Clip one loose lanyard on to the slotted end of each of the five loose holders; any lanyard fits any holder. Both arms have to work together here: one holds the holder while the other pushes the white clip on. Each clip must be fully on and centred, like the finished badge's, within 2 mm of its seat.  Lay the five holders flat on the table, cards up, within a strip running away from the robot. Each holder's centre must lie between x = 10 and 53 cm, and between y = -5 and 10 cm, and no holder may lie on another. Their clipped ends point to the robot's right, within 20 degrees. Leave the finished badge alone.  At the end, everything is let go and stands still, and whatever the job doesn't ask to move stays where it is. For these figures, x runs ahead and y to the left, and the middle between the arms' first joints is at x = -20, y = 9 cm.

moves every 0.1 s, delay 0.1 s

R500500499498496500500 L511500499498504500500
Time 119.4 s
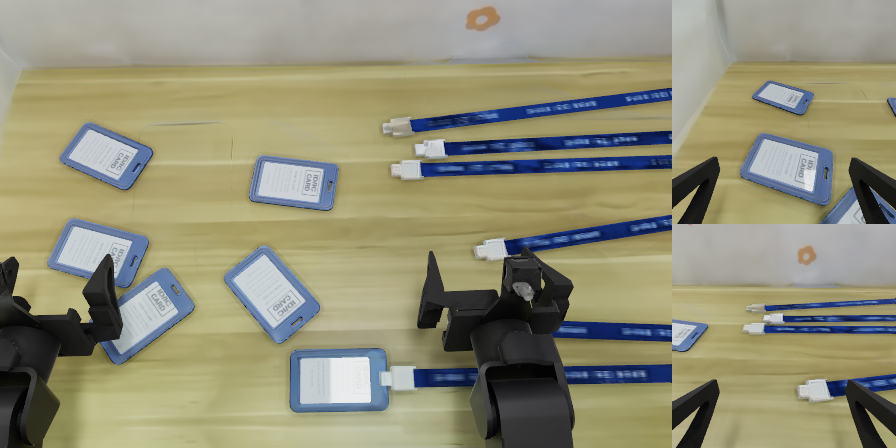C568 R539643300495535594600500505100e555642179 L426643297496536593600501504099e419642176

R499501497497492500500 L522500499496507500500
R503498497496490498492 L533496499496511500489
R506497496495489497492 L537493499496512500489
R505495497497489497500 L535491501496512501494
R505494498497489497483 L534490502497512501479
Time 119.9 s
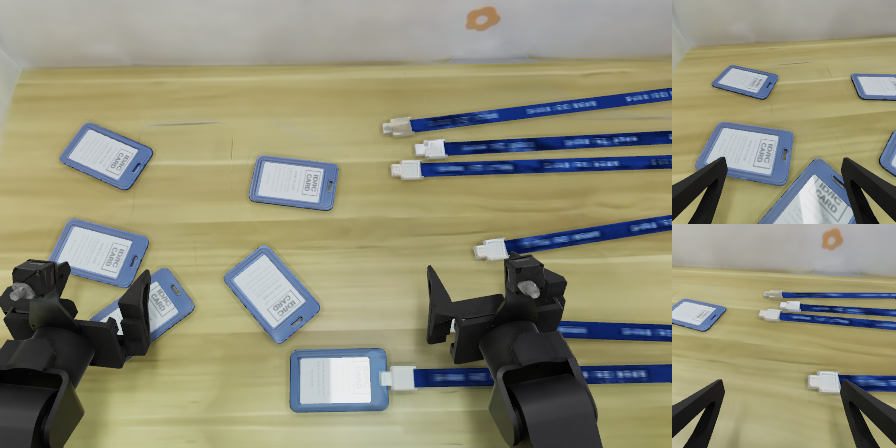C568 R537645297481542589598501521091e563640180 L440646295510547588599500488087e419642178

R504494499497488497483 L535491501496512501479
R505494500497488497491 L534492501496511501489
R506497499496489497483 L534492502497512501480
R505499499496489496483 L537494501496512501480
R505502499495489496492 L536497501496512502490
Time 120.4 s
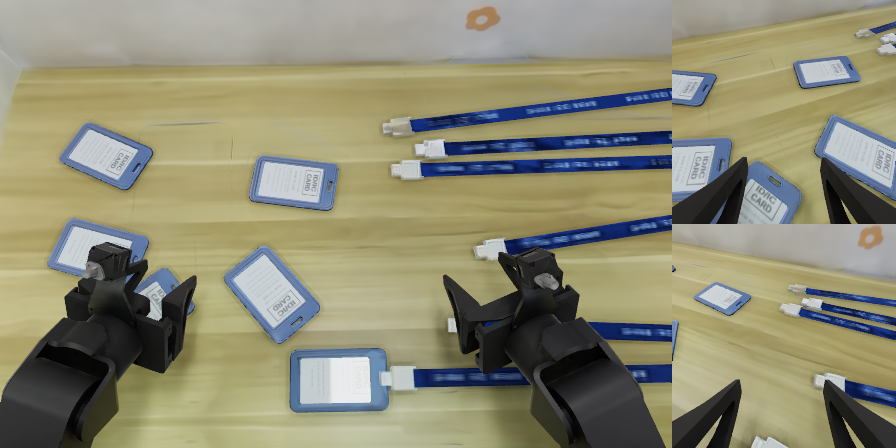C568 R537642295463548580591501541059e576635183 L457645294527557578595500467049e419642185

R505503499495489496488 L535503501496512502480
R503503498495488496487 L536511501495511502479
R503504498495488496493 L538515500494511502489
R504504500497493496500 L527510501496507501500
R504504499496491495500 L523512502497506501490
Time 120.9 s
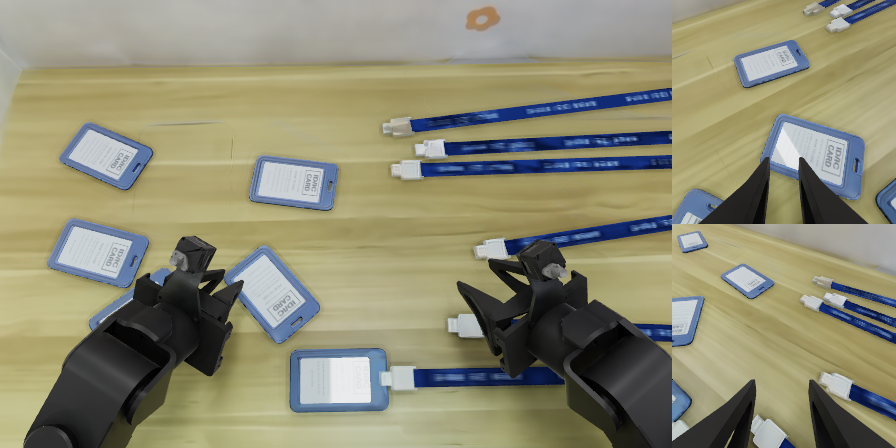C568 R538642293451554568581500558041e586629189 L473648293538565566586501449022e421642194

R500504494493484495500 L525518501496508502490
R505502497494482493500 L521519501497506501494
R509503499495484492500 L509515503
R505506496494484492500 L502509502
R505506495494483492500 L501505501
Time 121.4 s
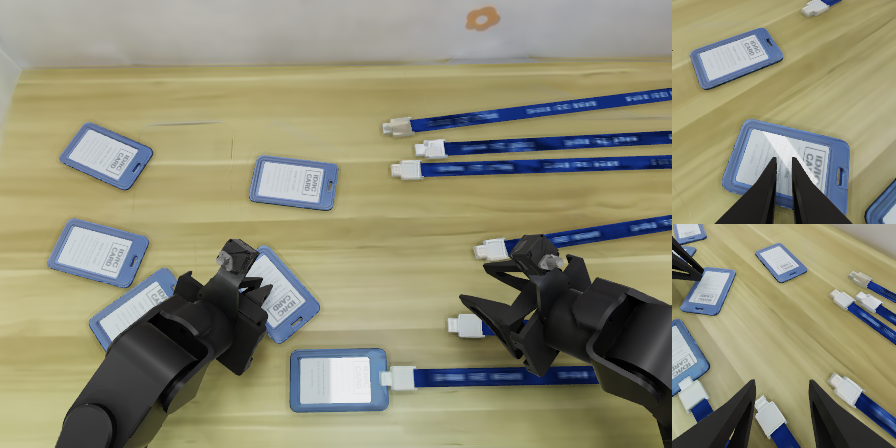C568 R537642290439564548561499579041e596621198 L480655293543568560582500443011e422642197

R506504497495483492500 L501501501
R508504497495484491500
R506507496495484491500
R506510496496483491500
R506517496496483492500
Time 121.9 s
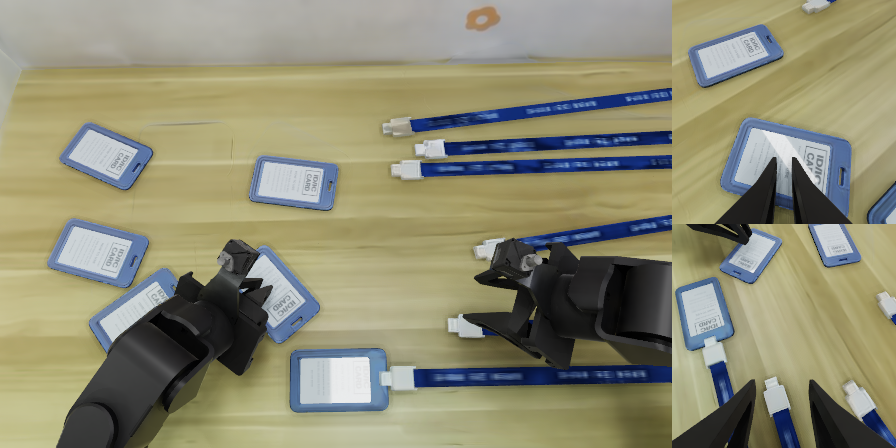C568 R536643286437574522532499595041e602612209 L480655293542568560582500443011e422642197

R507521497497486492500
R508518499497492493500
R503514499497496497500
R502512500499496498500
R502513500499497498500
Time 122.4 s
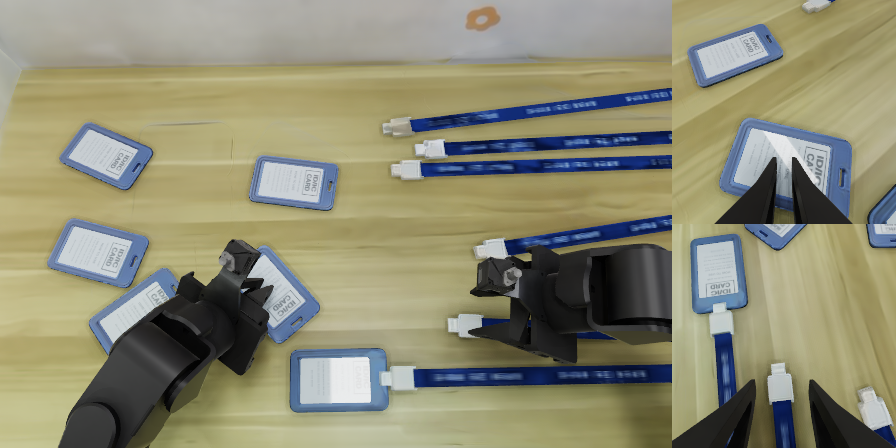C568 R538650284441580508513499599041e602609217 L480656293542568560582500443011e423642197

R498510501499497499500
R497507502
R498507502
R499509501e501497505
R498509501e501496505
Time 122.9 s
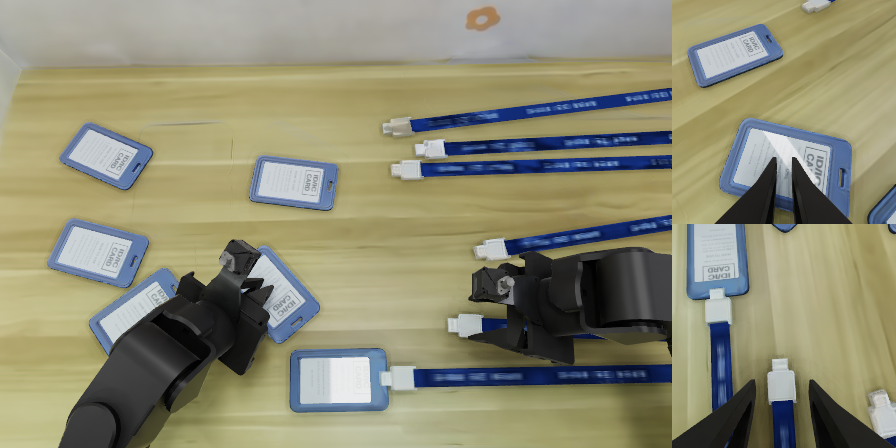C568 R538654284442581506509499600041e600610218 L480656293542568560582500443011e423642197

R502507499499499497500
R505503502
R504501502
R504501502
R504502501
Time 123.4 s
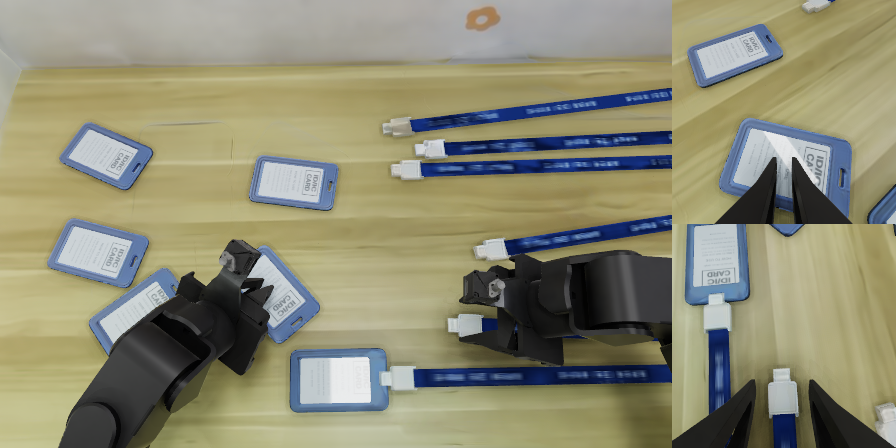C568 R536655284441581506508499600041e600610218 L480656293542568560582500443011e423642197

R504502501
R504501501
R504501501
R503500501
hold
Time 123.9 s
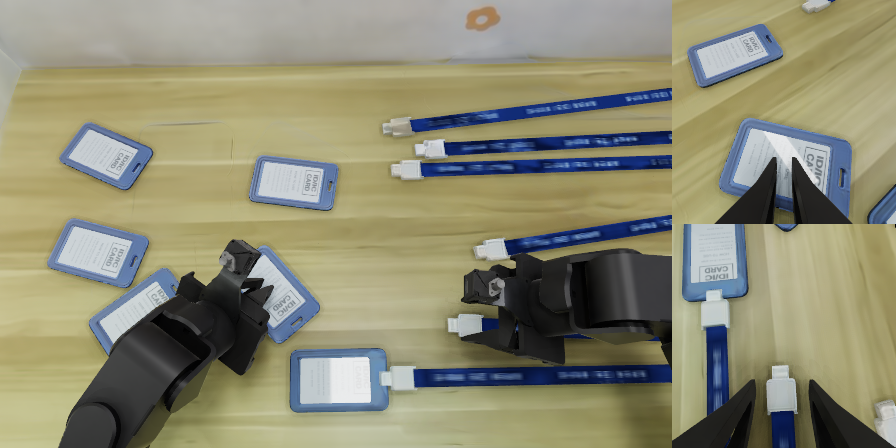C568 R537656284442581505508499600041e600610219 L480656293542568560582500443011e423642197

hold
hold
R501503499 L502504501
R502506498 L505507501
R502511498 L504513499
R500513498 L502515498
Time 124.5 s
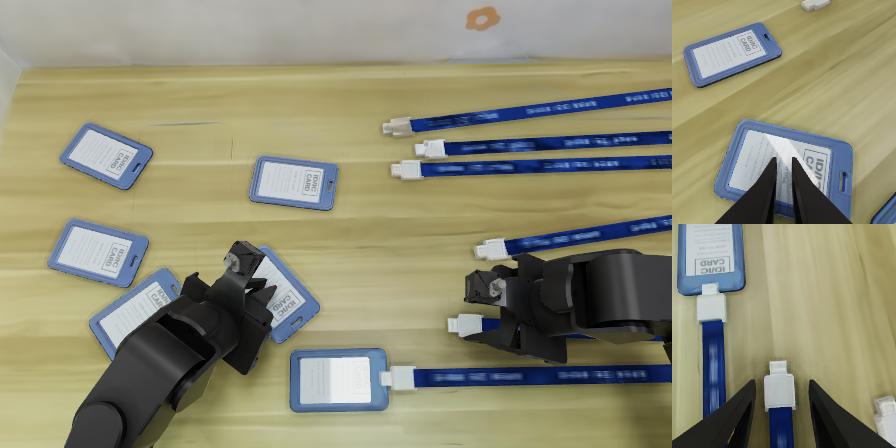C568 R539657284444582506508498600041e600609219 L482657293543567560582500442011e423642197

R497512497e499501500 L498517496
R493509497e500498502 L498517492
R495506496 L498514492
L498514493497499501500
L504514499497495502500
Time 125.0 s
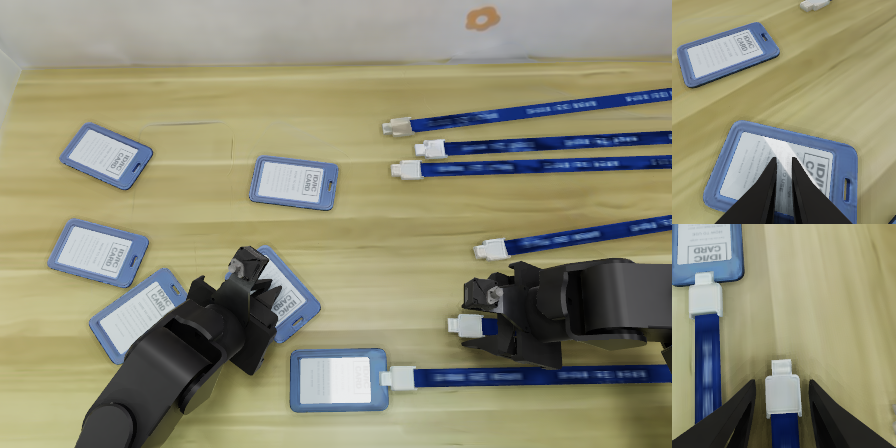C568 R538661283443582505508499600041e600609219 L482659294543565563582500443011e425642197

L511514505497491502500
R499500500500500501471e504494503 L520514509496490500500
R499500500500500501471e504493504 L523514512496489500500e526499514
R502494499500499498484 L522514512495489500500e522497517
R499487499500500500488 L520514511496492502500
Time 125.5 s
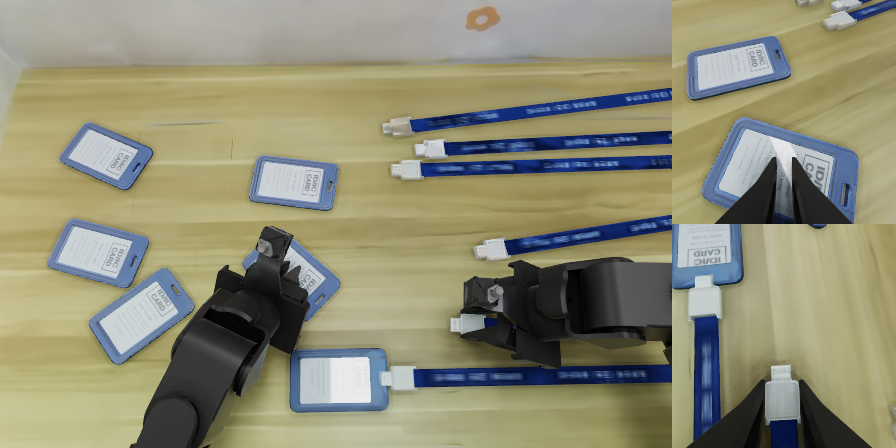C568 R538661284442582505509500600026e601608219 L489659301531565570592500460011e435642200

R482486501500506501488 L513514505496495501500
R467488504501511501488 L507515499496498500500
R466492496502504503490 L499514496497499501500e488499507
R459498491500503504490 L497512497497500502500e483498511
R455499496500508503490 L496509499497502503500
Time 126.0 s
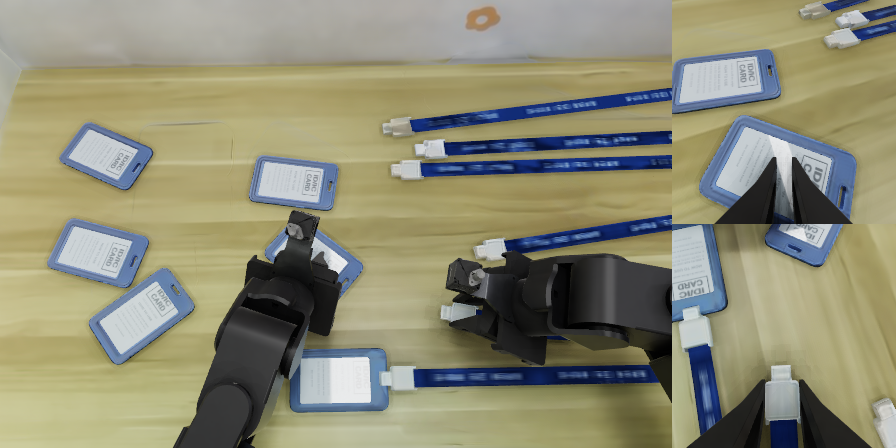C568 R534657286447584514524499597026e601609218 L495659304526565571594498467011e441641205

R448496494501506505490 L491507501497500502500
R447498494501506505490 L492502504
R452501499502508504490 L492498506e487496514
R453502498501507504490 L493494507e485495517
R461502497500505504490 L492486506
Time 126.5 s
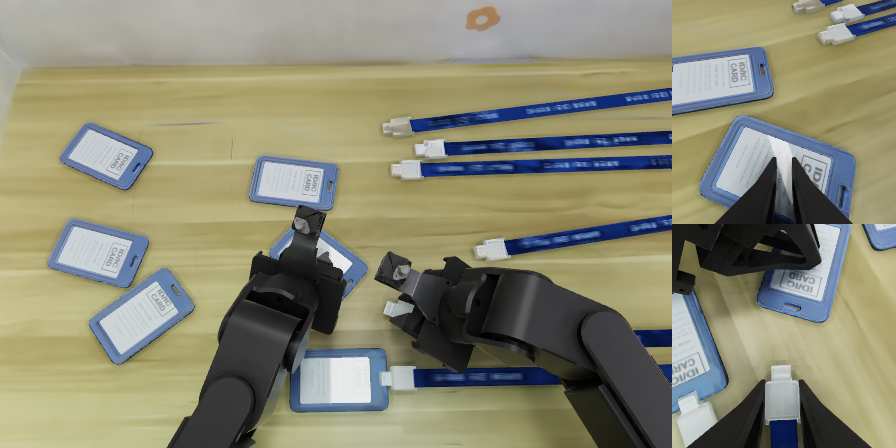C568 R517659287450584523541499591026e591619217 L496659305527568569594498466011e438640209

R471501501501504504490 L495481503
R481501499501502503490 L496482502
R486500496 L490486507e485496511
R490499496 L485493509e481495512
R490498497 L481496510
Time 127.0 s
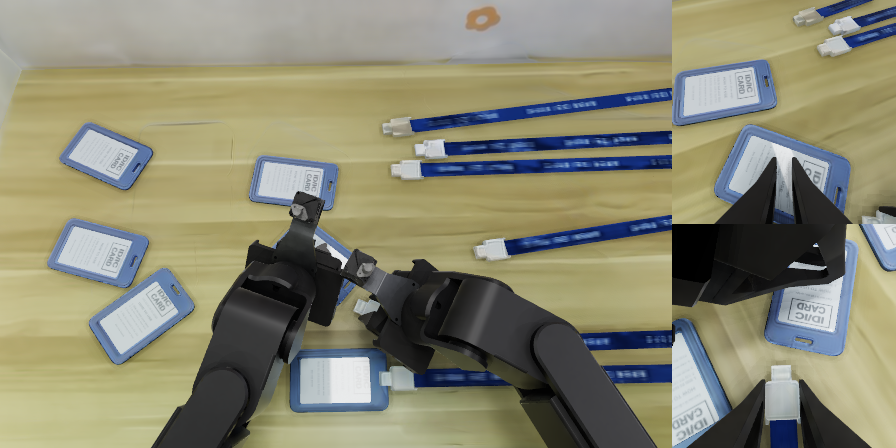C568 R510660288451583526546500589026e585624217 L495655306527568568594498465011e435639213

R490498497 L485497508
R490498497501499503490 L487498507
R491498497 L485499508
R494499498 L484499508
R497499499 L487500506e486496507
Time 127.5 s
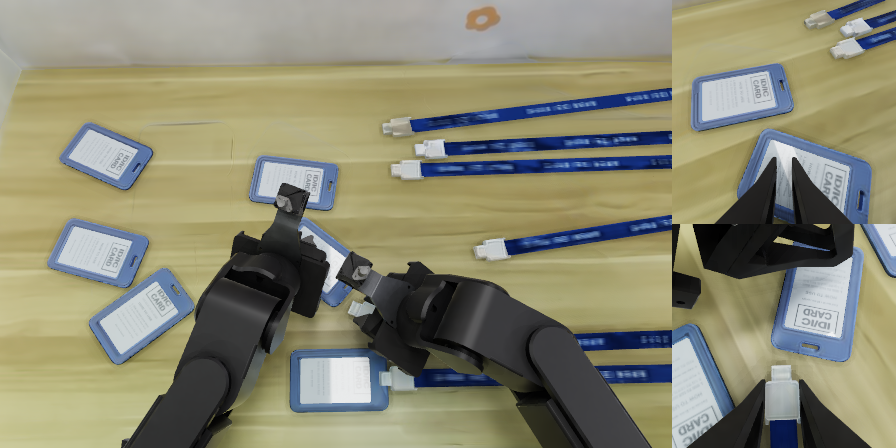C568 R508660287449582526546500589026e585624217 L491655308527568568594499465011e431638215

L490502504e487496507
L492504503
L494505501
L494504501
L494502501
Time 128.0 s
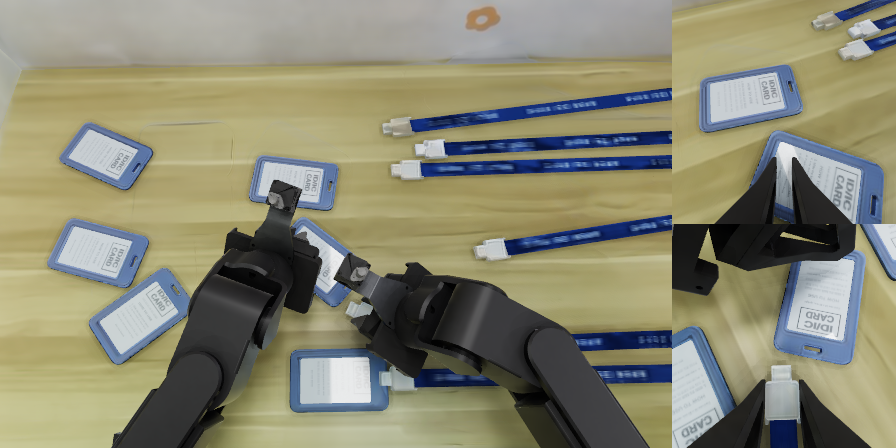C568 R507660287449582526545500589025e584624217 L489655309526567569594499465011e428637216

L494502501
L494502501
L495501501
L497500501
hold
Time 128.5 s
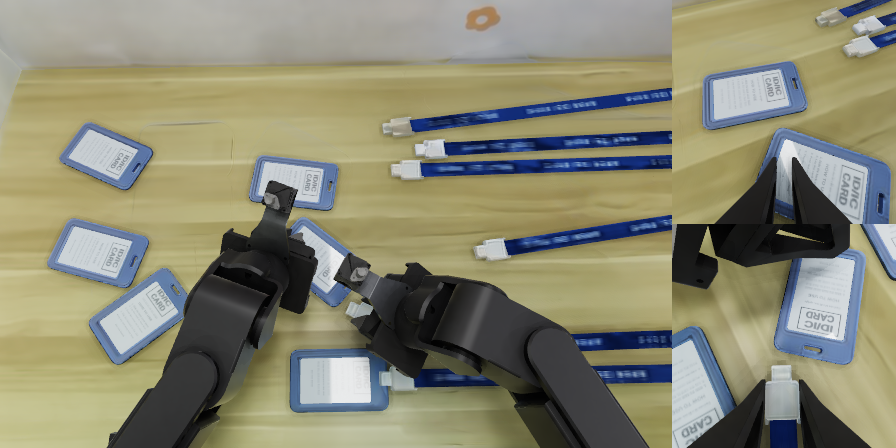C568 R507660287449582526545500589025e584624217 L488656309526568569594499466011e427637216

hold
L504503500
L509507499
L509513497
L506516496
L506517493
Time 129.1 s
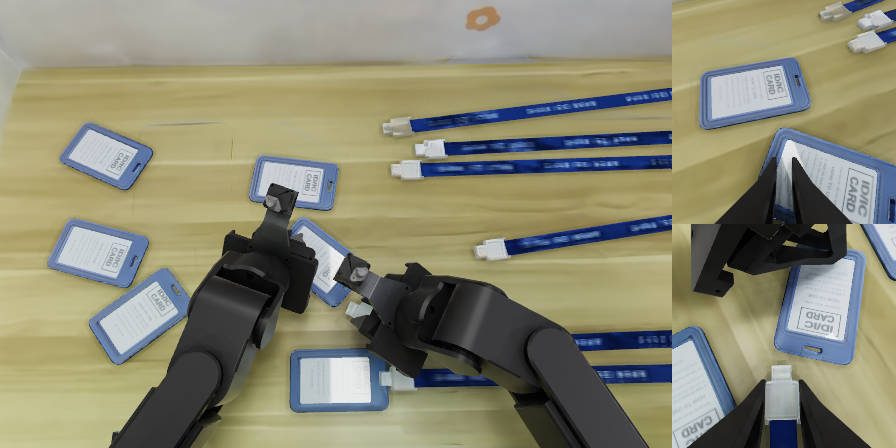C568 R507660287449582526545500589025e584624217 L488658310525567570594500466011e427637217

L506517489
L504514488498499500500
L502514487497498500500e499502494
L493514481497494500500e498505485
L489513476497492500500
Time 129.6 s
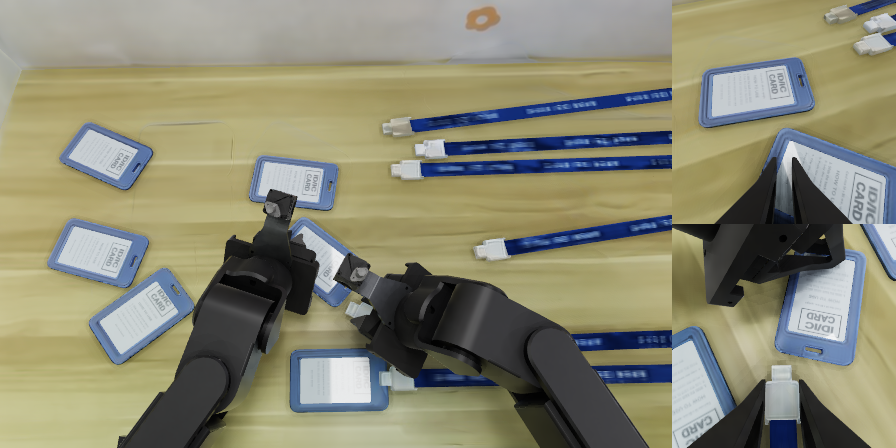C568 R507660287449582526545500589025e584624217 L488659310523565572595500470011e427637215

L488513478497493501500
L489513481496494501500
L488513483497493501500
L489513483497494500500
L491513484496495500500
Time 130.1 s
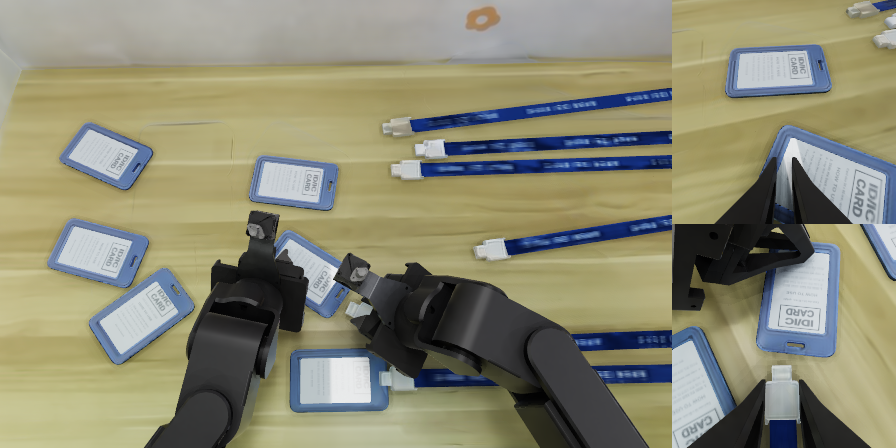C568 R507660287449582526545500589025e584624217 L483659304515565575598500481011e428639210

L492513486496495500500
L493513486496496500500e498502491
L493513486496496501500e497502491
L494513486497497501500
L494513487497497501500
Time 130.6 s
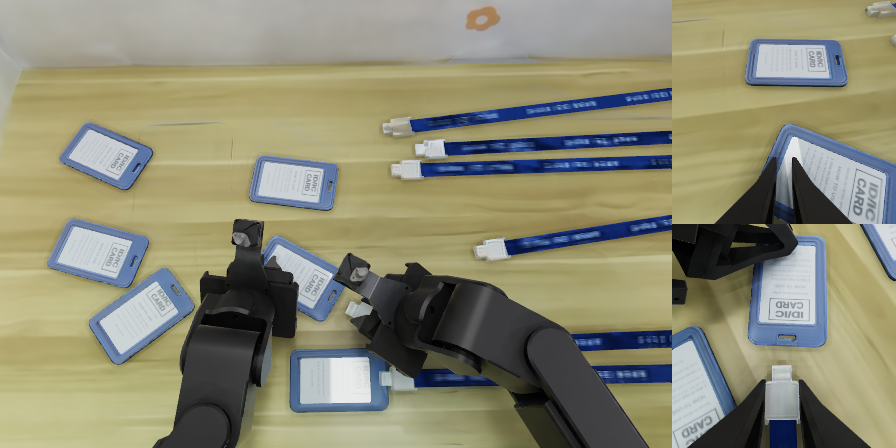C568 R507660287449582526545500589025e584624217 L480659302510565575599499488011e427640208

L495513488497498501500
L497513489497499501500
L497513489497499501500
L497513490497499501500
L497513490496500501500
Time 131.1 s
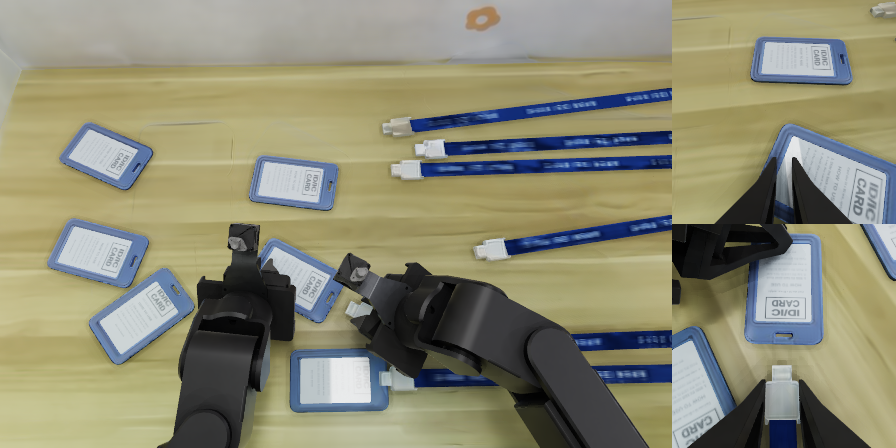C568 R507660287449582526545500589025e584624217 L479659301508565576599499490011e427640207

L498513491496500501500
L498512492497500501500
L497512492497499501500
L497512492497499501500
L498512492497500501500
L499512492497500501500
L498512492497500501500
L498512493497500501500
L498512492496500501500
L498512492497500501500
L498512493497500501500
R498502501500501500490 L498512493497500501500
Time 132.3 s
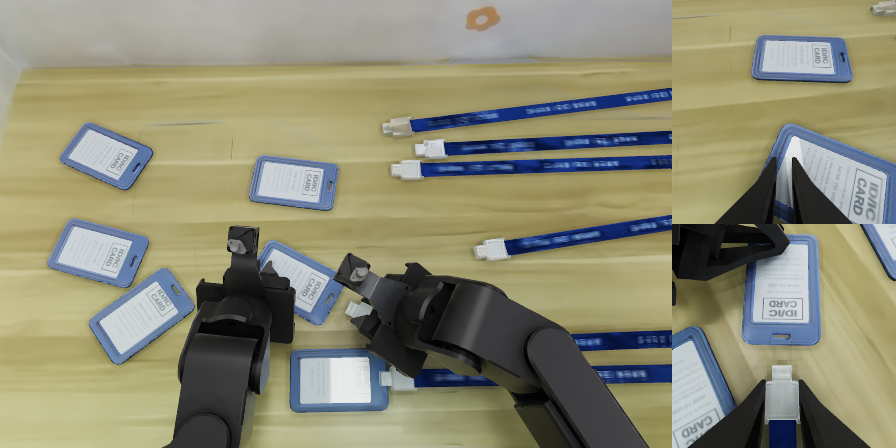C568 R507660287449582526545500589025e584624217 L479659301508565576600499490011e427640206

R496503502500502500490 L497512493497499501500
R492504501 L497512493497499501500
R492503502499501500490 L498512493496500501500
R491503505 L498512493497500501500
R491502507 L498512493497500501500
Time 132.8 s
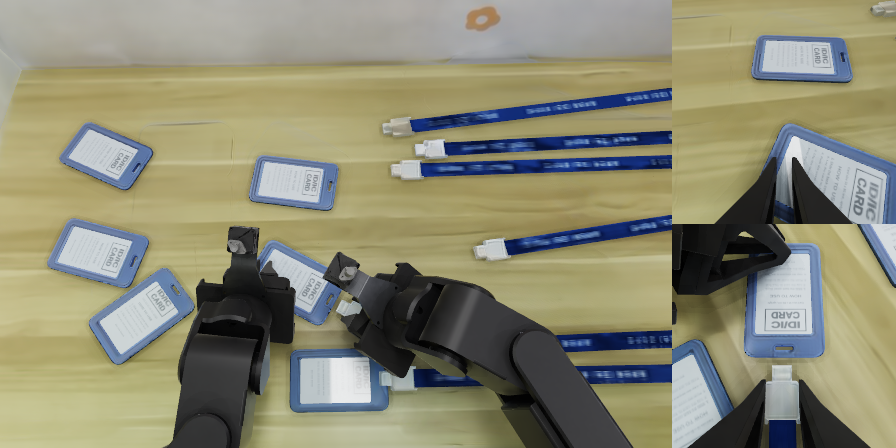C568 R504660287448581527547500588025e582626217 L479659301508565576600499490011e427640206

R494502508 L498512493497500501500
R493500506 L498512493497500501500
R492500505 L498512493497500501500
R491500505 L498512493497500501500
R490500505 L498512493497500501500
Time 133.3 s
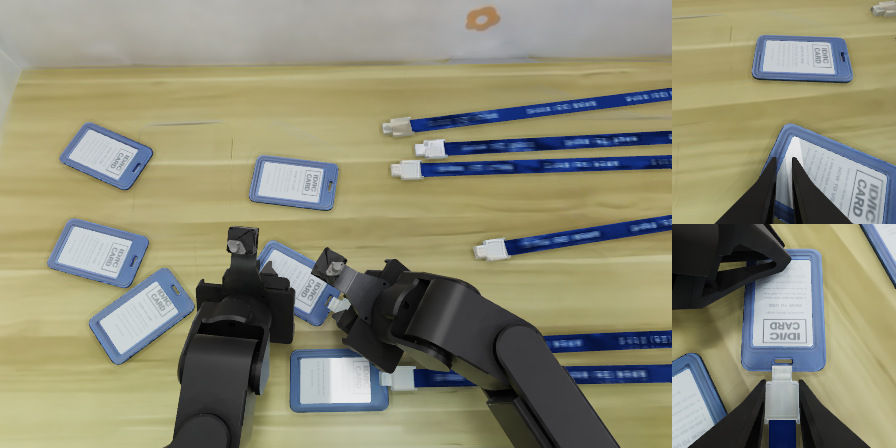C568 R502661288450582527548500588025e579627218 L479659301508565576600499490011e427640206

R489500503 L498512493497500501500
R492500502 L499512493496500501500
R492500502 L499512493496500501500
R492500502 L500512493497500501500
R493500501 L500512493497500501500
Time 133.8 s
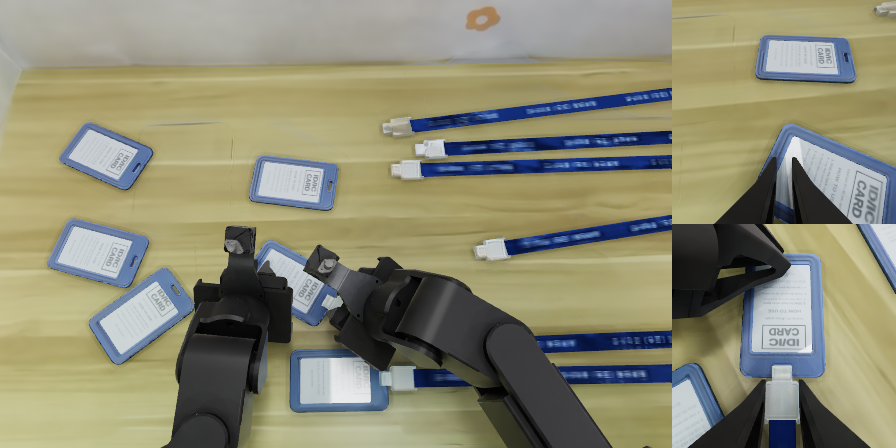C568 R500661289450582528548500588025e578627219 L478659301508565576600499491011e427640206

R493500501 L501512493497501501500
R493500501 L501512493497501501500
R494500501 L501512493497501501500
R495500501 L502512493497501501500
R495500501 L502512493497501501500
R495500502 L502512493497501501500
R496500501 L502512492496501501500
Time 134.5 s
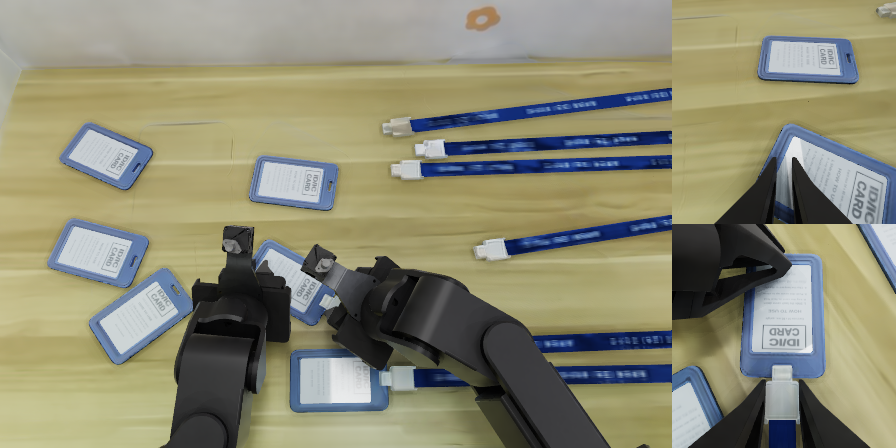C568 R500661289450582527548500588025e577627219 L478659301507565576600499491011e427640206

R496500501 L503512492496501501500
R496500501 L503512492497501501500
R497500501 L503512492497501501500
R497500501 L504512492496501501500
R497500501 L504512492496501500500
R497500501 L504512492497501500500
R497500501 L504512492497501500500
R497500501 L504512492496501500500
R497500501 L504512492496501500500
R497500501 L504512492496501500500
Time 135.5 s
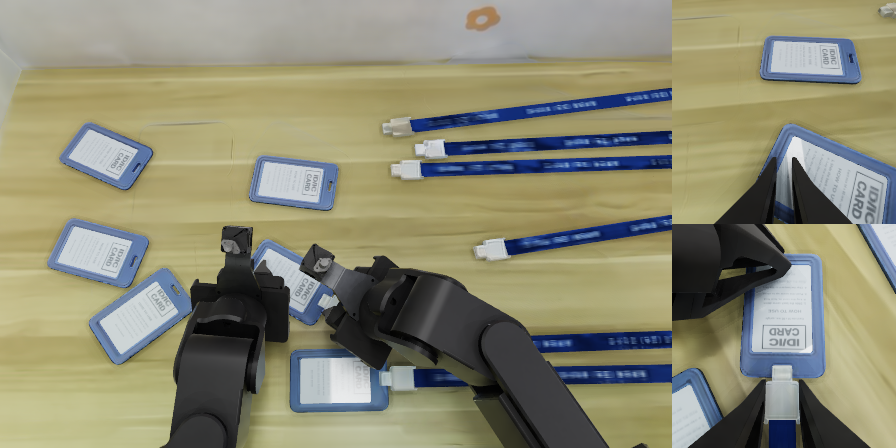C568 R499661289450582527548500588025e577627220 L477659301506564576600499492011e427640206

R497500501 L505512492496501500500
R498500501 L504512492496501500500
R498500501 L505512492496501500500
R502500501 L505512492496501500500
R506500501 L505512492496501500500
R508500501 L504506497496501500500
R510500501 L505501501496502500500
R511500502 L505493503
R510500502 L504486505
R512500502500496500490 L500477503501499500500
R514500502500492499490 L495469500503496499500
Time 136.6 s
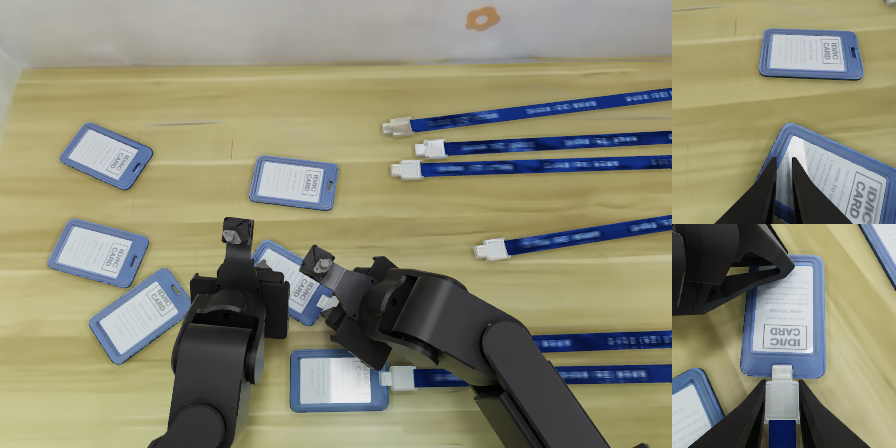C568 R498660288447581526545501589025e578627220 L477659301506570571600500492011e427640207

R521502507501493497490 L485468496505492498500
R523502508500493497490 L475472492505488499500e494501493
R521504505499495497490 L474481490503488499500e493501492
R520503506500495497490 L473484491503489499500
R520503504500494497490 L472486490504487499500
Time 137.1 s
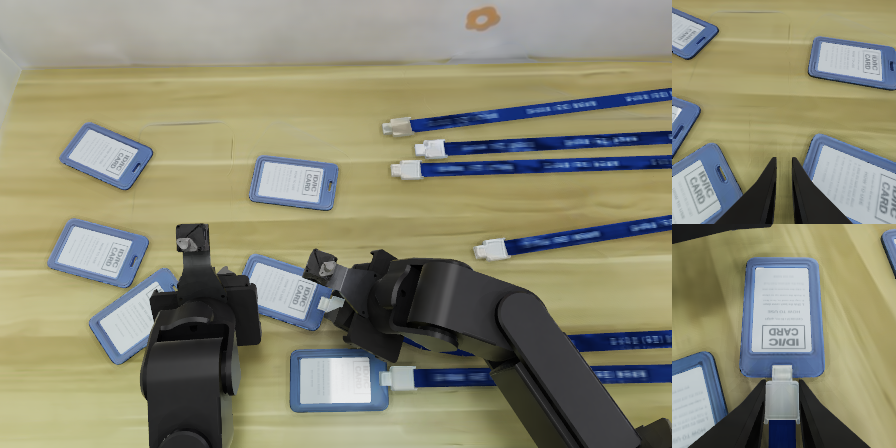C568 R499660288443580517530501596025e580623225 L466653296492570571600501510011e425641204

R521503506500495497490 L472489490504487499500
R521502507500495497490 L472491490502488498500
R521503506499494497490 L468488490503486499500
R520502506499495498490 L471487492504487499500
R522502507500496498490 L472491491503487499500
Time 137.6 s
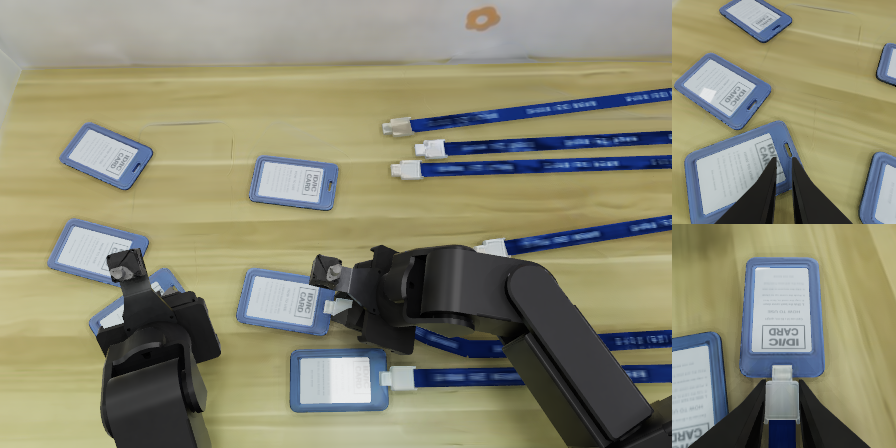C568 R501660288441580509515500599025e582619230 L451652289476569568594501533011e425642197

R521503505500494497490 L468491489503486500500
R521503506500495497490 L472492491503488499500
R521502507500495497490 L477498493503490499500
R523503506500493497490 L478504494503490499500
R522503505500497497490 L487506497502494500500
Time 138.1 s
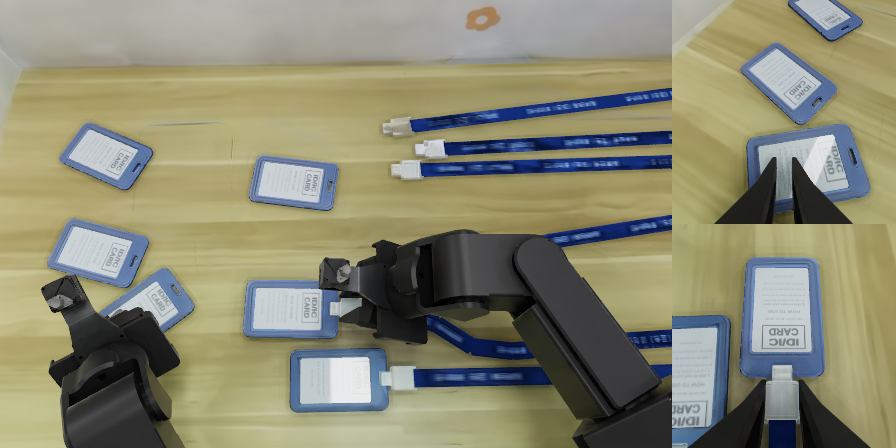C568 R503660288440580499499500600025e583615234 L438653283462568562585501552011e424643191

R520502504500501497490 L497508500
R517502497500502497490 L501503503
R514502494500502498490 L501498503
R512501493 L501496503
R512501496 L501496503
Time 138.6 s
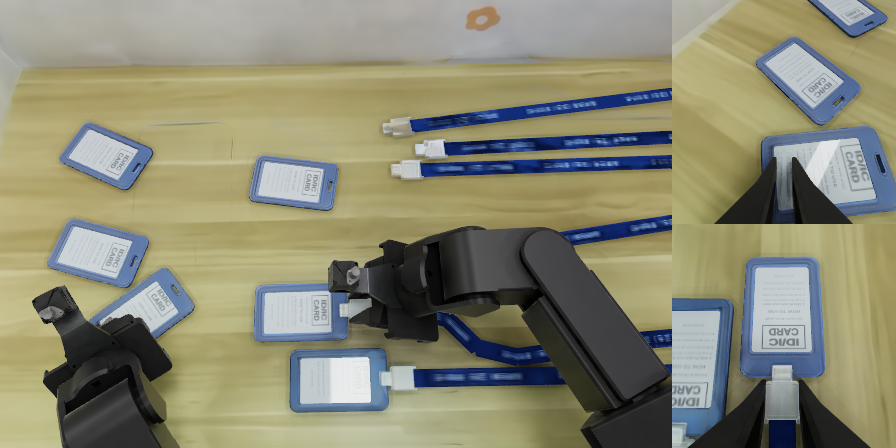C568 R505661287441581498497500600025e584614235 L435656282459568561584501555011e424643189

R512499500 L502496503
R512499501 L501496503
R512499501500501498514 L501496503
R512499501500501498514 L501496503
R510500501501501499511 L501496502
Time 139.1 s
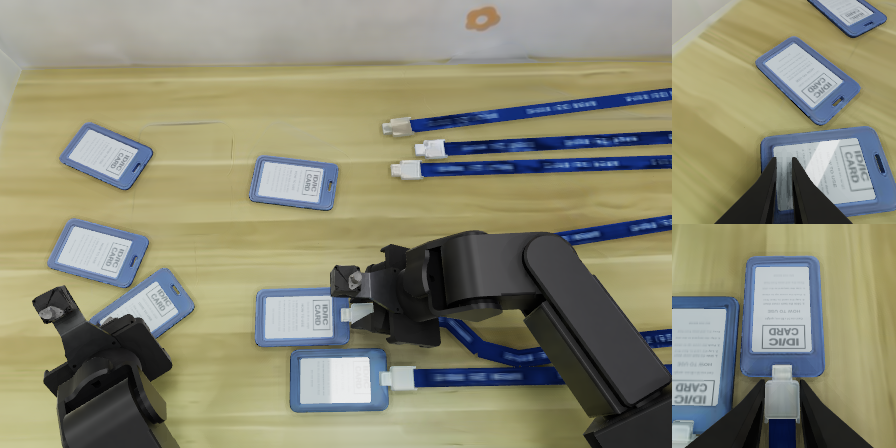C568 R506661286442581498497500600031e584614234 L435656282459568561584501555011e424643189

R504499501 L500497501
L500498501
L500498501
L500498501
R502494500 L500498501
R502488500 L500498501
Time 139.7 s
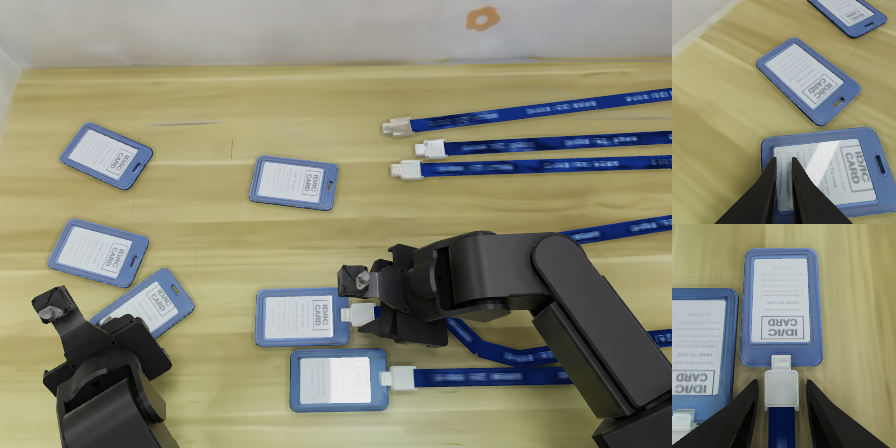C568 R508660286442581498497500600037e586613234 L435656282459568561584501555011e424643189

R510477505500502501500 L500498501
R517471510501504501500
R515478512503503500500
R519487514502505502511
R524495516501507503512 Le495499504
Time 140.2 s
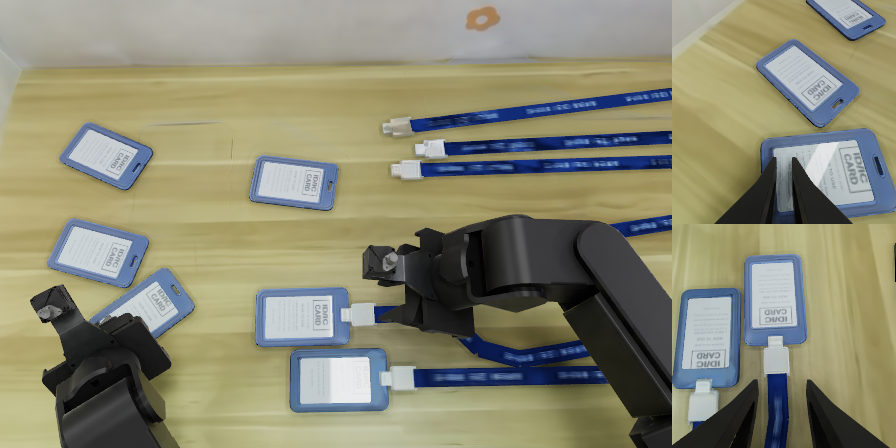C568 R513652288441581501502500600040e591609233 L435656282459568561584501555011e424643189

R536498520500509503507 Le495499504
R530503515499507501500 L502500501
R529504515499508501500
R529502517500508503500 L500502499
R539503520500510502500 L500502499
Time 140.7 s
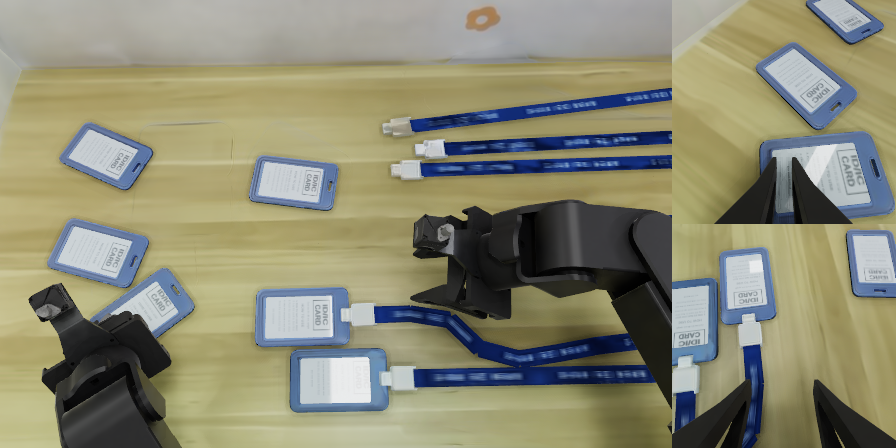C568 R524650295436576508512499599048e595607231 L435655282459567562583500555011e424643190

R531505514499508500500
R528505514499508501500
R527504515500508503500
R532504517499509502500
R530504514499508501500
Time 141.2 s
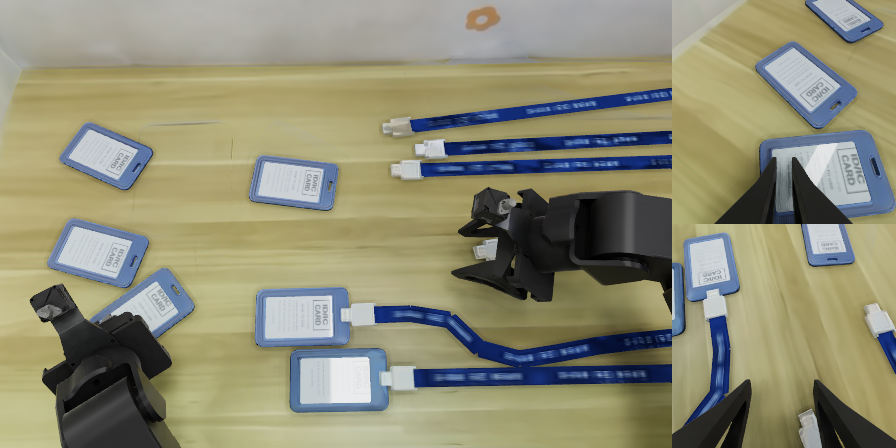C568 R537651302434573517524499597048e598605229 L435655282459567562583500555011e423642190

R518503510499505501500
R513503509500503501500
R513505509501503501500
R513505509500504501500
R510505508499504501500
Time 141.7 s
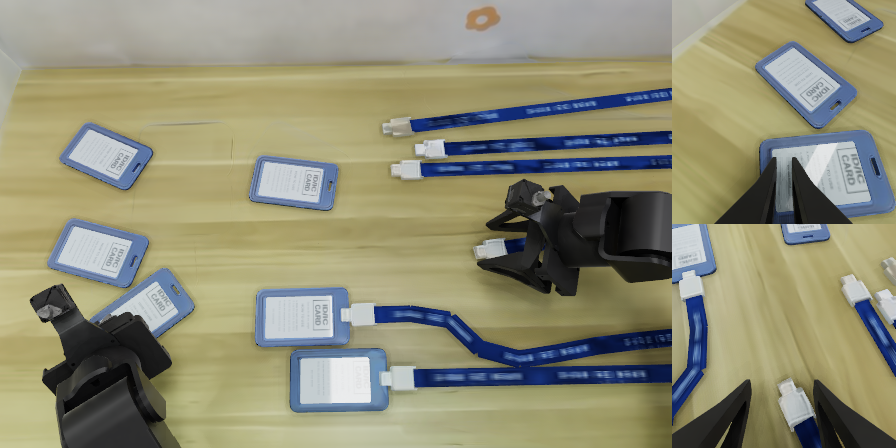C568 R544653306434572521529499596048e599604228 L435655282459567562583500555011e423642190

R508504507500503501500
R507503508
R504501506
R502503506
R500505504
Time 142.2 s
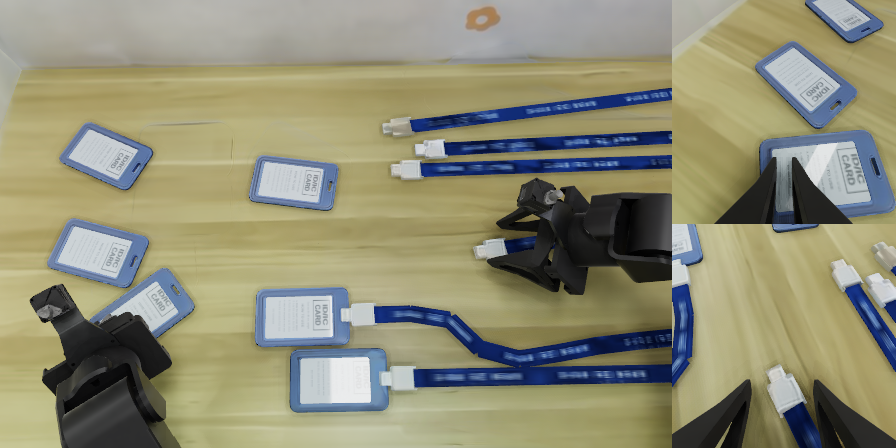C568 R548656307435572522532499595048e599604229 L435655282459567562583500555011e423642190

R500505504
R499502503
R498501503e500496504
R498500503e500496504
R498500502
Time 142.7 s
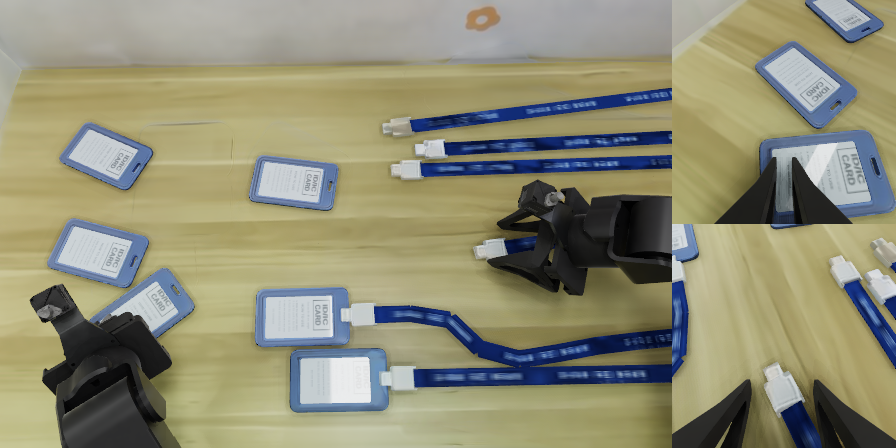C568 R548657307434572523532499595048e599604229 L435656282459567562583500555011e423642190

R500499503
R499499503
hold
hold
hold
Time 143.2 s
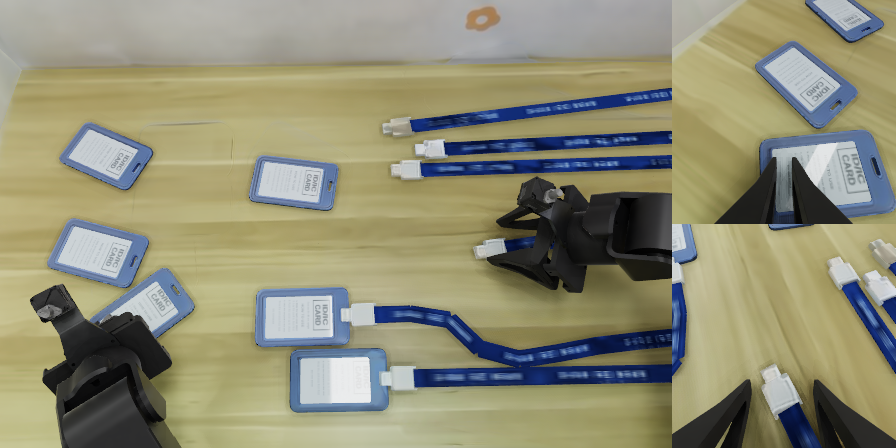C568 R548657308434572523532499595048e599603230 L435656282459567562583500555011e423642190

hold
hold
hold
R500503499 L499503500
R500506498 L499506500
R501512498 L498510498
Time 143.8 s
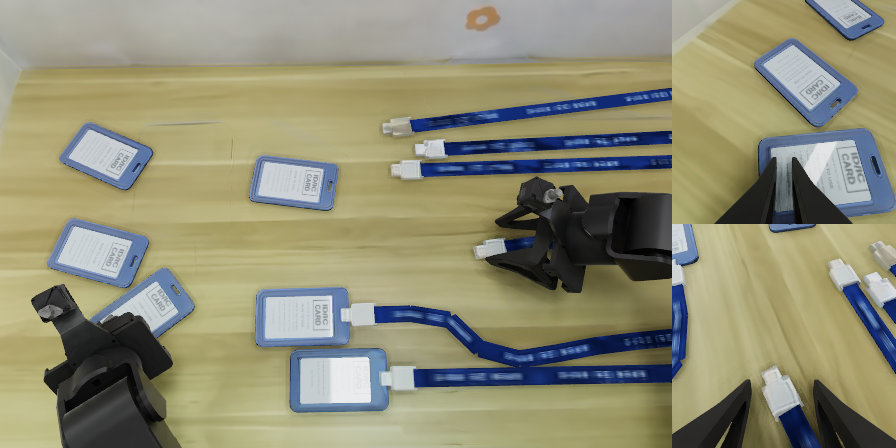C568 R548657308434571523532499595048e599603230 L435656282460568561583500555011e423642190

R500516497 L499514496
R499514497 L499515494
R495510497 L499516490
R495507498 L501511492
R496506498 L502511493497501500500
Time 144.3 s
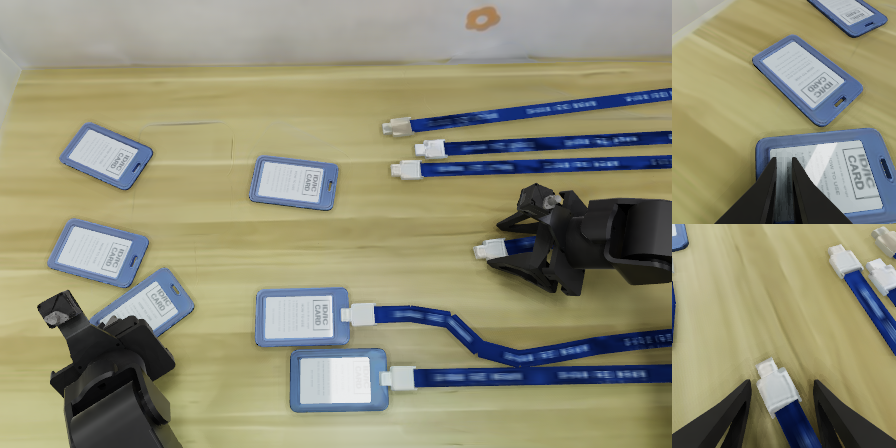C568 R549660308434572524533499595048e599603230 L435659283459566564583499555011e423642189

R496505498 L511511498497507500500
R496504497 L519511503497512500500
R496504497499499500466 L525511506496514499500
R495503498499499501466 L528511507496515499500
R496497499499500500479 L528511509497516500500
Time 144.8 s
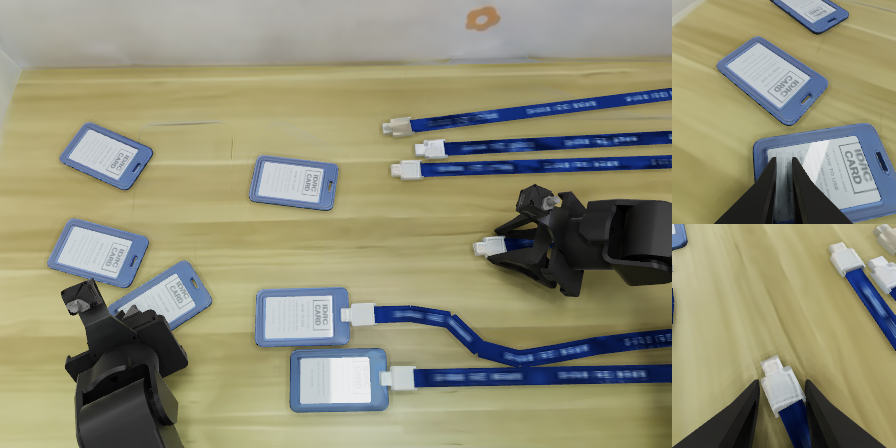C568 R549661308434572523533499594033e598603230 L442659287470565570591498541011e421642191

R498492499499500500484 L525511510497516501500
R490489503501499500484 L522511512497515502500
R482487507502498501484 L521511513497515501500
R469487511502497502490e490500513 L521511514497515501500
R462489514502497502490e485502517 L519511514497514502500
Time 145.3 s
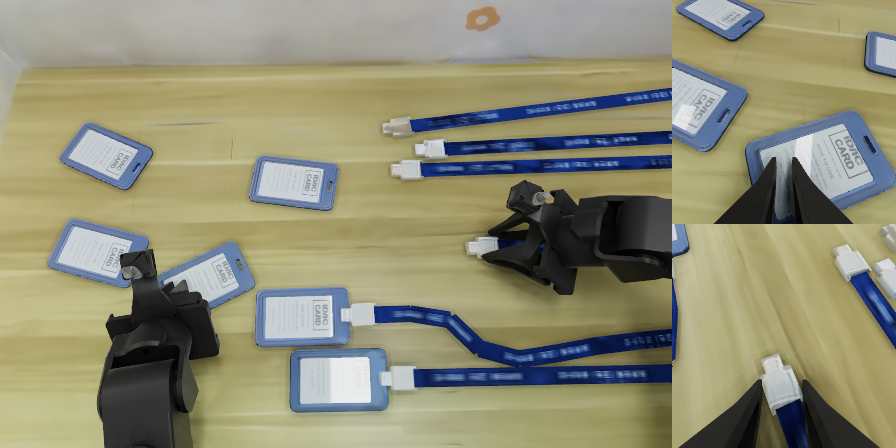C568 R545660309435573522533502594031e597604231 L455659295492565575599497513011e417640199

R461492512502496500490 L521511512497514502500
R462494510502497501490 L522511511498515502500
R462494508502497502490 L523511508498516502500
R463493508502497501490 L523511506497515502500
R463493507501497501490 L524511503497515502500
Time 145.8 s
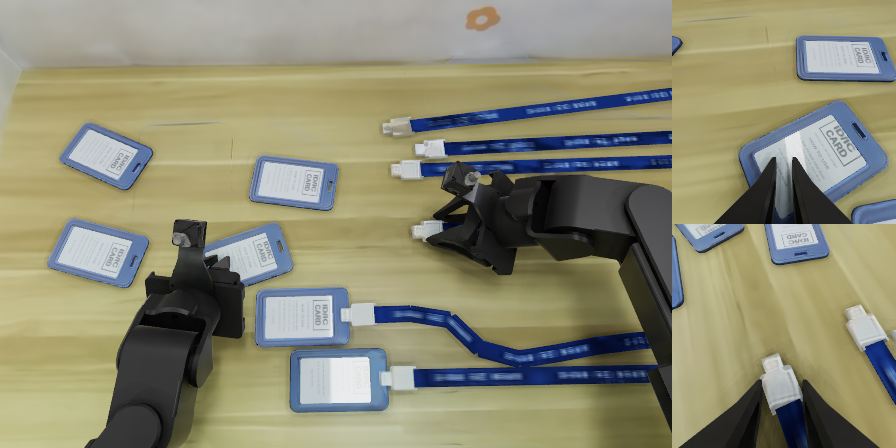C568 R529659313434573520530501595031e589607238 L467659303512565575599498485012e413637208

R465492506501497501490 L523510501498514502500
R475493504 L514510500498509502500
R482495502 L510510499498507501500
R485498501 L510510498498507501500
R483498500502498501490 L509510498498506502500
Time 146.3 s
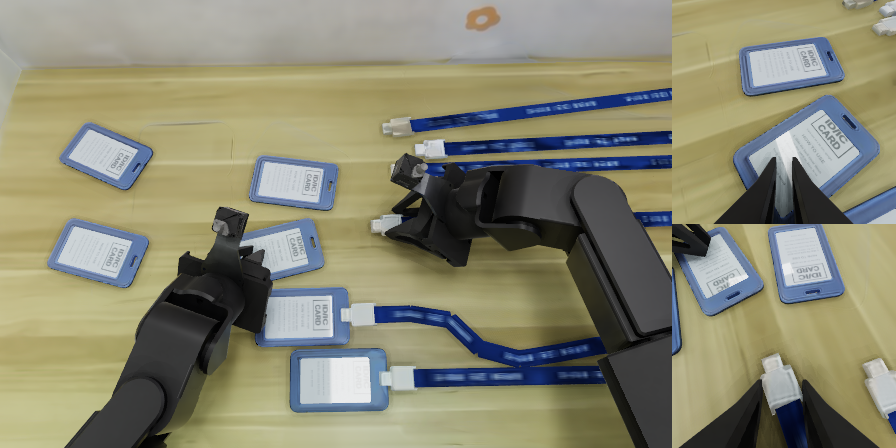C568 R517659315434573519529501596031e582609241 L477659305527565571594499466012e412635214

R483498499502497501490 L508510498498505501500
R487498500 L506510497498504501500
R490498500 L504510497497504502500
R493498500 L503510496497503501500
R493499499 L502510497498502501500e503502498
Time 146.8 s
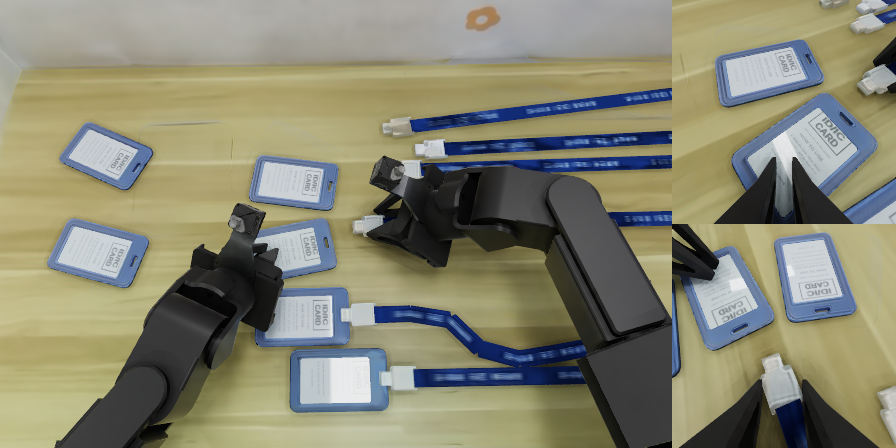C568 R512660315433572519528501596031e579610242 L481659305532566568591499458012e412634216

R492501499 L503510497498503501500
R491501499 L503510497498502501500
R493500498 L502510497
R497500498 L502510497
L502510497
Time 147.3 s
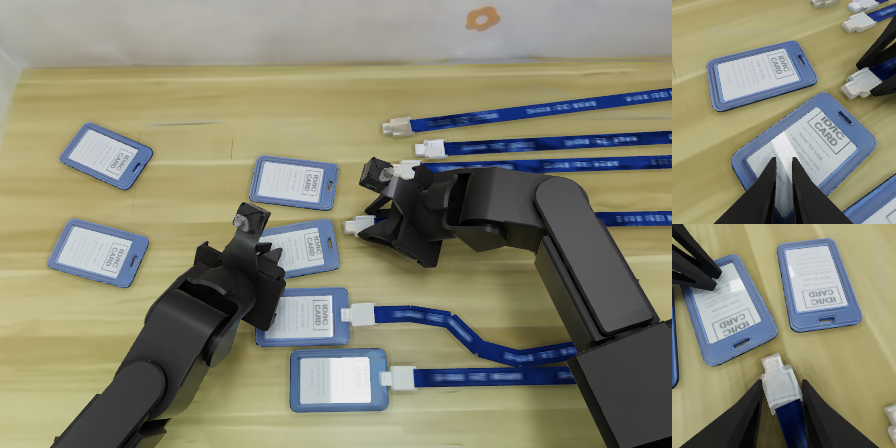C568 R509660315433572519527500596030e578611243 L482659306534565567589500455012e412634217

L501510497
L501510497
L501510497
L499510497
L499510496
L500510497
L500510496
L500510496
L500510496
L500510496
R500500497500496500490 L500510496
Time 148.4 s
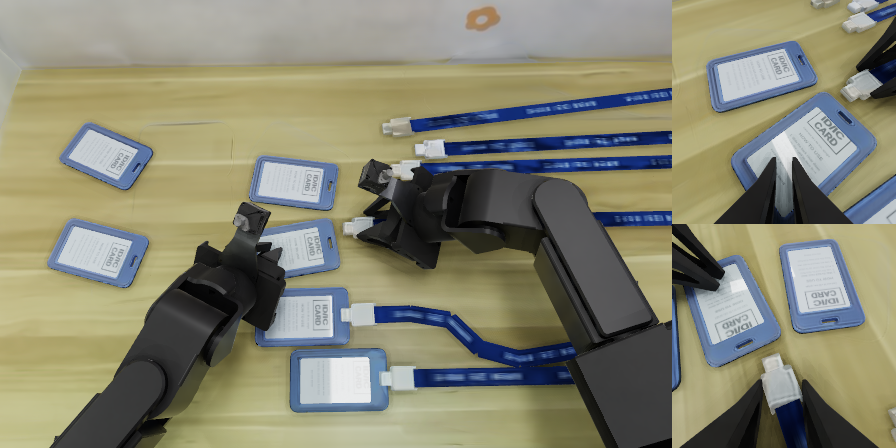C568 R509660315433572519527500596030e578611243 L482660306534565567589500455012e412633217

R500500492500493500490 L500510496
R501501494499493499490 L500510496
R501500497500494499490 L500510496
R499500501 L499510496
R495500501 L499510496
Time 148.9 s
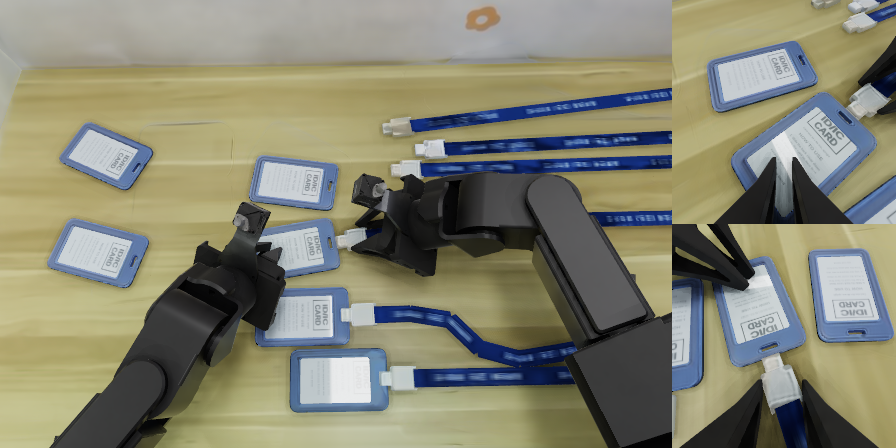C568 R506660311431571512516499599030e578610244 L482660306534565567589500455012e412633217

R495500501 L499510496
R493500501 L500510496
R490500500 L500510496
R488500499 L499510496
R487500497 L499510496
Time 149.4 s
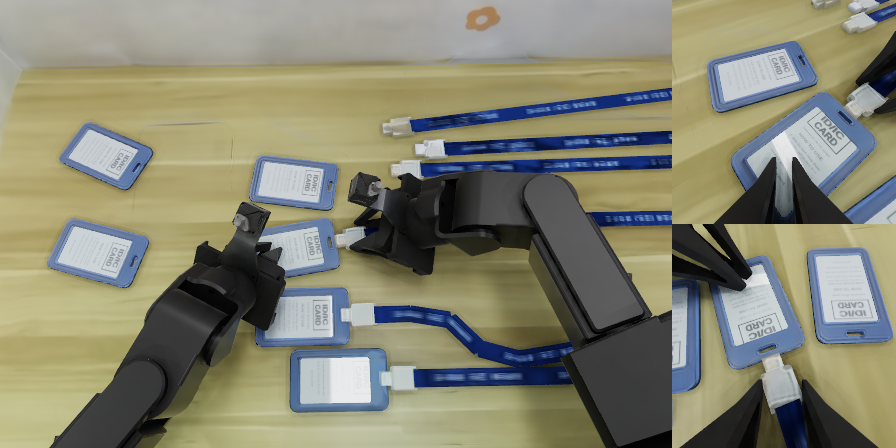C568 R506660311432572512516499599030e577610244 L482660306534565567589500455012e412633217

R486500497 L499510496
R484500496 L499510496
R485500496 L500510496
R485501495 L500510496
R486501495 L500510496
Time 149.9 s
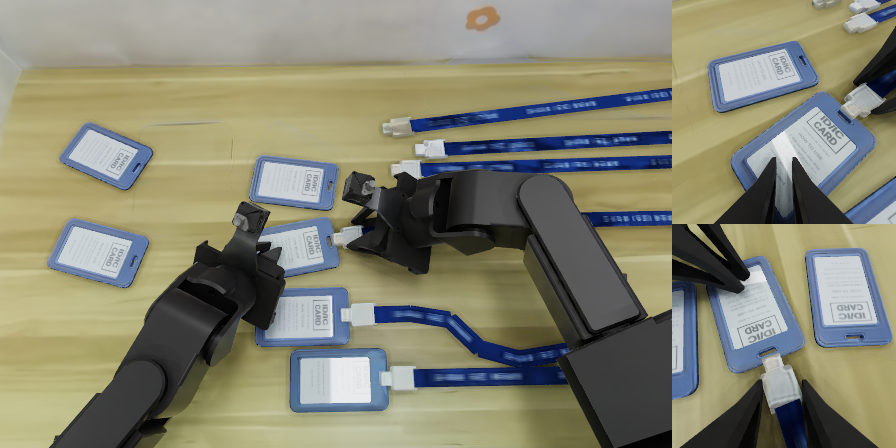C568 R505660311433573513517499598030e576610244 L482660306534565568589500455012e412633217

R486501495 L499510496
R486501495 L500510496
R486501495 L500510496
R487501496 L500510495
R492501496 L500511495
R492501497 L500510495
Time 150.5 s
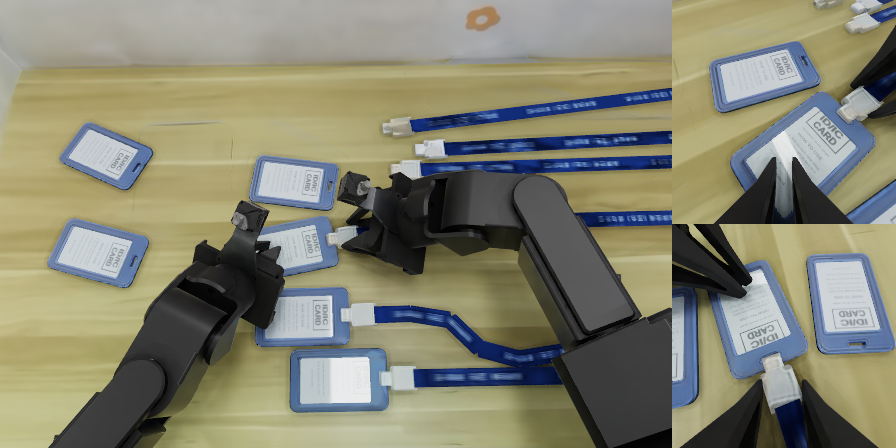C568 R504660311433573513518499598030e576611244 L481660306534565568590500455012e412633217

R493501497 L500510495
R492501497 L501510495
R493501497 L501510495
R493501497 L501510495
R493501497 L500510495
R492501497 L500510495
R492501497 L500510495
R493501497 L501510495
R498501498 L501510495
R504501499 L501510495
R507501500 L500504499
R510501501 L500498503
R510500501 L501491505
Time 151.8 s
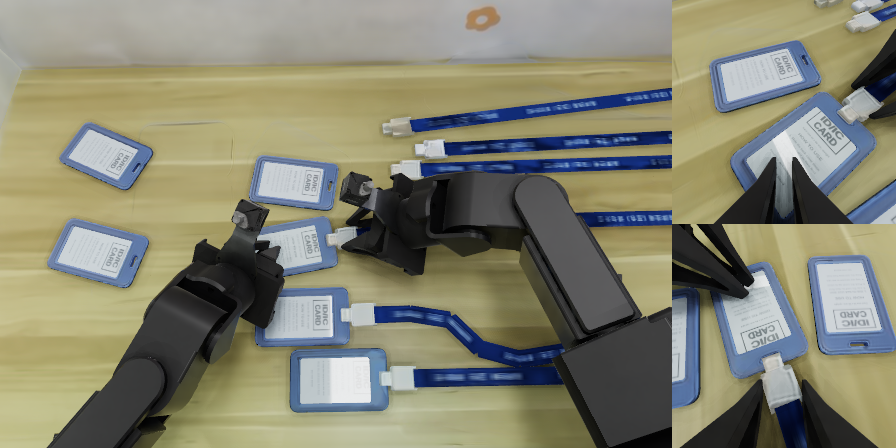C568 R503660311431571512517500599030e576611244 L481659306533567567589500455012e412633218

R510500503500502498490 L501484506
R514500500500505498490 L503478514
R516500495500508499490 L505472522
R517500493501508499490 L506473534503500498500
R522500495501507498490 L508479541503500497500
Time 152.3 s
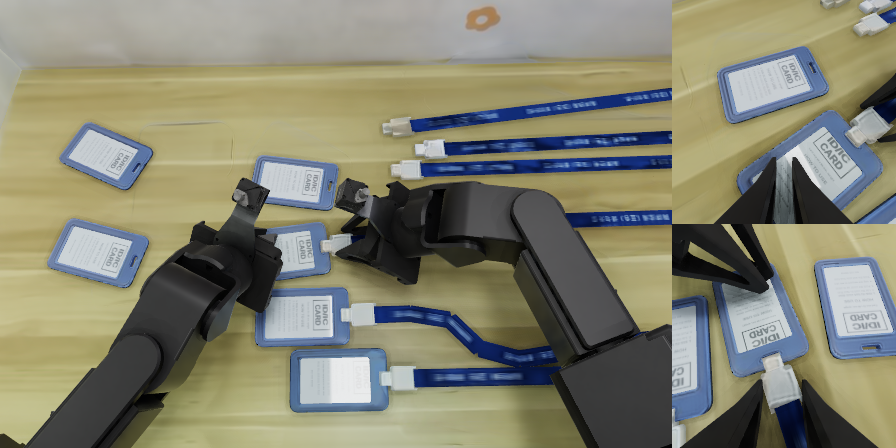C568 R502660308430570514521501598030e576613241 L481656311532570564589501455012e412631223

R523499498500507497490 L507487542
R522499500501506497490 L504490531
R521499500501506498490 L505496529
R522499500501507498490 L507500532
R520499498501505498490 L506502523
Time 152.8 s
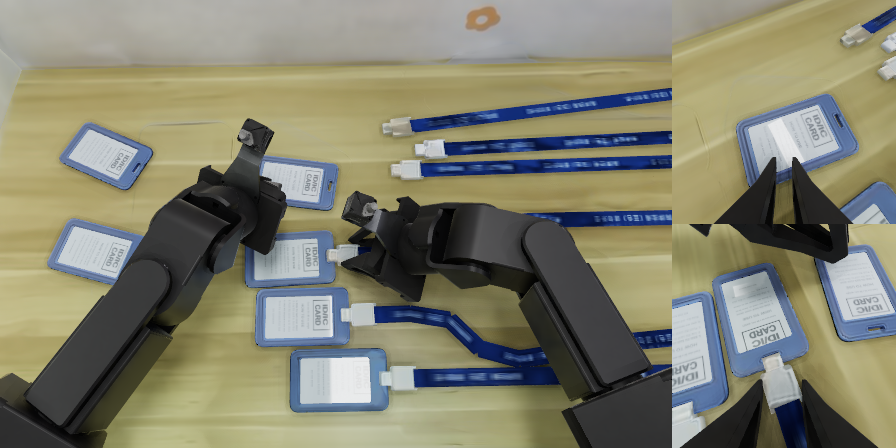C568 R504660305432570520529501596030e579617235 L482656326533569565589501454012e416626234

R519499497501502497490 L504499511
R517500500500502497490 L505496503
R517499502500502498490 L507495501
R517499504501502498490 L508492501
R517499505501503498490 L508491501
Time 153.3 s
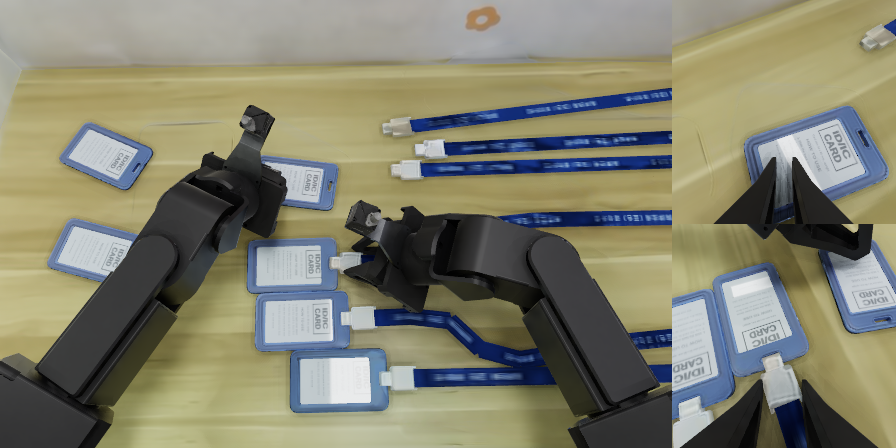C568 R505660303432571520530501595030e581618232 L481658331531569565590501456012e418623238

R517500505501503498490 L508490501
R517499505501502497490 L508491501
R514499504500502498514 L507491501
R508499504500501499508 L504493500
R506493502500501499506 L503494500
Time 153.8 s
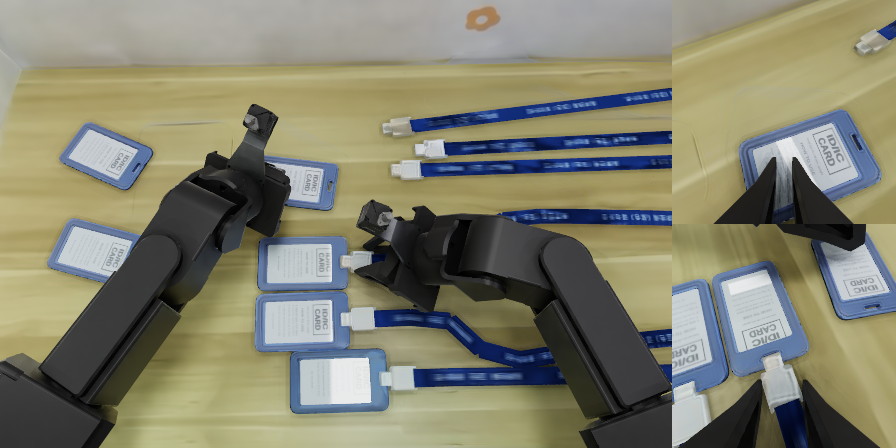C568 R508661303434572522531500595035e583617231 L482657331532569565589500455012e419624238

R507486501 L502496500
R509477511502501501500
R510471521
R507476520
R512488527502503501500
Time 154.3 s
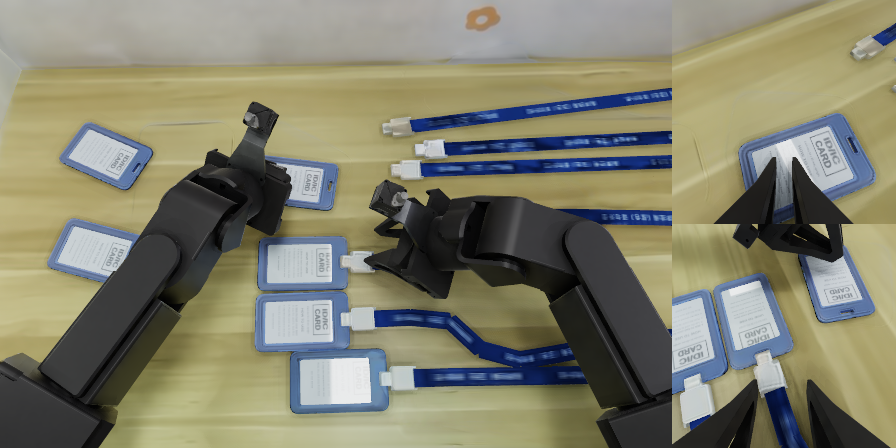C568 R511652307433571523532500595038e584614233 L482656331533568566589500455012e419624238

R516502530499503501500
R520506537498504500500
R511500529499503501500
R505503525499502501500
R502507524499501501500
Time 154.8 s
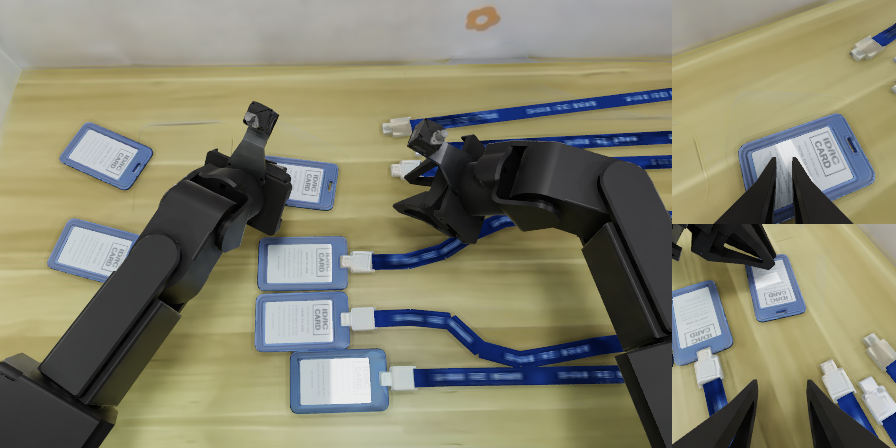C568 R520650321433569528537498593038e584607241 L482656331533568566589500455012e419624238

R504505528498503501500
R505501525
R500504513
R498509509498500501500
R496510508
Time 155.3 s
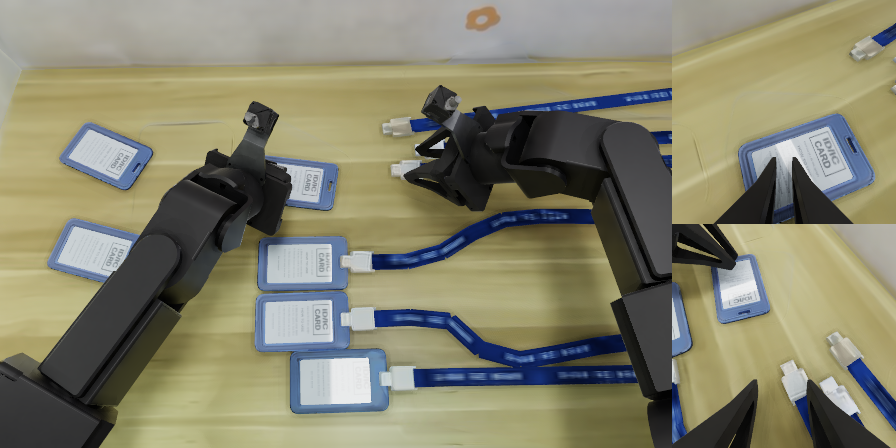C568 R524651331433568530539499592038e580601249 L482656331533568566589500455012e419624238

R497509509499501500500
R497506508
R496507506
R495506507
R494503505
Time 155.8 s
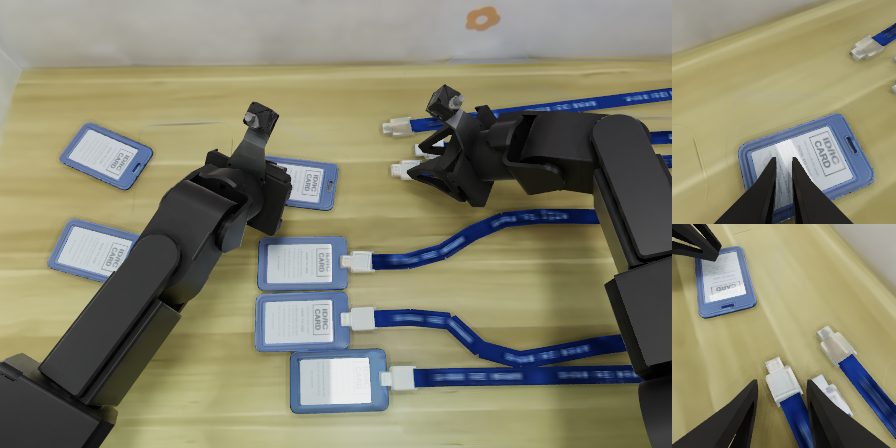C568 R525655335433568531540499591038e578598253 L482656331533568566589500455012e419624238

R493505501
R493508499
R492508499
R492504500
R492501501
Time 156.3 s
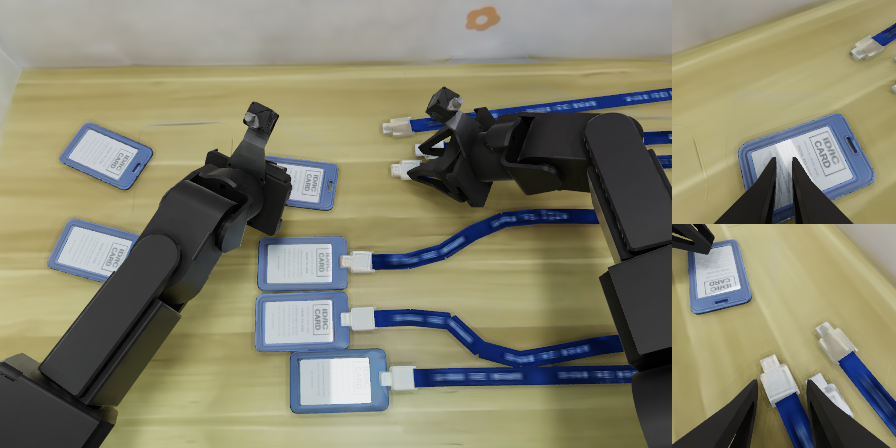C568 R526657335433568530540499591038e576597255 L482656331533568566589500455012e419624238

R493500501
R492500501
R492500501
R493499501
R497500500
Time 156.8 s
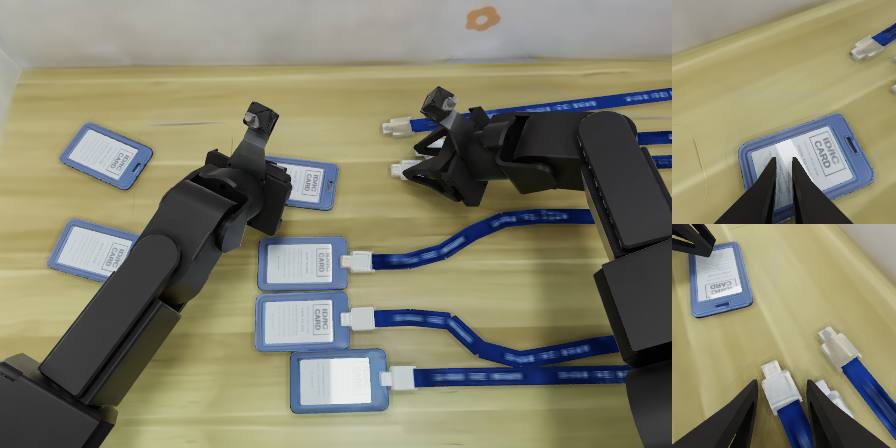C568 R524657336433568530540499592038e576597255 L482656331533568566589500455012e419624238

hold
hold
R500503499500499500472 L501503501
R500505498500498500472 L502507502
R501510499499499500485 L501513499
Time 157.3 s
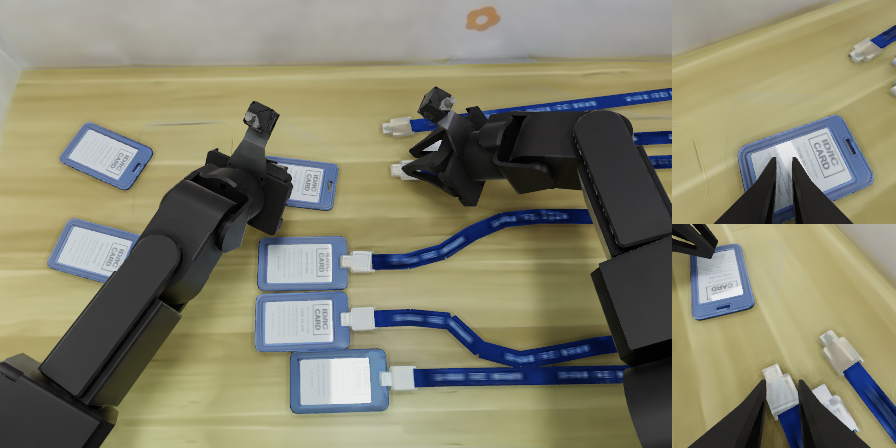C568 R524657335432568529539499592016e575597256 L483656331534567566589500455012e419624238

R500512500 L498520497
R499510500 L496521494
R500509498 L496521493498500502500
R500508495 L495514492499497502500
R500507495 L493511490498494503500
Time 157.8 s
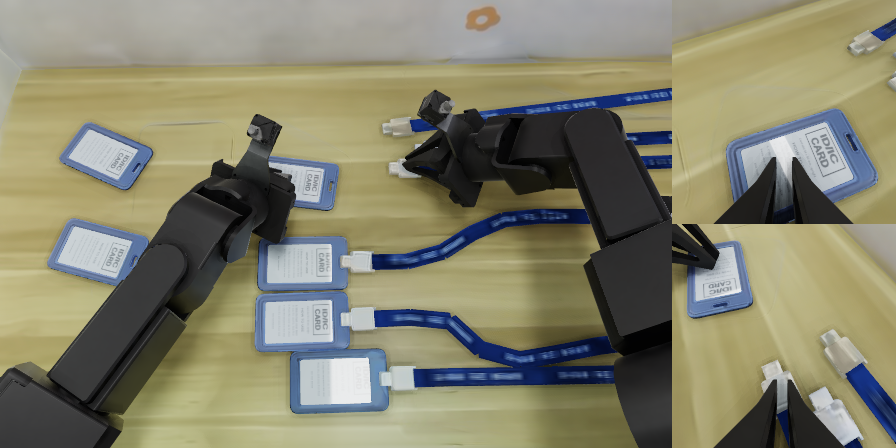C568 R523659336431566529538499593008e573595258 L484660331534566567590499456012e420625236

R497507491 L492510478498490502500
R494507488 L491510471498486501500
R496509486 L497511475498492501500
R498509488 L499510483498496501500
R502508490 L495511487498495502500
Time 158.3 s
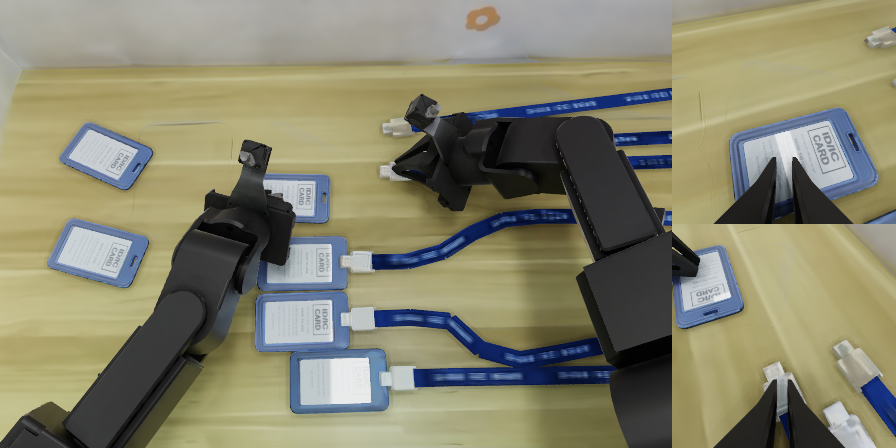C568 R519659335431567529538499593008e573598256 L481660324522565572596499472012e422631228

R505508491 L497511489498497502500
R505507492 L499510492497500502500
R507501494498500498500 L497510495497500502500
R507497494498501498500 L497510496
R507494496499501498500 L497511496
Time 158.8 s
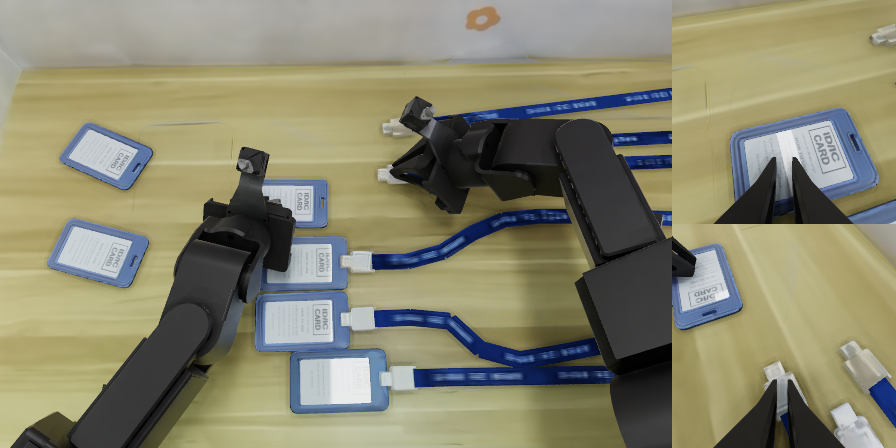C568 R519659333433569527537500593008e574599255 L480660322519566573597499475012e423632226

R507491499 L497511496
R506488502 L497510496
R506490502501500500500 L497510496
R506494502500500498540 L497510496
R507496504500501497540 L498509496
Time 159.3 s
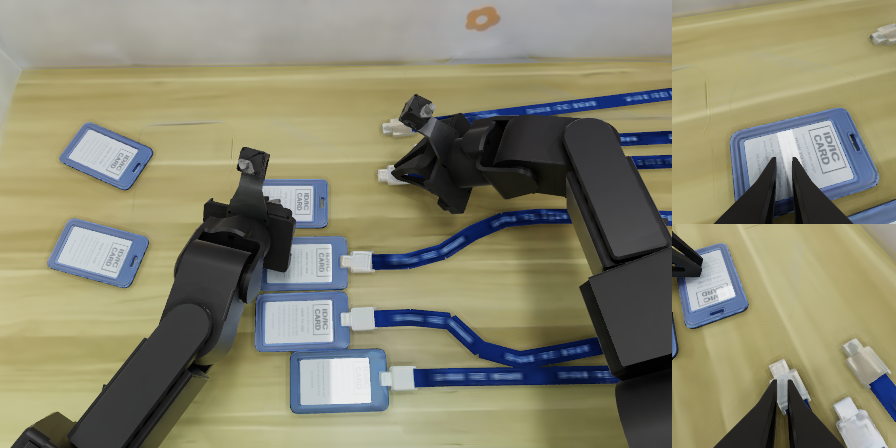C568 R519657332434571525537501593015e575600254 L480660322519566573597499475012e423632226

R505496505501501499527 L498509496
R503500503501501500508 L498509497
R503501501 L498509496
R504502500 L498509497
R504501500 L498509497
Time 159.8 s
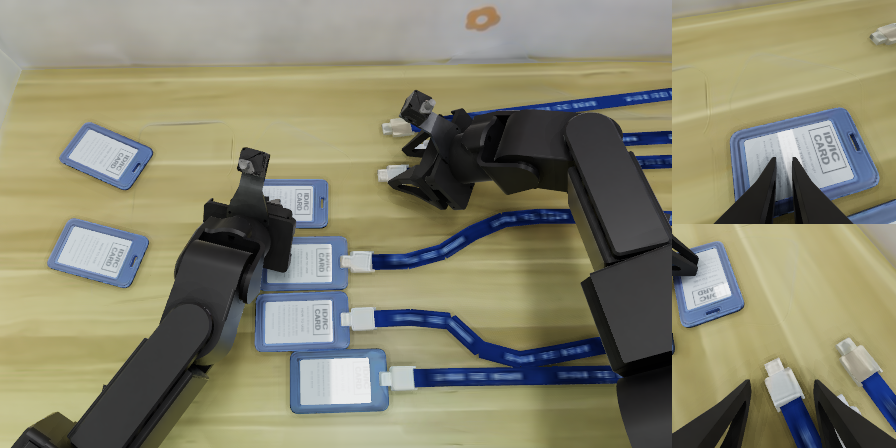C568 R520657333436572526538500593049e575599254 L480660321519566573597500475012e423632226

R504501500 L498509497
R505502500 L498509496
R505501500 L498509497
R503502499 L498509497
R502501499 L498509496
L498509496
L498509496
L498509497
L498509496
L498509496
L498509497
L498509497
L498509497
L498509497
L498509497
R496502502 L498509496
R492505504499500499500 L498509496
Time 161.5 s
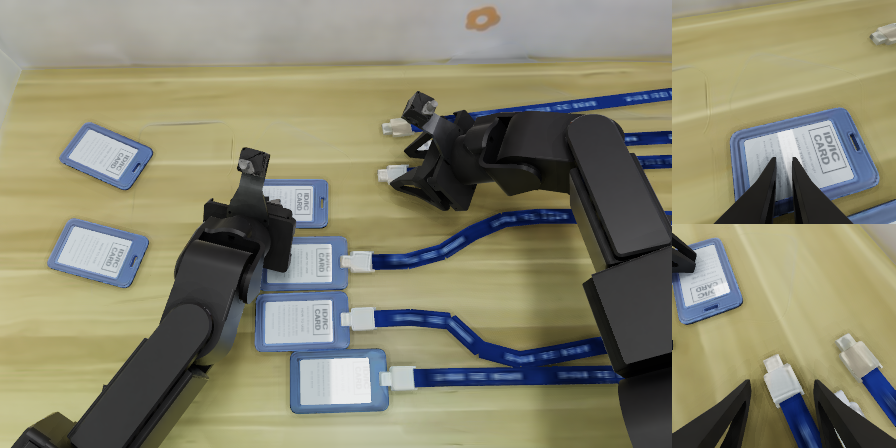C568 R521657333436572527538500592049e575599254 L480660321519566573597500475012e423632226

R492509503 L498509497
R491511503 L498509496
R489507502 L498509497
R491504502 L498509497
R490503500 L498509496
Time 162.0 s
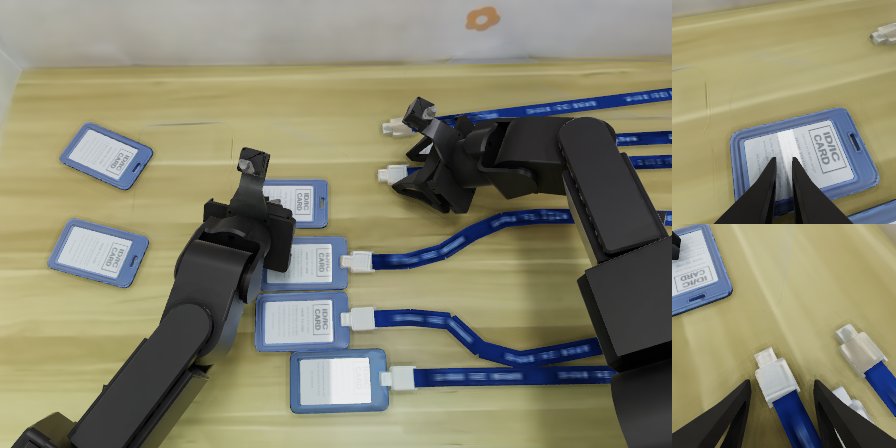C568 R522661334437573527539500592049e574599255 L480660321519566573597500475012e423632226

R490503500 L498509497
R490502500 L498509497
R490502500 L498509497
R490502500500499500466 L498509496
R490502499500499500466 L498509497
R493502498500499500479 L498509496
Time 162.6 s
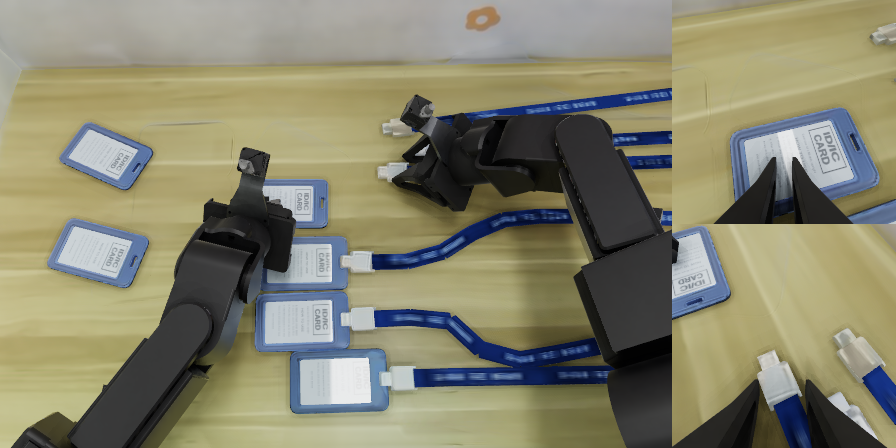C568 R520661335437572527539500592033e573598256 L480660321519566573597500475012e423632226

R498503497499499500485 L498509497
R501503498499500499485 L498509497
R502502499500500499485 L498509497
R502496498 L498509497
R501490497 L498509497
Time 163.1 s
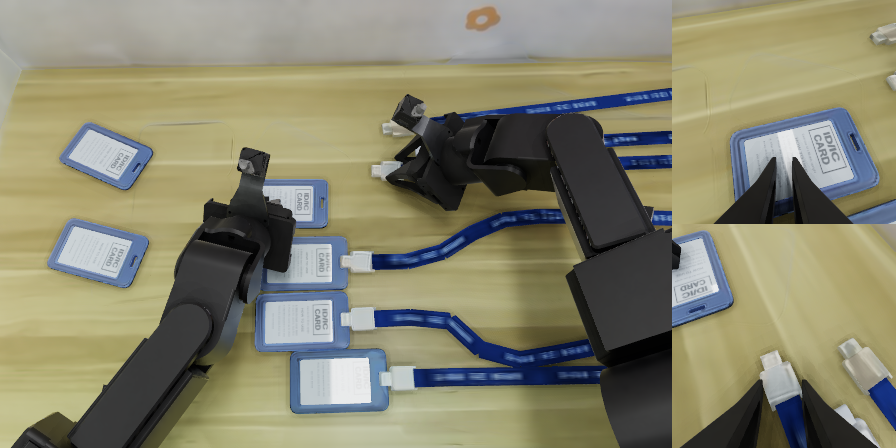C568 R519660335437573527538499592030e572599256 L480660321519566573597500475012e423632226

R496488489500502501490 L498509497
R491486482501503502490 L498509497
R487489483503502502490 L498509497
R487490490504501501490 L498509497
R487491494504501502490 L498509496
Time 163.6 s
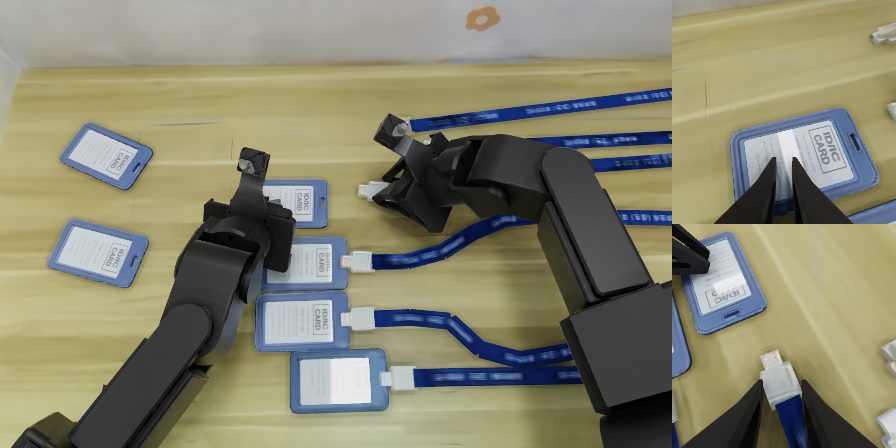C568 R514660326439575526541502591030e574608248 L480660321519566573597500475012e423632226

R489492496503502502490 L498509497
R492493496 L498509497
R492493497 L498509497
R494494499 L498509497
R493495500 L498509497
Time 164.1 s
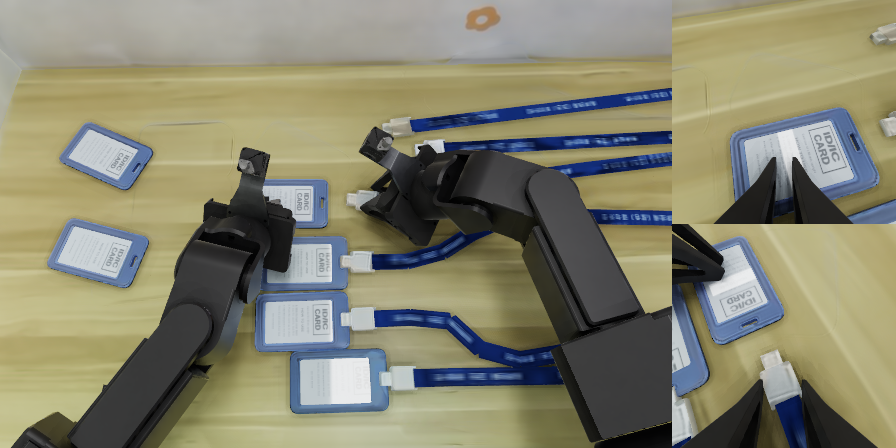C568 R511660324440575529543500590030e574612244 L480660321519566573597500475012e423632226

R491496501501501502490 L498509497
R489497500 L498509497
R489498500 L498509497
R492498500 L498509497
R495498500 L498509496
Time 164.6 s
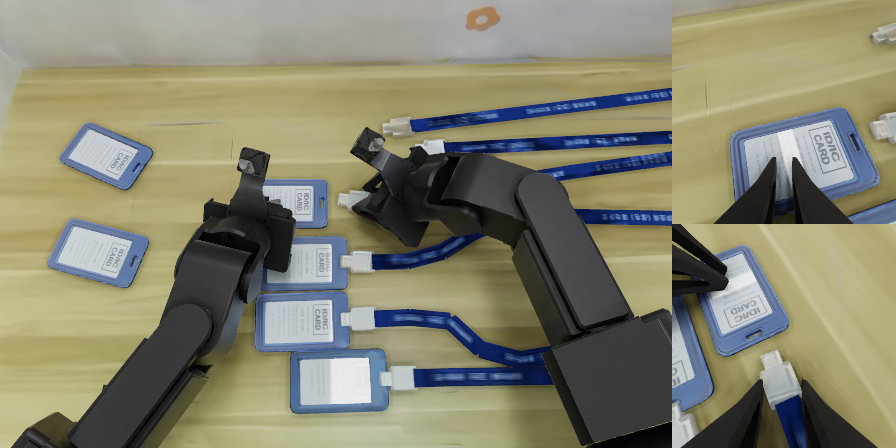C568 R508660324439574530544500590030e573613244 L480660321519566573597500475012e423632226

R497497500 L498509496
R498497500 L498509496
R498498500 L498509497
R499498500 L498509497
R499498500 L497509496
L498509497
R499498501 L498509497
L498509496
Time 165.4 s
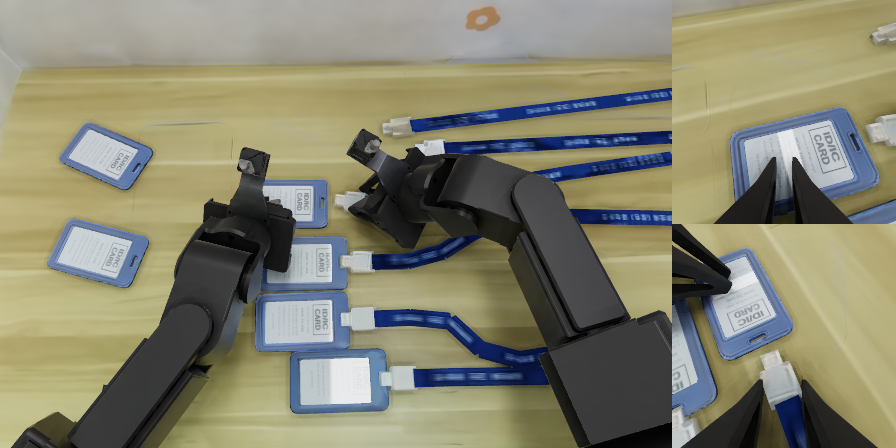C568 R507660323439573530544500590030e573613244 L480660321519566573597500475012e423632226

L498509497
L498509497
L498509496
L498509496
L498509497
R500499500500497500490 L498509496
R499500500500494500490 L498509497
R496501503500495499490 L498509497
R494500505500497499490 L498509497
R493501502 L498509497
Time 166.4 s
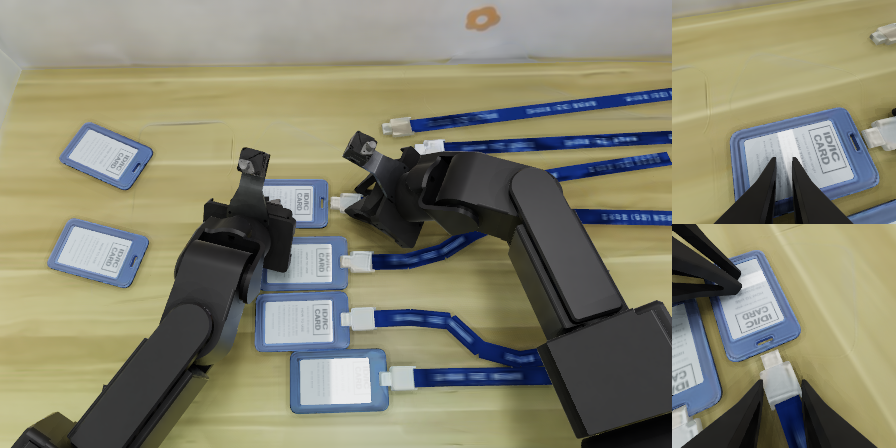C568 R505660323437573526538500592029e572612245 L480660321519566573597500475012e423632226

R494501502 L498509497
R493500502 L498509497
R490500501 L498509497
R488500500 L498509496
R486500499 L498509496
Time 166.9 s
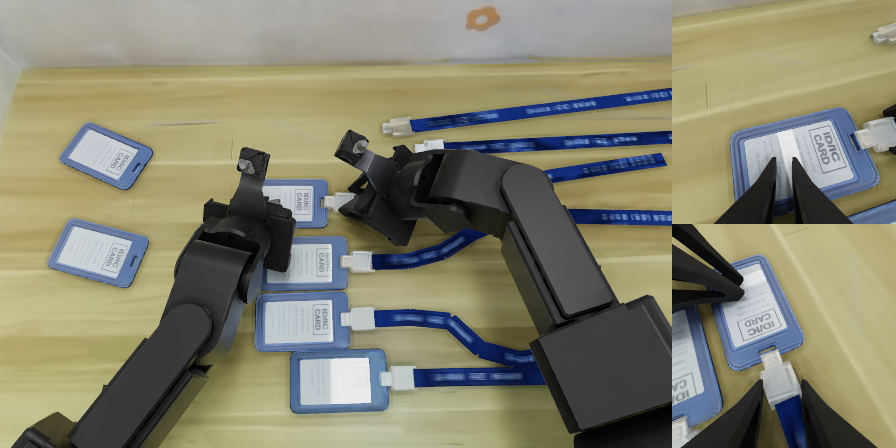C568 R503660323437573526538500593029e570612246 L480660322519566573597500476012e423632226

R485500499 L498509496
R486499498 L499509496
R491500499 L499509496
R492500499 L500509496
R492500499 L499509496
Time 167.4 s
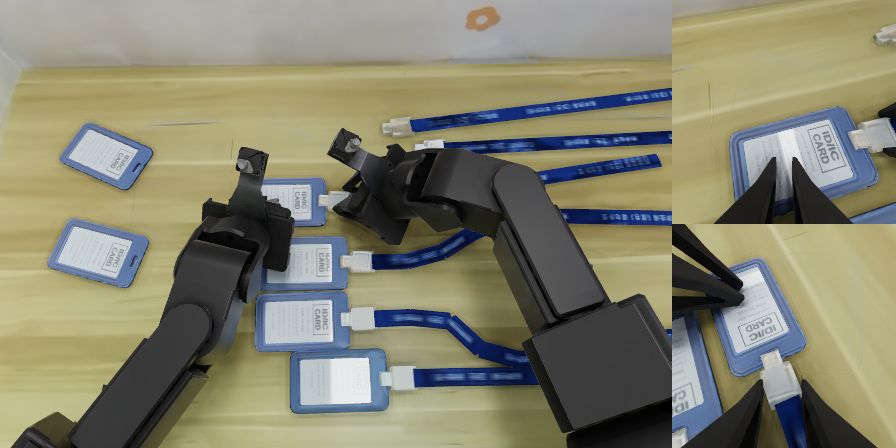C568 R502660323437573526538500592029e569612247 L480660322518566573597500476012e423632226

R492499499 L499509496
R492499499 L499509496
R492500498 L500509496
R492500498 L500509496
R492500499 L500509496
R493500499 L500509496
R492500498 L499509496
R492500498 L500509496
R492499499 L500509496
R492500498 L499509496
R492499499 L499509496
R498499499 L500509496
R504500500 L500509496
R507500500 L500505498
R510500500 L500501501
R510501500 L500495503
R511501501 L500489506
R516501499 L500482506
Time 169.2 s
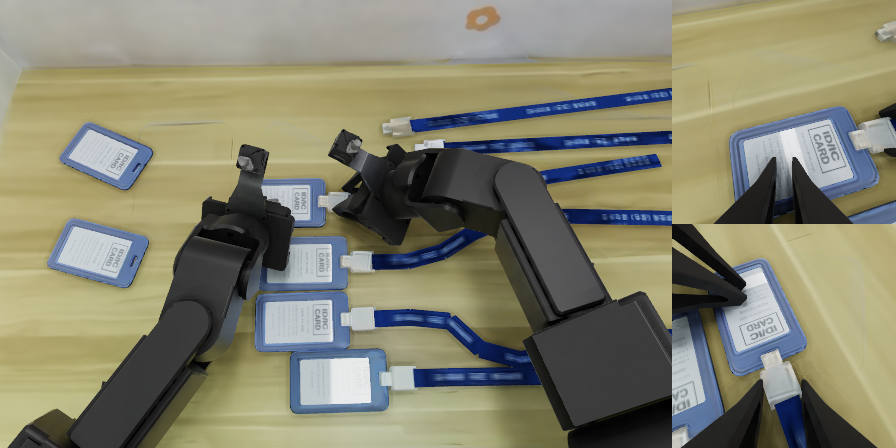C568 R501660323436573525537500593029e570612247 L480660322517568571597500476012e423631227

R522501498 L501475506
R525500497500500499490 L502472507504501499500
R531500497 L503470509505501498500
R529500498 L504469510506501498500
R522500497501501498490 L504469510506501498500
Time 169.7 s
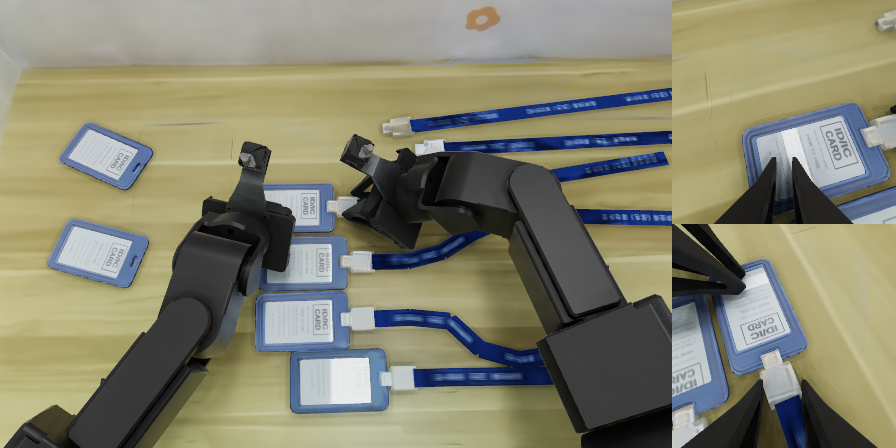C568 R505660321435572523535501594029e572611246 L480659320517572567597500475012e423631228

R515500498 L503471511506501498500
R515500500 L503472512507500498500
R516499501 L502473512507500498500
R516499501 L503473511507501498500
R516500501500501499514 L503473511506501498500
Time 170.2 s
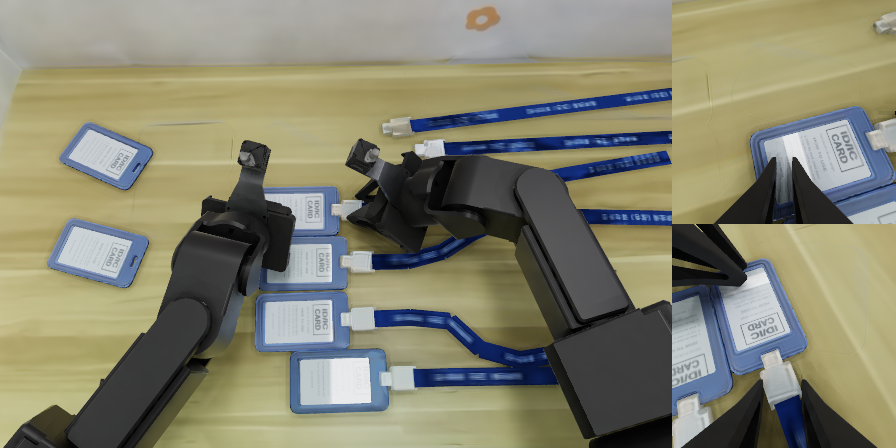C568 R506660320435572523534500594029e574611245 L480658320517572568597500476012e423631228

R515500501500501499508 L501479509505500498500
R513500503500502499505 L499488506503500499500
R506500502 L499498501
R502499501
hold
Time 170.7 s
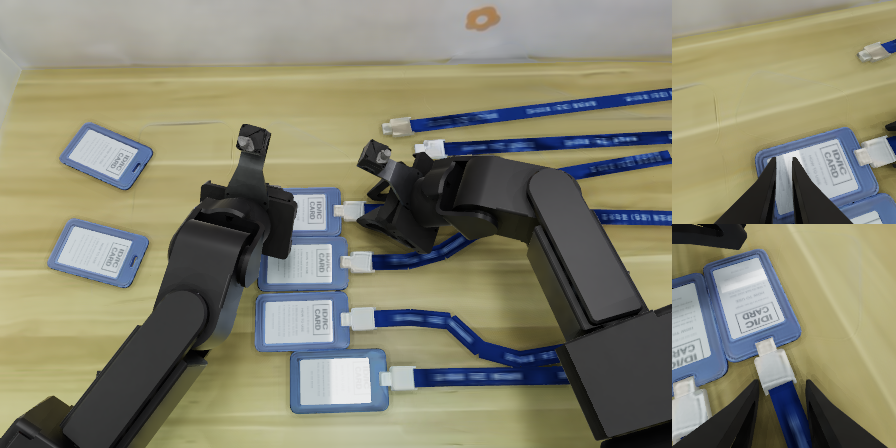C568 R509661320436573524534500594036e575611245 L481652322519568571597499475012e423630230

hold
R504495500
R505491499
R511480506501502500500
R513472511501503501500
R519479521503505502513
R524486530504507502513
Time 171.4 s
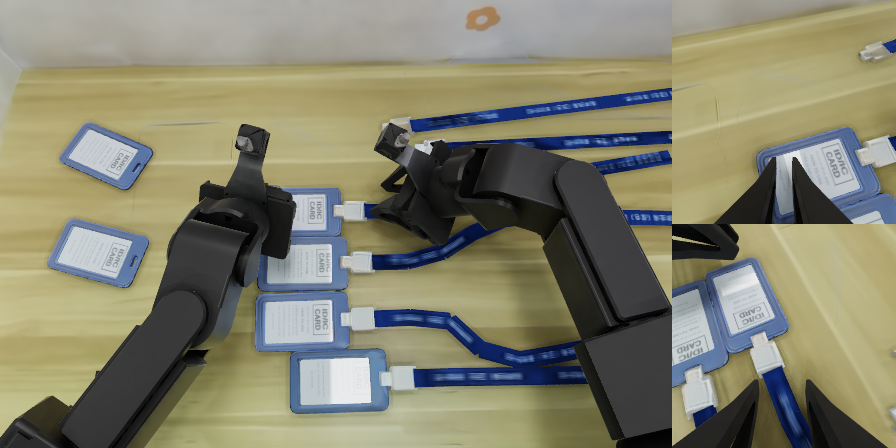C568 R514654322436572525538501592039e578609244 L481652322519568571597500475012e423630230

R528496531501509501508
R530503529499509501500
R528505525499508500500
R524504522500507500500
R517503517500505500500
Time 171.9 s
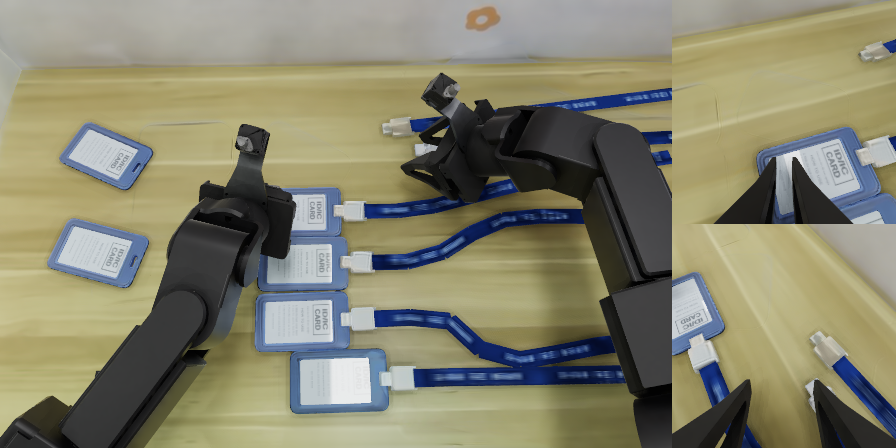C568 R525651336436568536549500587049e578603250 L481652322519568571597500475012e423630230

R511505510498503499500
R507507508499502499500
R504509507500502500500
R504510506
R501509505
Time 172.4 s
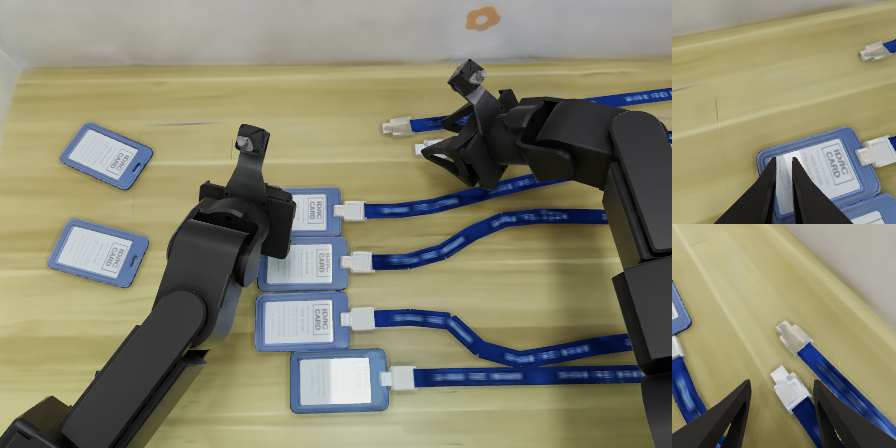C568 R532653342438567541555499584049e578598253 L481652322519568571597500475012e423630230

R498506505499501499500
R494505504
R491507501
R492509501
R491506501
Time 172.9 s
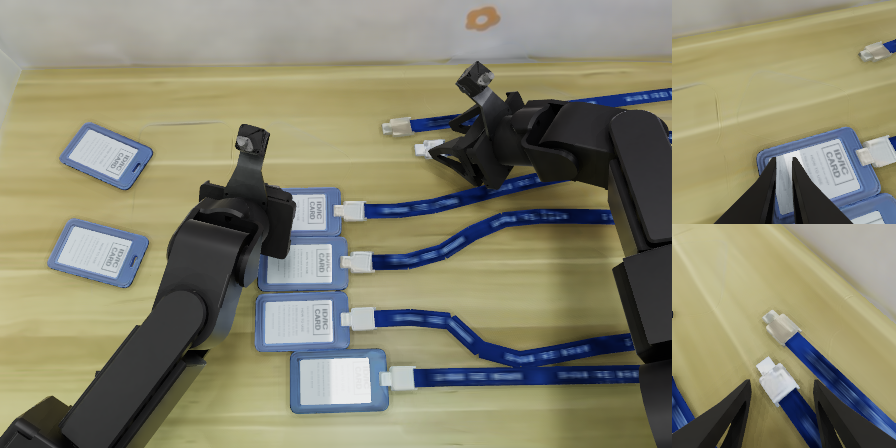C568 R534656343439568542556500583049e577596255 L481652322519568571597500475012e423630230

R492503501
R492500501
R492500501
R492500501
R491500501
R493500501
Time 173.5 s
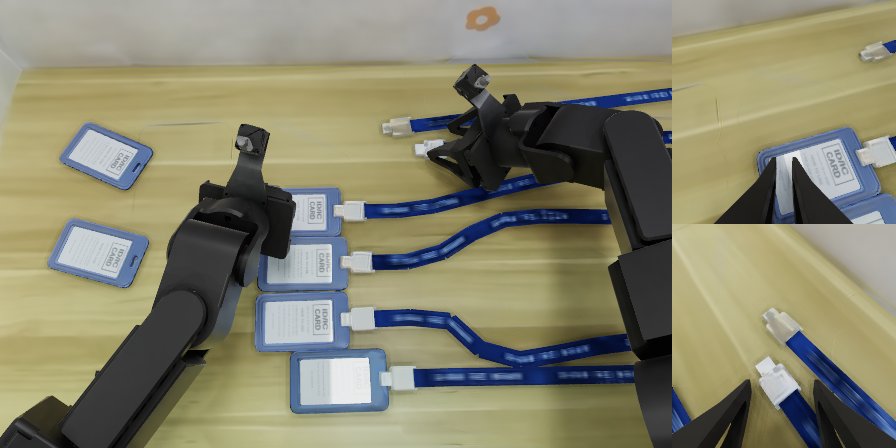C568 R534657343439568541556500583049e576596256 L481652322519568571597500475012e423630230

R496500500
hold
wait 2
L496500500e499501498
L486499500500498498500e497505491
L470500500500495497500e494509481
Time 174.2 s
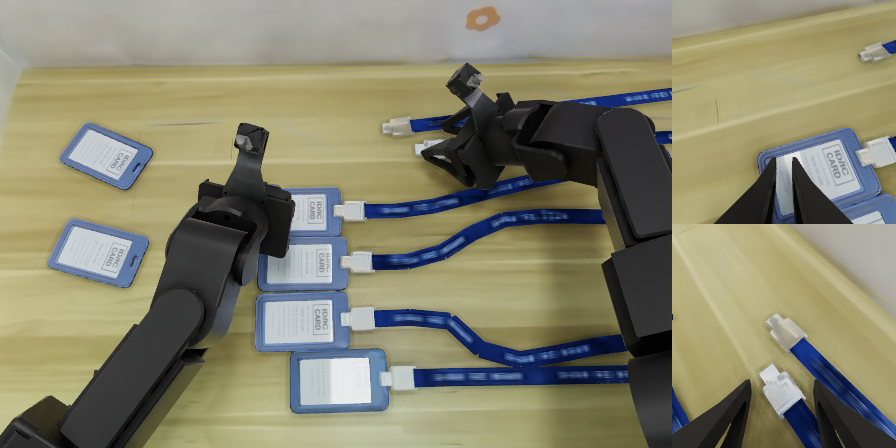C568 R532657343439568541555500583049e575596256 L480651323519568571597499475012e422631228

L453503496499493497500e492514471
L439508491498492497500e490516463
L427508488499490497500e489516458
L419507484500488499500e490515457
L417508478499488501500e492513457
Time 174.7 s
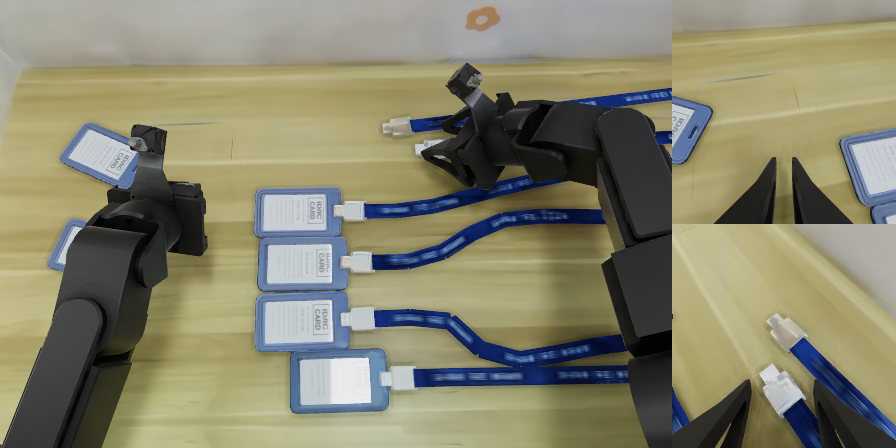C568 R532657343439568541555500583049e575596256 L453651321514566574599495486012e419636215

L422509474499489502500e494510459
L430507474499489503500e495508464
L446506476499492503500e496505472
L468504483499495502500e498503481
L487504490e500502490
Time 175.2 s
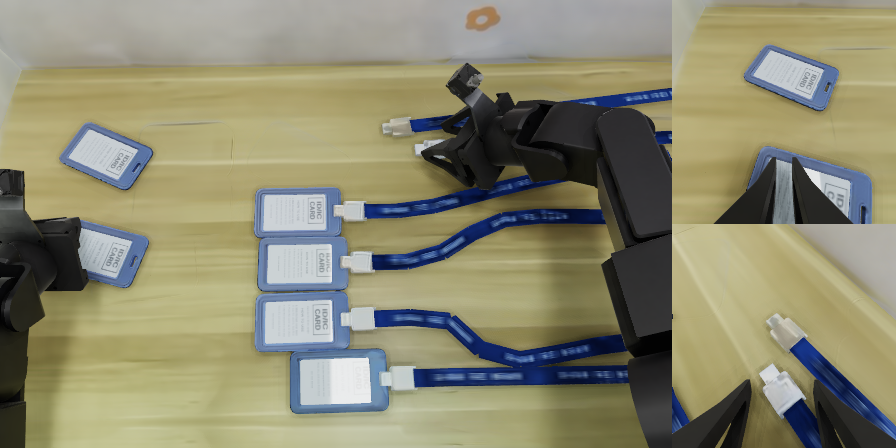C568 R532657343439568541555500583049e575596256 L420653311499567574600498502012e416640199

L498503495
L501504496
L500504496
L500504496
L500504496
L501504496
L501502498
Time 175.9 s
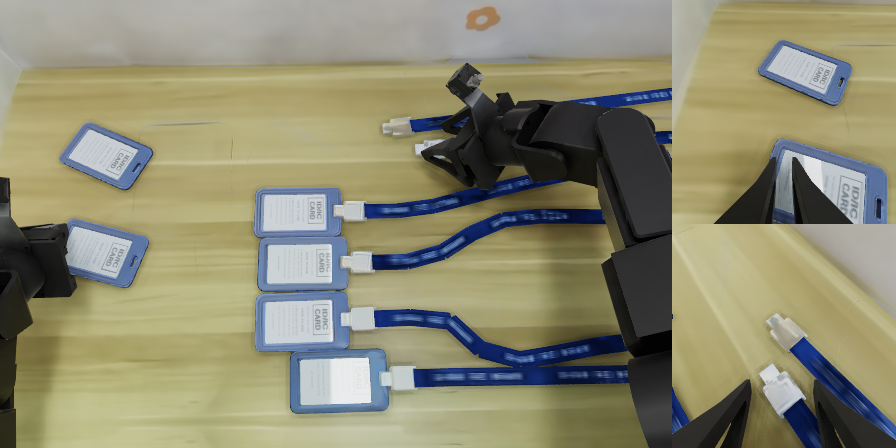C568 R532657343439568541555500583049e575596256 L418653310498567574600499503012e416640197

hold
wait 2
L501501500500504500500
L501503499500509500500
R500501500 L497511498500508500500
R500502500 L495519497499506501500
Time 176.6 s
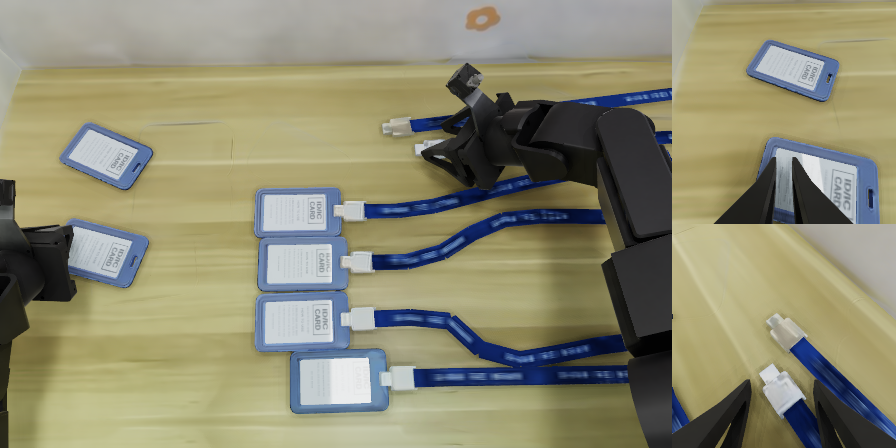C568 R532657343439568541555500583049e575596256 L419653309503566575600500496012e414640197

R500505499 L499526493497504499500
R501508499 L498525492497501499500
R501511499 L499520493
R499510500 L500516494
R496506501 L506512497
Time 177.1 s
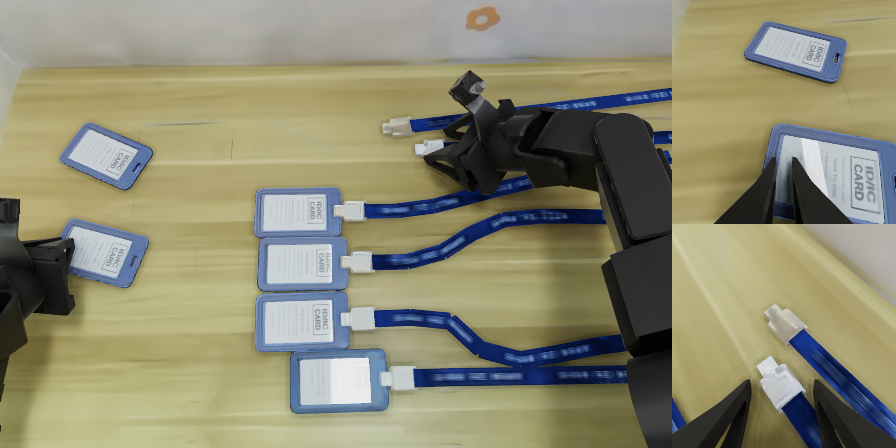C568 R533660343439568541556500583049e575596257 L418659308506566575600500492012e411639194

R495504501 L511512498
R496503501 L522511500497502500500
R497502501 L531510502497502500500
R497502500 L541510505497502498500
R497502500 L543510507498503497500
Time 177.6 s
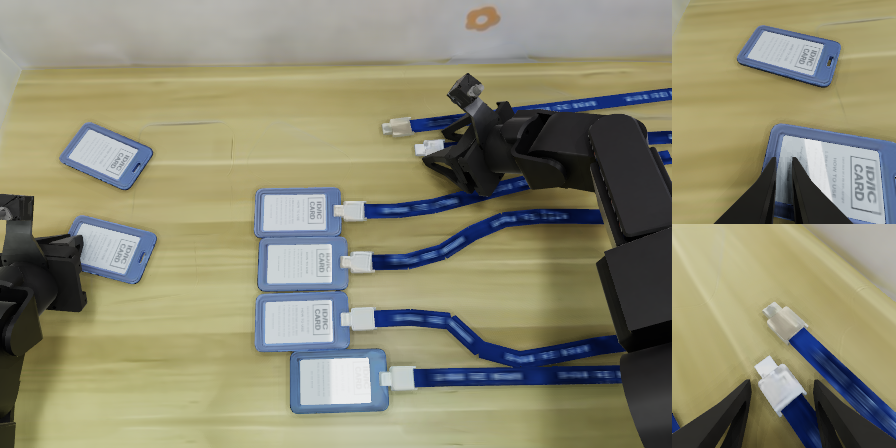C568 R533661343439568541556500583049e574595258 L422659309504566575600502493012e413640195

R496501500 L537510510498502498500
R496502500 L533511512497501499500
R496501500 L534512515497501498500
R496501500 L533512517497501498500
R497501500 L529512519496501499500
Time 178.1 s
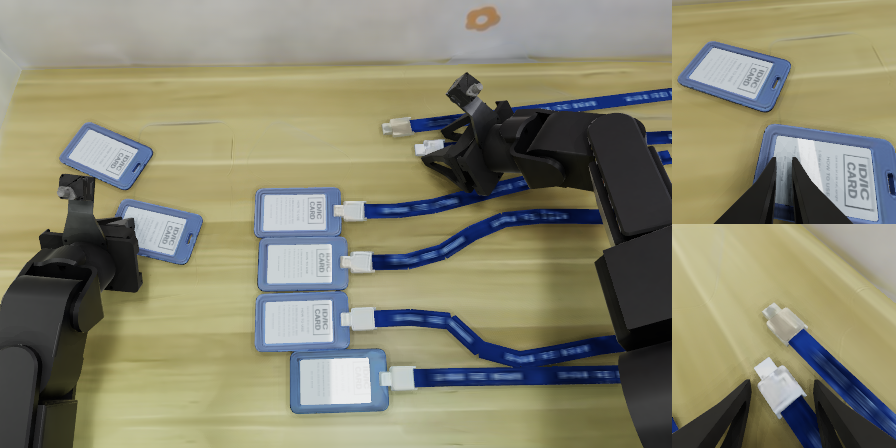C568 R533661343439568541556500583049e573595258 L436659315505565576600501492011e422640202

R498501499 L528512521496501499500
R499501499 L525512522497500499500
L524512523497500499500
L523512524496500499500e506490529
L522512524496500499500e504488531
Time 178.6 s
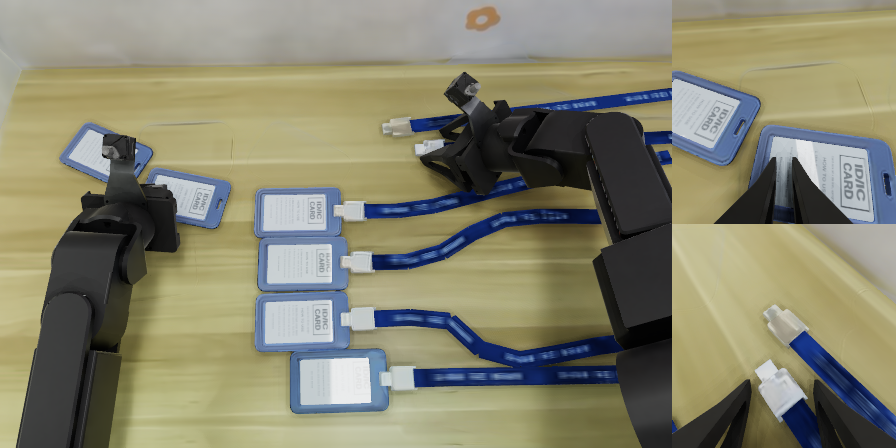C568 R532661344439568541555500583049e573595258 L445659327504565576600501494011e428638214

L522512524497501500500
L519512523497500500500
L525513521496501499500
L528512520496501499500
L530513515496501500500
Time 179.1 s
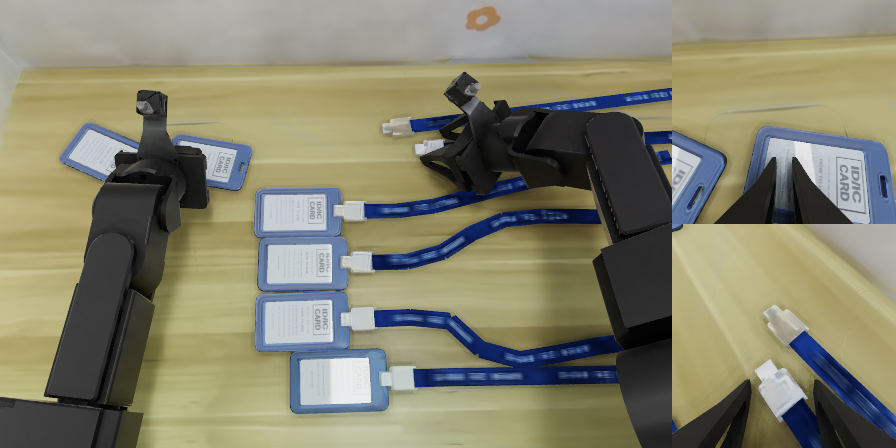C568 R532661344439568541555500583049e573595258 L452659341503565576600500496011e432632228

L534513512497502500500e511486522
L537511507497503500500e510488518
L537512502496504501500
L535510498497503500500
L534511496497503500500
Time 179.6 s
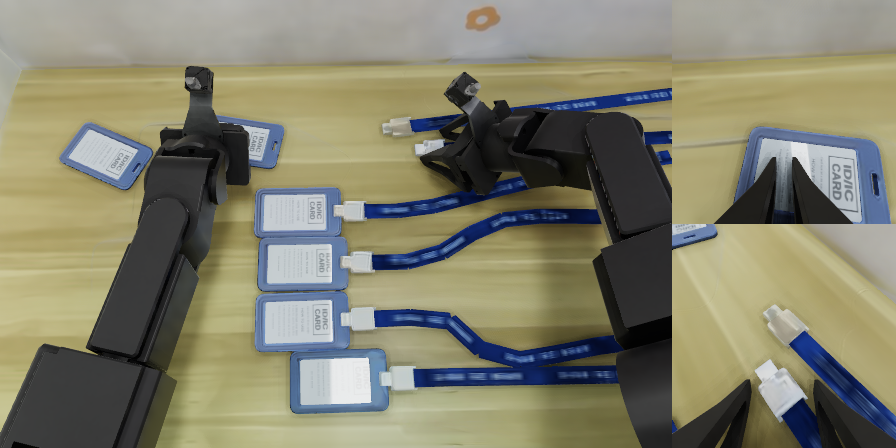C568 R532661344439568541555500583049e573595258 L464660347504565576600500495011e437626237

L527510495497503500500
L522511494497503500500e503495506
L519511494497502501500e500496506
L516510495498503502500
L510510495498502501500
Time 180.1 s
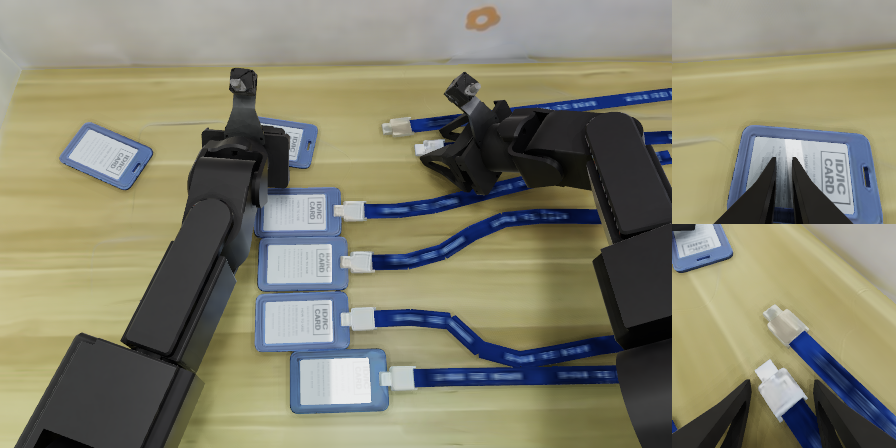C568 R532661344439568541555500583049e573595258 L475660347507565575600499491011e441624240

L508510495
L510510495497501501500
L512510494497501500500e499496505
L515511494497502500500e498495506
L510510495498503502500
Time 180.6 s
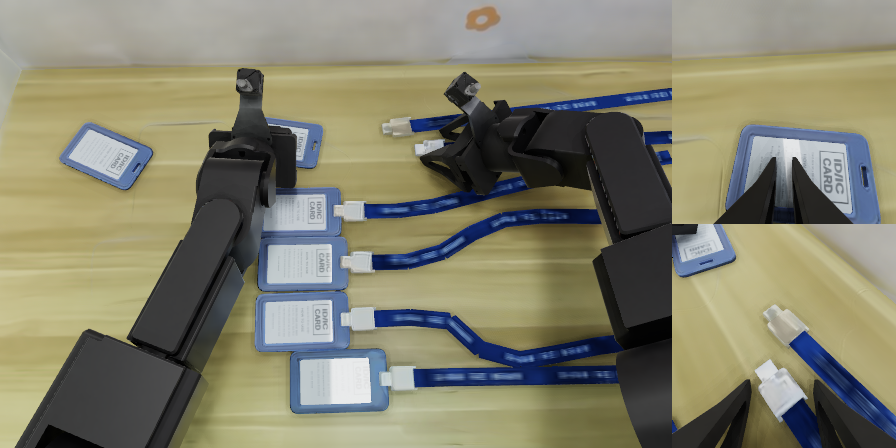C568 R532661344439568541555500583049e573595258 L479660346508566575600498491012e441624241

L501510497
L499510497
L499510497
L499509497
L499509497
L499509497
L499509497
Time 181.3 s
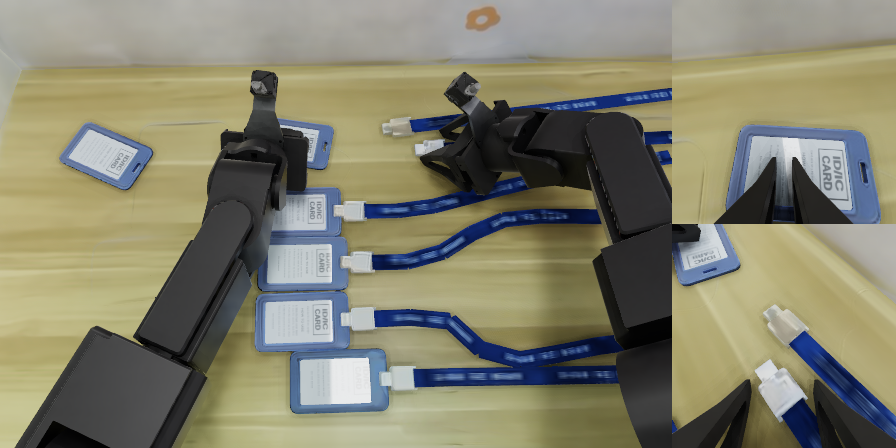C568 R532661344439568541555500583049e573595258 L481660346509566575599499489012e441623242

L499509496
L499509496
L499509496
L499508496
L499508496
L499508496
R500501500500499500466 L499508496
R500501500500499500466 L499508496
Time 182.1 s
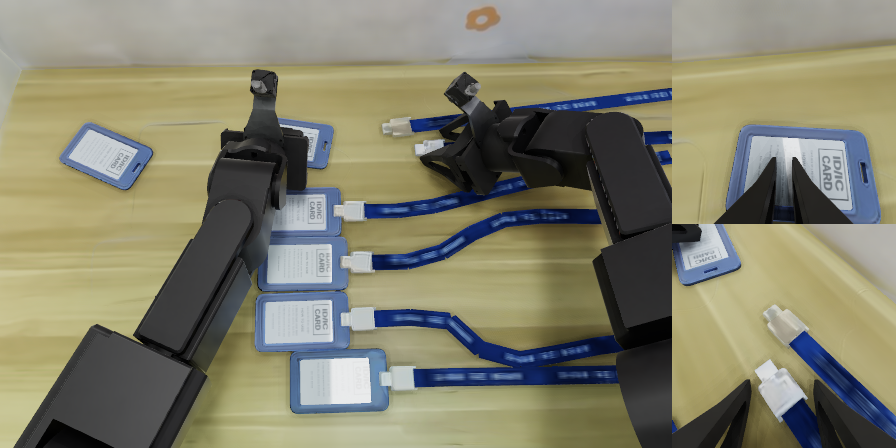C568 R532661344439568541555500583042e573595258 L481660346509566575599499489012e441623242

R501500501499500500480 L499508496
R501500501500500500480 L499508496
R501500501500500500480 L499508496
R500495500 L499508496
R501491501 L499508496
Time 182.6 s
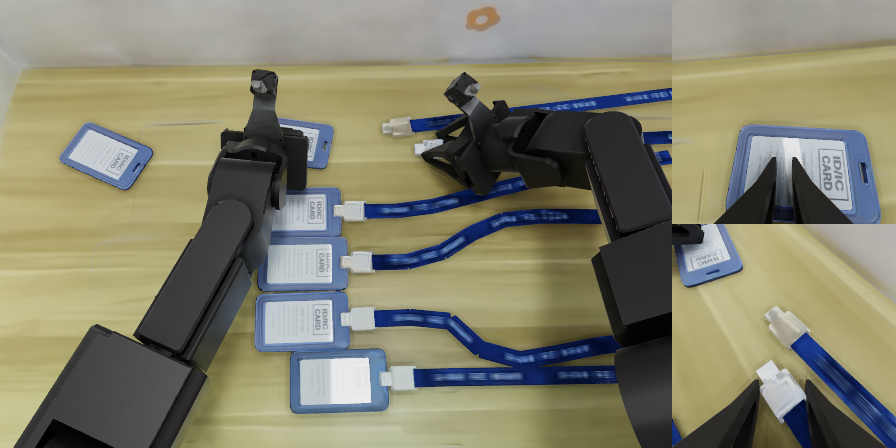C568 R532661343438568540555500583036e573595258 L481660346509566575599499489012e441623242

R492488500501503500490 L499508496
R484486500502506501490 L499508496
R470486498504506503490 L499508496
R467486500504507502490 L499508496
R466486500505504503490 L499508496
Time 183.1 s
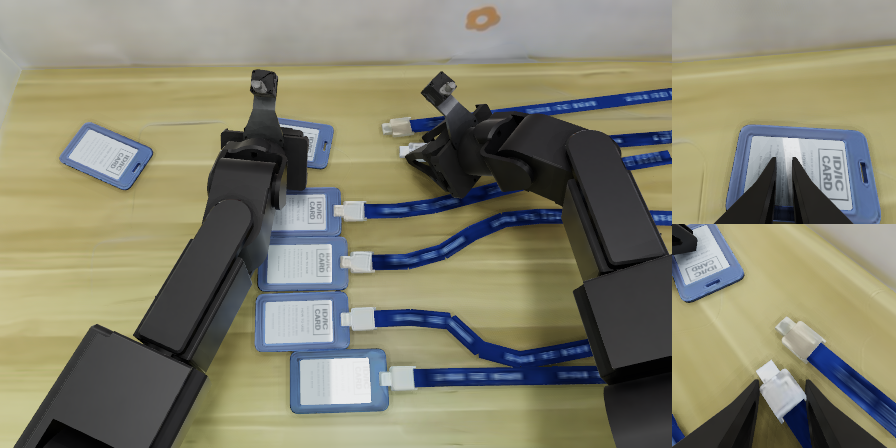C568 R526660342446571544564501577036e573604252 L481660346509566575599499489012e441623242

R462488501505502504490 L499508496
R471490504504503503490 L499508496
R480491504503503502490 L499508496
R485491504503503502490 L499509496
R485492503503502502490 L499508496
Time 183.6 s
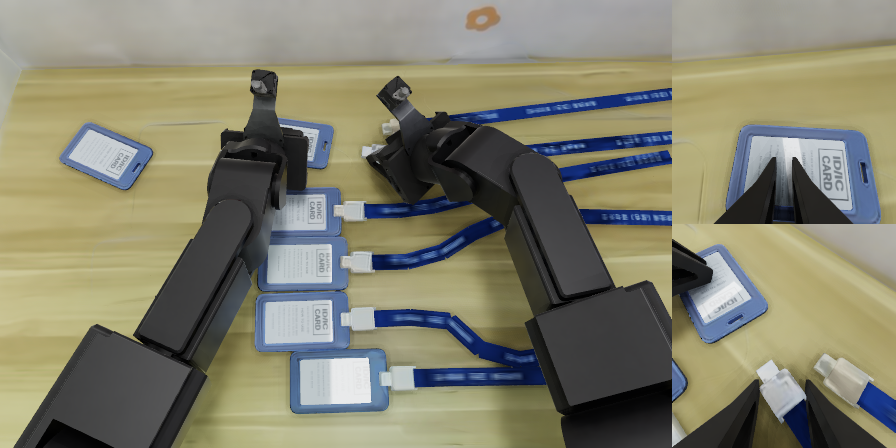C568 R514661342448570549570501572036e568611248 L481660346509566575599499489012e441623242

R486493502502501502490 L499508496
R488493502 L499508496
R490495503502501501490 L499508496
R491496503503502501490 L499508496
R490497502502501502490 L499508496
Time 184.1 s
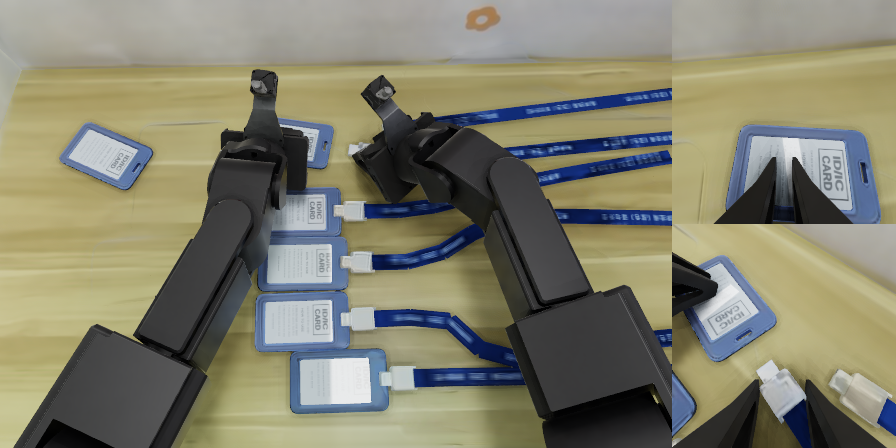C568 R510661342450570552572500569036e565613248 L481660346509566575599499489012e441623242

R491498501 L499508496
R495497502 L499508496
R499497502 L499508496
R501497502 L499508496
R500496502 L499508496
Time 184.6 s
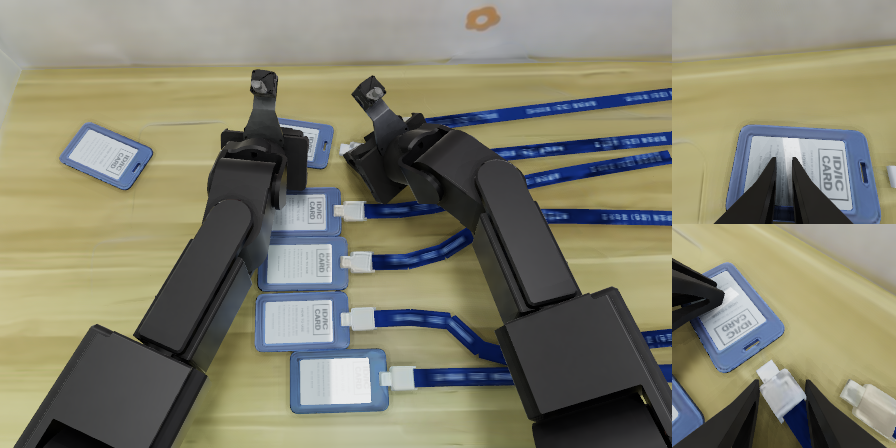C568 R507661342449569552572501569036e563614248 L481660346509566575599499489012e441623242

R501497502 L499508496
R500496502 L499508496
R501497502 L499508496
R501497502 L499508496
R501497502 L499508496
R501497501 L499508496
R501498501 L499508496
R501498501 L499508496
R501498501 L499508496
R501498501 L499508496
L499508496
L499508496
L499508496
R497500502 L499508496
R494501503500499499490 L499508496
R487501503 L499508496
R484500504 L499508496
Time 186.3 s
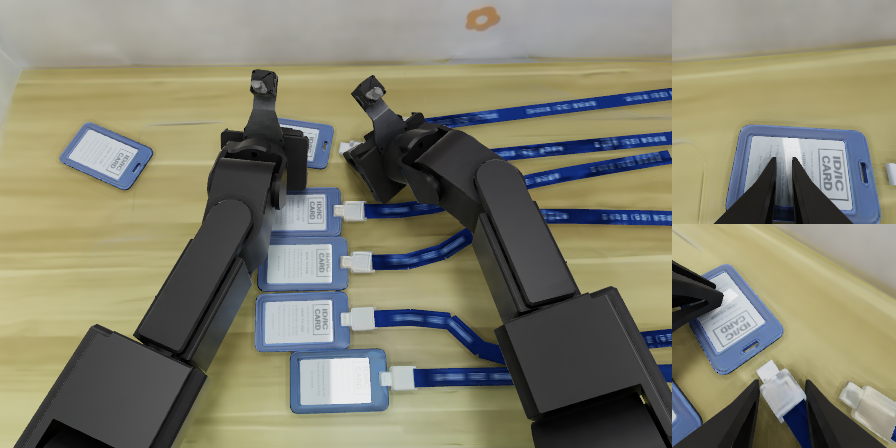C568 R506660343449568553572500569036e563614248 L481660346509566575599499489012e441623242

R484500502 L499508496
R488501501 L499508496
R490500501 L499508496
R487500500 L499508496
R486500500 L499508496
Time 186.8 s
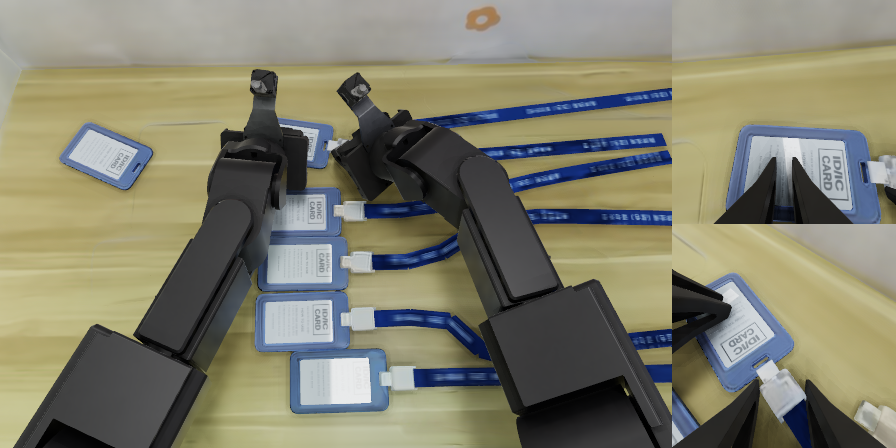C568 R503661343449568553572500569036e560613250 L481660346509566575599499489012e441623242

R484500499 L499508496
R483500498 L499508496
R483500498 L500508496
R484500497 L500508495
R485500497 L500508495
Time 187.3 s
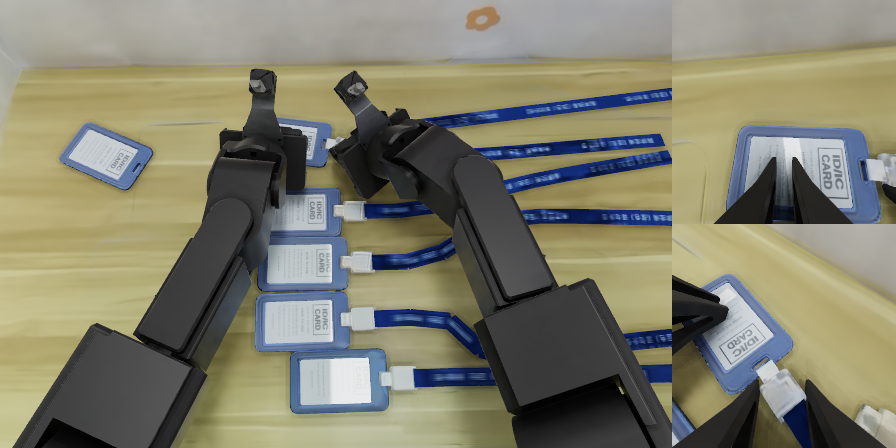C568 R502661344451569554573500568036e559613250 L481660346508566575599499490012e441623242

R485500497 L500508495
R485500497 L500508495
R485500497 L500508495
R486499498 L500508495
R492500498 L501508495
R493500499 L503508495
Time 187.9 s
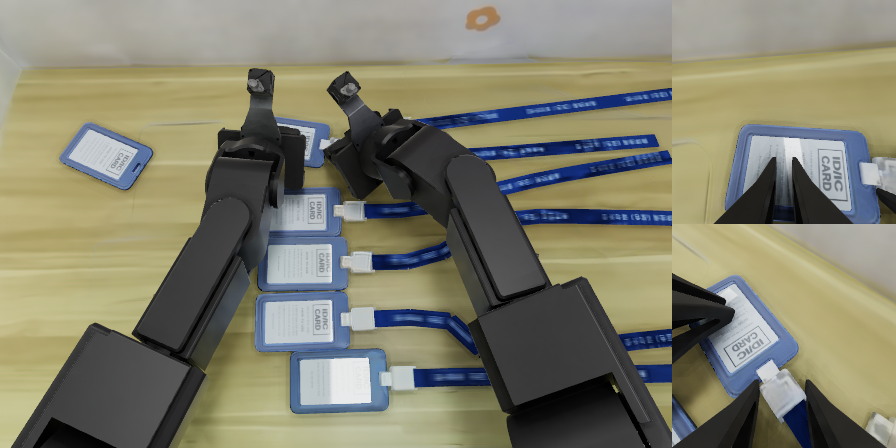C568 R500661344450569553573500569036e558613250 L480660347507566575600500490012e441622242

R494499499 L503508495
R494500498 L502508495
R494500498 L502509495
R495499499 L503509494
R495499499 L503508494
R495500499 L502508495
R495500499 L502508495
R495500498 L502508495
R495500498 L503508495
R495499499 L503508495
R495499499 L502508495
R495499499 L502509495
R495500499 L503509494
R500500499 L502509494
R504499500 L502508495
R507500500 L502503499
R510500501 L503497503
R511500501 L503490505e495491511
R512500501501500500490 L502483505e493491511
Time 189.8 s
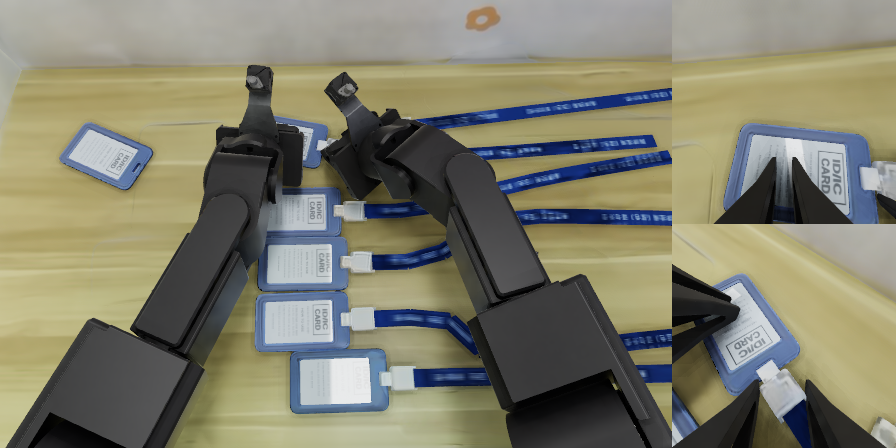C568 R499661343448568552571500570036e558613251 L480660347507568573600499491012e440622243

R518500500501498500490 L495474504503501502500
R526500500500496499490 L486466505505498500500
R532500503500497498490 L475466505507496499500
R541500507500500497490 L467469505508495499500
R541501506500501497490 L462473503508494500500
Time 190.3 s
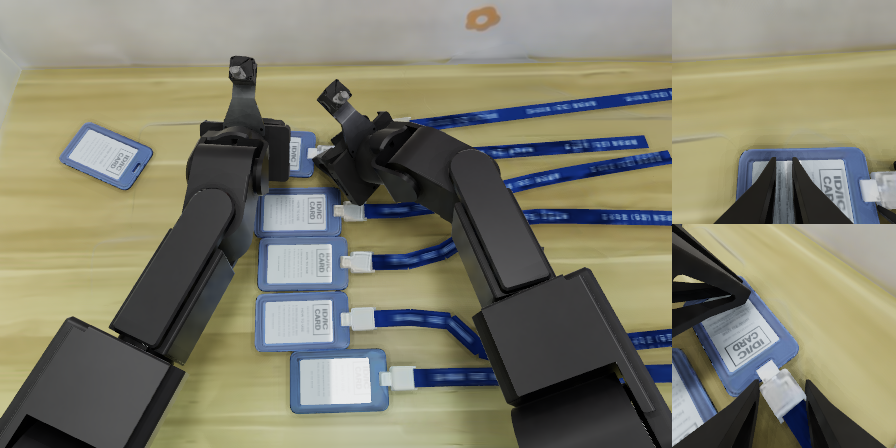C568 R497660341441567546562501578036e559611252 L474656346505570572600500494012e435621243

R534502504 L472476504507495500500
R532501504499501498490 L474476505508496499500e481501496
R532500503500499498490 L470477504508495499500e479501495
R537500506500500498490 L461479503508494501500
R536501506500502497490 L473482502507496500500
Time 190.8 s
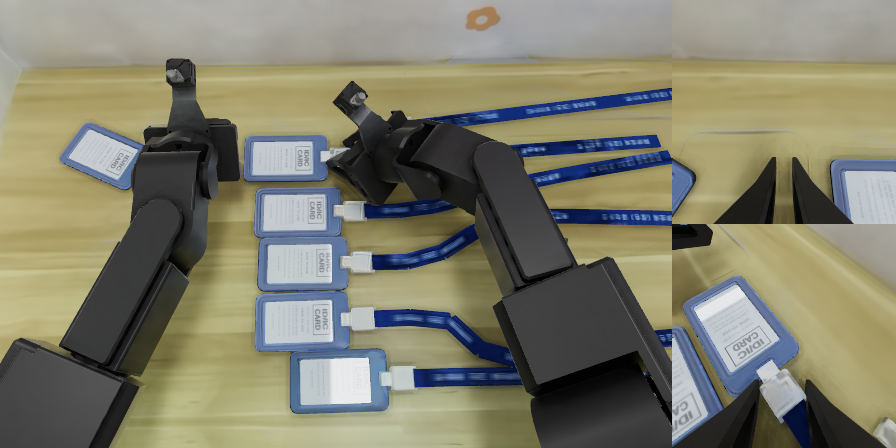C568 R501660340437566541556502583036e562609253 L457654344496567574600500505012e426624239

R533503506500504497490 L477480503507496499500
R527502503500503498490 L471478503508495499500
R526501502500503497490 L461478503508493500500
R527502503500504497490 L469481503506495500500
R527501502500504498490 L473481503507496499500
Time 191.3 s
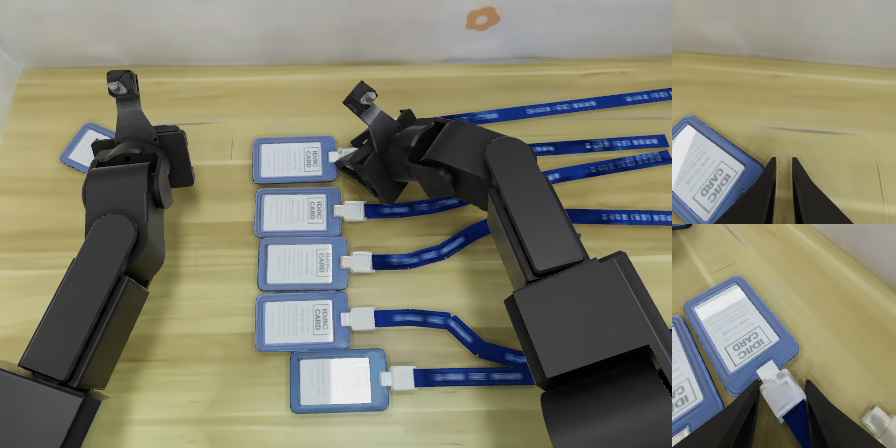C568 R503660340437567540555501583036e564607254 L441655342488564576599502515012e419626235

R524500500500503498490 L471480503508495499500
R522500499501503499490 L462482501507493500500
R522499501501504499490 L471483502506495500500
R523500502501504499490 L475487503507496500500
R523499503501504499490 L475493503507496500500
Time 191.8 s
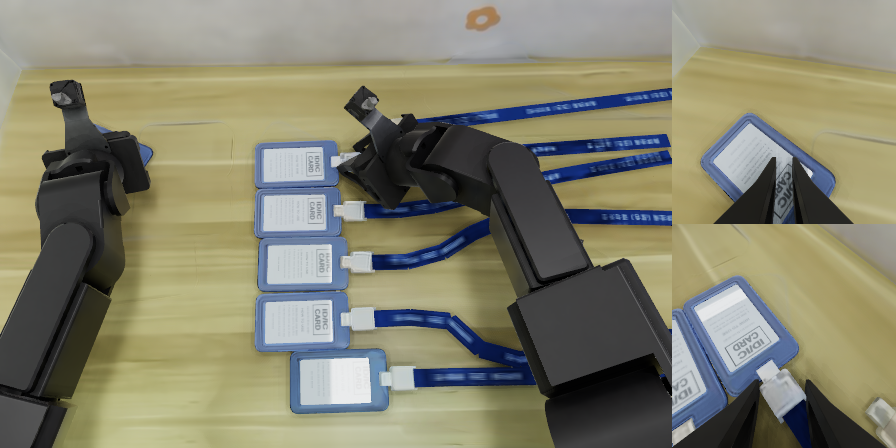C568 R504661338438567540555501583036e565608252 L427655341481561577597501523012e414627231

R524499504501504499490 L480499502505497500500
R524499504501504499490 L488500503503498500500
R524500504500504498514 L499495504
R519500503500503499508 L501488505503500499500
R508499502500501500506 L502485506504500499500
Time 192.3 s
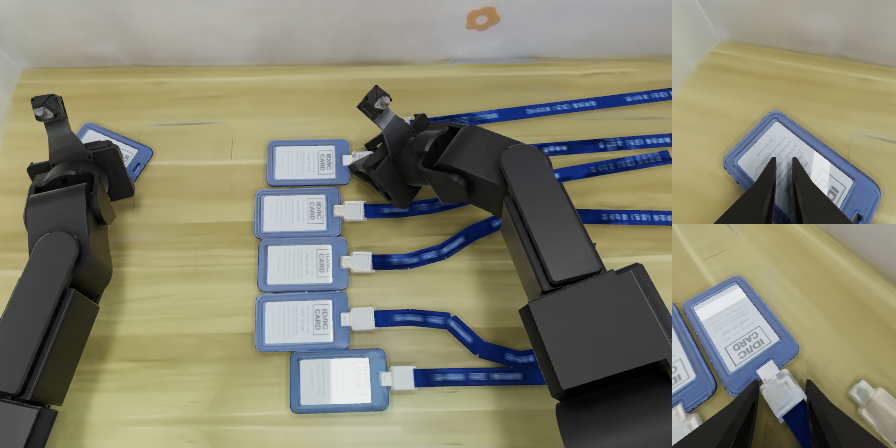C568 R508660339440568542557500582040e567608251 L421659340477559577596501527012e412628229

R503500500 L502485506504500499500
R502500501 L502485506504501499500
R502500501 L502485506504501499500
R505493500 L502486505503500500500
R506485499 L502488504
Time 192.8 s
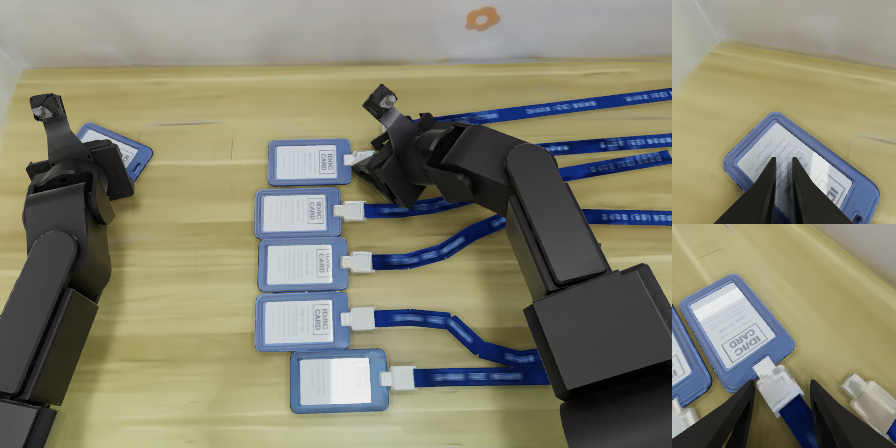C568 R510660339440568542558501582043e567608251 L421658340478559578596501527012e412628229

R514483511502503500500 L502491503
R515486519502505500500 L501494502
R515489522500505499500 L500496502
R513490520500504500500 L500497502
R509499515500503500500 L500498501
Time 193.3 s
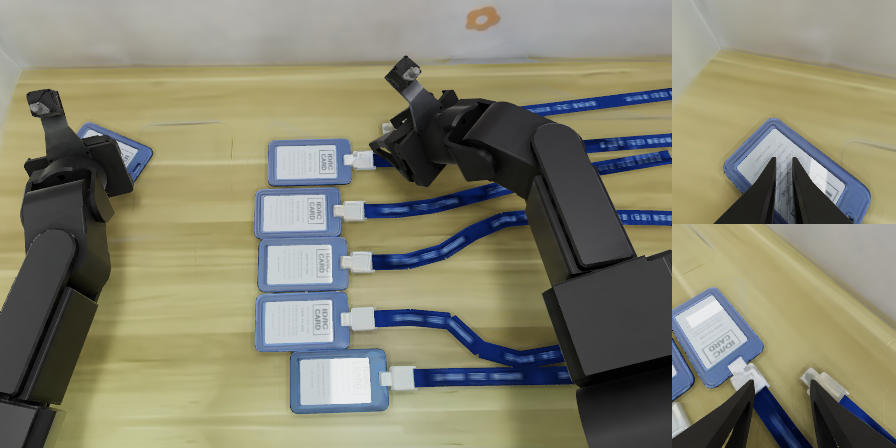C568 R516654345442567546562500578043e569605253 L421656341478557579596500527012e412627229

R507507511499503499500
R506509508498503499500
R501506507
R496504506499500499500
R495504506
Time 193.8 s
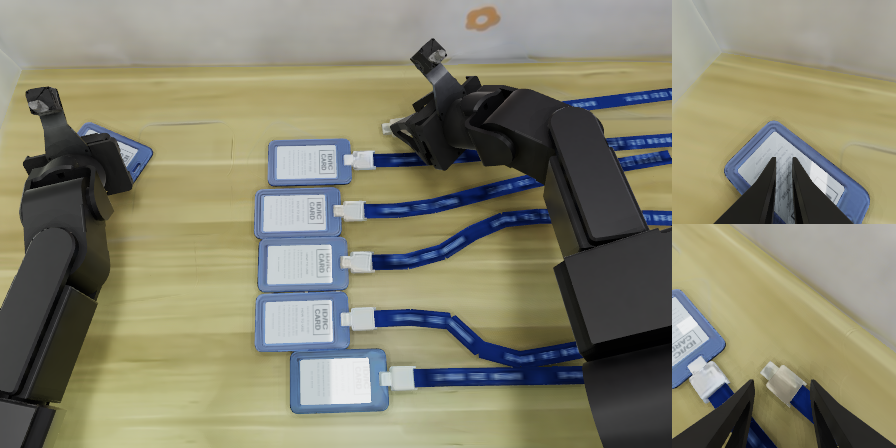C568 R523655351445567550567500574043e569600257 L421656341478557579596500527012e412627230

R493503504499500499500
R493506501
R491508500
R491508499
R491505499
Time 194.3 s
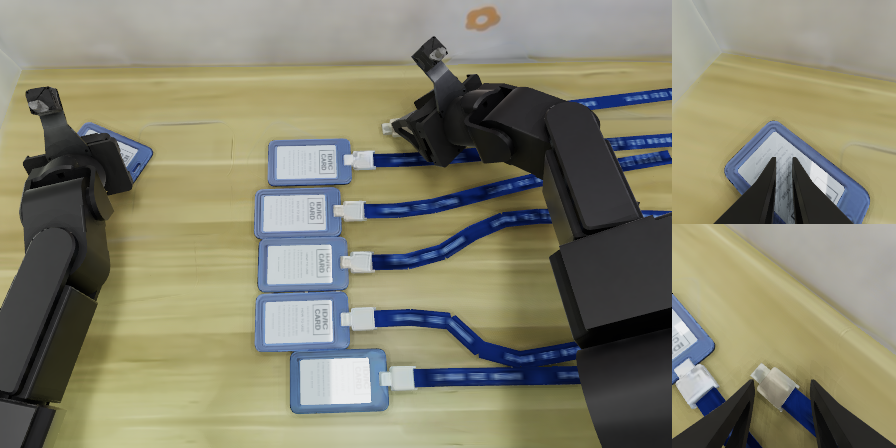C568 R523656352446567551568500573043e567598259 L421656341478557579596500527012e412627230

R491500500
R491500500
R491500500
R491500500
R493500500
R496500500
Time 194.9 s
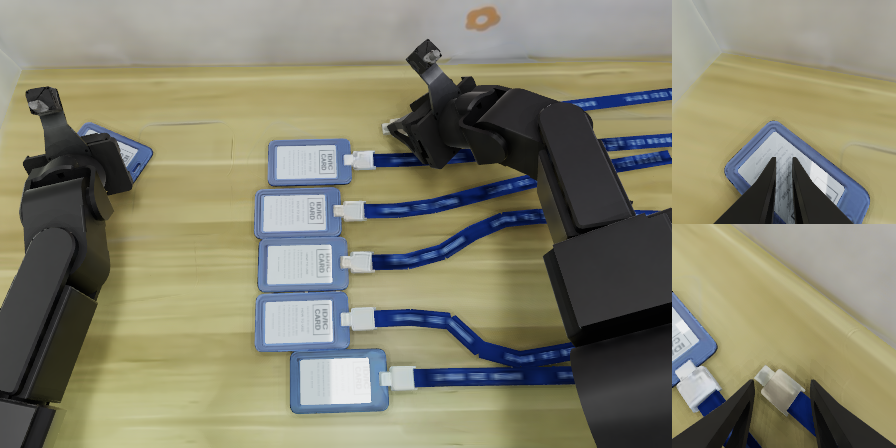C568 R521657352446568550568500574043e566598259 L421656341478557579596500527012e412627230

hold
hold
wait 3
R501502500500500500467 L501500500496500499500
R502505501500500500467 L502501499492500497500
R501509500500500501481 L502503501492500497500
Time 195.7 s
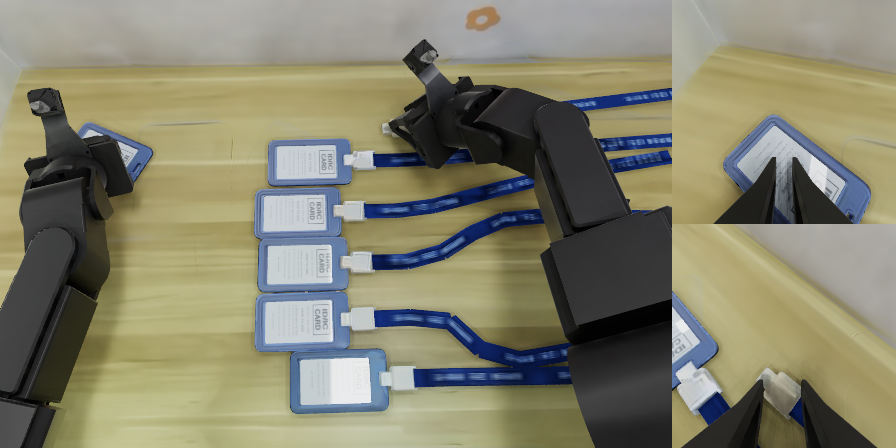C568 R521657352446568550567499574019e565598260 L421657340479561576596500527012e412627230

R500512499 L503507502493500498500
R500511498 L501514498495500499500
R501510498 L500520493497500499500
R502509496498501499500 L500519493
R502508495498502499500 L500519492497500499500
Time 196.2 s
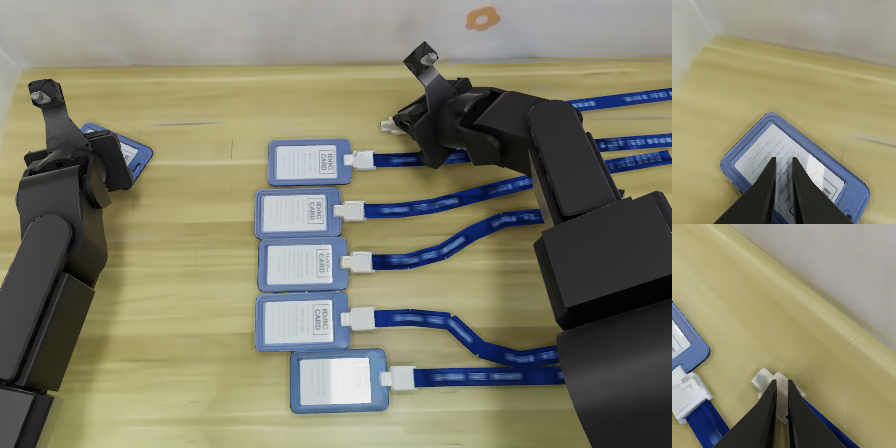C568 R521659354445566551567499574009e563596262 L421658341480565573596500527012e413626232

R501508493498504500500 L505515494497499499500
R501510491498506501500 L511512497497499499500
R500509490500506501500 L523512499497500499500
R504508489500507501500 L533511501497500499500
R506508489499508501500 L539512501497501499500
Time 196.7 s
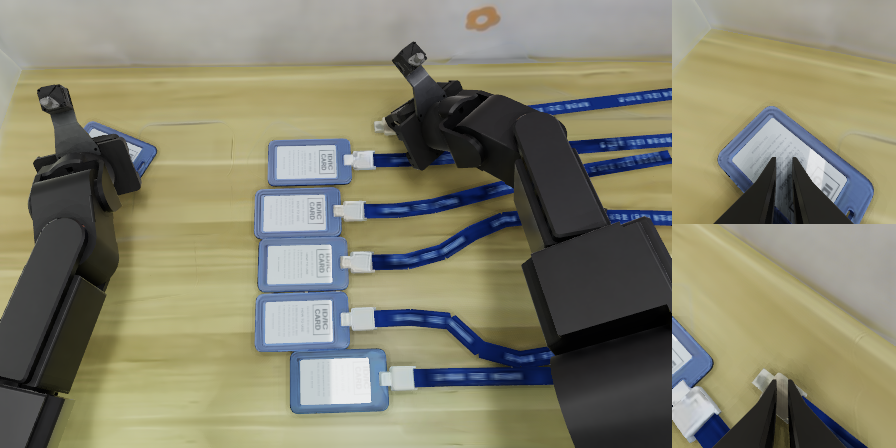C568 R518659353450567554573499568009e564602258 L424659341478565573596500529012e415626232

R506508489499509500500 L538511501497501500500
R506508488499510500500 L534512500497500500500
R504508487499511501500 L534512501497500499500
R503508486499513501500 L534512501497500500500
R500507486499514501500 L534512500496500500500
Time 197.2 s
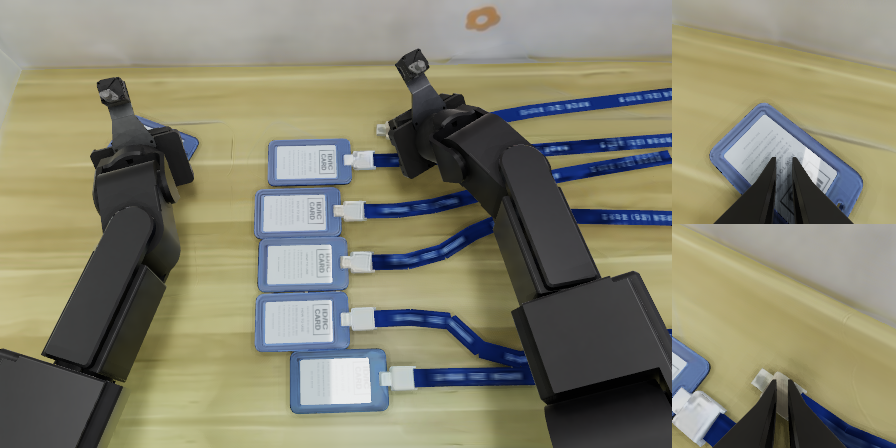C568 R521659351462568563585499553009e564612249 L440659344478565573595499530012e426626237

R496507484500514502500 L529512499496501500500
R493507484500515501500 L522511498497501500500
R492508485499512501500 L511511497
R492508487498508502500 L506511496497500500500
R496508490498504502500 L505505500497500500500
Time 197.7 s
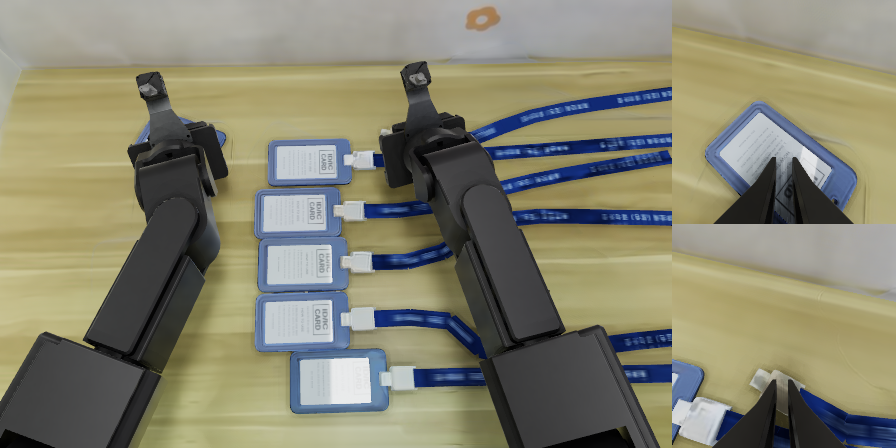C568 R521659348480567572596499529009e560621242 L449659345478565572595499530012e433624240

R498507492 L506498505497501500500e498490512
R501498493499499501500 L506492505497501500500e496489512
R500488493499498501500 L502484506
R502487495500491500500 L496486503
R503486500501484501500 L495487503
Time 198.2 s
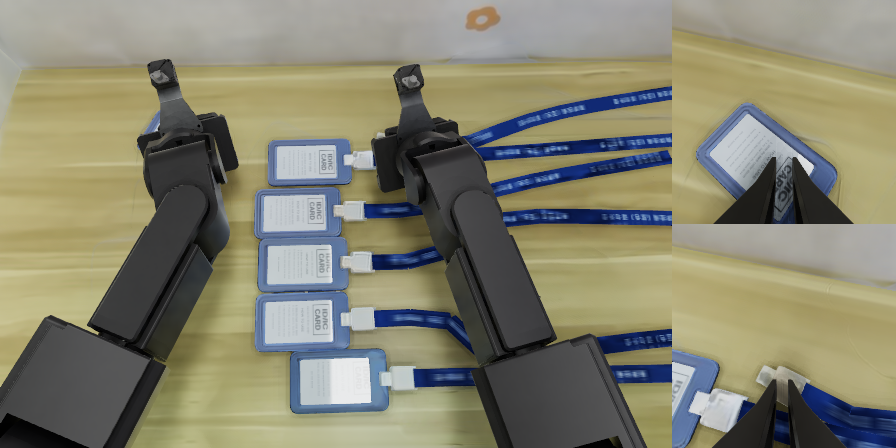C568 R518658345477569569595501531009e560621241 L452657346480568570596499529012e433621243

R516491504501484499523 L496489502
R520495507502485498523 L496489502
R516503503500484498530 L496490503
R514507501498483498519 L496490503
R516505503498484499512 L496493503e492494505
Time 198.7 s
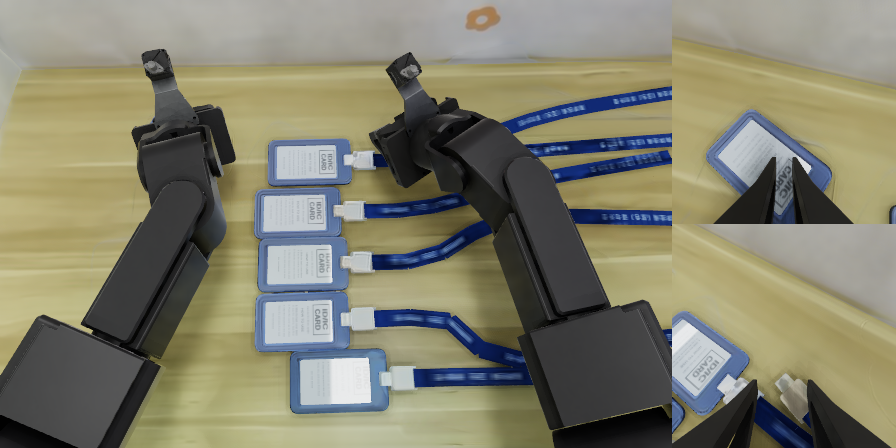C568 R515654345453567558578500563043e567613246 L452653346480568570596499529012e432621244

R518503505499485499500 L496496502e492495505
R518507503498489498500 L496497502
R518512502497493497500 L496498502
R515513500498498498500 L497498502
R512512500 L497498502
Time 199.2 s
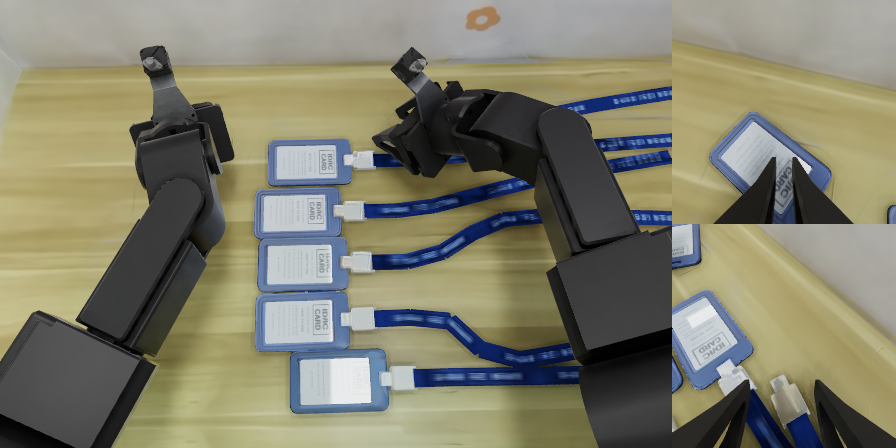C568 R517654347441567545560500580050e569601256 L452652346479568570596500529012e430620245

R506506498 L497499501
R506505498 L498500501
R505502499
R505502499
R505503499
R505503499
R504502499
R503501499
R502501499
R501501499
R502501499
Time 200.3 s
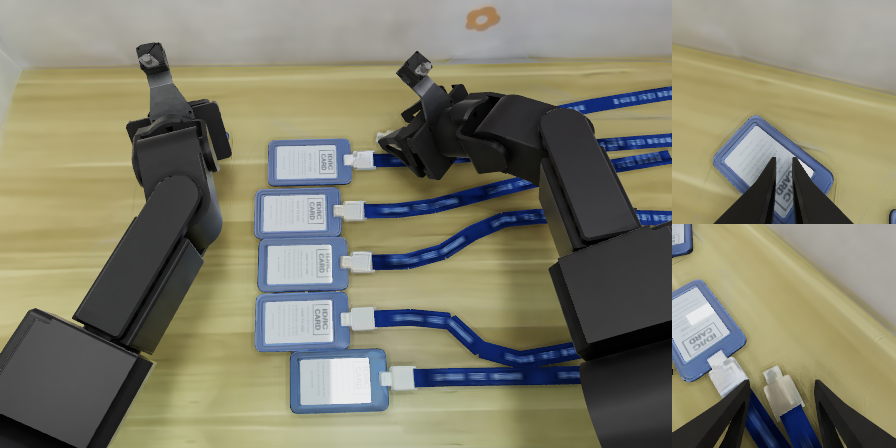C568 R519656347441568545560500580050e568600257 L451651347479568570596500529012e430619245

hold
hold
hold
hold
hold
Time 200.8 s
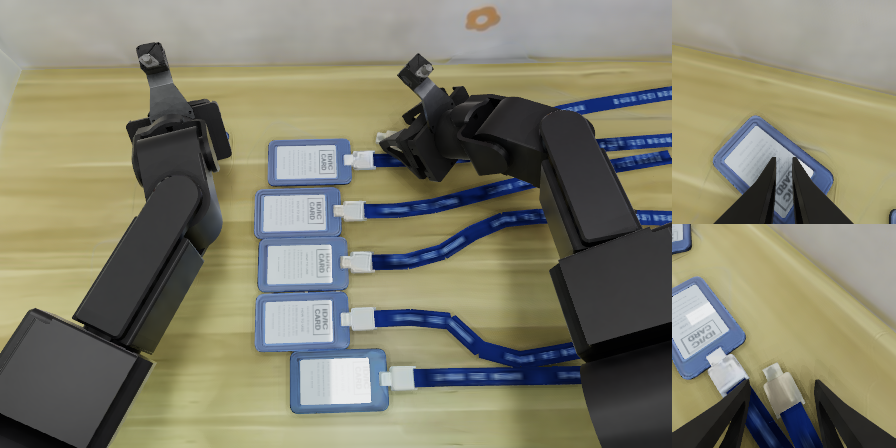C568 R519657347442568544561500580050e569600257 L451651347479568570596500529012e430619245

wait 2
Le499501499
L498501502501503500500e498502498
L496502505501506500500e495504495
L490504505501507500500e492506493
L487504505502509501500e489507490
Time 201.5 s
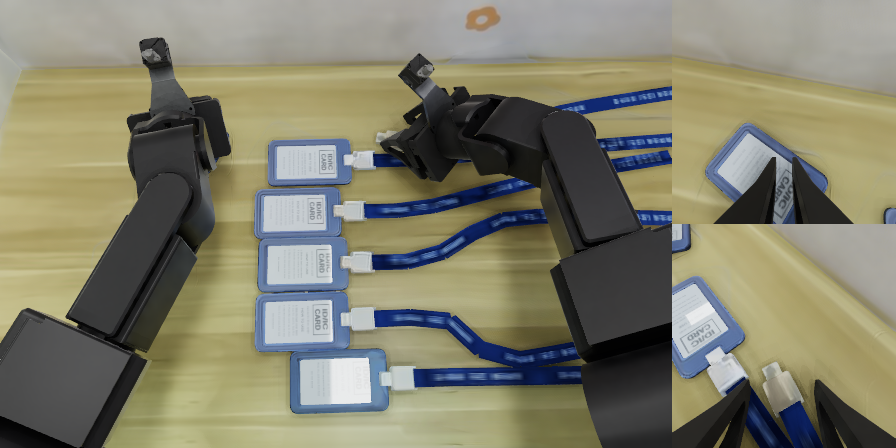C568 R519657347442568545561500580050e569600257 L452651349485567573598499521012e428620244

L486508503502511501500e488510487
L485510500502512500500e487511485
L485508499503513499500e487511484
L484505497504513500500e487510484
L484504495504512500500e487509485
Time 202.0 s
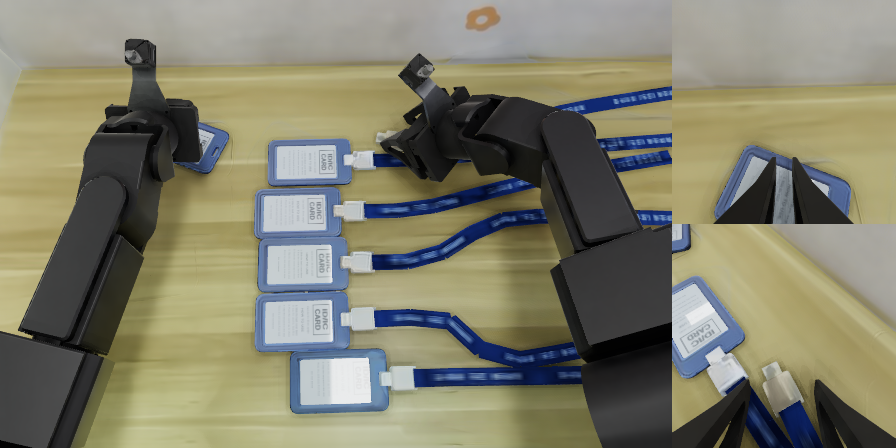C568 R519657347442568545561500580050e569600257 L448653351504562578600499495012e423623240

L485503493503512500500e488508485
L485503491503511499500e490508486
L486502491503509499500e491507487
L487504490502507500500e493506488
L491503491502506500500e495505491
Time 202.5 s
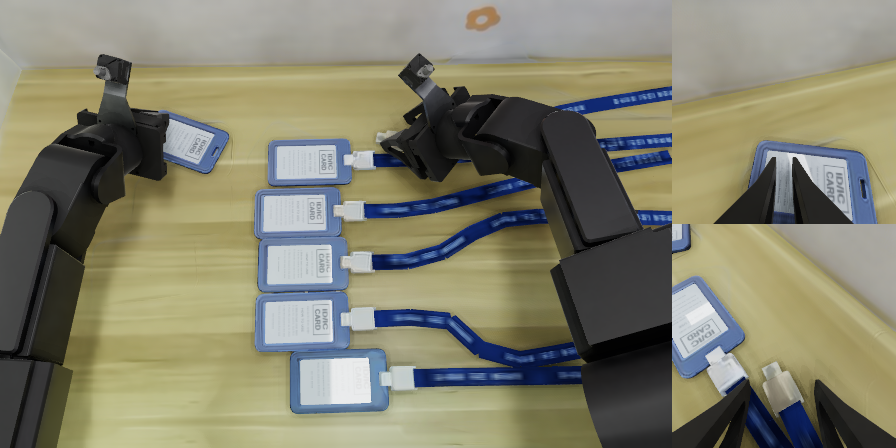C568 R519657347442568545561500580050e569600257 L443653349523558578596499473012e417626234

L493502494501503500500e497504493
L494502496e499503496
L497501497
L498501498
L498501498
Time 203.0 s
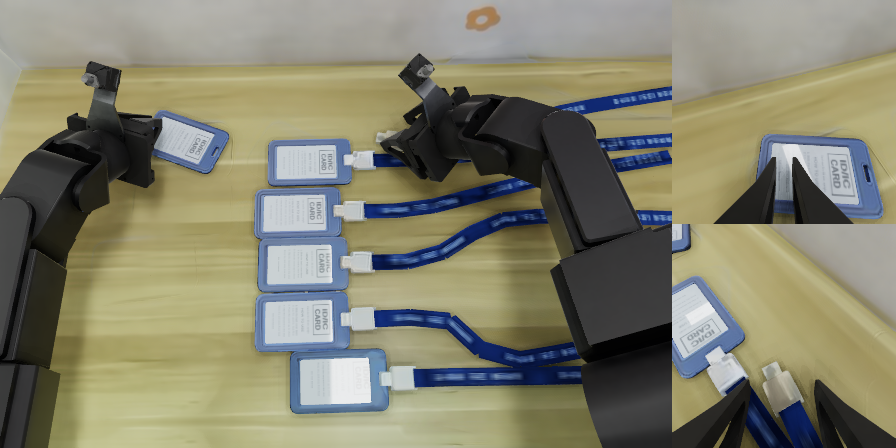C568 R519657347442568545561500580050e569600257 L442653347527556578595499468012e416626233

L498502497
L500502497
L500502498
hold
hold
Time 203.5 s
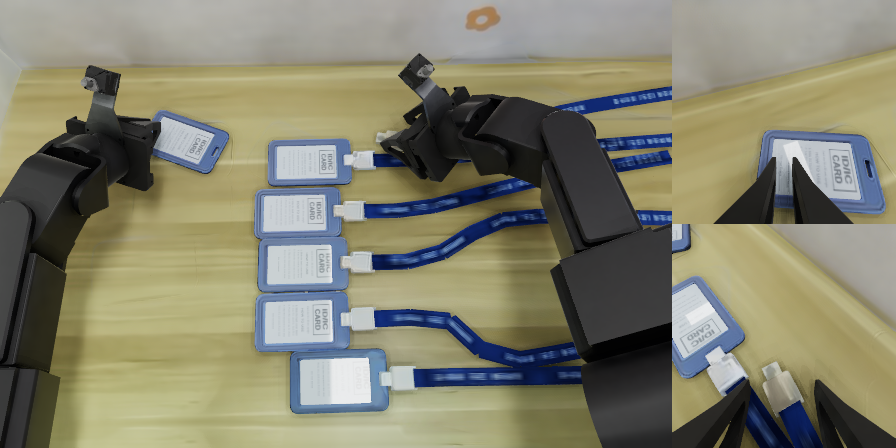C568 R519657347442568545561500580050e569600257 L441654347526557578595499469012e416627232

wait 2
R500500500500502500500 L497503499
R499500500500503500500 L494506498
R497499500500505501500 L493514497
R498497502501507501500 L492520496
R496496502501506502500 L494525493
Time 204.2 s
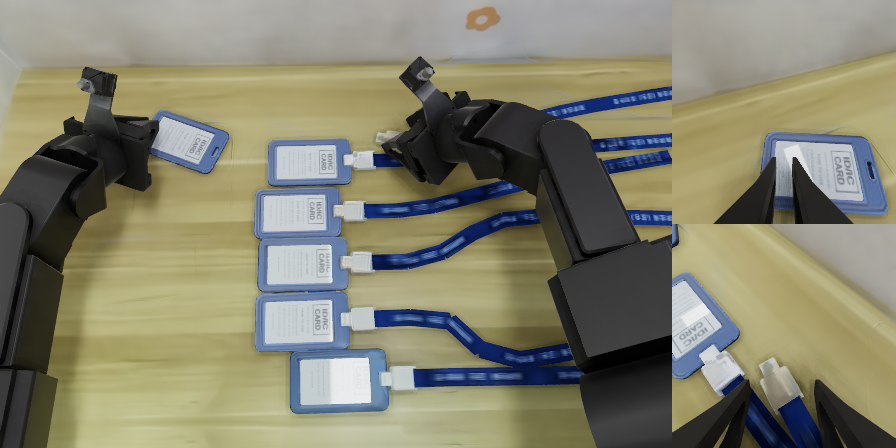C568 R520658347445569547565500576050e569603255 L440654347527554580595500468012e415627231

R497498501501505501500 L496525491497500501500
R498500502501503500500 L496520492
R495502501 L496514495
R497504501 L495511503498499501500
R497506501 L492511509498498501500
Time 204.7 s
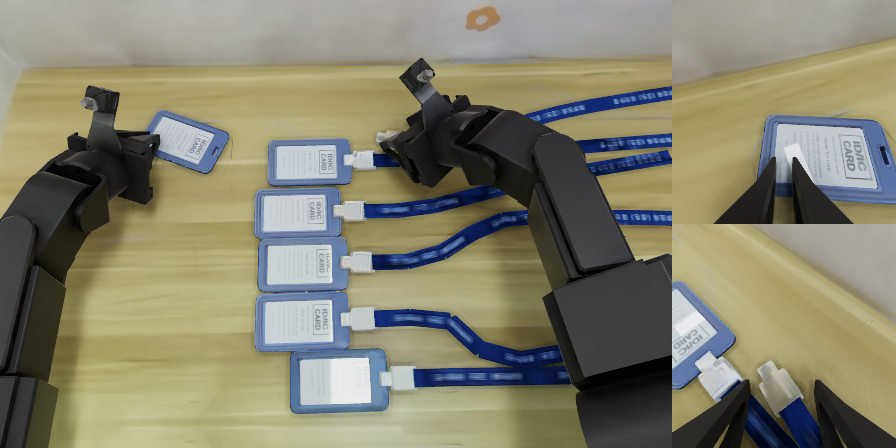C568 R520658347447567552570500572050e569606252 L439659345526554580595499469012e415627231

R498508501 L498512516497497501500
R498507500 L504512520496497501500
R497503501 L518512517496499500500
R495501501 L529512513496501500500
R495501501 L539511508497502499500
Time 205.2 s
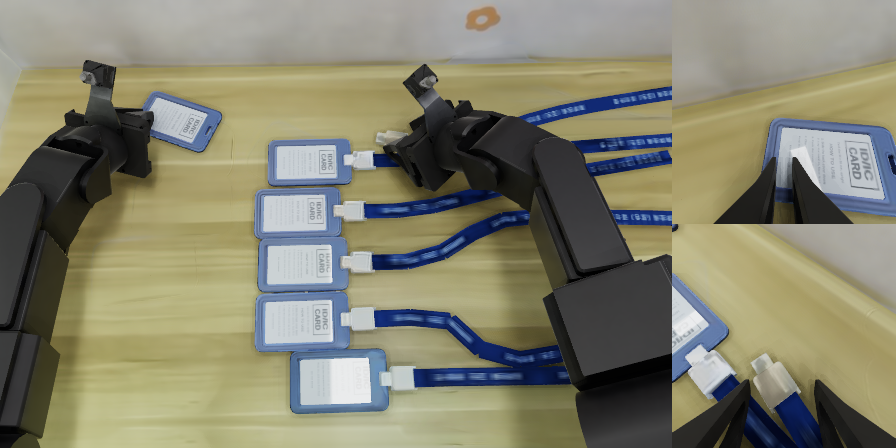C568 R521661347448568552570500571050e569606252 L437659355521554581597502474012e417622239

R495501501 L538511506497503499500
R495501501 L537511504497503499500
R495501501 L535511503496503500500
R495501501 L538511501497504500500
R495500501 L538510500497504500500
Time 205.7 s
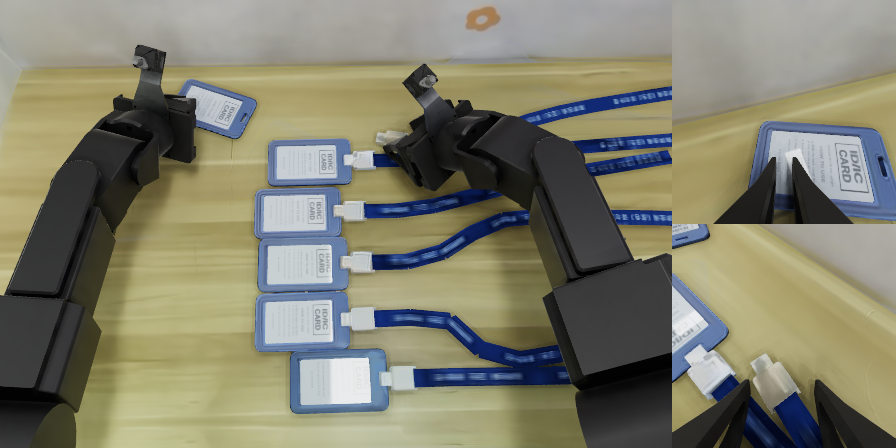C568 R521661347448568552570500571050e569606252 L451659360523554581596501472012e424618246

R496501500 L537511498497504500500
R497500500 L537510498497504501500
L537511496497505501500
L538510496497505500500
L537511494497505500500
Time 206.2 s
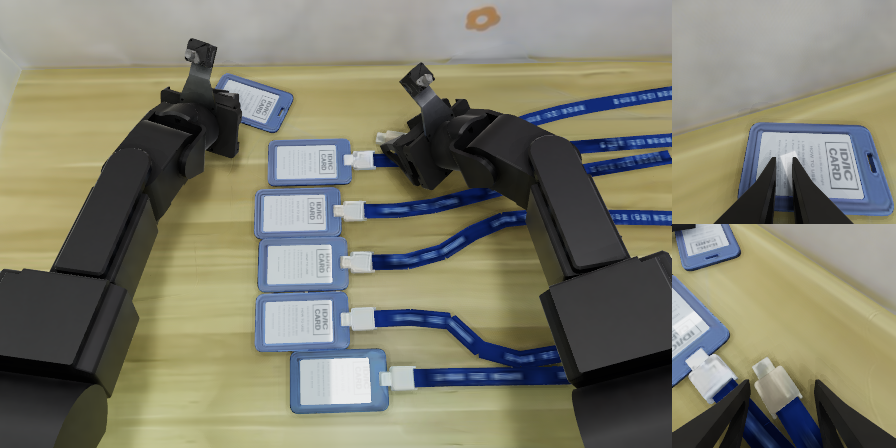C568 R520661347448568552570500571050e569605253 L466659362527554580594501467012e431614251

L537511493496505501500
L536510492497505501500
L537510492497505500500
L536510490497505500500
L535512488496506501500
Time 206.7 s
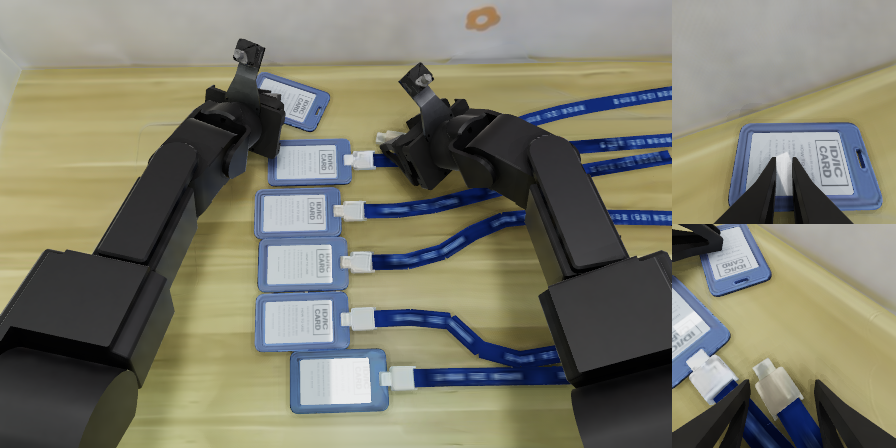C568 R520661347448568551570500571050e568605253 L480659362532554578592500461012e438610255

L534510488497506501500e514491506
L530511487497505502500
L524510488497503501500
L520510488497503500500
L517510488497503500500
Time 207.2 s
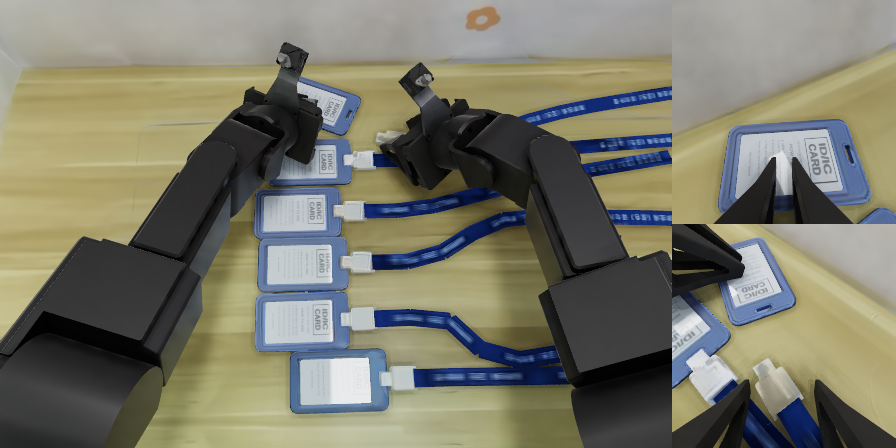C568 R520661347448568551570500571050e568605253 L492659359537555575590501455012e444607257

L515510488498503501500
L516510488498503500500
L517510488498503500500
L515510488497502500500
L514510488498502501500
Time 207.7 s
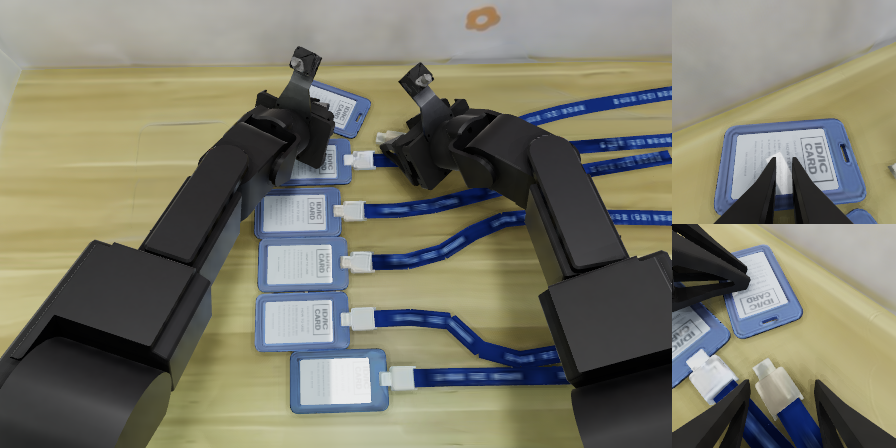C568 R520661347448568551570500571050e568605253 L496659358539555574588500453012e445607256

L514510488498502501500e502501499
L512510489498503501500e502499500
L506510492499504503500
L501510494
L500511494
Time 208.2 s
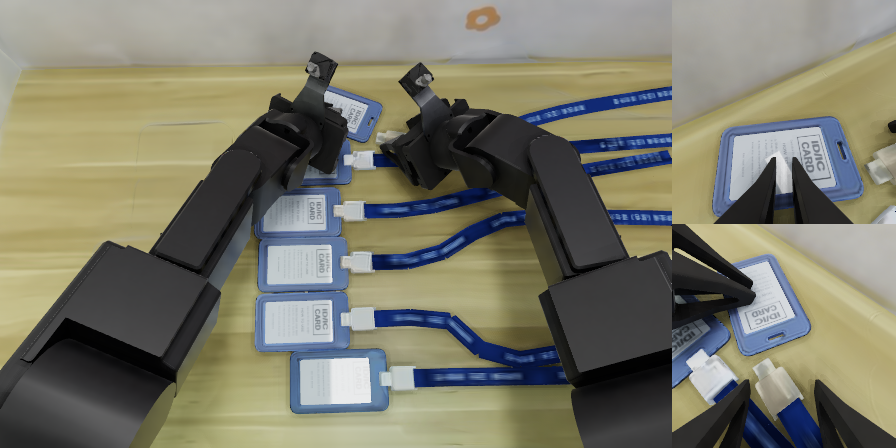C568 R520661347448568551570500571050e568605253 L500659356541555573587501451012e446607256

L500510494
L500510494
L500510495
L499510495
L499509495
L499509495
L499509495
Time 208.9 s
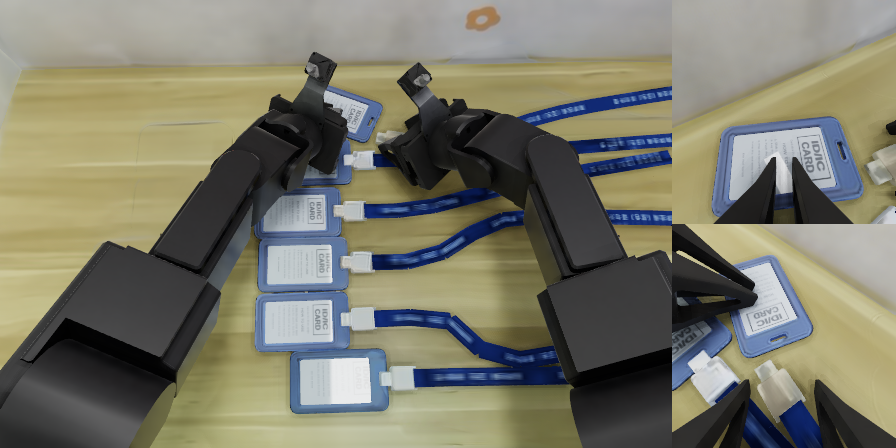C568 R520661347447568551570500572050e568606253 L500660356541554573587501451012e446607256

L499509495
L499509495
L499509495
L499509495
L500509495
R501500500500501500464 L500509495
R501500500500501500464 L500509495
R500499500500500501479 L499509495
R500500499500500501480 L499509495
R501500500500500500480 L499509495
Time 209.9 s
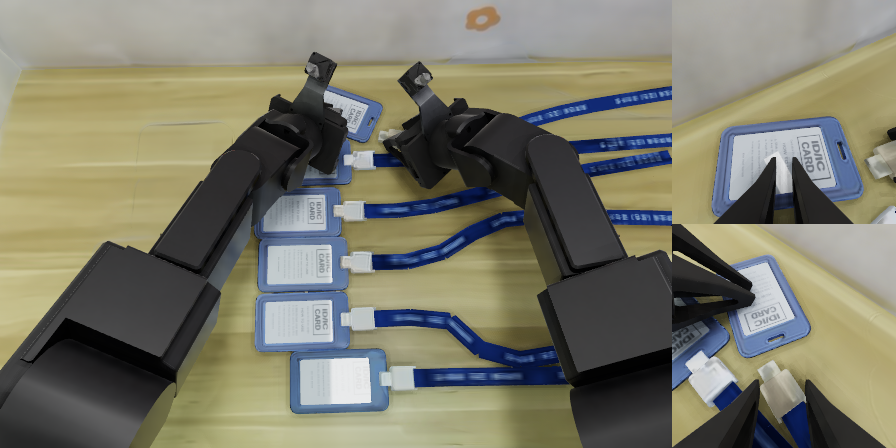C568 R520660347448568552570500571035e568606253 L500660356541554573587501451012e446607256

R501500500500500500480 L499509495
R501496500 L499509495
R501493500 L499509495
R504490502500504500490 L499509495
R504486506501508501490 L499509495
R502489506502509501490 L499509495
R502495505502509501490 L500509495
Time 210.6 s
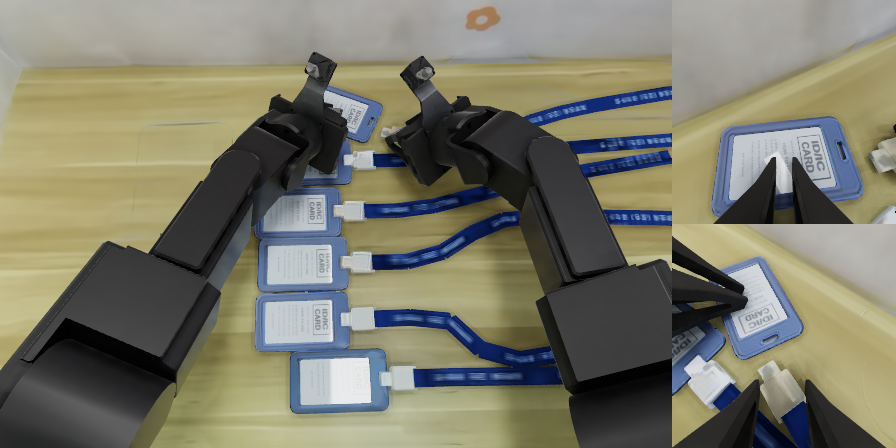C568 R521659348453569554576500565035e568608251 L500660356541554573587501451012e446607256

R502500503502509501490 L499509495
R499501502501507501490 L499509495
R493500501501503501490 L499509495
R492499503502502501490 L500509495
R494498502 L499509495
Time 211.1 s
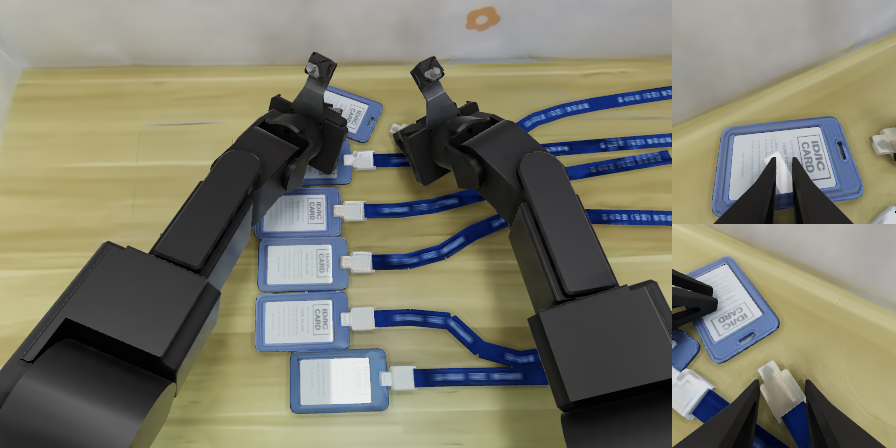C568 R524660349460569561584500554035e568611248 L500660356541554573587501451012e446607256

R495498500 L499509495
R496498500 L499509495
R496498500 L499509495
R496498500 L499509495
R496498500 L500509495
R496498500 L499509495
R497498501 L499509495
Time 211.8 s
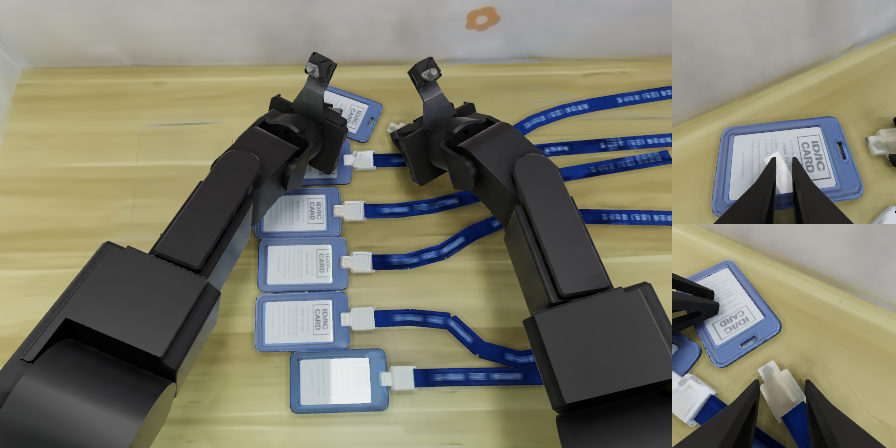C568 R523660349460568562584500554035e567612248 L500660356541554573587501451012e446607256

R500498501 L499509495
L499509495
L499509495
L499509495
L499509495
L499509495
R497500503500499500490 L499509495
R494501505500497500490 L500509495
R489501507 L500509495
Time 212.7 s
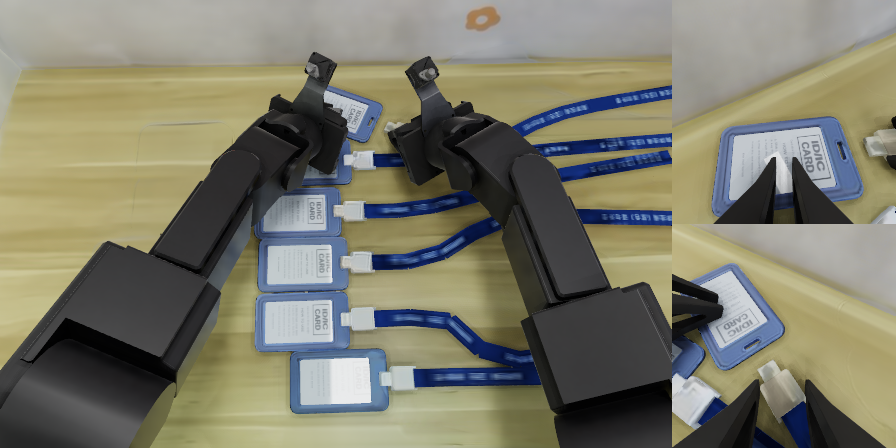C568 R522660350459567562584500555035e566612248 L500660356541554573587501451012e446607256

R488503506 L499509495
R489505503 L499509495
R489503502 L500509495
R491500503 L500509495
R490500503 L499509495
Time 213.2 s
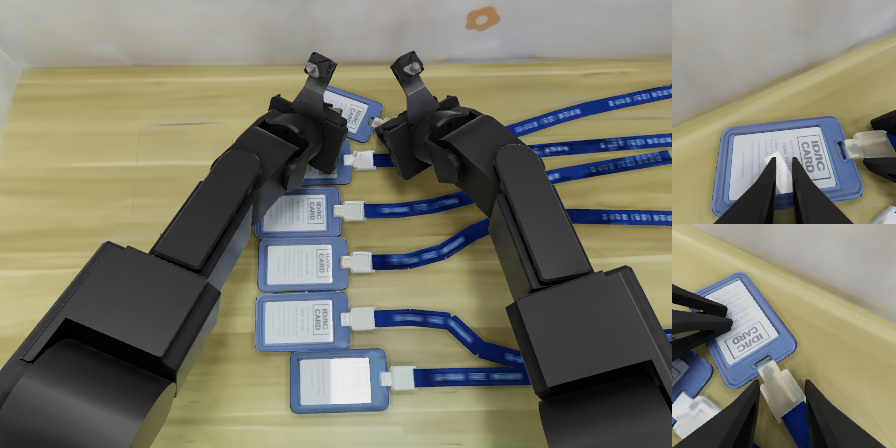C568 R518660352459568561583500556035e563610251 L500660356541554573587501451012e446607256

R487500503 L500509495
R485500502 L500509495
R483500500 L500509495
R485500499 L500509495
R485500499 L501509495
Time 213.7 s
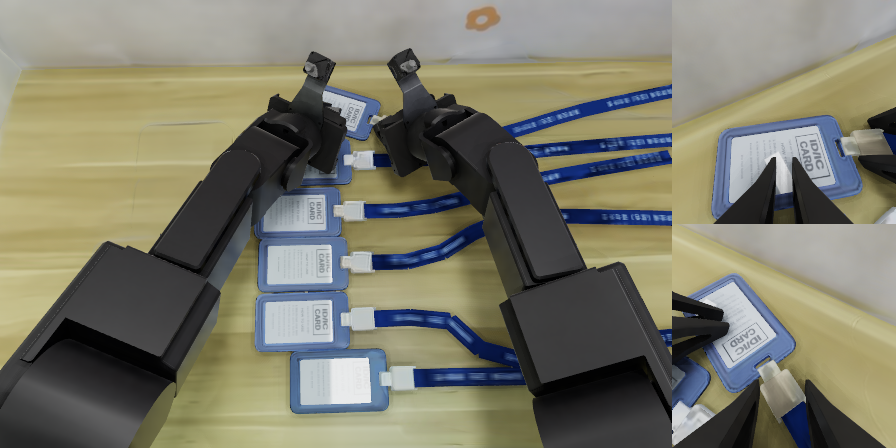C568 R517660353460568562584500554035e562610252 L500660356540554574587501452012e446607256

R486501498 L501509495
R487501498 L500509495
R487501498 L501508495
R487501499 L501508495
R490501499 L500509495
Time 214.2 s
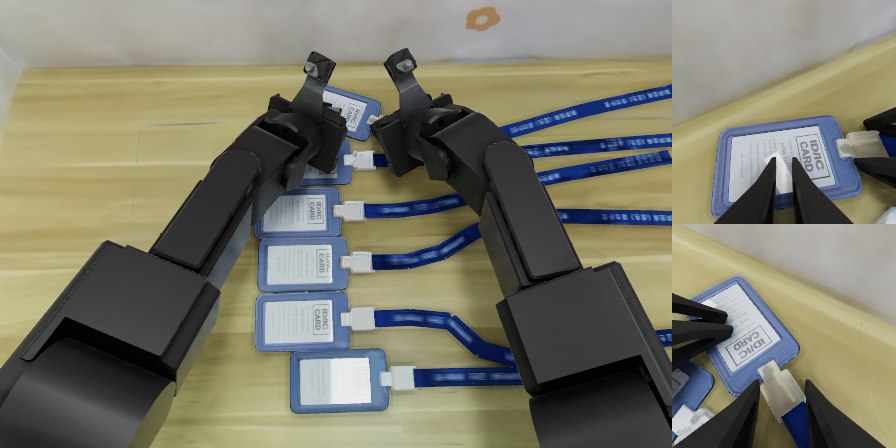C568 R516660353460568562584500554035e562610252 L500660356541554573587500451012e446607256

R491500499 L500508495
R491500499 L501509494
R491500499 L501508495
R491500499 L501508495
R491500498 L501508494
R491500498 L501508494
R492501498 L501508494
R493501498 L501509494
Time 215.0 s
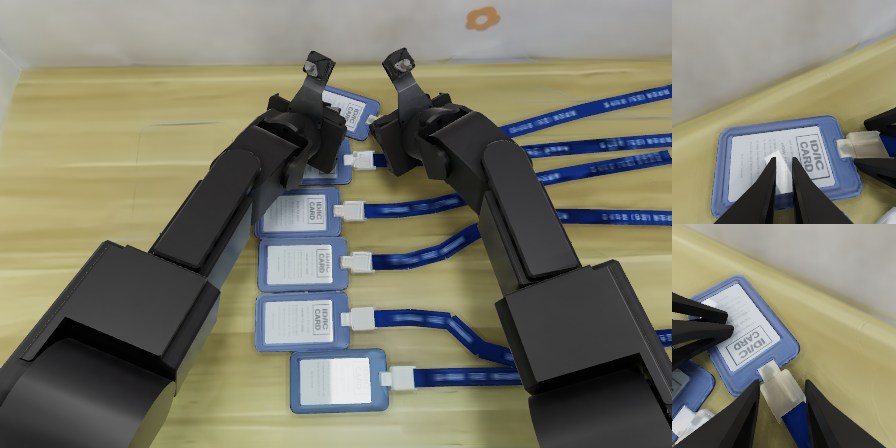C568 R516660353460568561584500555035e561610252 L499660356540555573588501452012e446607257

R493501498 L501508494
R493501499 L501508495
R493501498 L501508495
R492501498 L501509494
R493501498 L501509494
R493501498 L501509494
R493501498 L501509494
R493501498 L501509494
R498501499 L501509494
R503501500 L501509494
R506501500 L501503498
R510501501 L502498502
R510501501 L502491504
R510501501500500499490 L502485506
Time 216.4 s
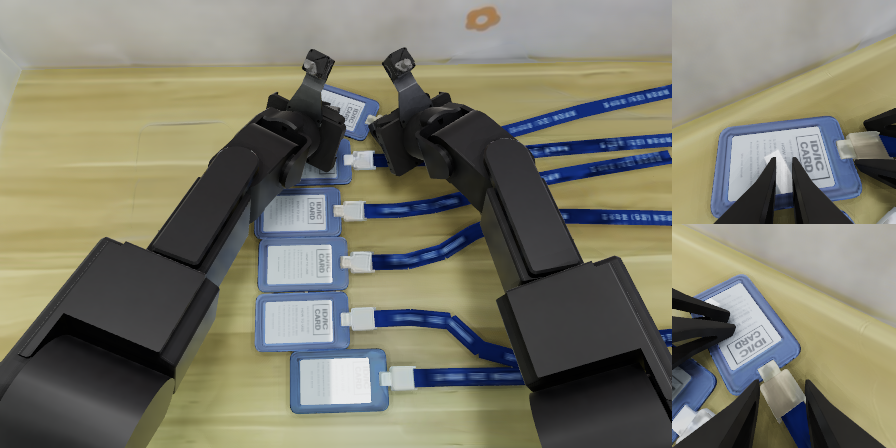C568 R516660353458568561582500557035e561609253 L499660357540556572587500451012e446607256

R513500503500498499490 L500478504501498500500
R515500506500495499490 L497473503503496499500
R522500508499497498490 L487468500506491497500
R525501509499499498490 L474462501506485498500e484527478
R523502506 L476462506508489498500e483516487
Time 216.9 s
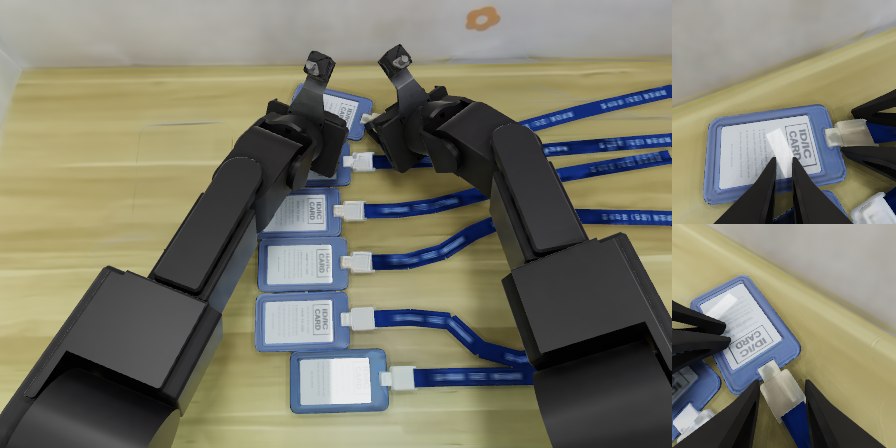C568 R514659354451567556576501565035e561604257 L497659352532562571592497461012e445614251

R523506504498501498490 L477458506510491501500
R520505503499499499490 L474456503508486500500
R522503505 L483460502508490498500
R521501505499501498490 L477465501507488499500
R518503503499499498490 L467462501507484500500e487504496
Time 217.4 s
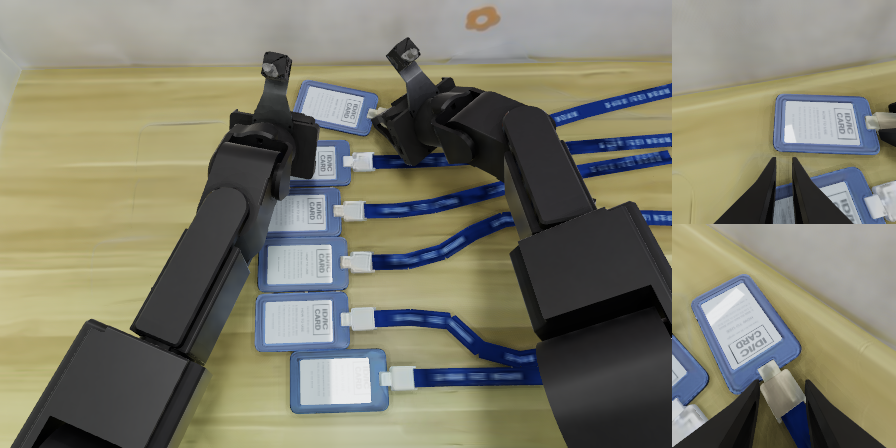C568 R516659355448567554572501569035e560598261 L485653348515561578598499482012e442622242

R519504504 L478462502508489499500e485500500
R519503503499503498490 L484466504508494502500
R518504500499502499490 L485470503506493500500
R518504499 L492474503506496500500
R519504501499503498490 L497477506506499500500
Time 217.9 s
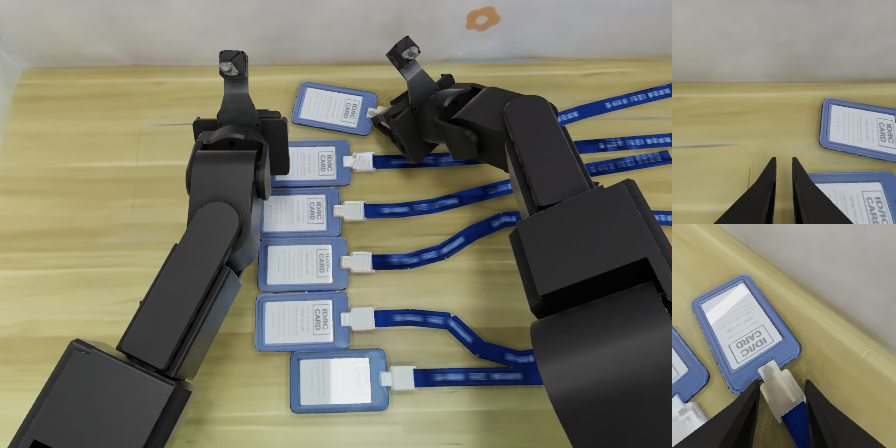C568 R516660355446567552570501572035e558593264 L474648345500561580600500501012e439624240

R517501502500503499490 L499477508505500500500
R517501502500503499490 L499477508505500500500
R517501503500503499514 L499477508506500500500
R515501502500502499508 L499476509506500500500
R512501501499502499506 L498482507504500500500
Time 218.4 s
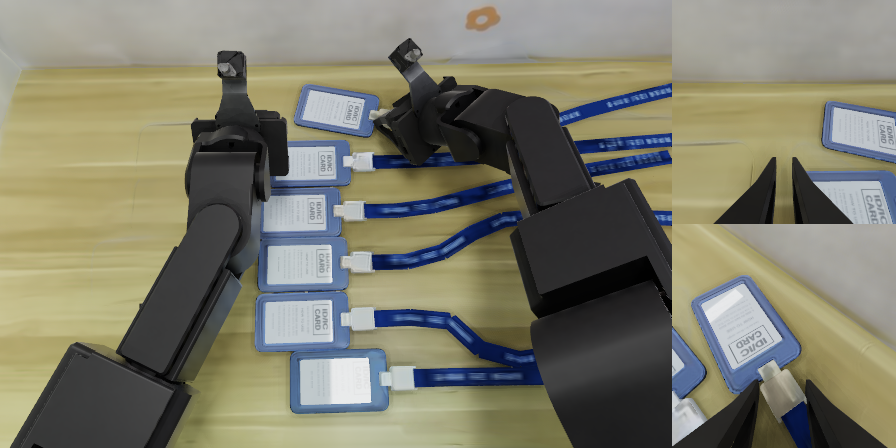C568 R517660355447567552570501571040e558593265 L474647345499560580600499501012e439625239

R508500501 L498487506503500500500
R507500501 L498491504
R506500500 L499497501
R505498499
R504497498
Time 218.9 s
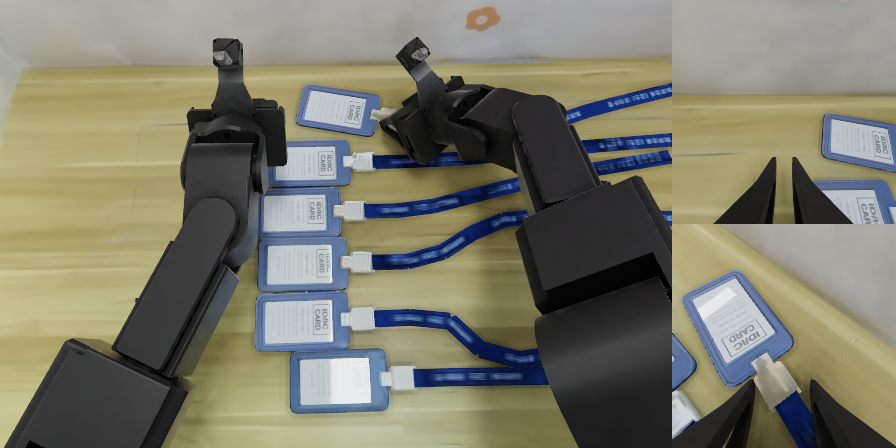C568 R520660356449569552571500570043e559593264 L474643347499558582600499501012e438624240

R499489497 Le493496505
R497485496 Le491495506
R501477496503498502500
R507472497503499501500 L502499500
R518474494503499501500 L502500500
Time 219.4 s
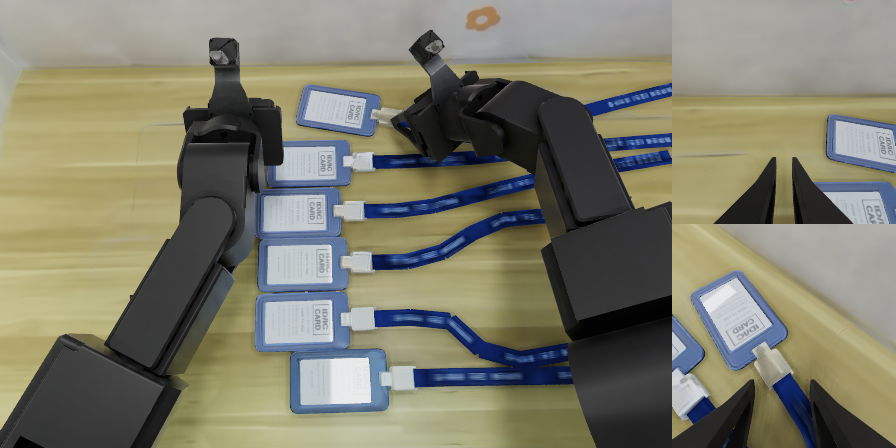C568 R524655354449570551572501570043e567598259 L473643347499557582600500502012e436623241

R524478491503499502500 L503500499
R529483488 L503500500
R528486488 L502500500e493495506
R522487490 Le492495506
R517488492 L496499501
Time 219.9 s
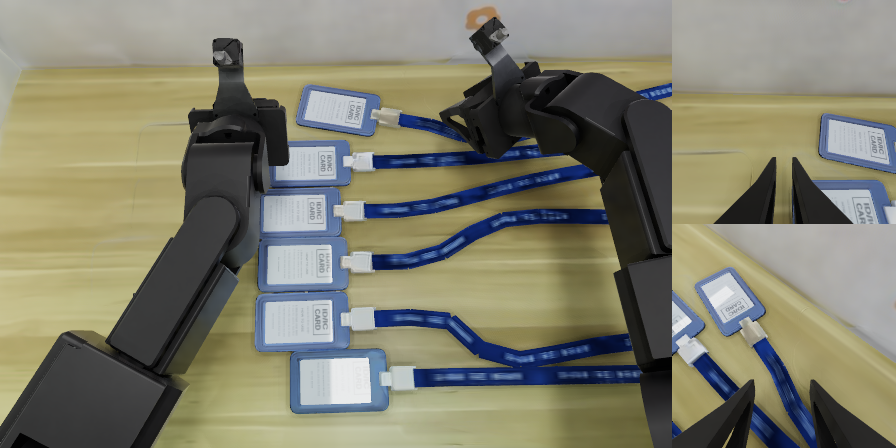C568 R539646350449569552572500569043e579600252 L475643347500558582600498501012e435622242

R512491493 L495501500
R510494493 L498502499
R504497495 L498502499
R504498496 L499502499e493496504
R502498496 Le493495505
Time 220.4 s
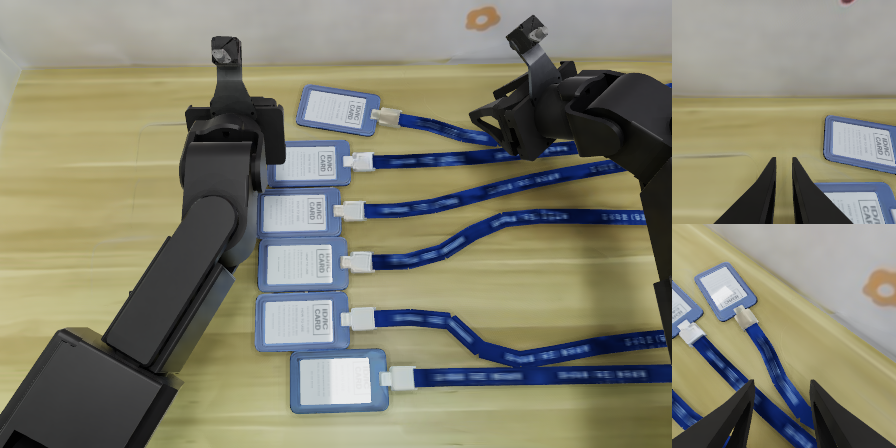C568 R545643347449568553572500570043e584600248 L473643347499557582600499502012e434622243

R505499496 L501498501
R506499495 L502497501
R505500495 L502499500
R504499496
R501499497 L502499500
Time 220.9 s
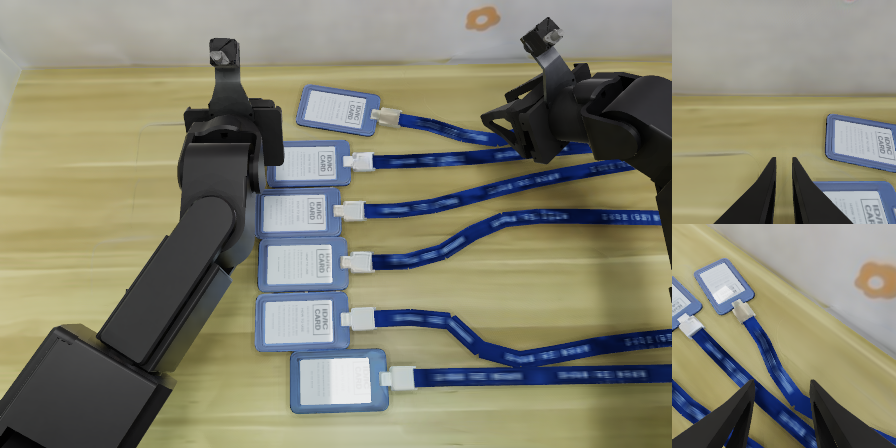C568 R549643346449568553572500570043e586599247 L473643347499557582600500502012e432621244

R499499498
R498500498 Le496496504
R497500498 Le496497503
R497500498 L497499501
R498500499 L497500501
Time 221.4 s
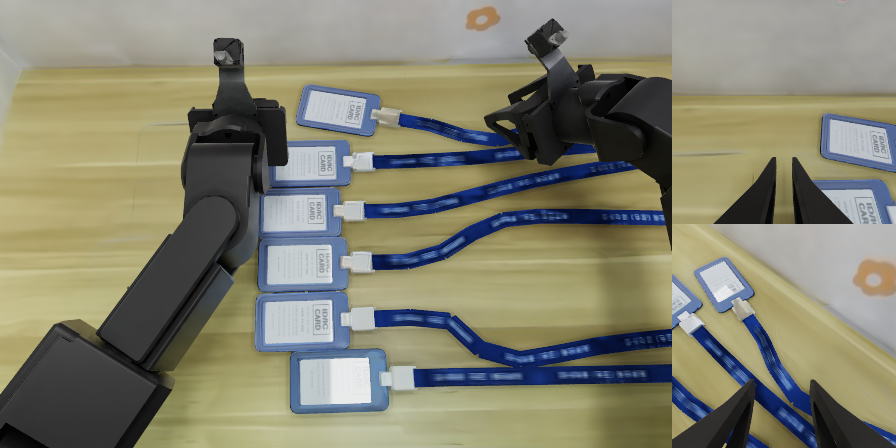C568 R550643346449568552572500570043e586599247 L474643347500557582600499501012e432620245

R499499500 L498502500
L498502500
L498502500
hold
hold
hold
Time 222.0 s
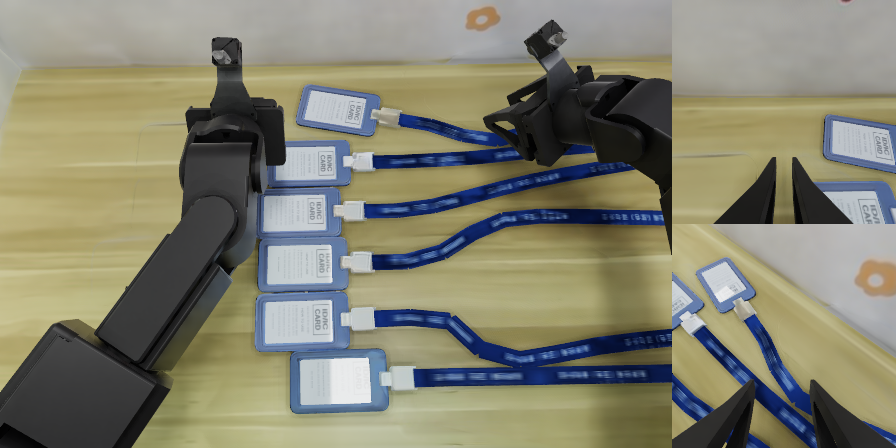C568 R549643345448568552571500570043e586599246 L474643347499557582600500501012e432620245

hold
hold
hold
hold
hold
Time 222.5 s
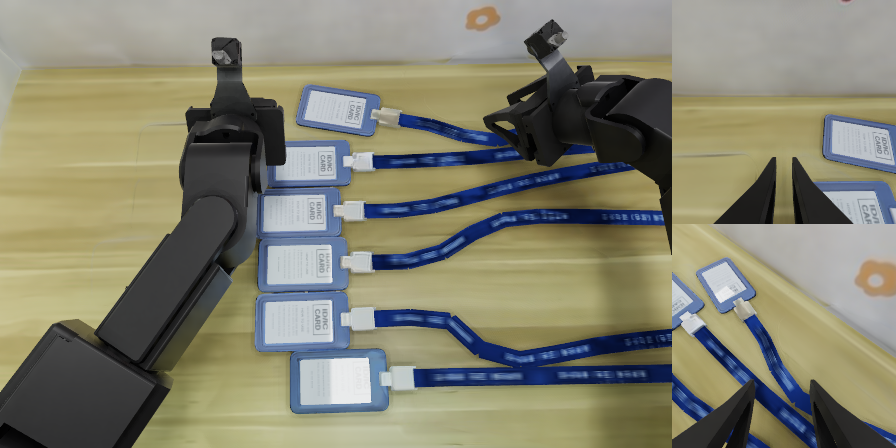C568 R549642345448568552571500570043e586599246 L474643347499557582600500501012e432620245

hold
hold
hold
hold
hold
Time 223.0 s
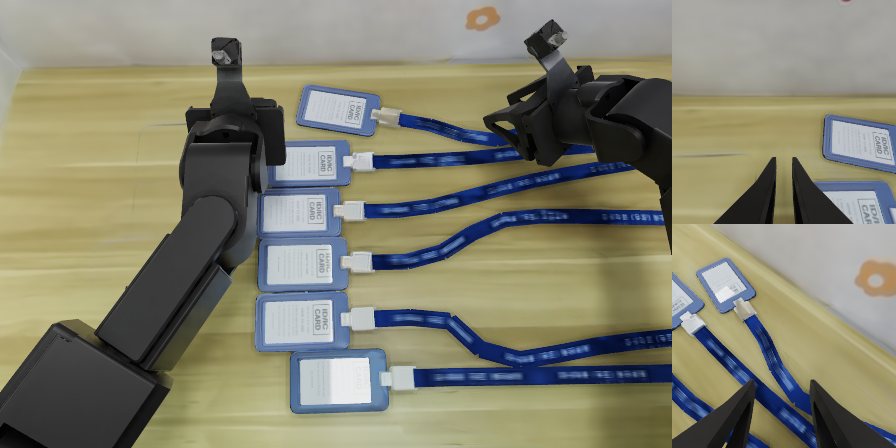C568 R549642345448568552571500570043e586599246 L474643347499557582600499501012e432620245

done
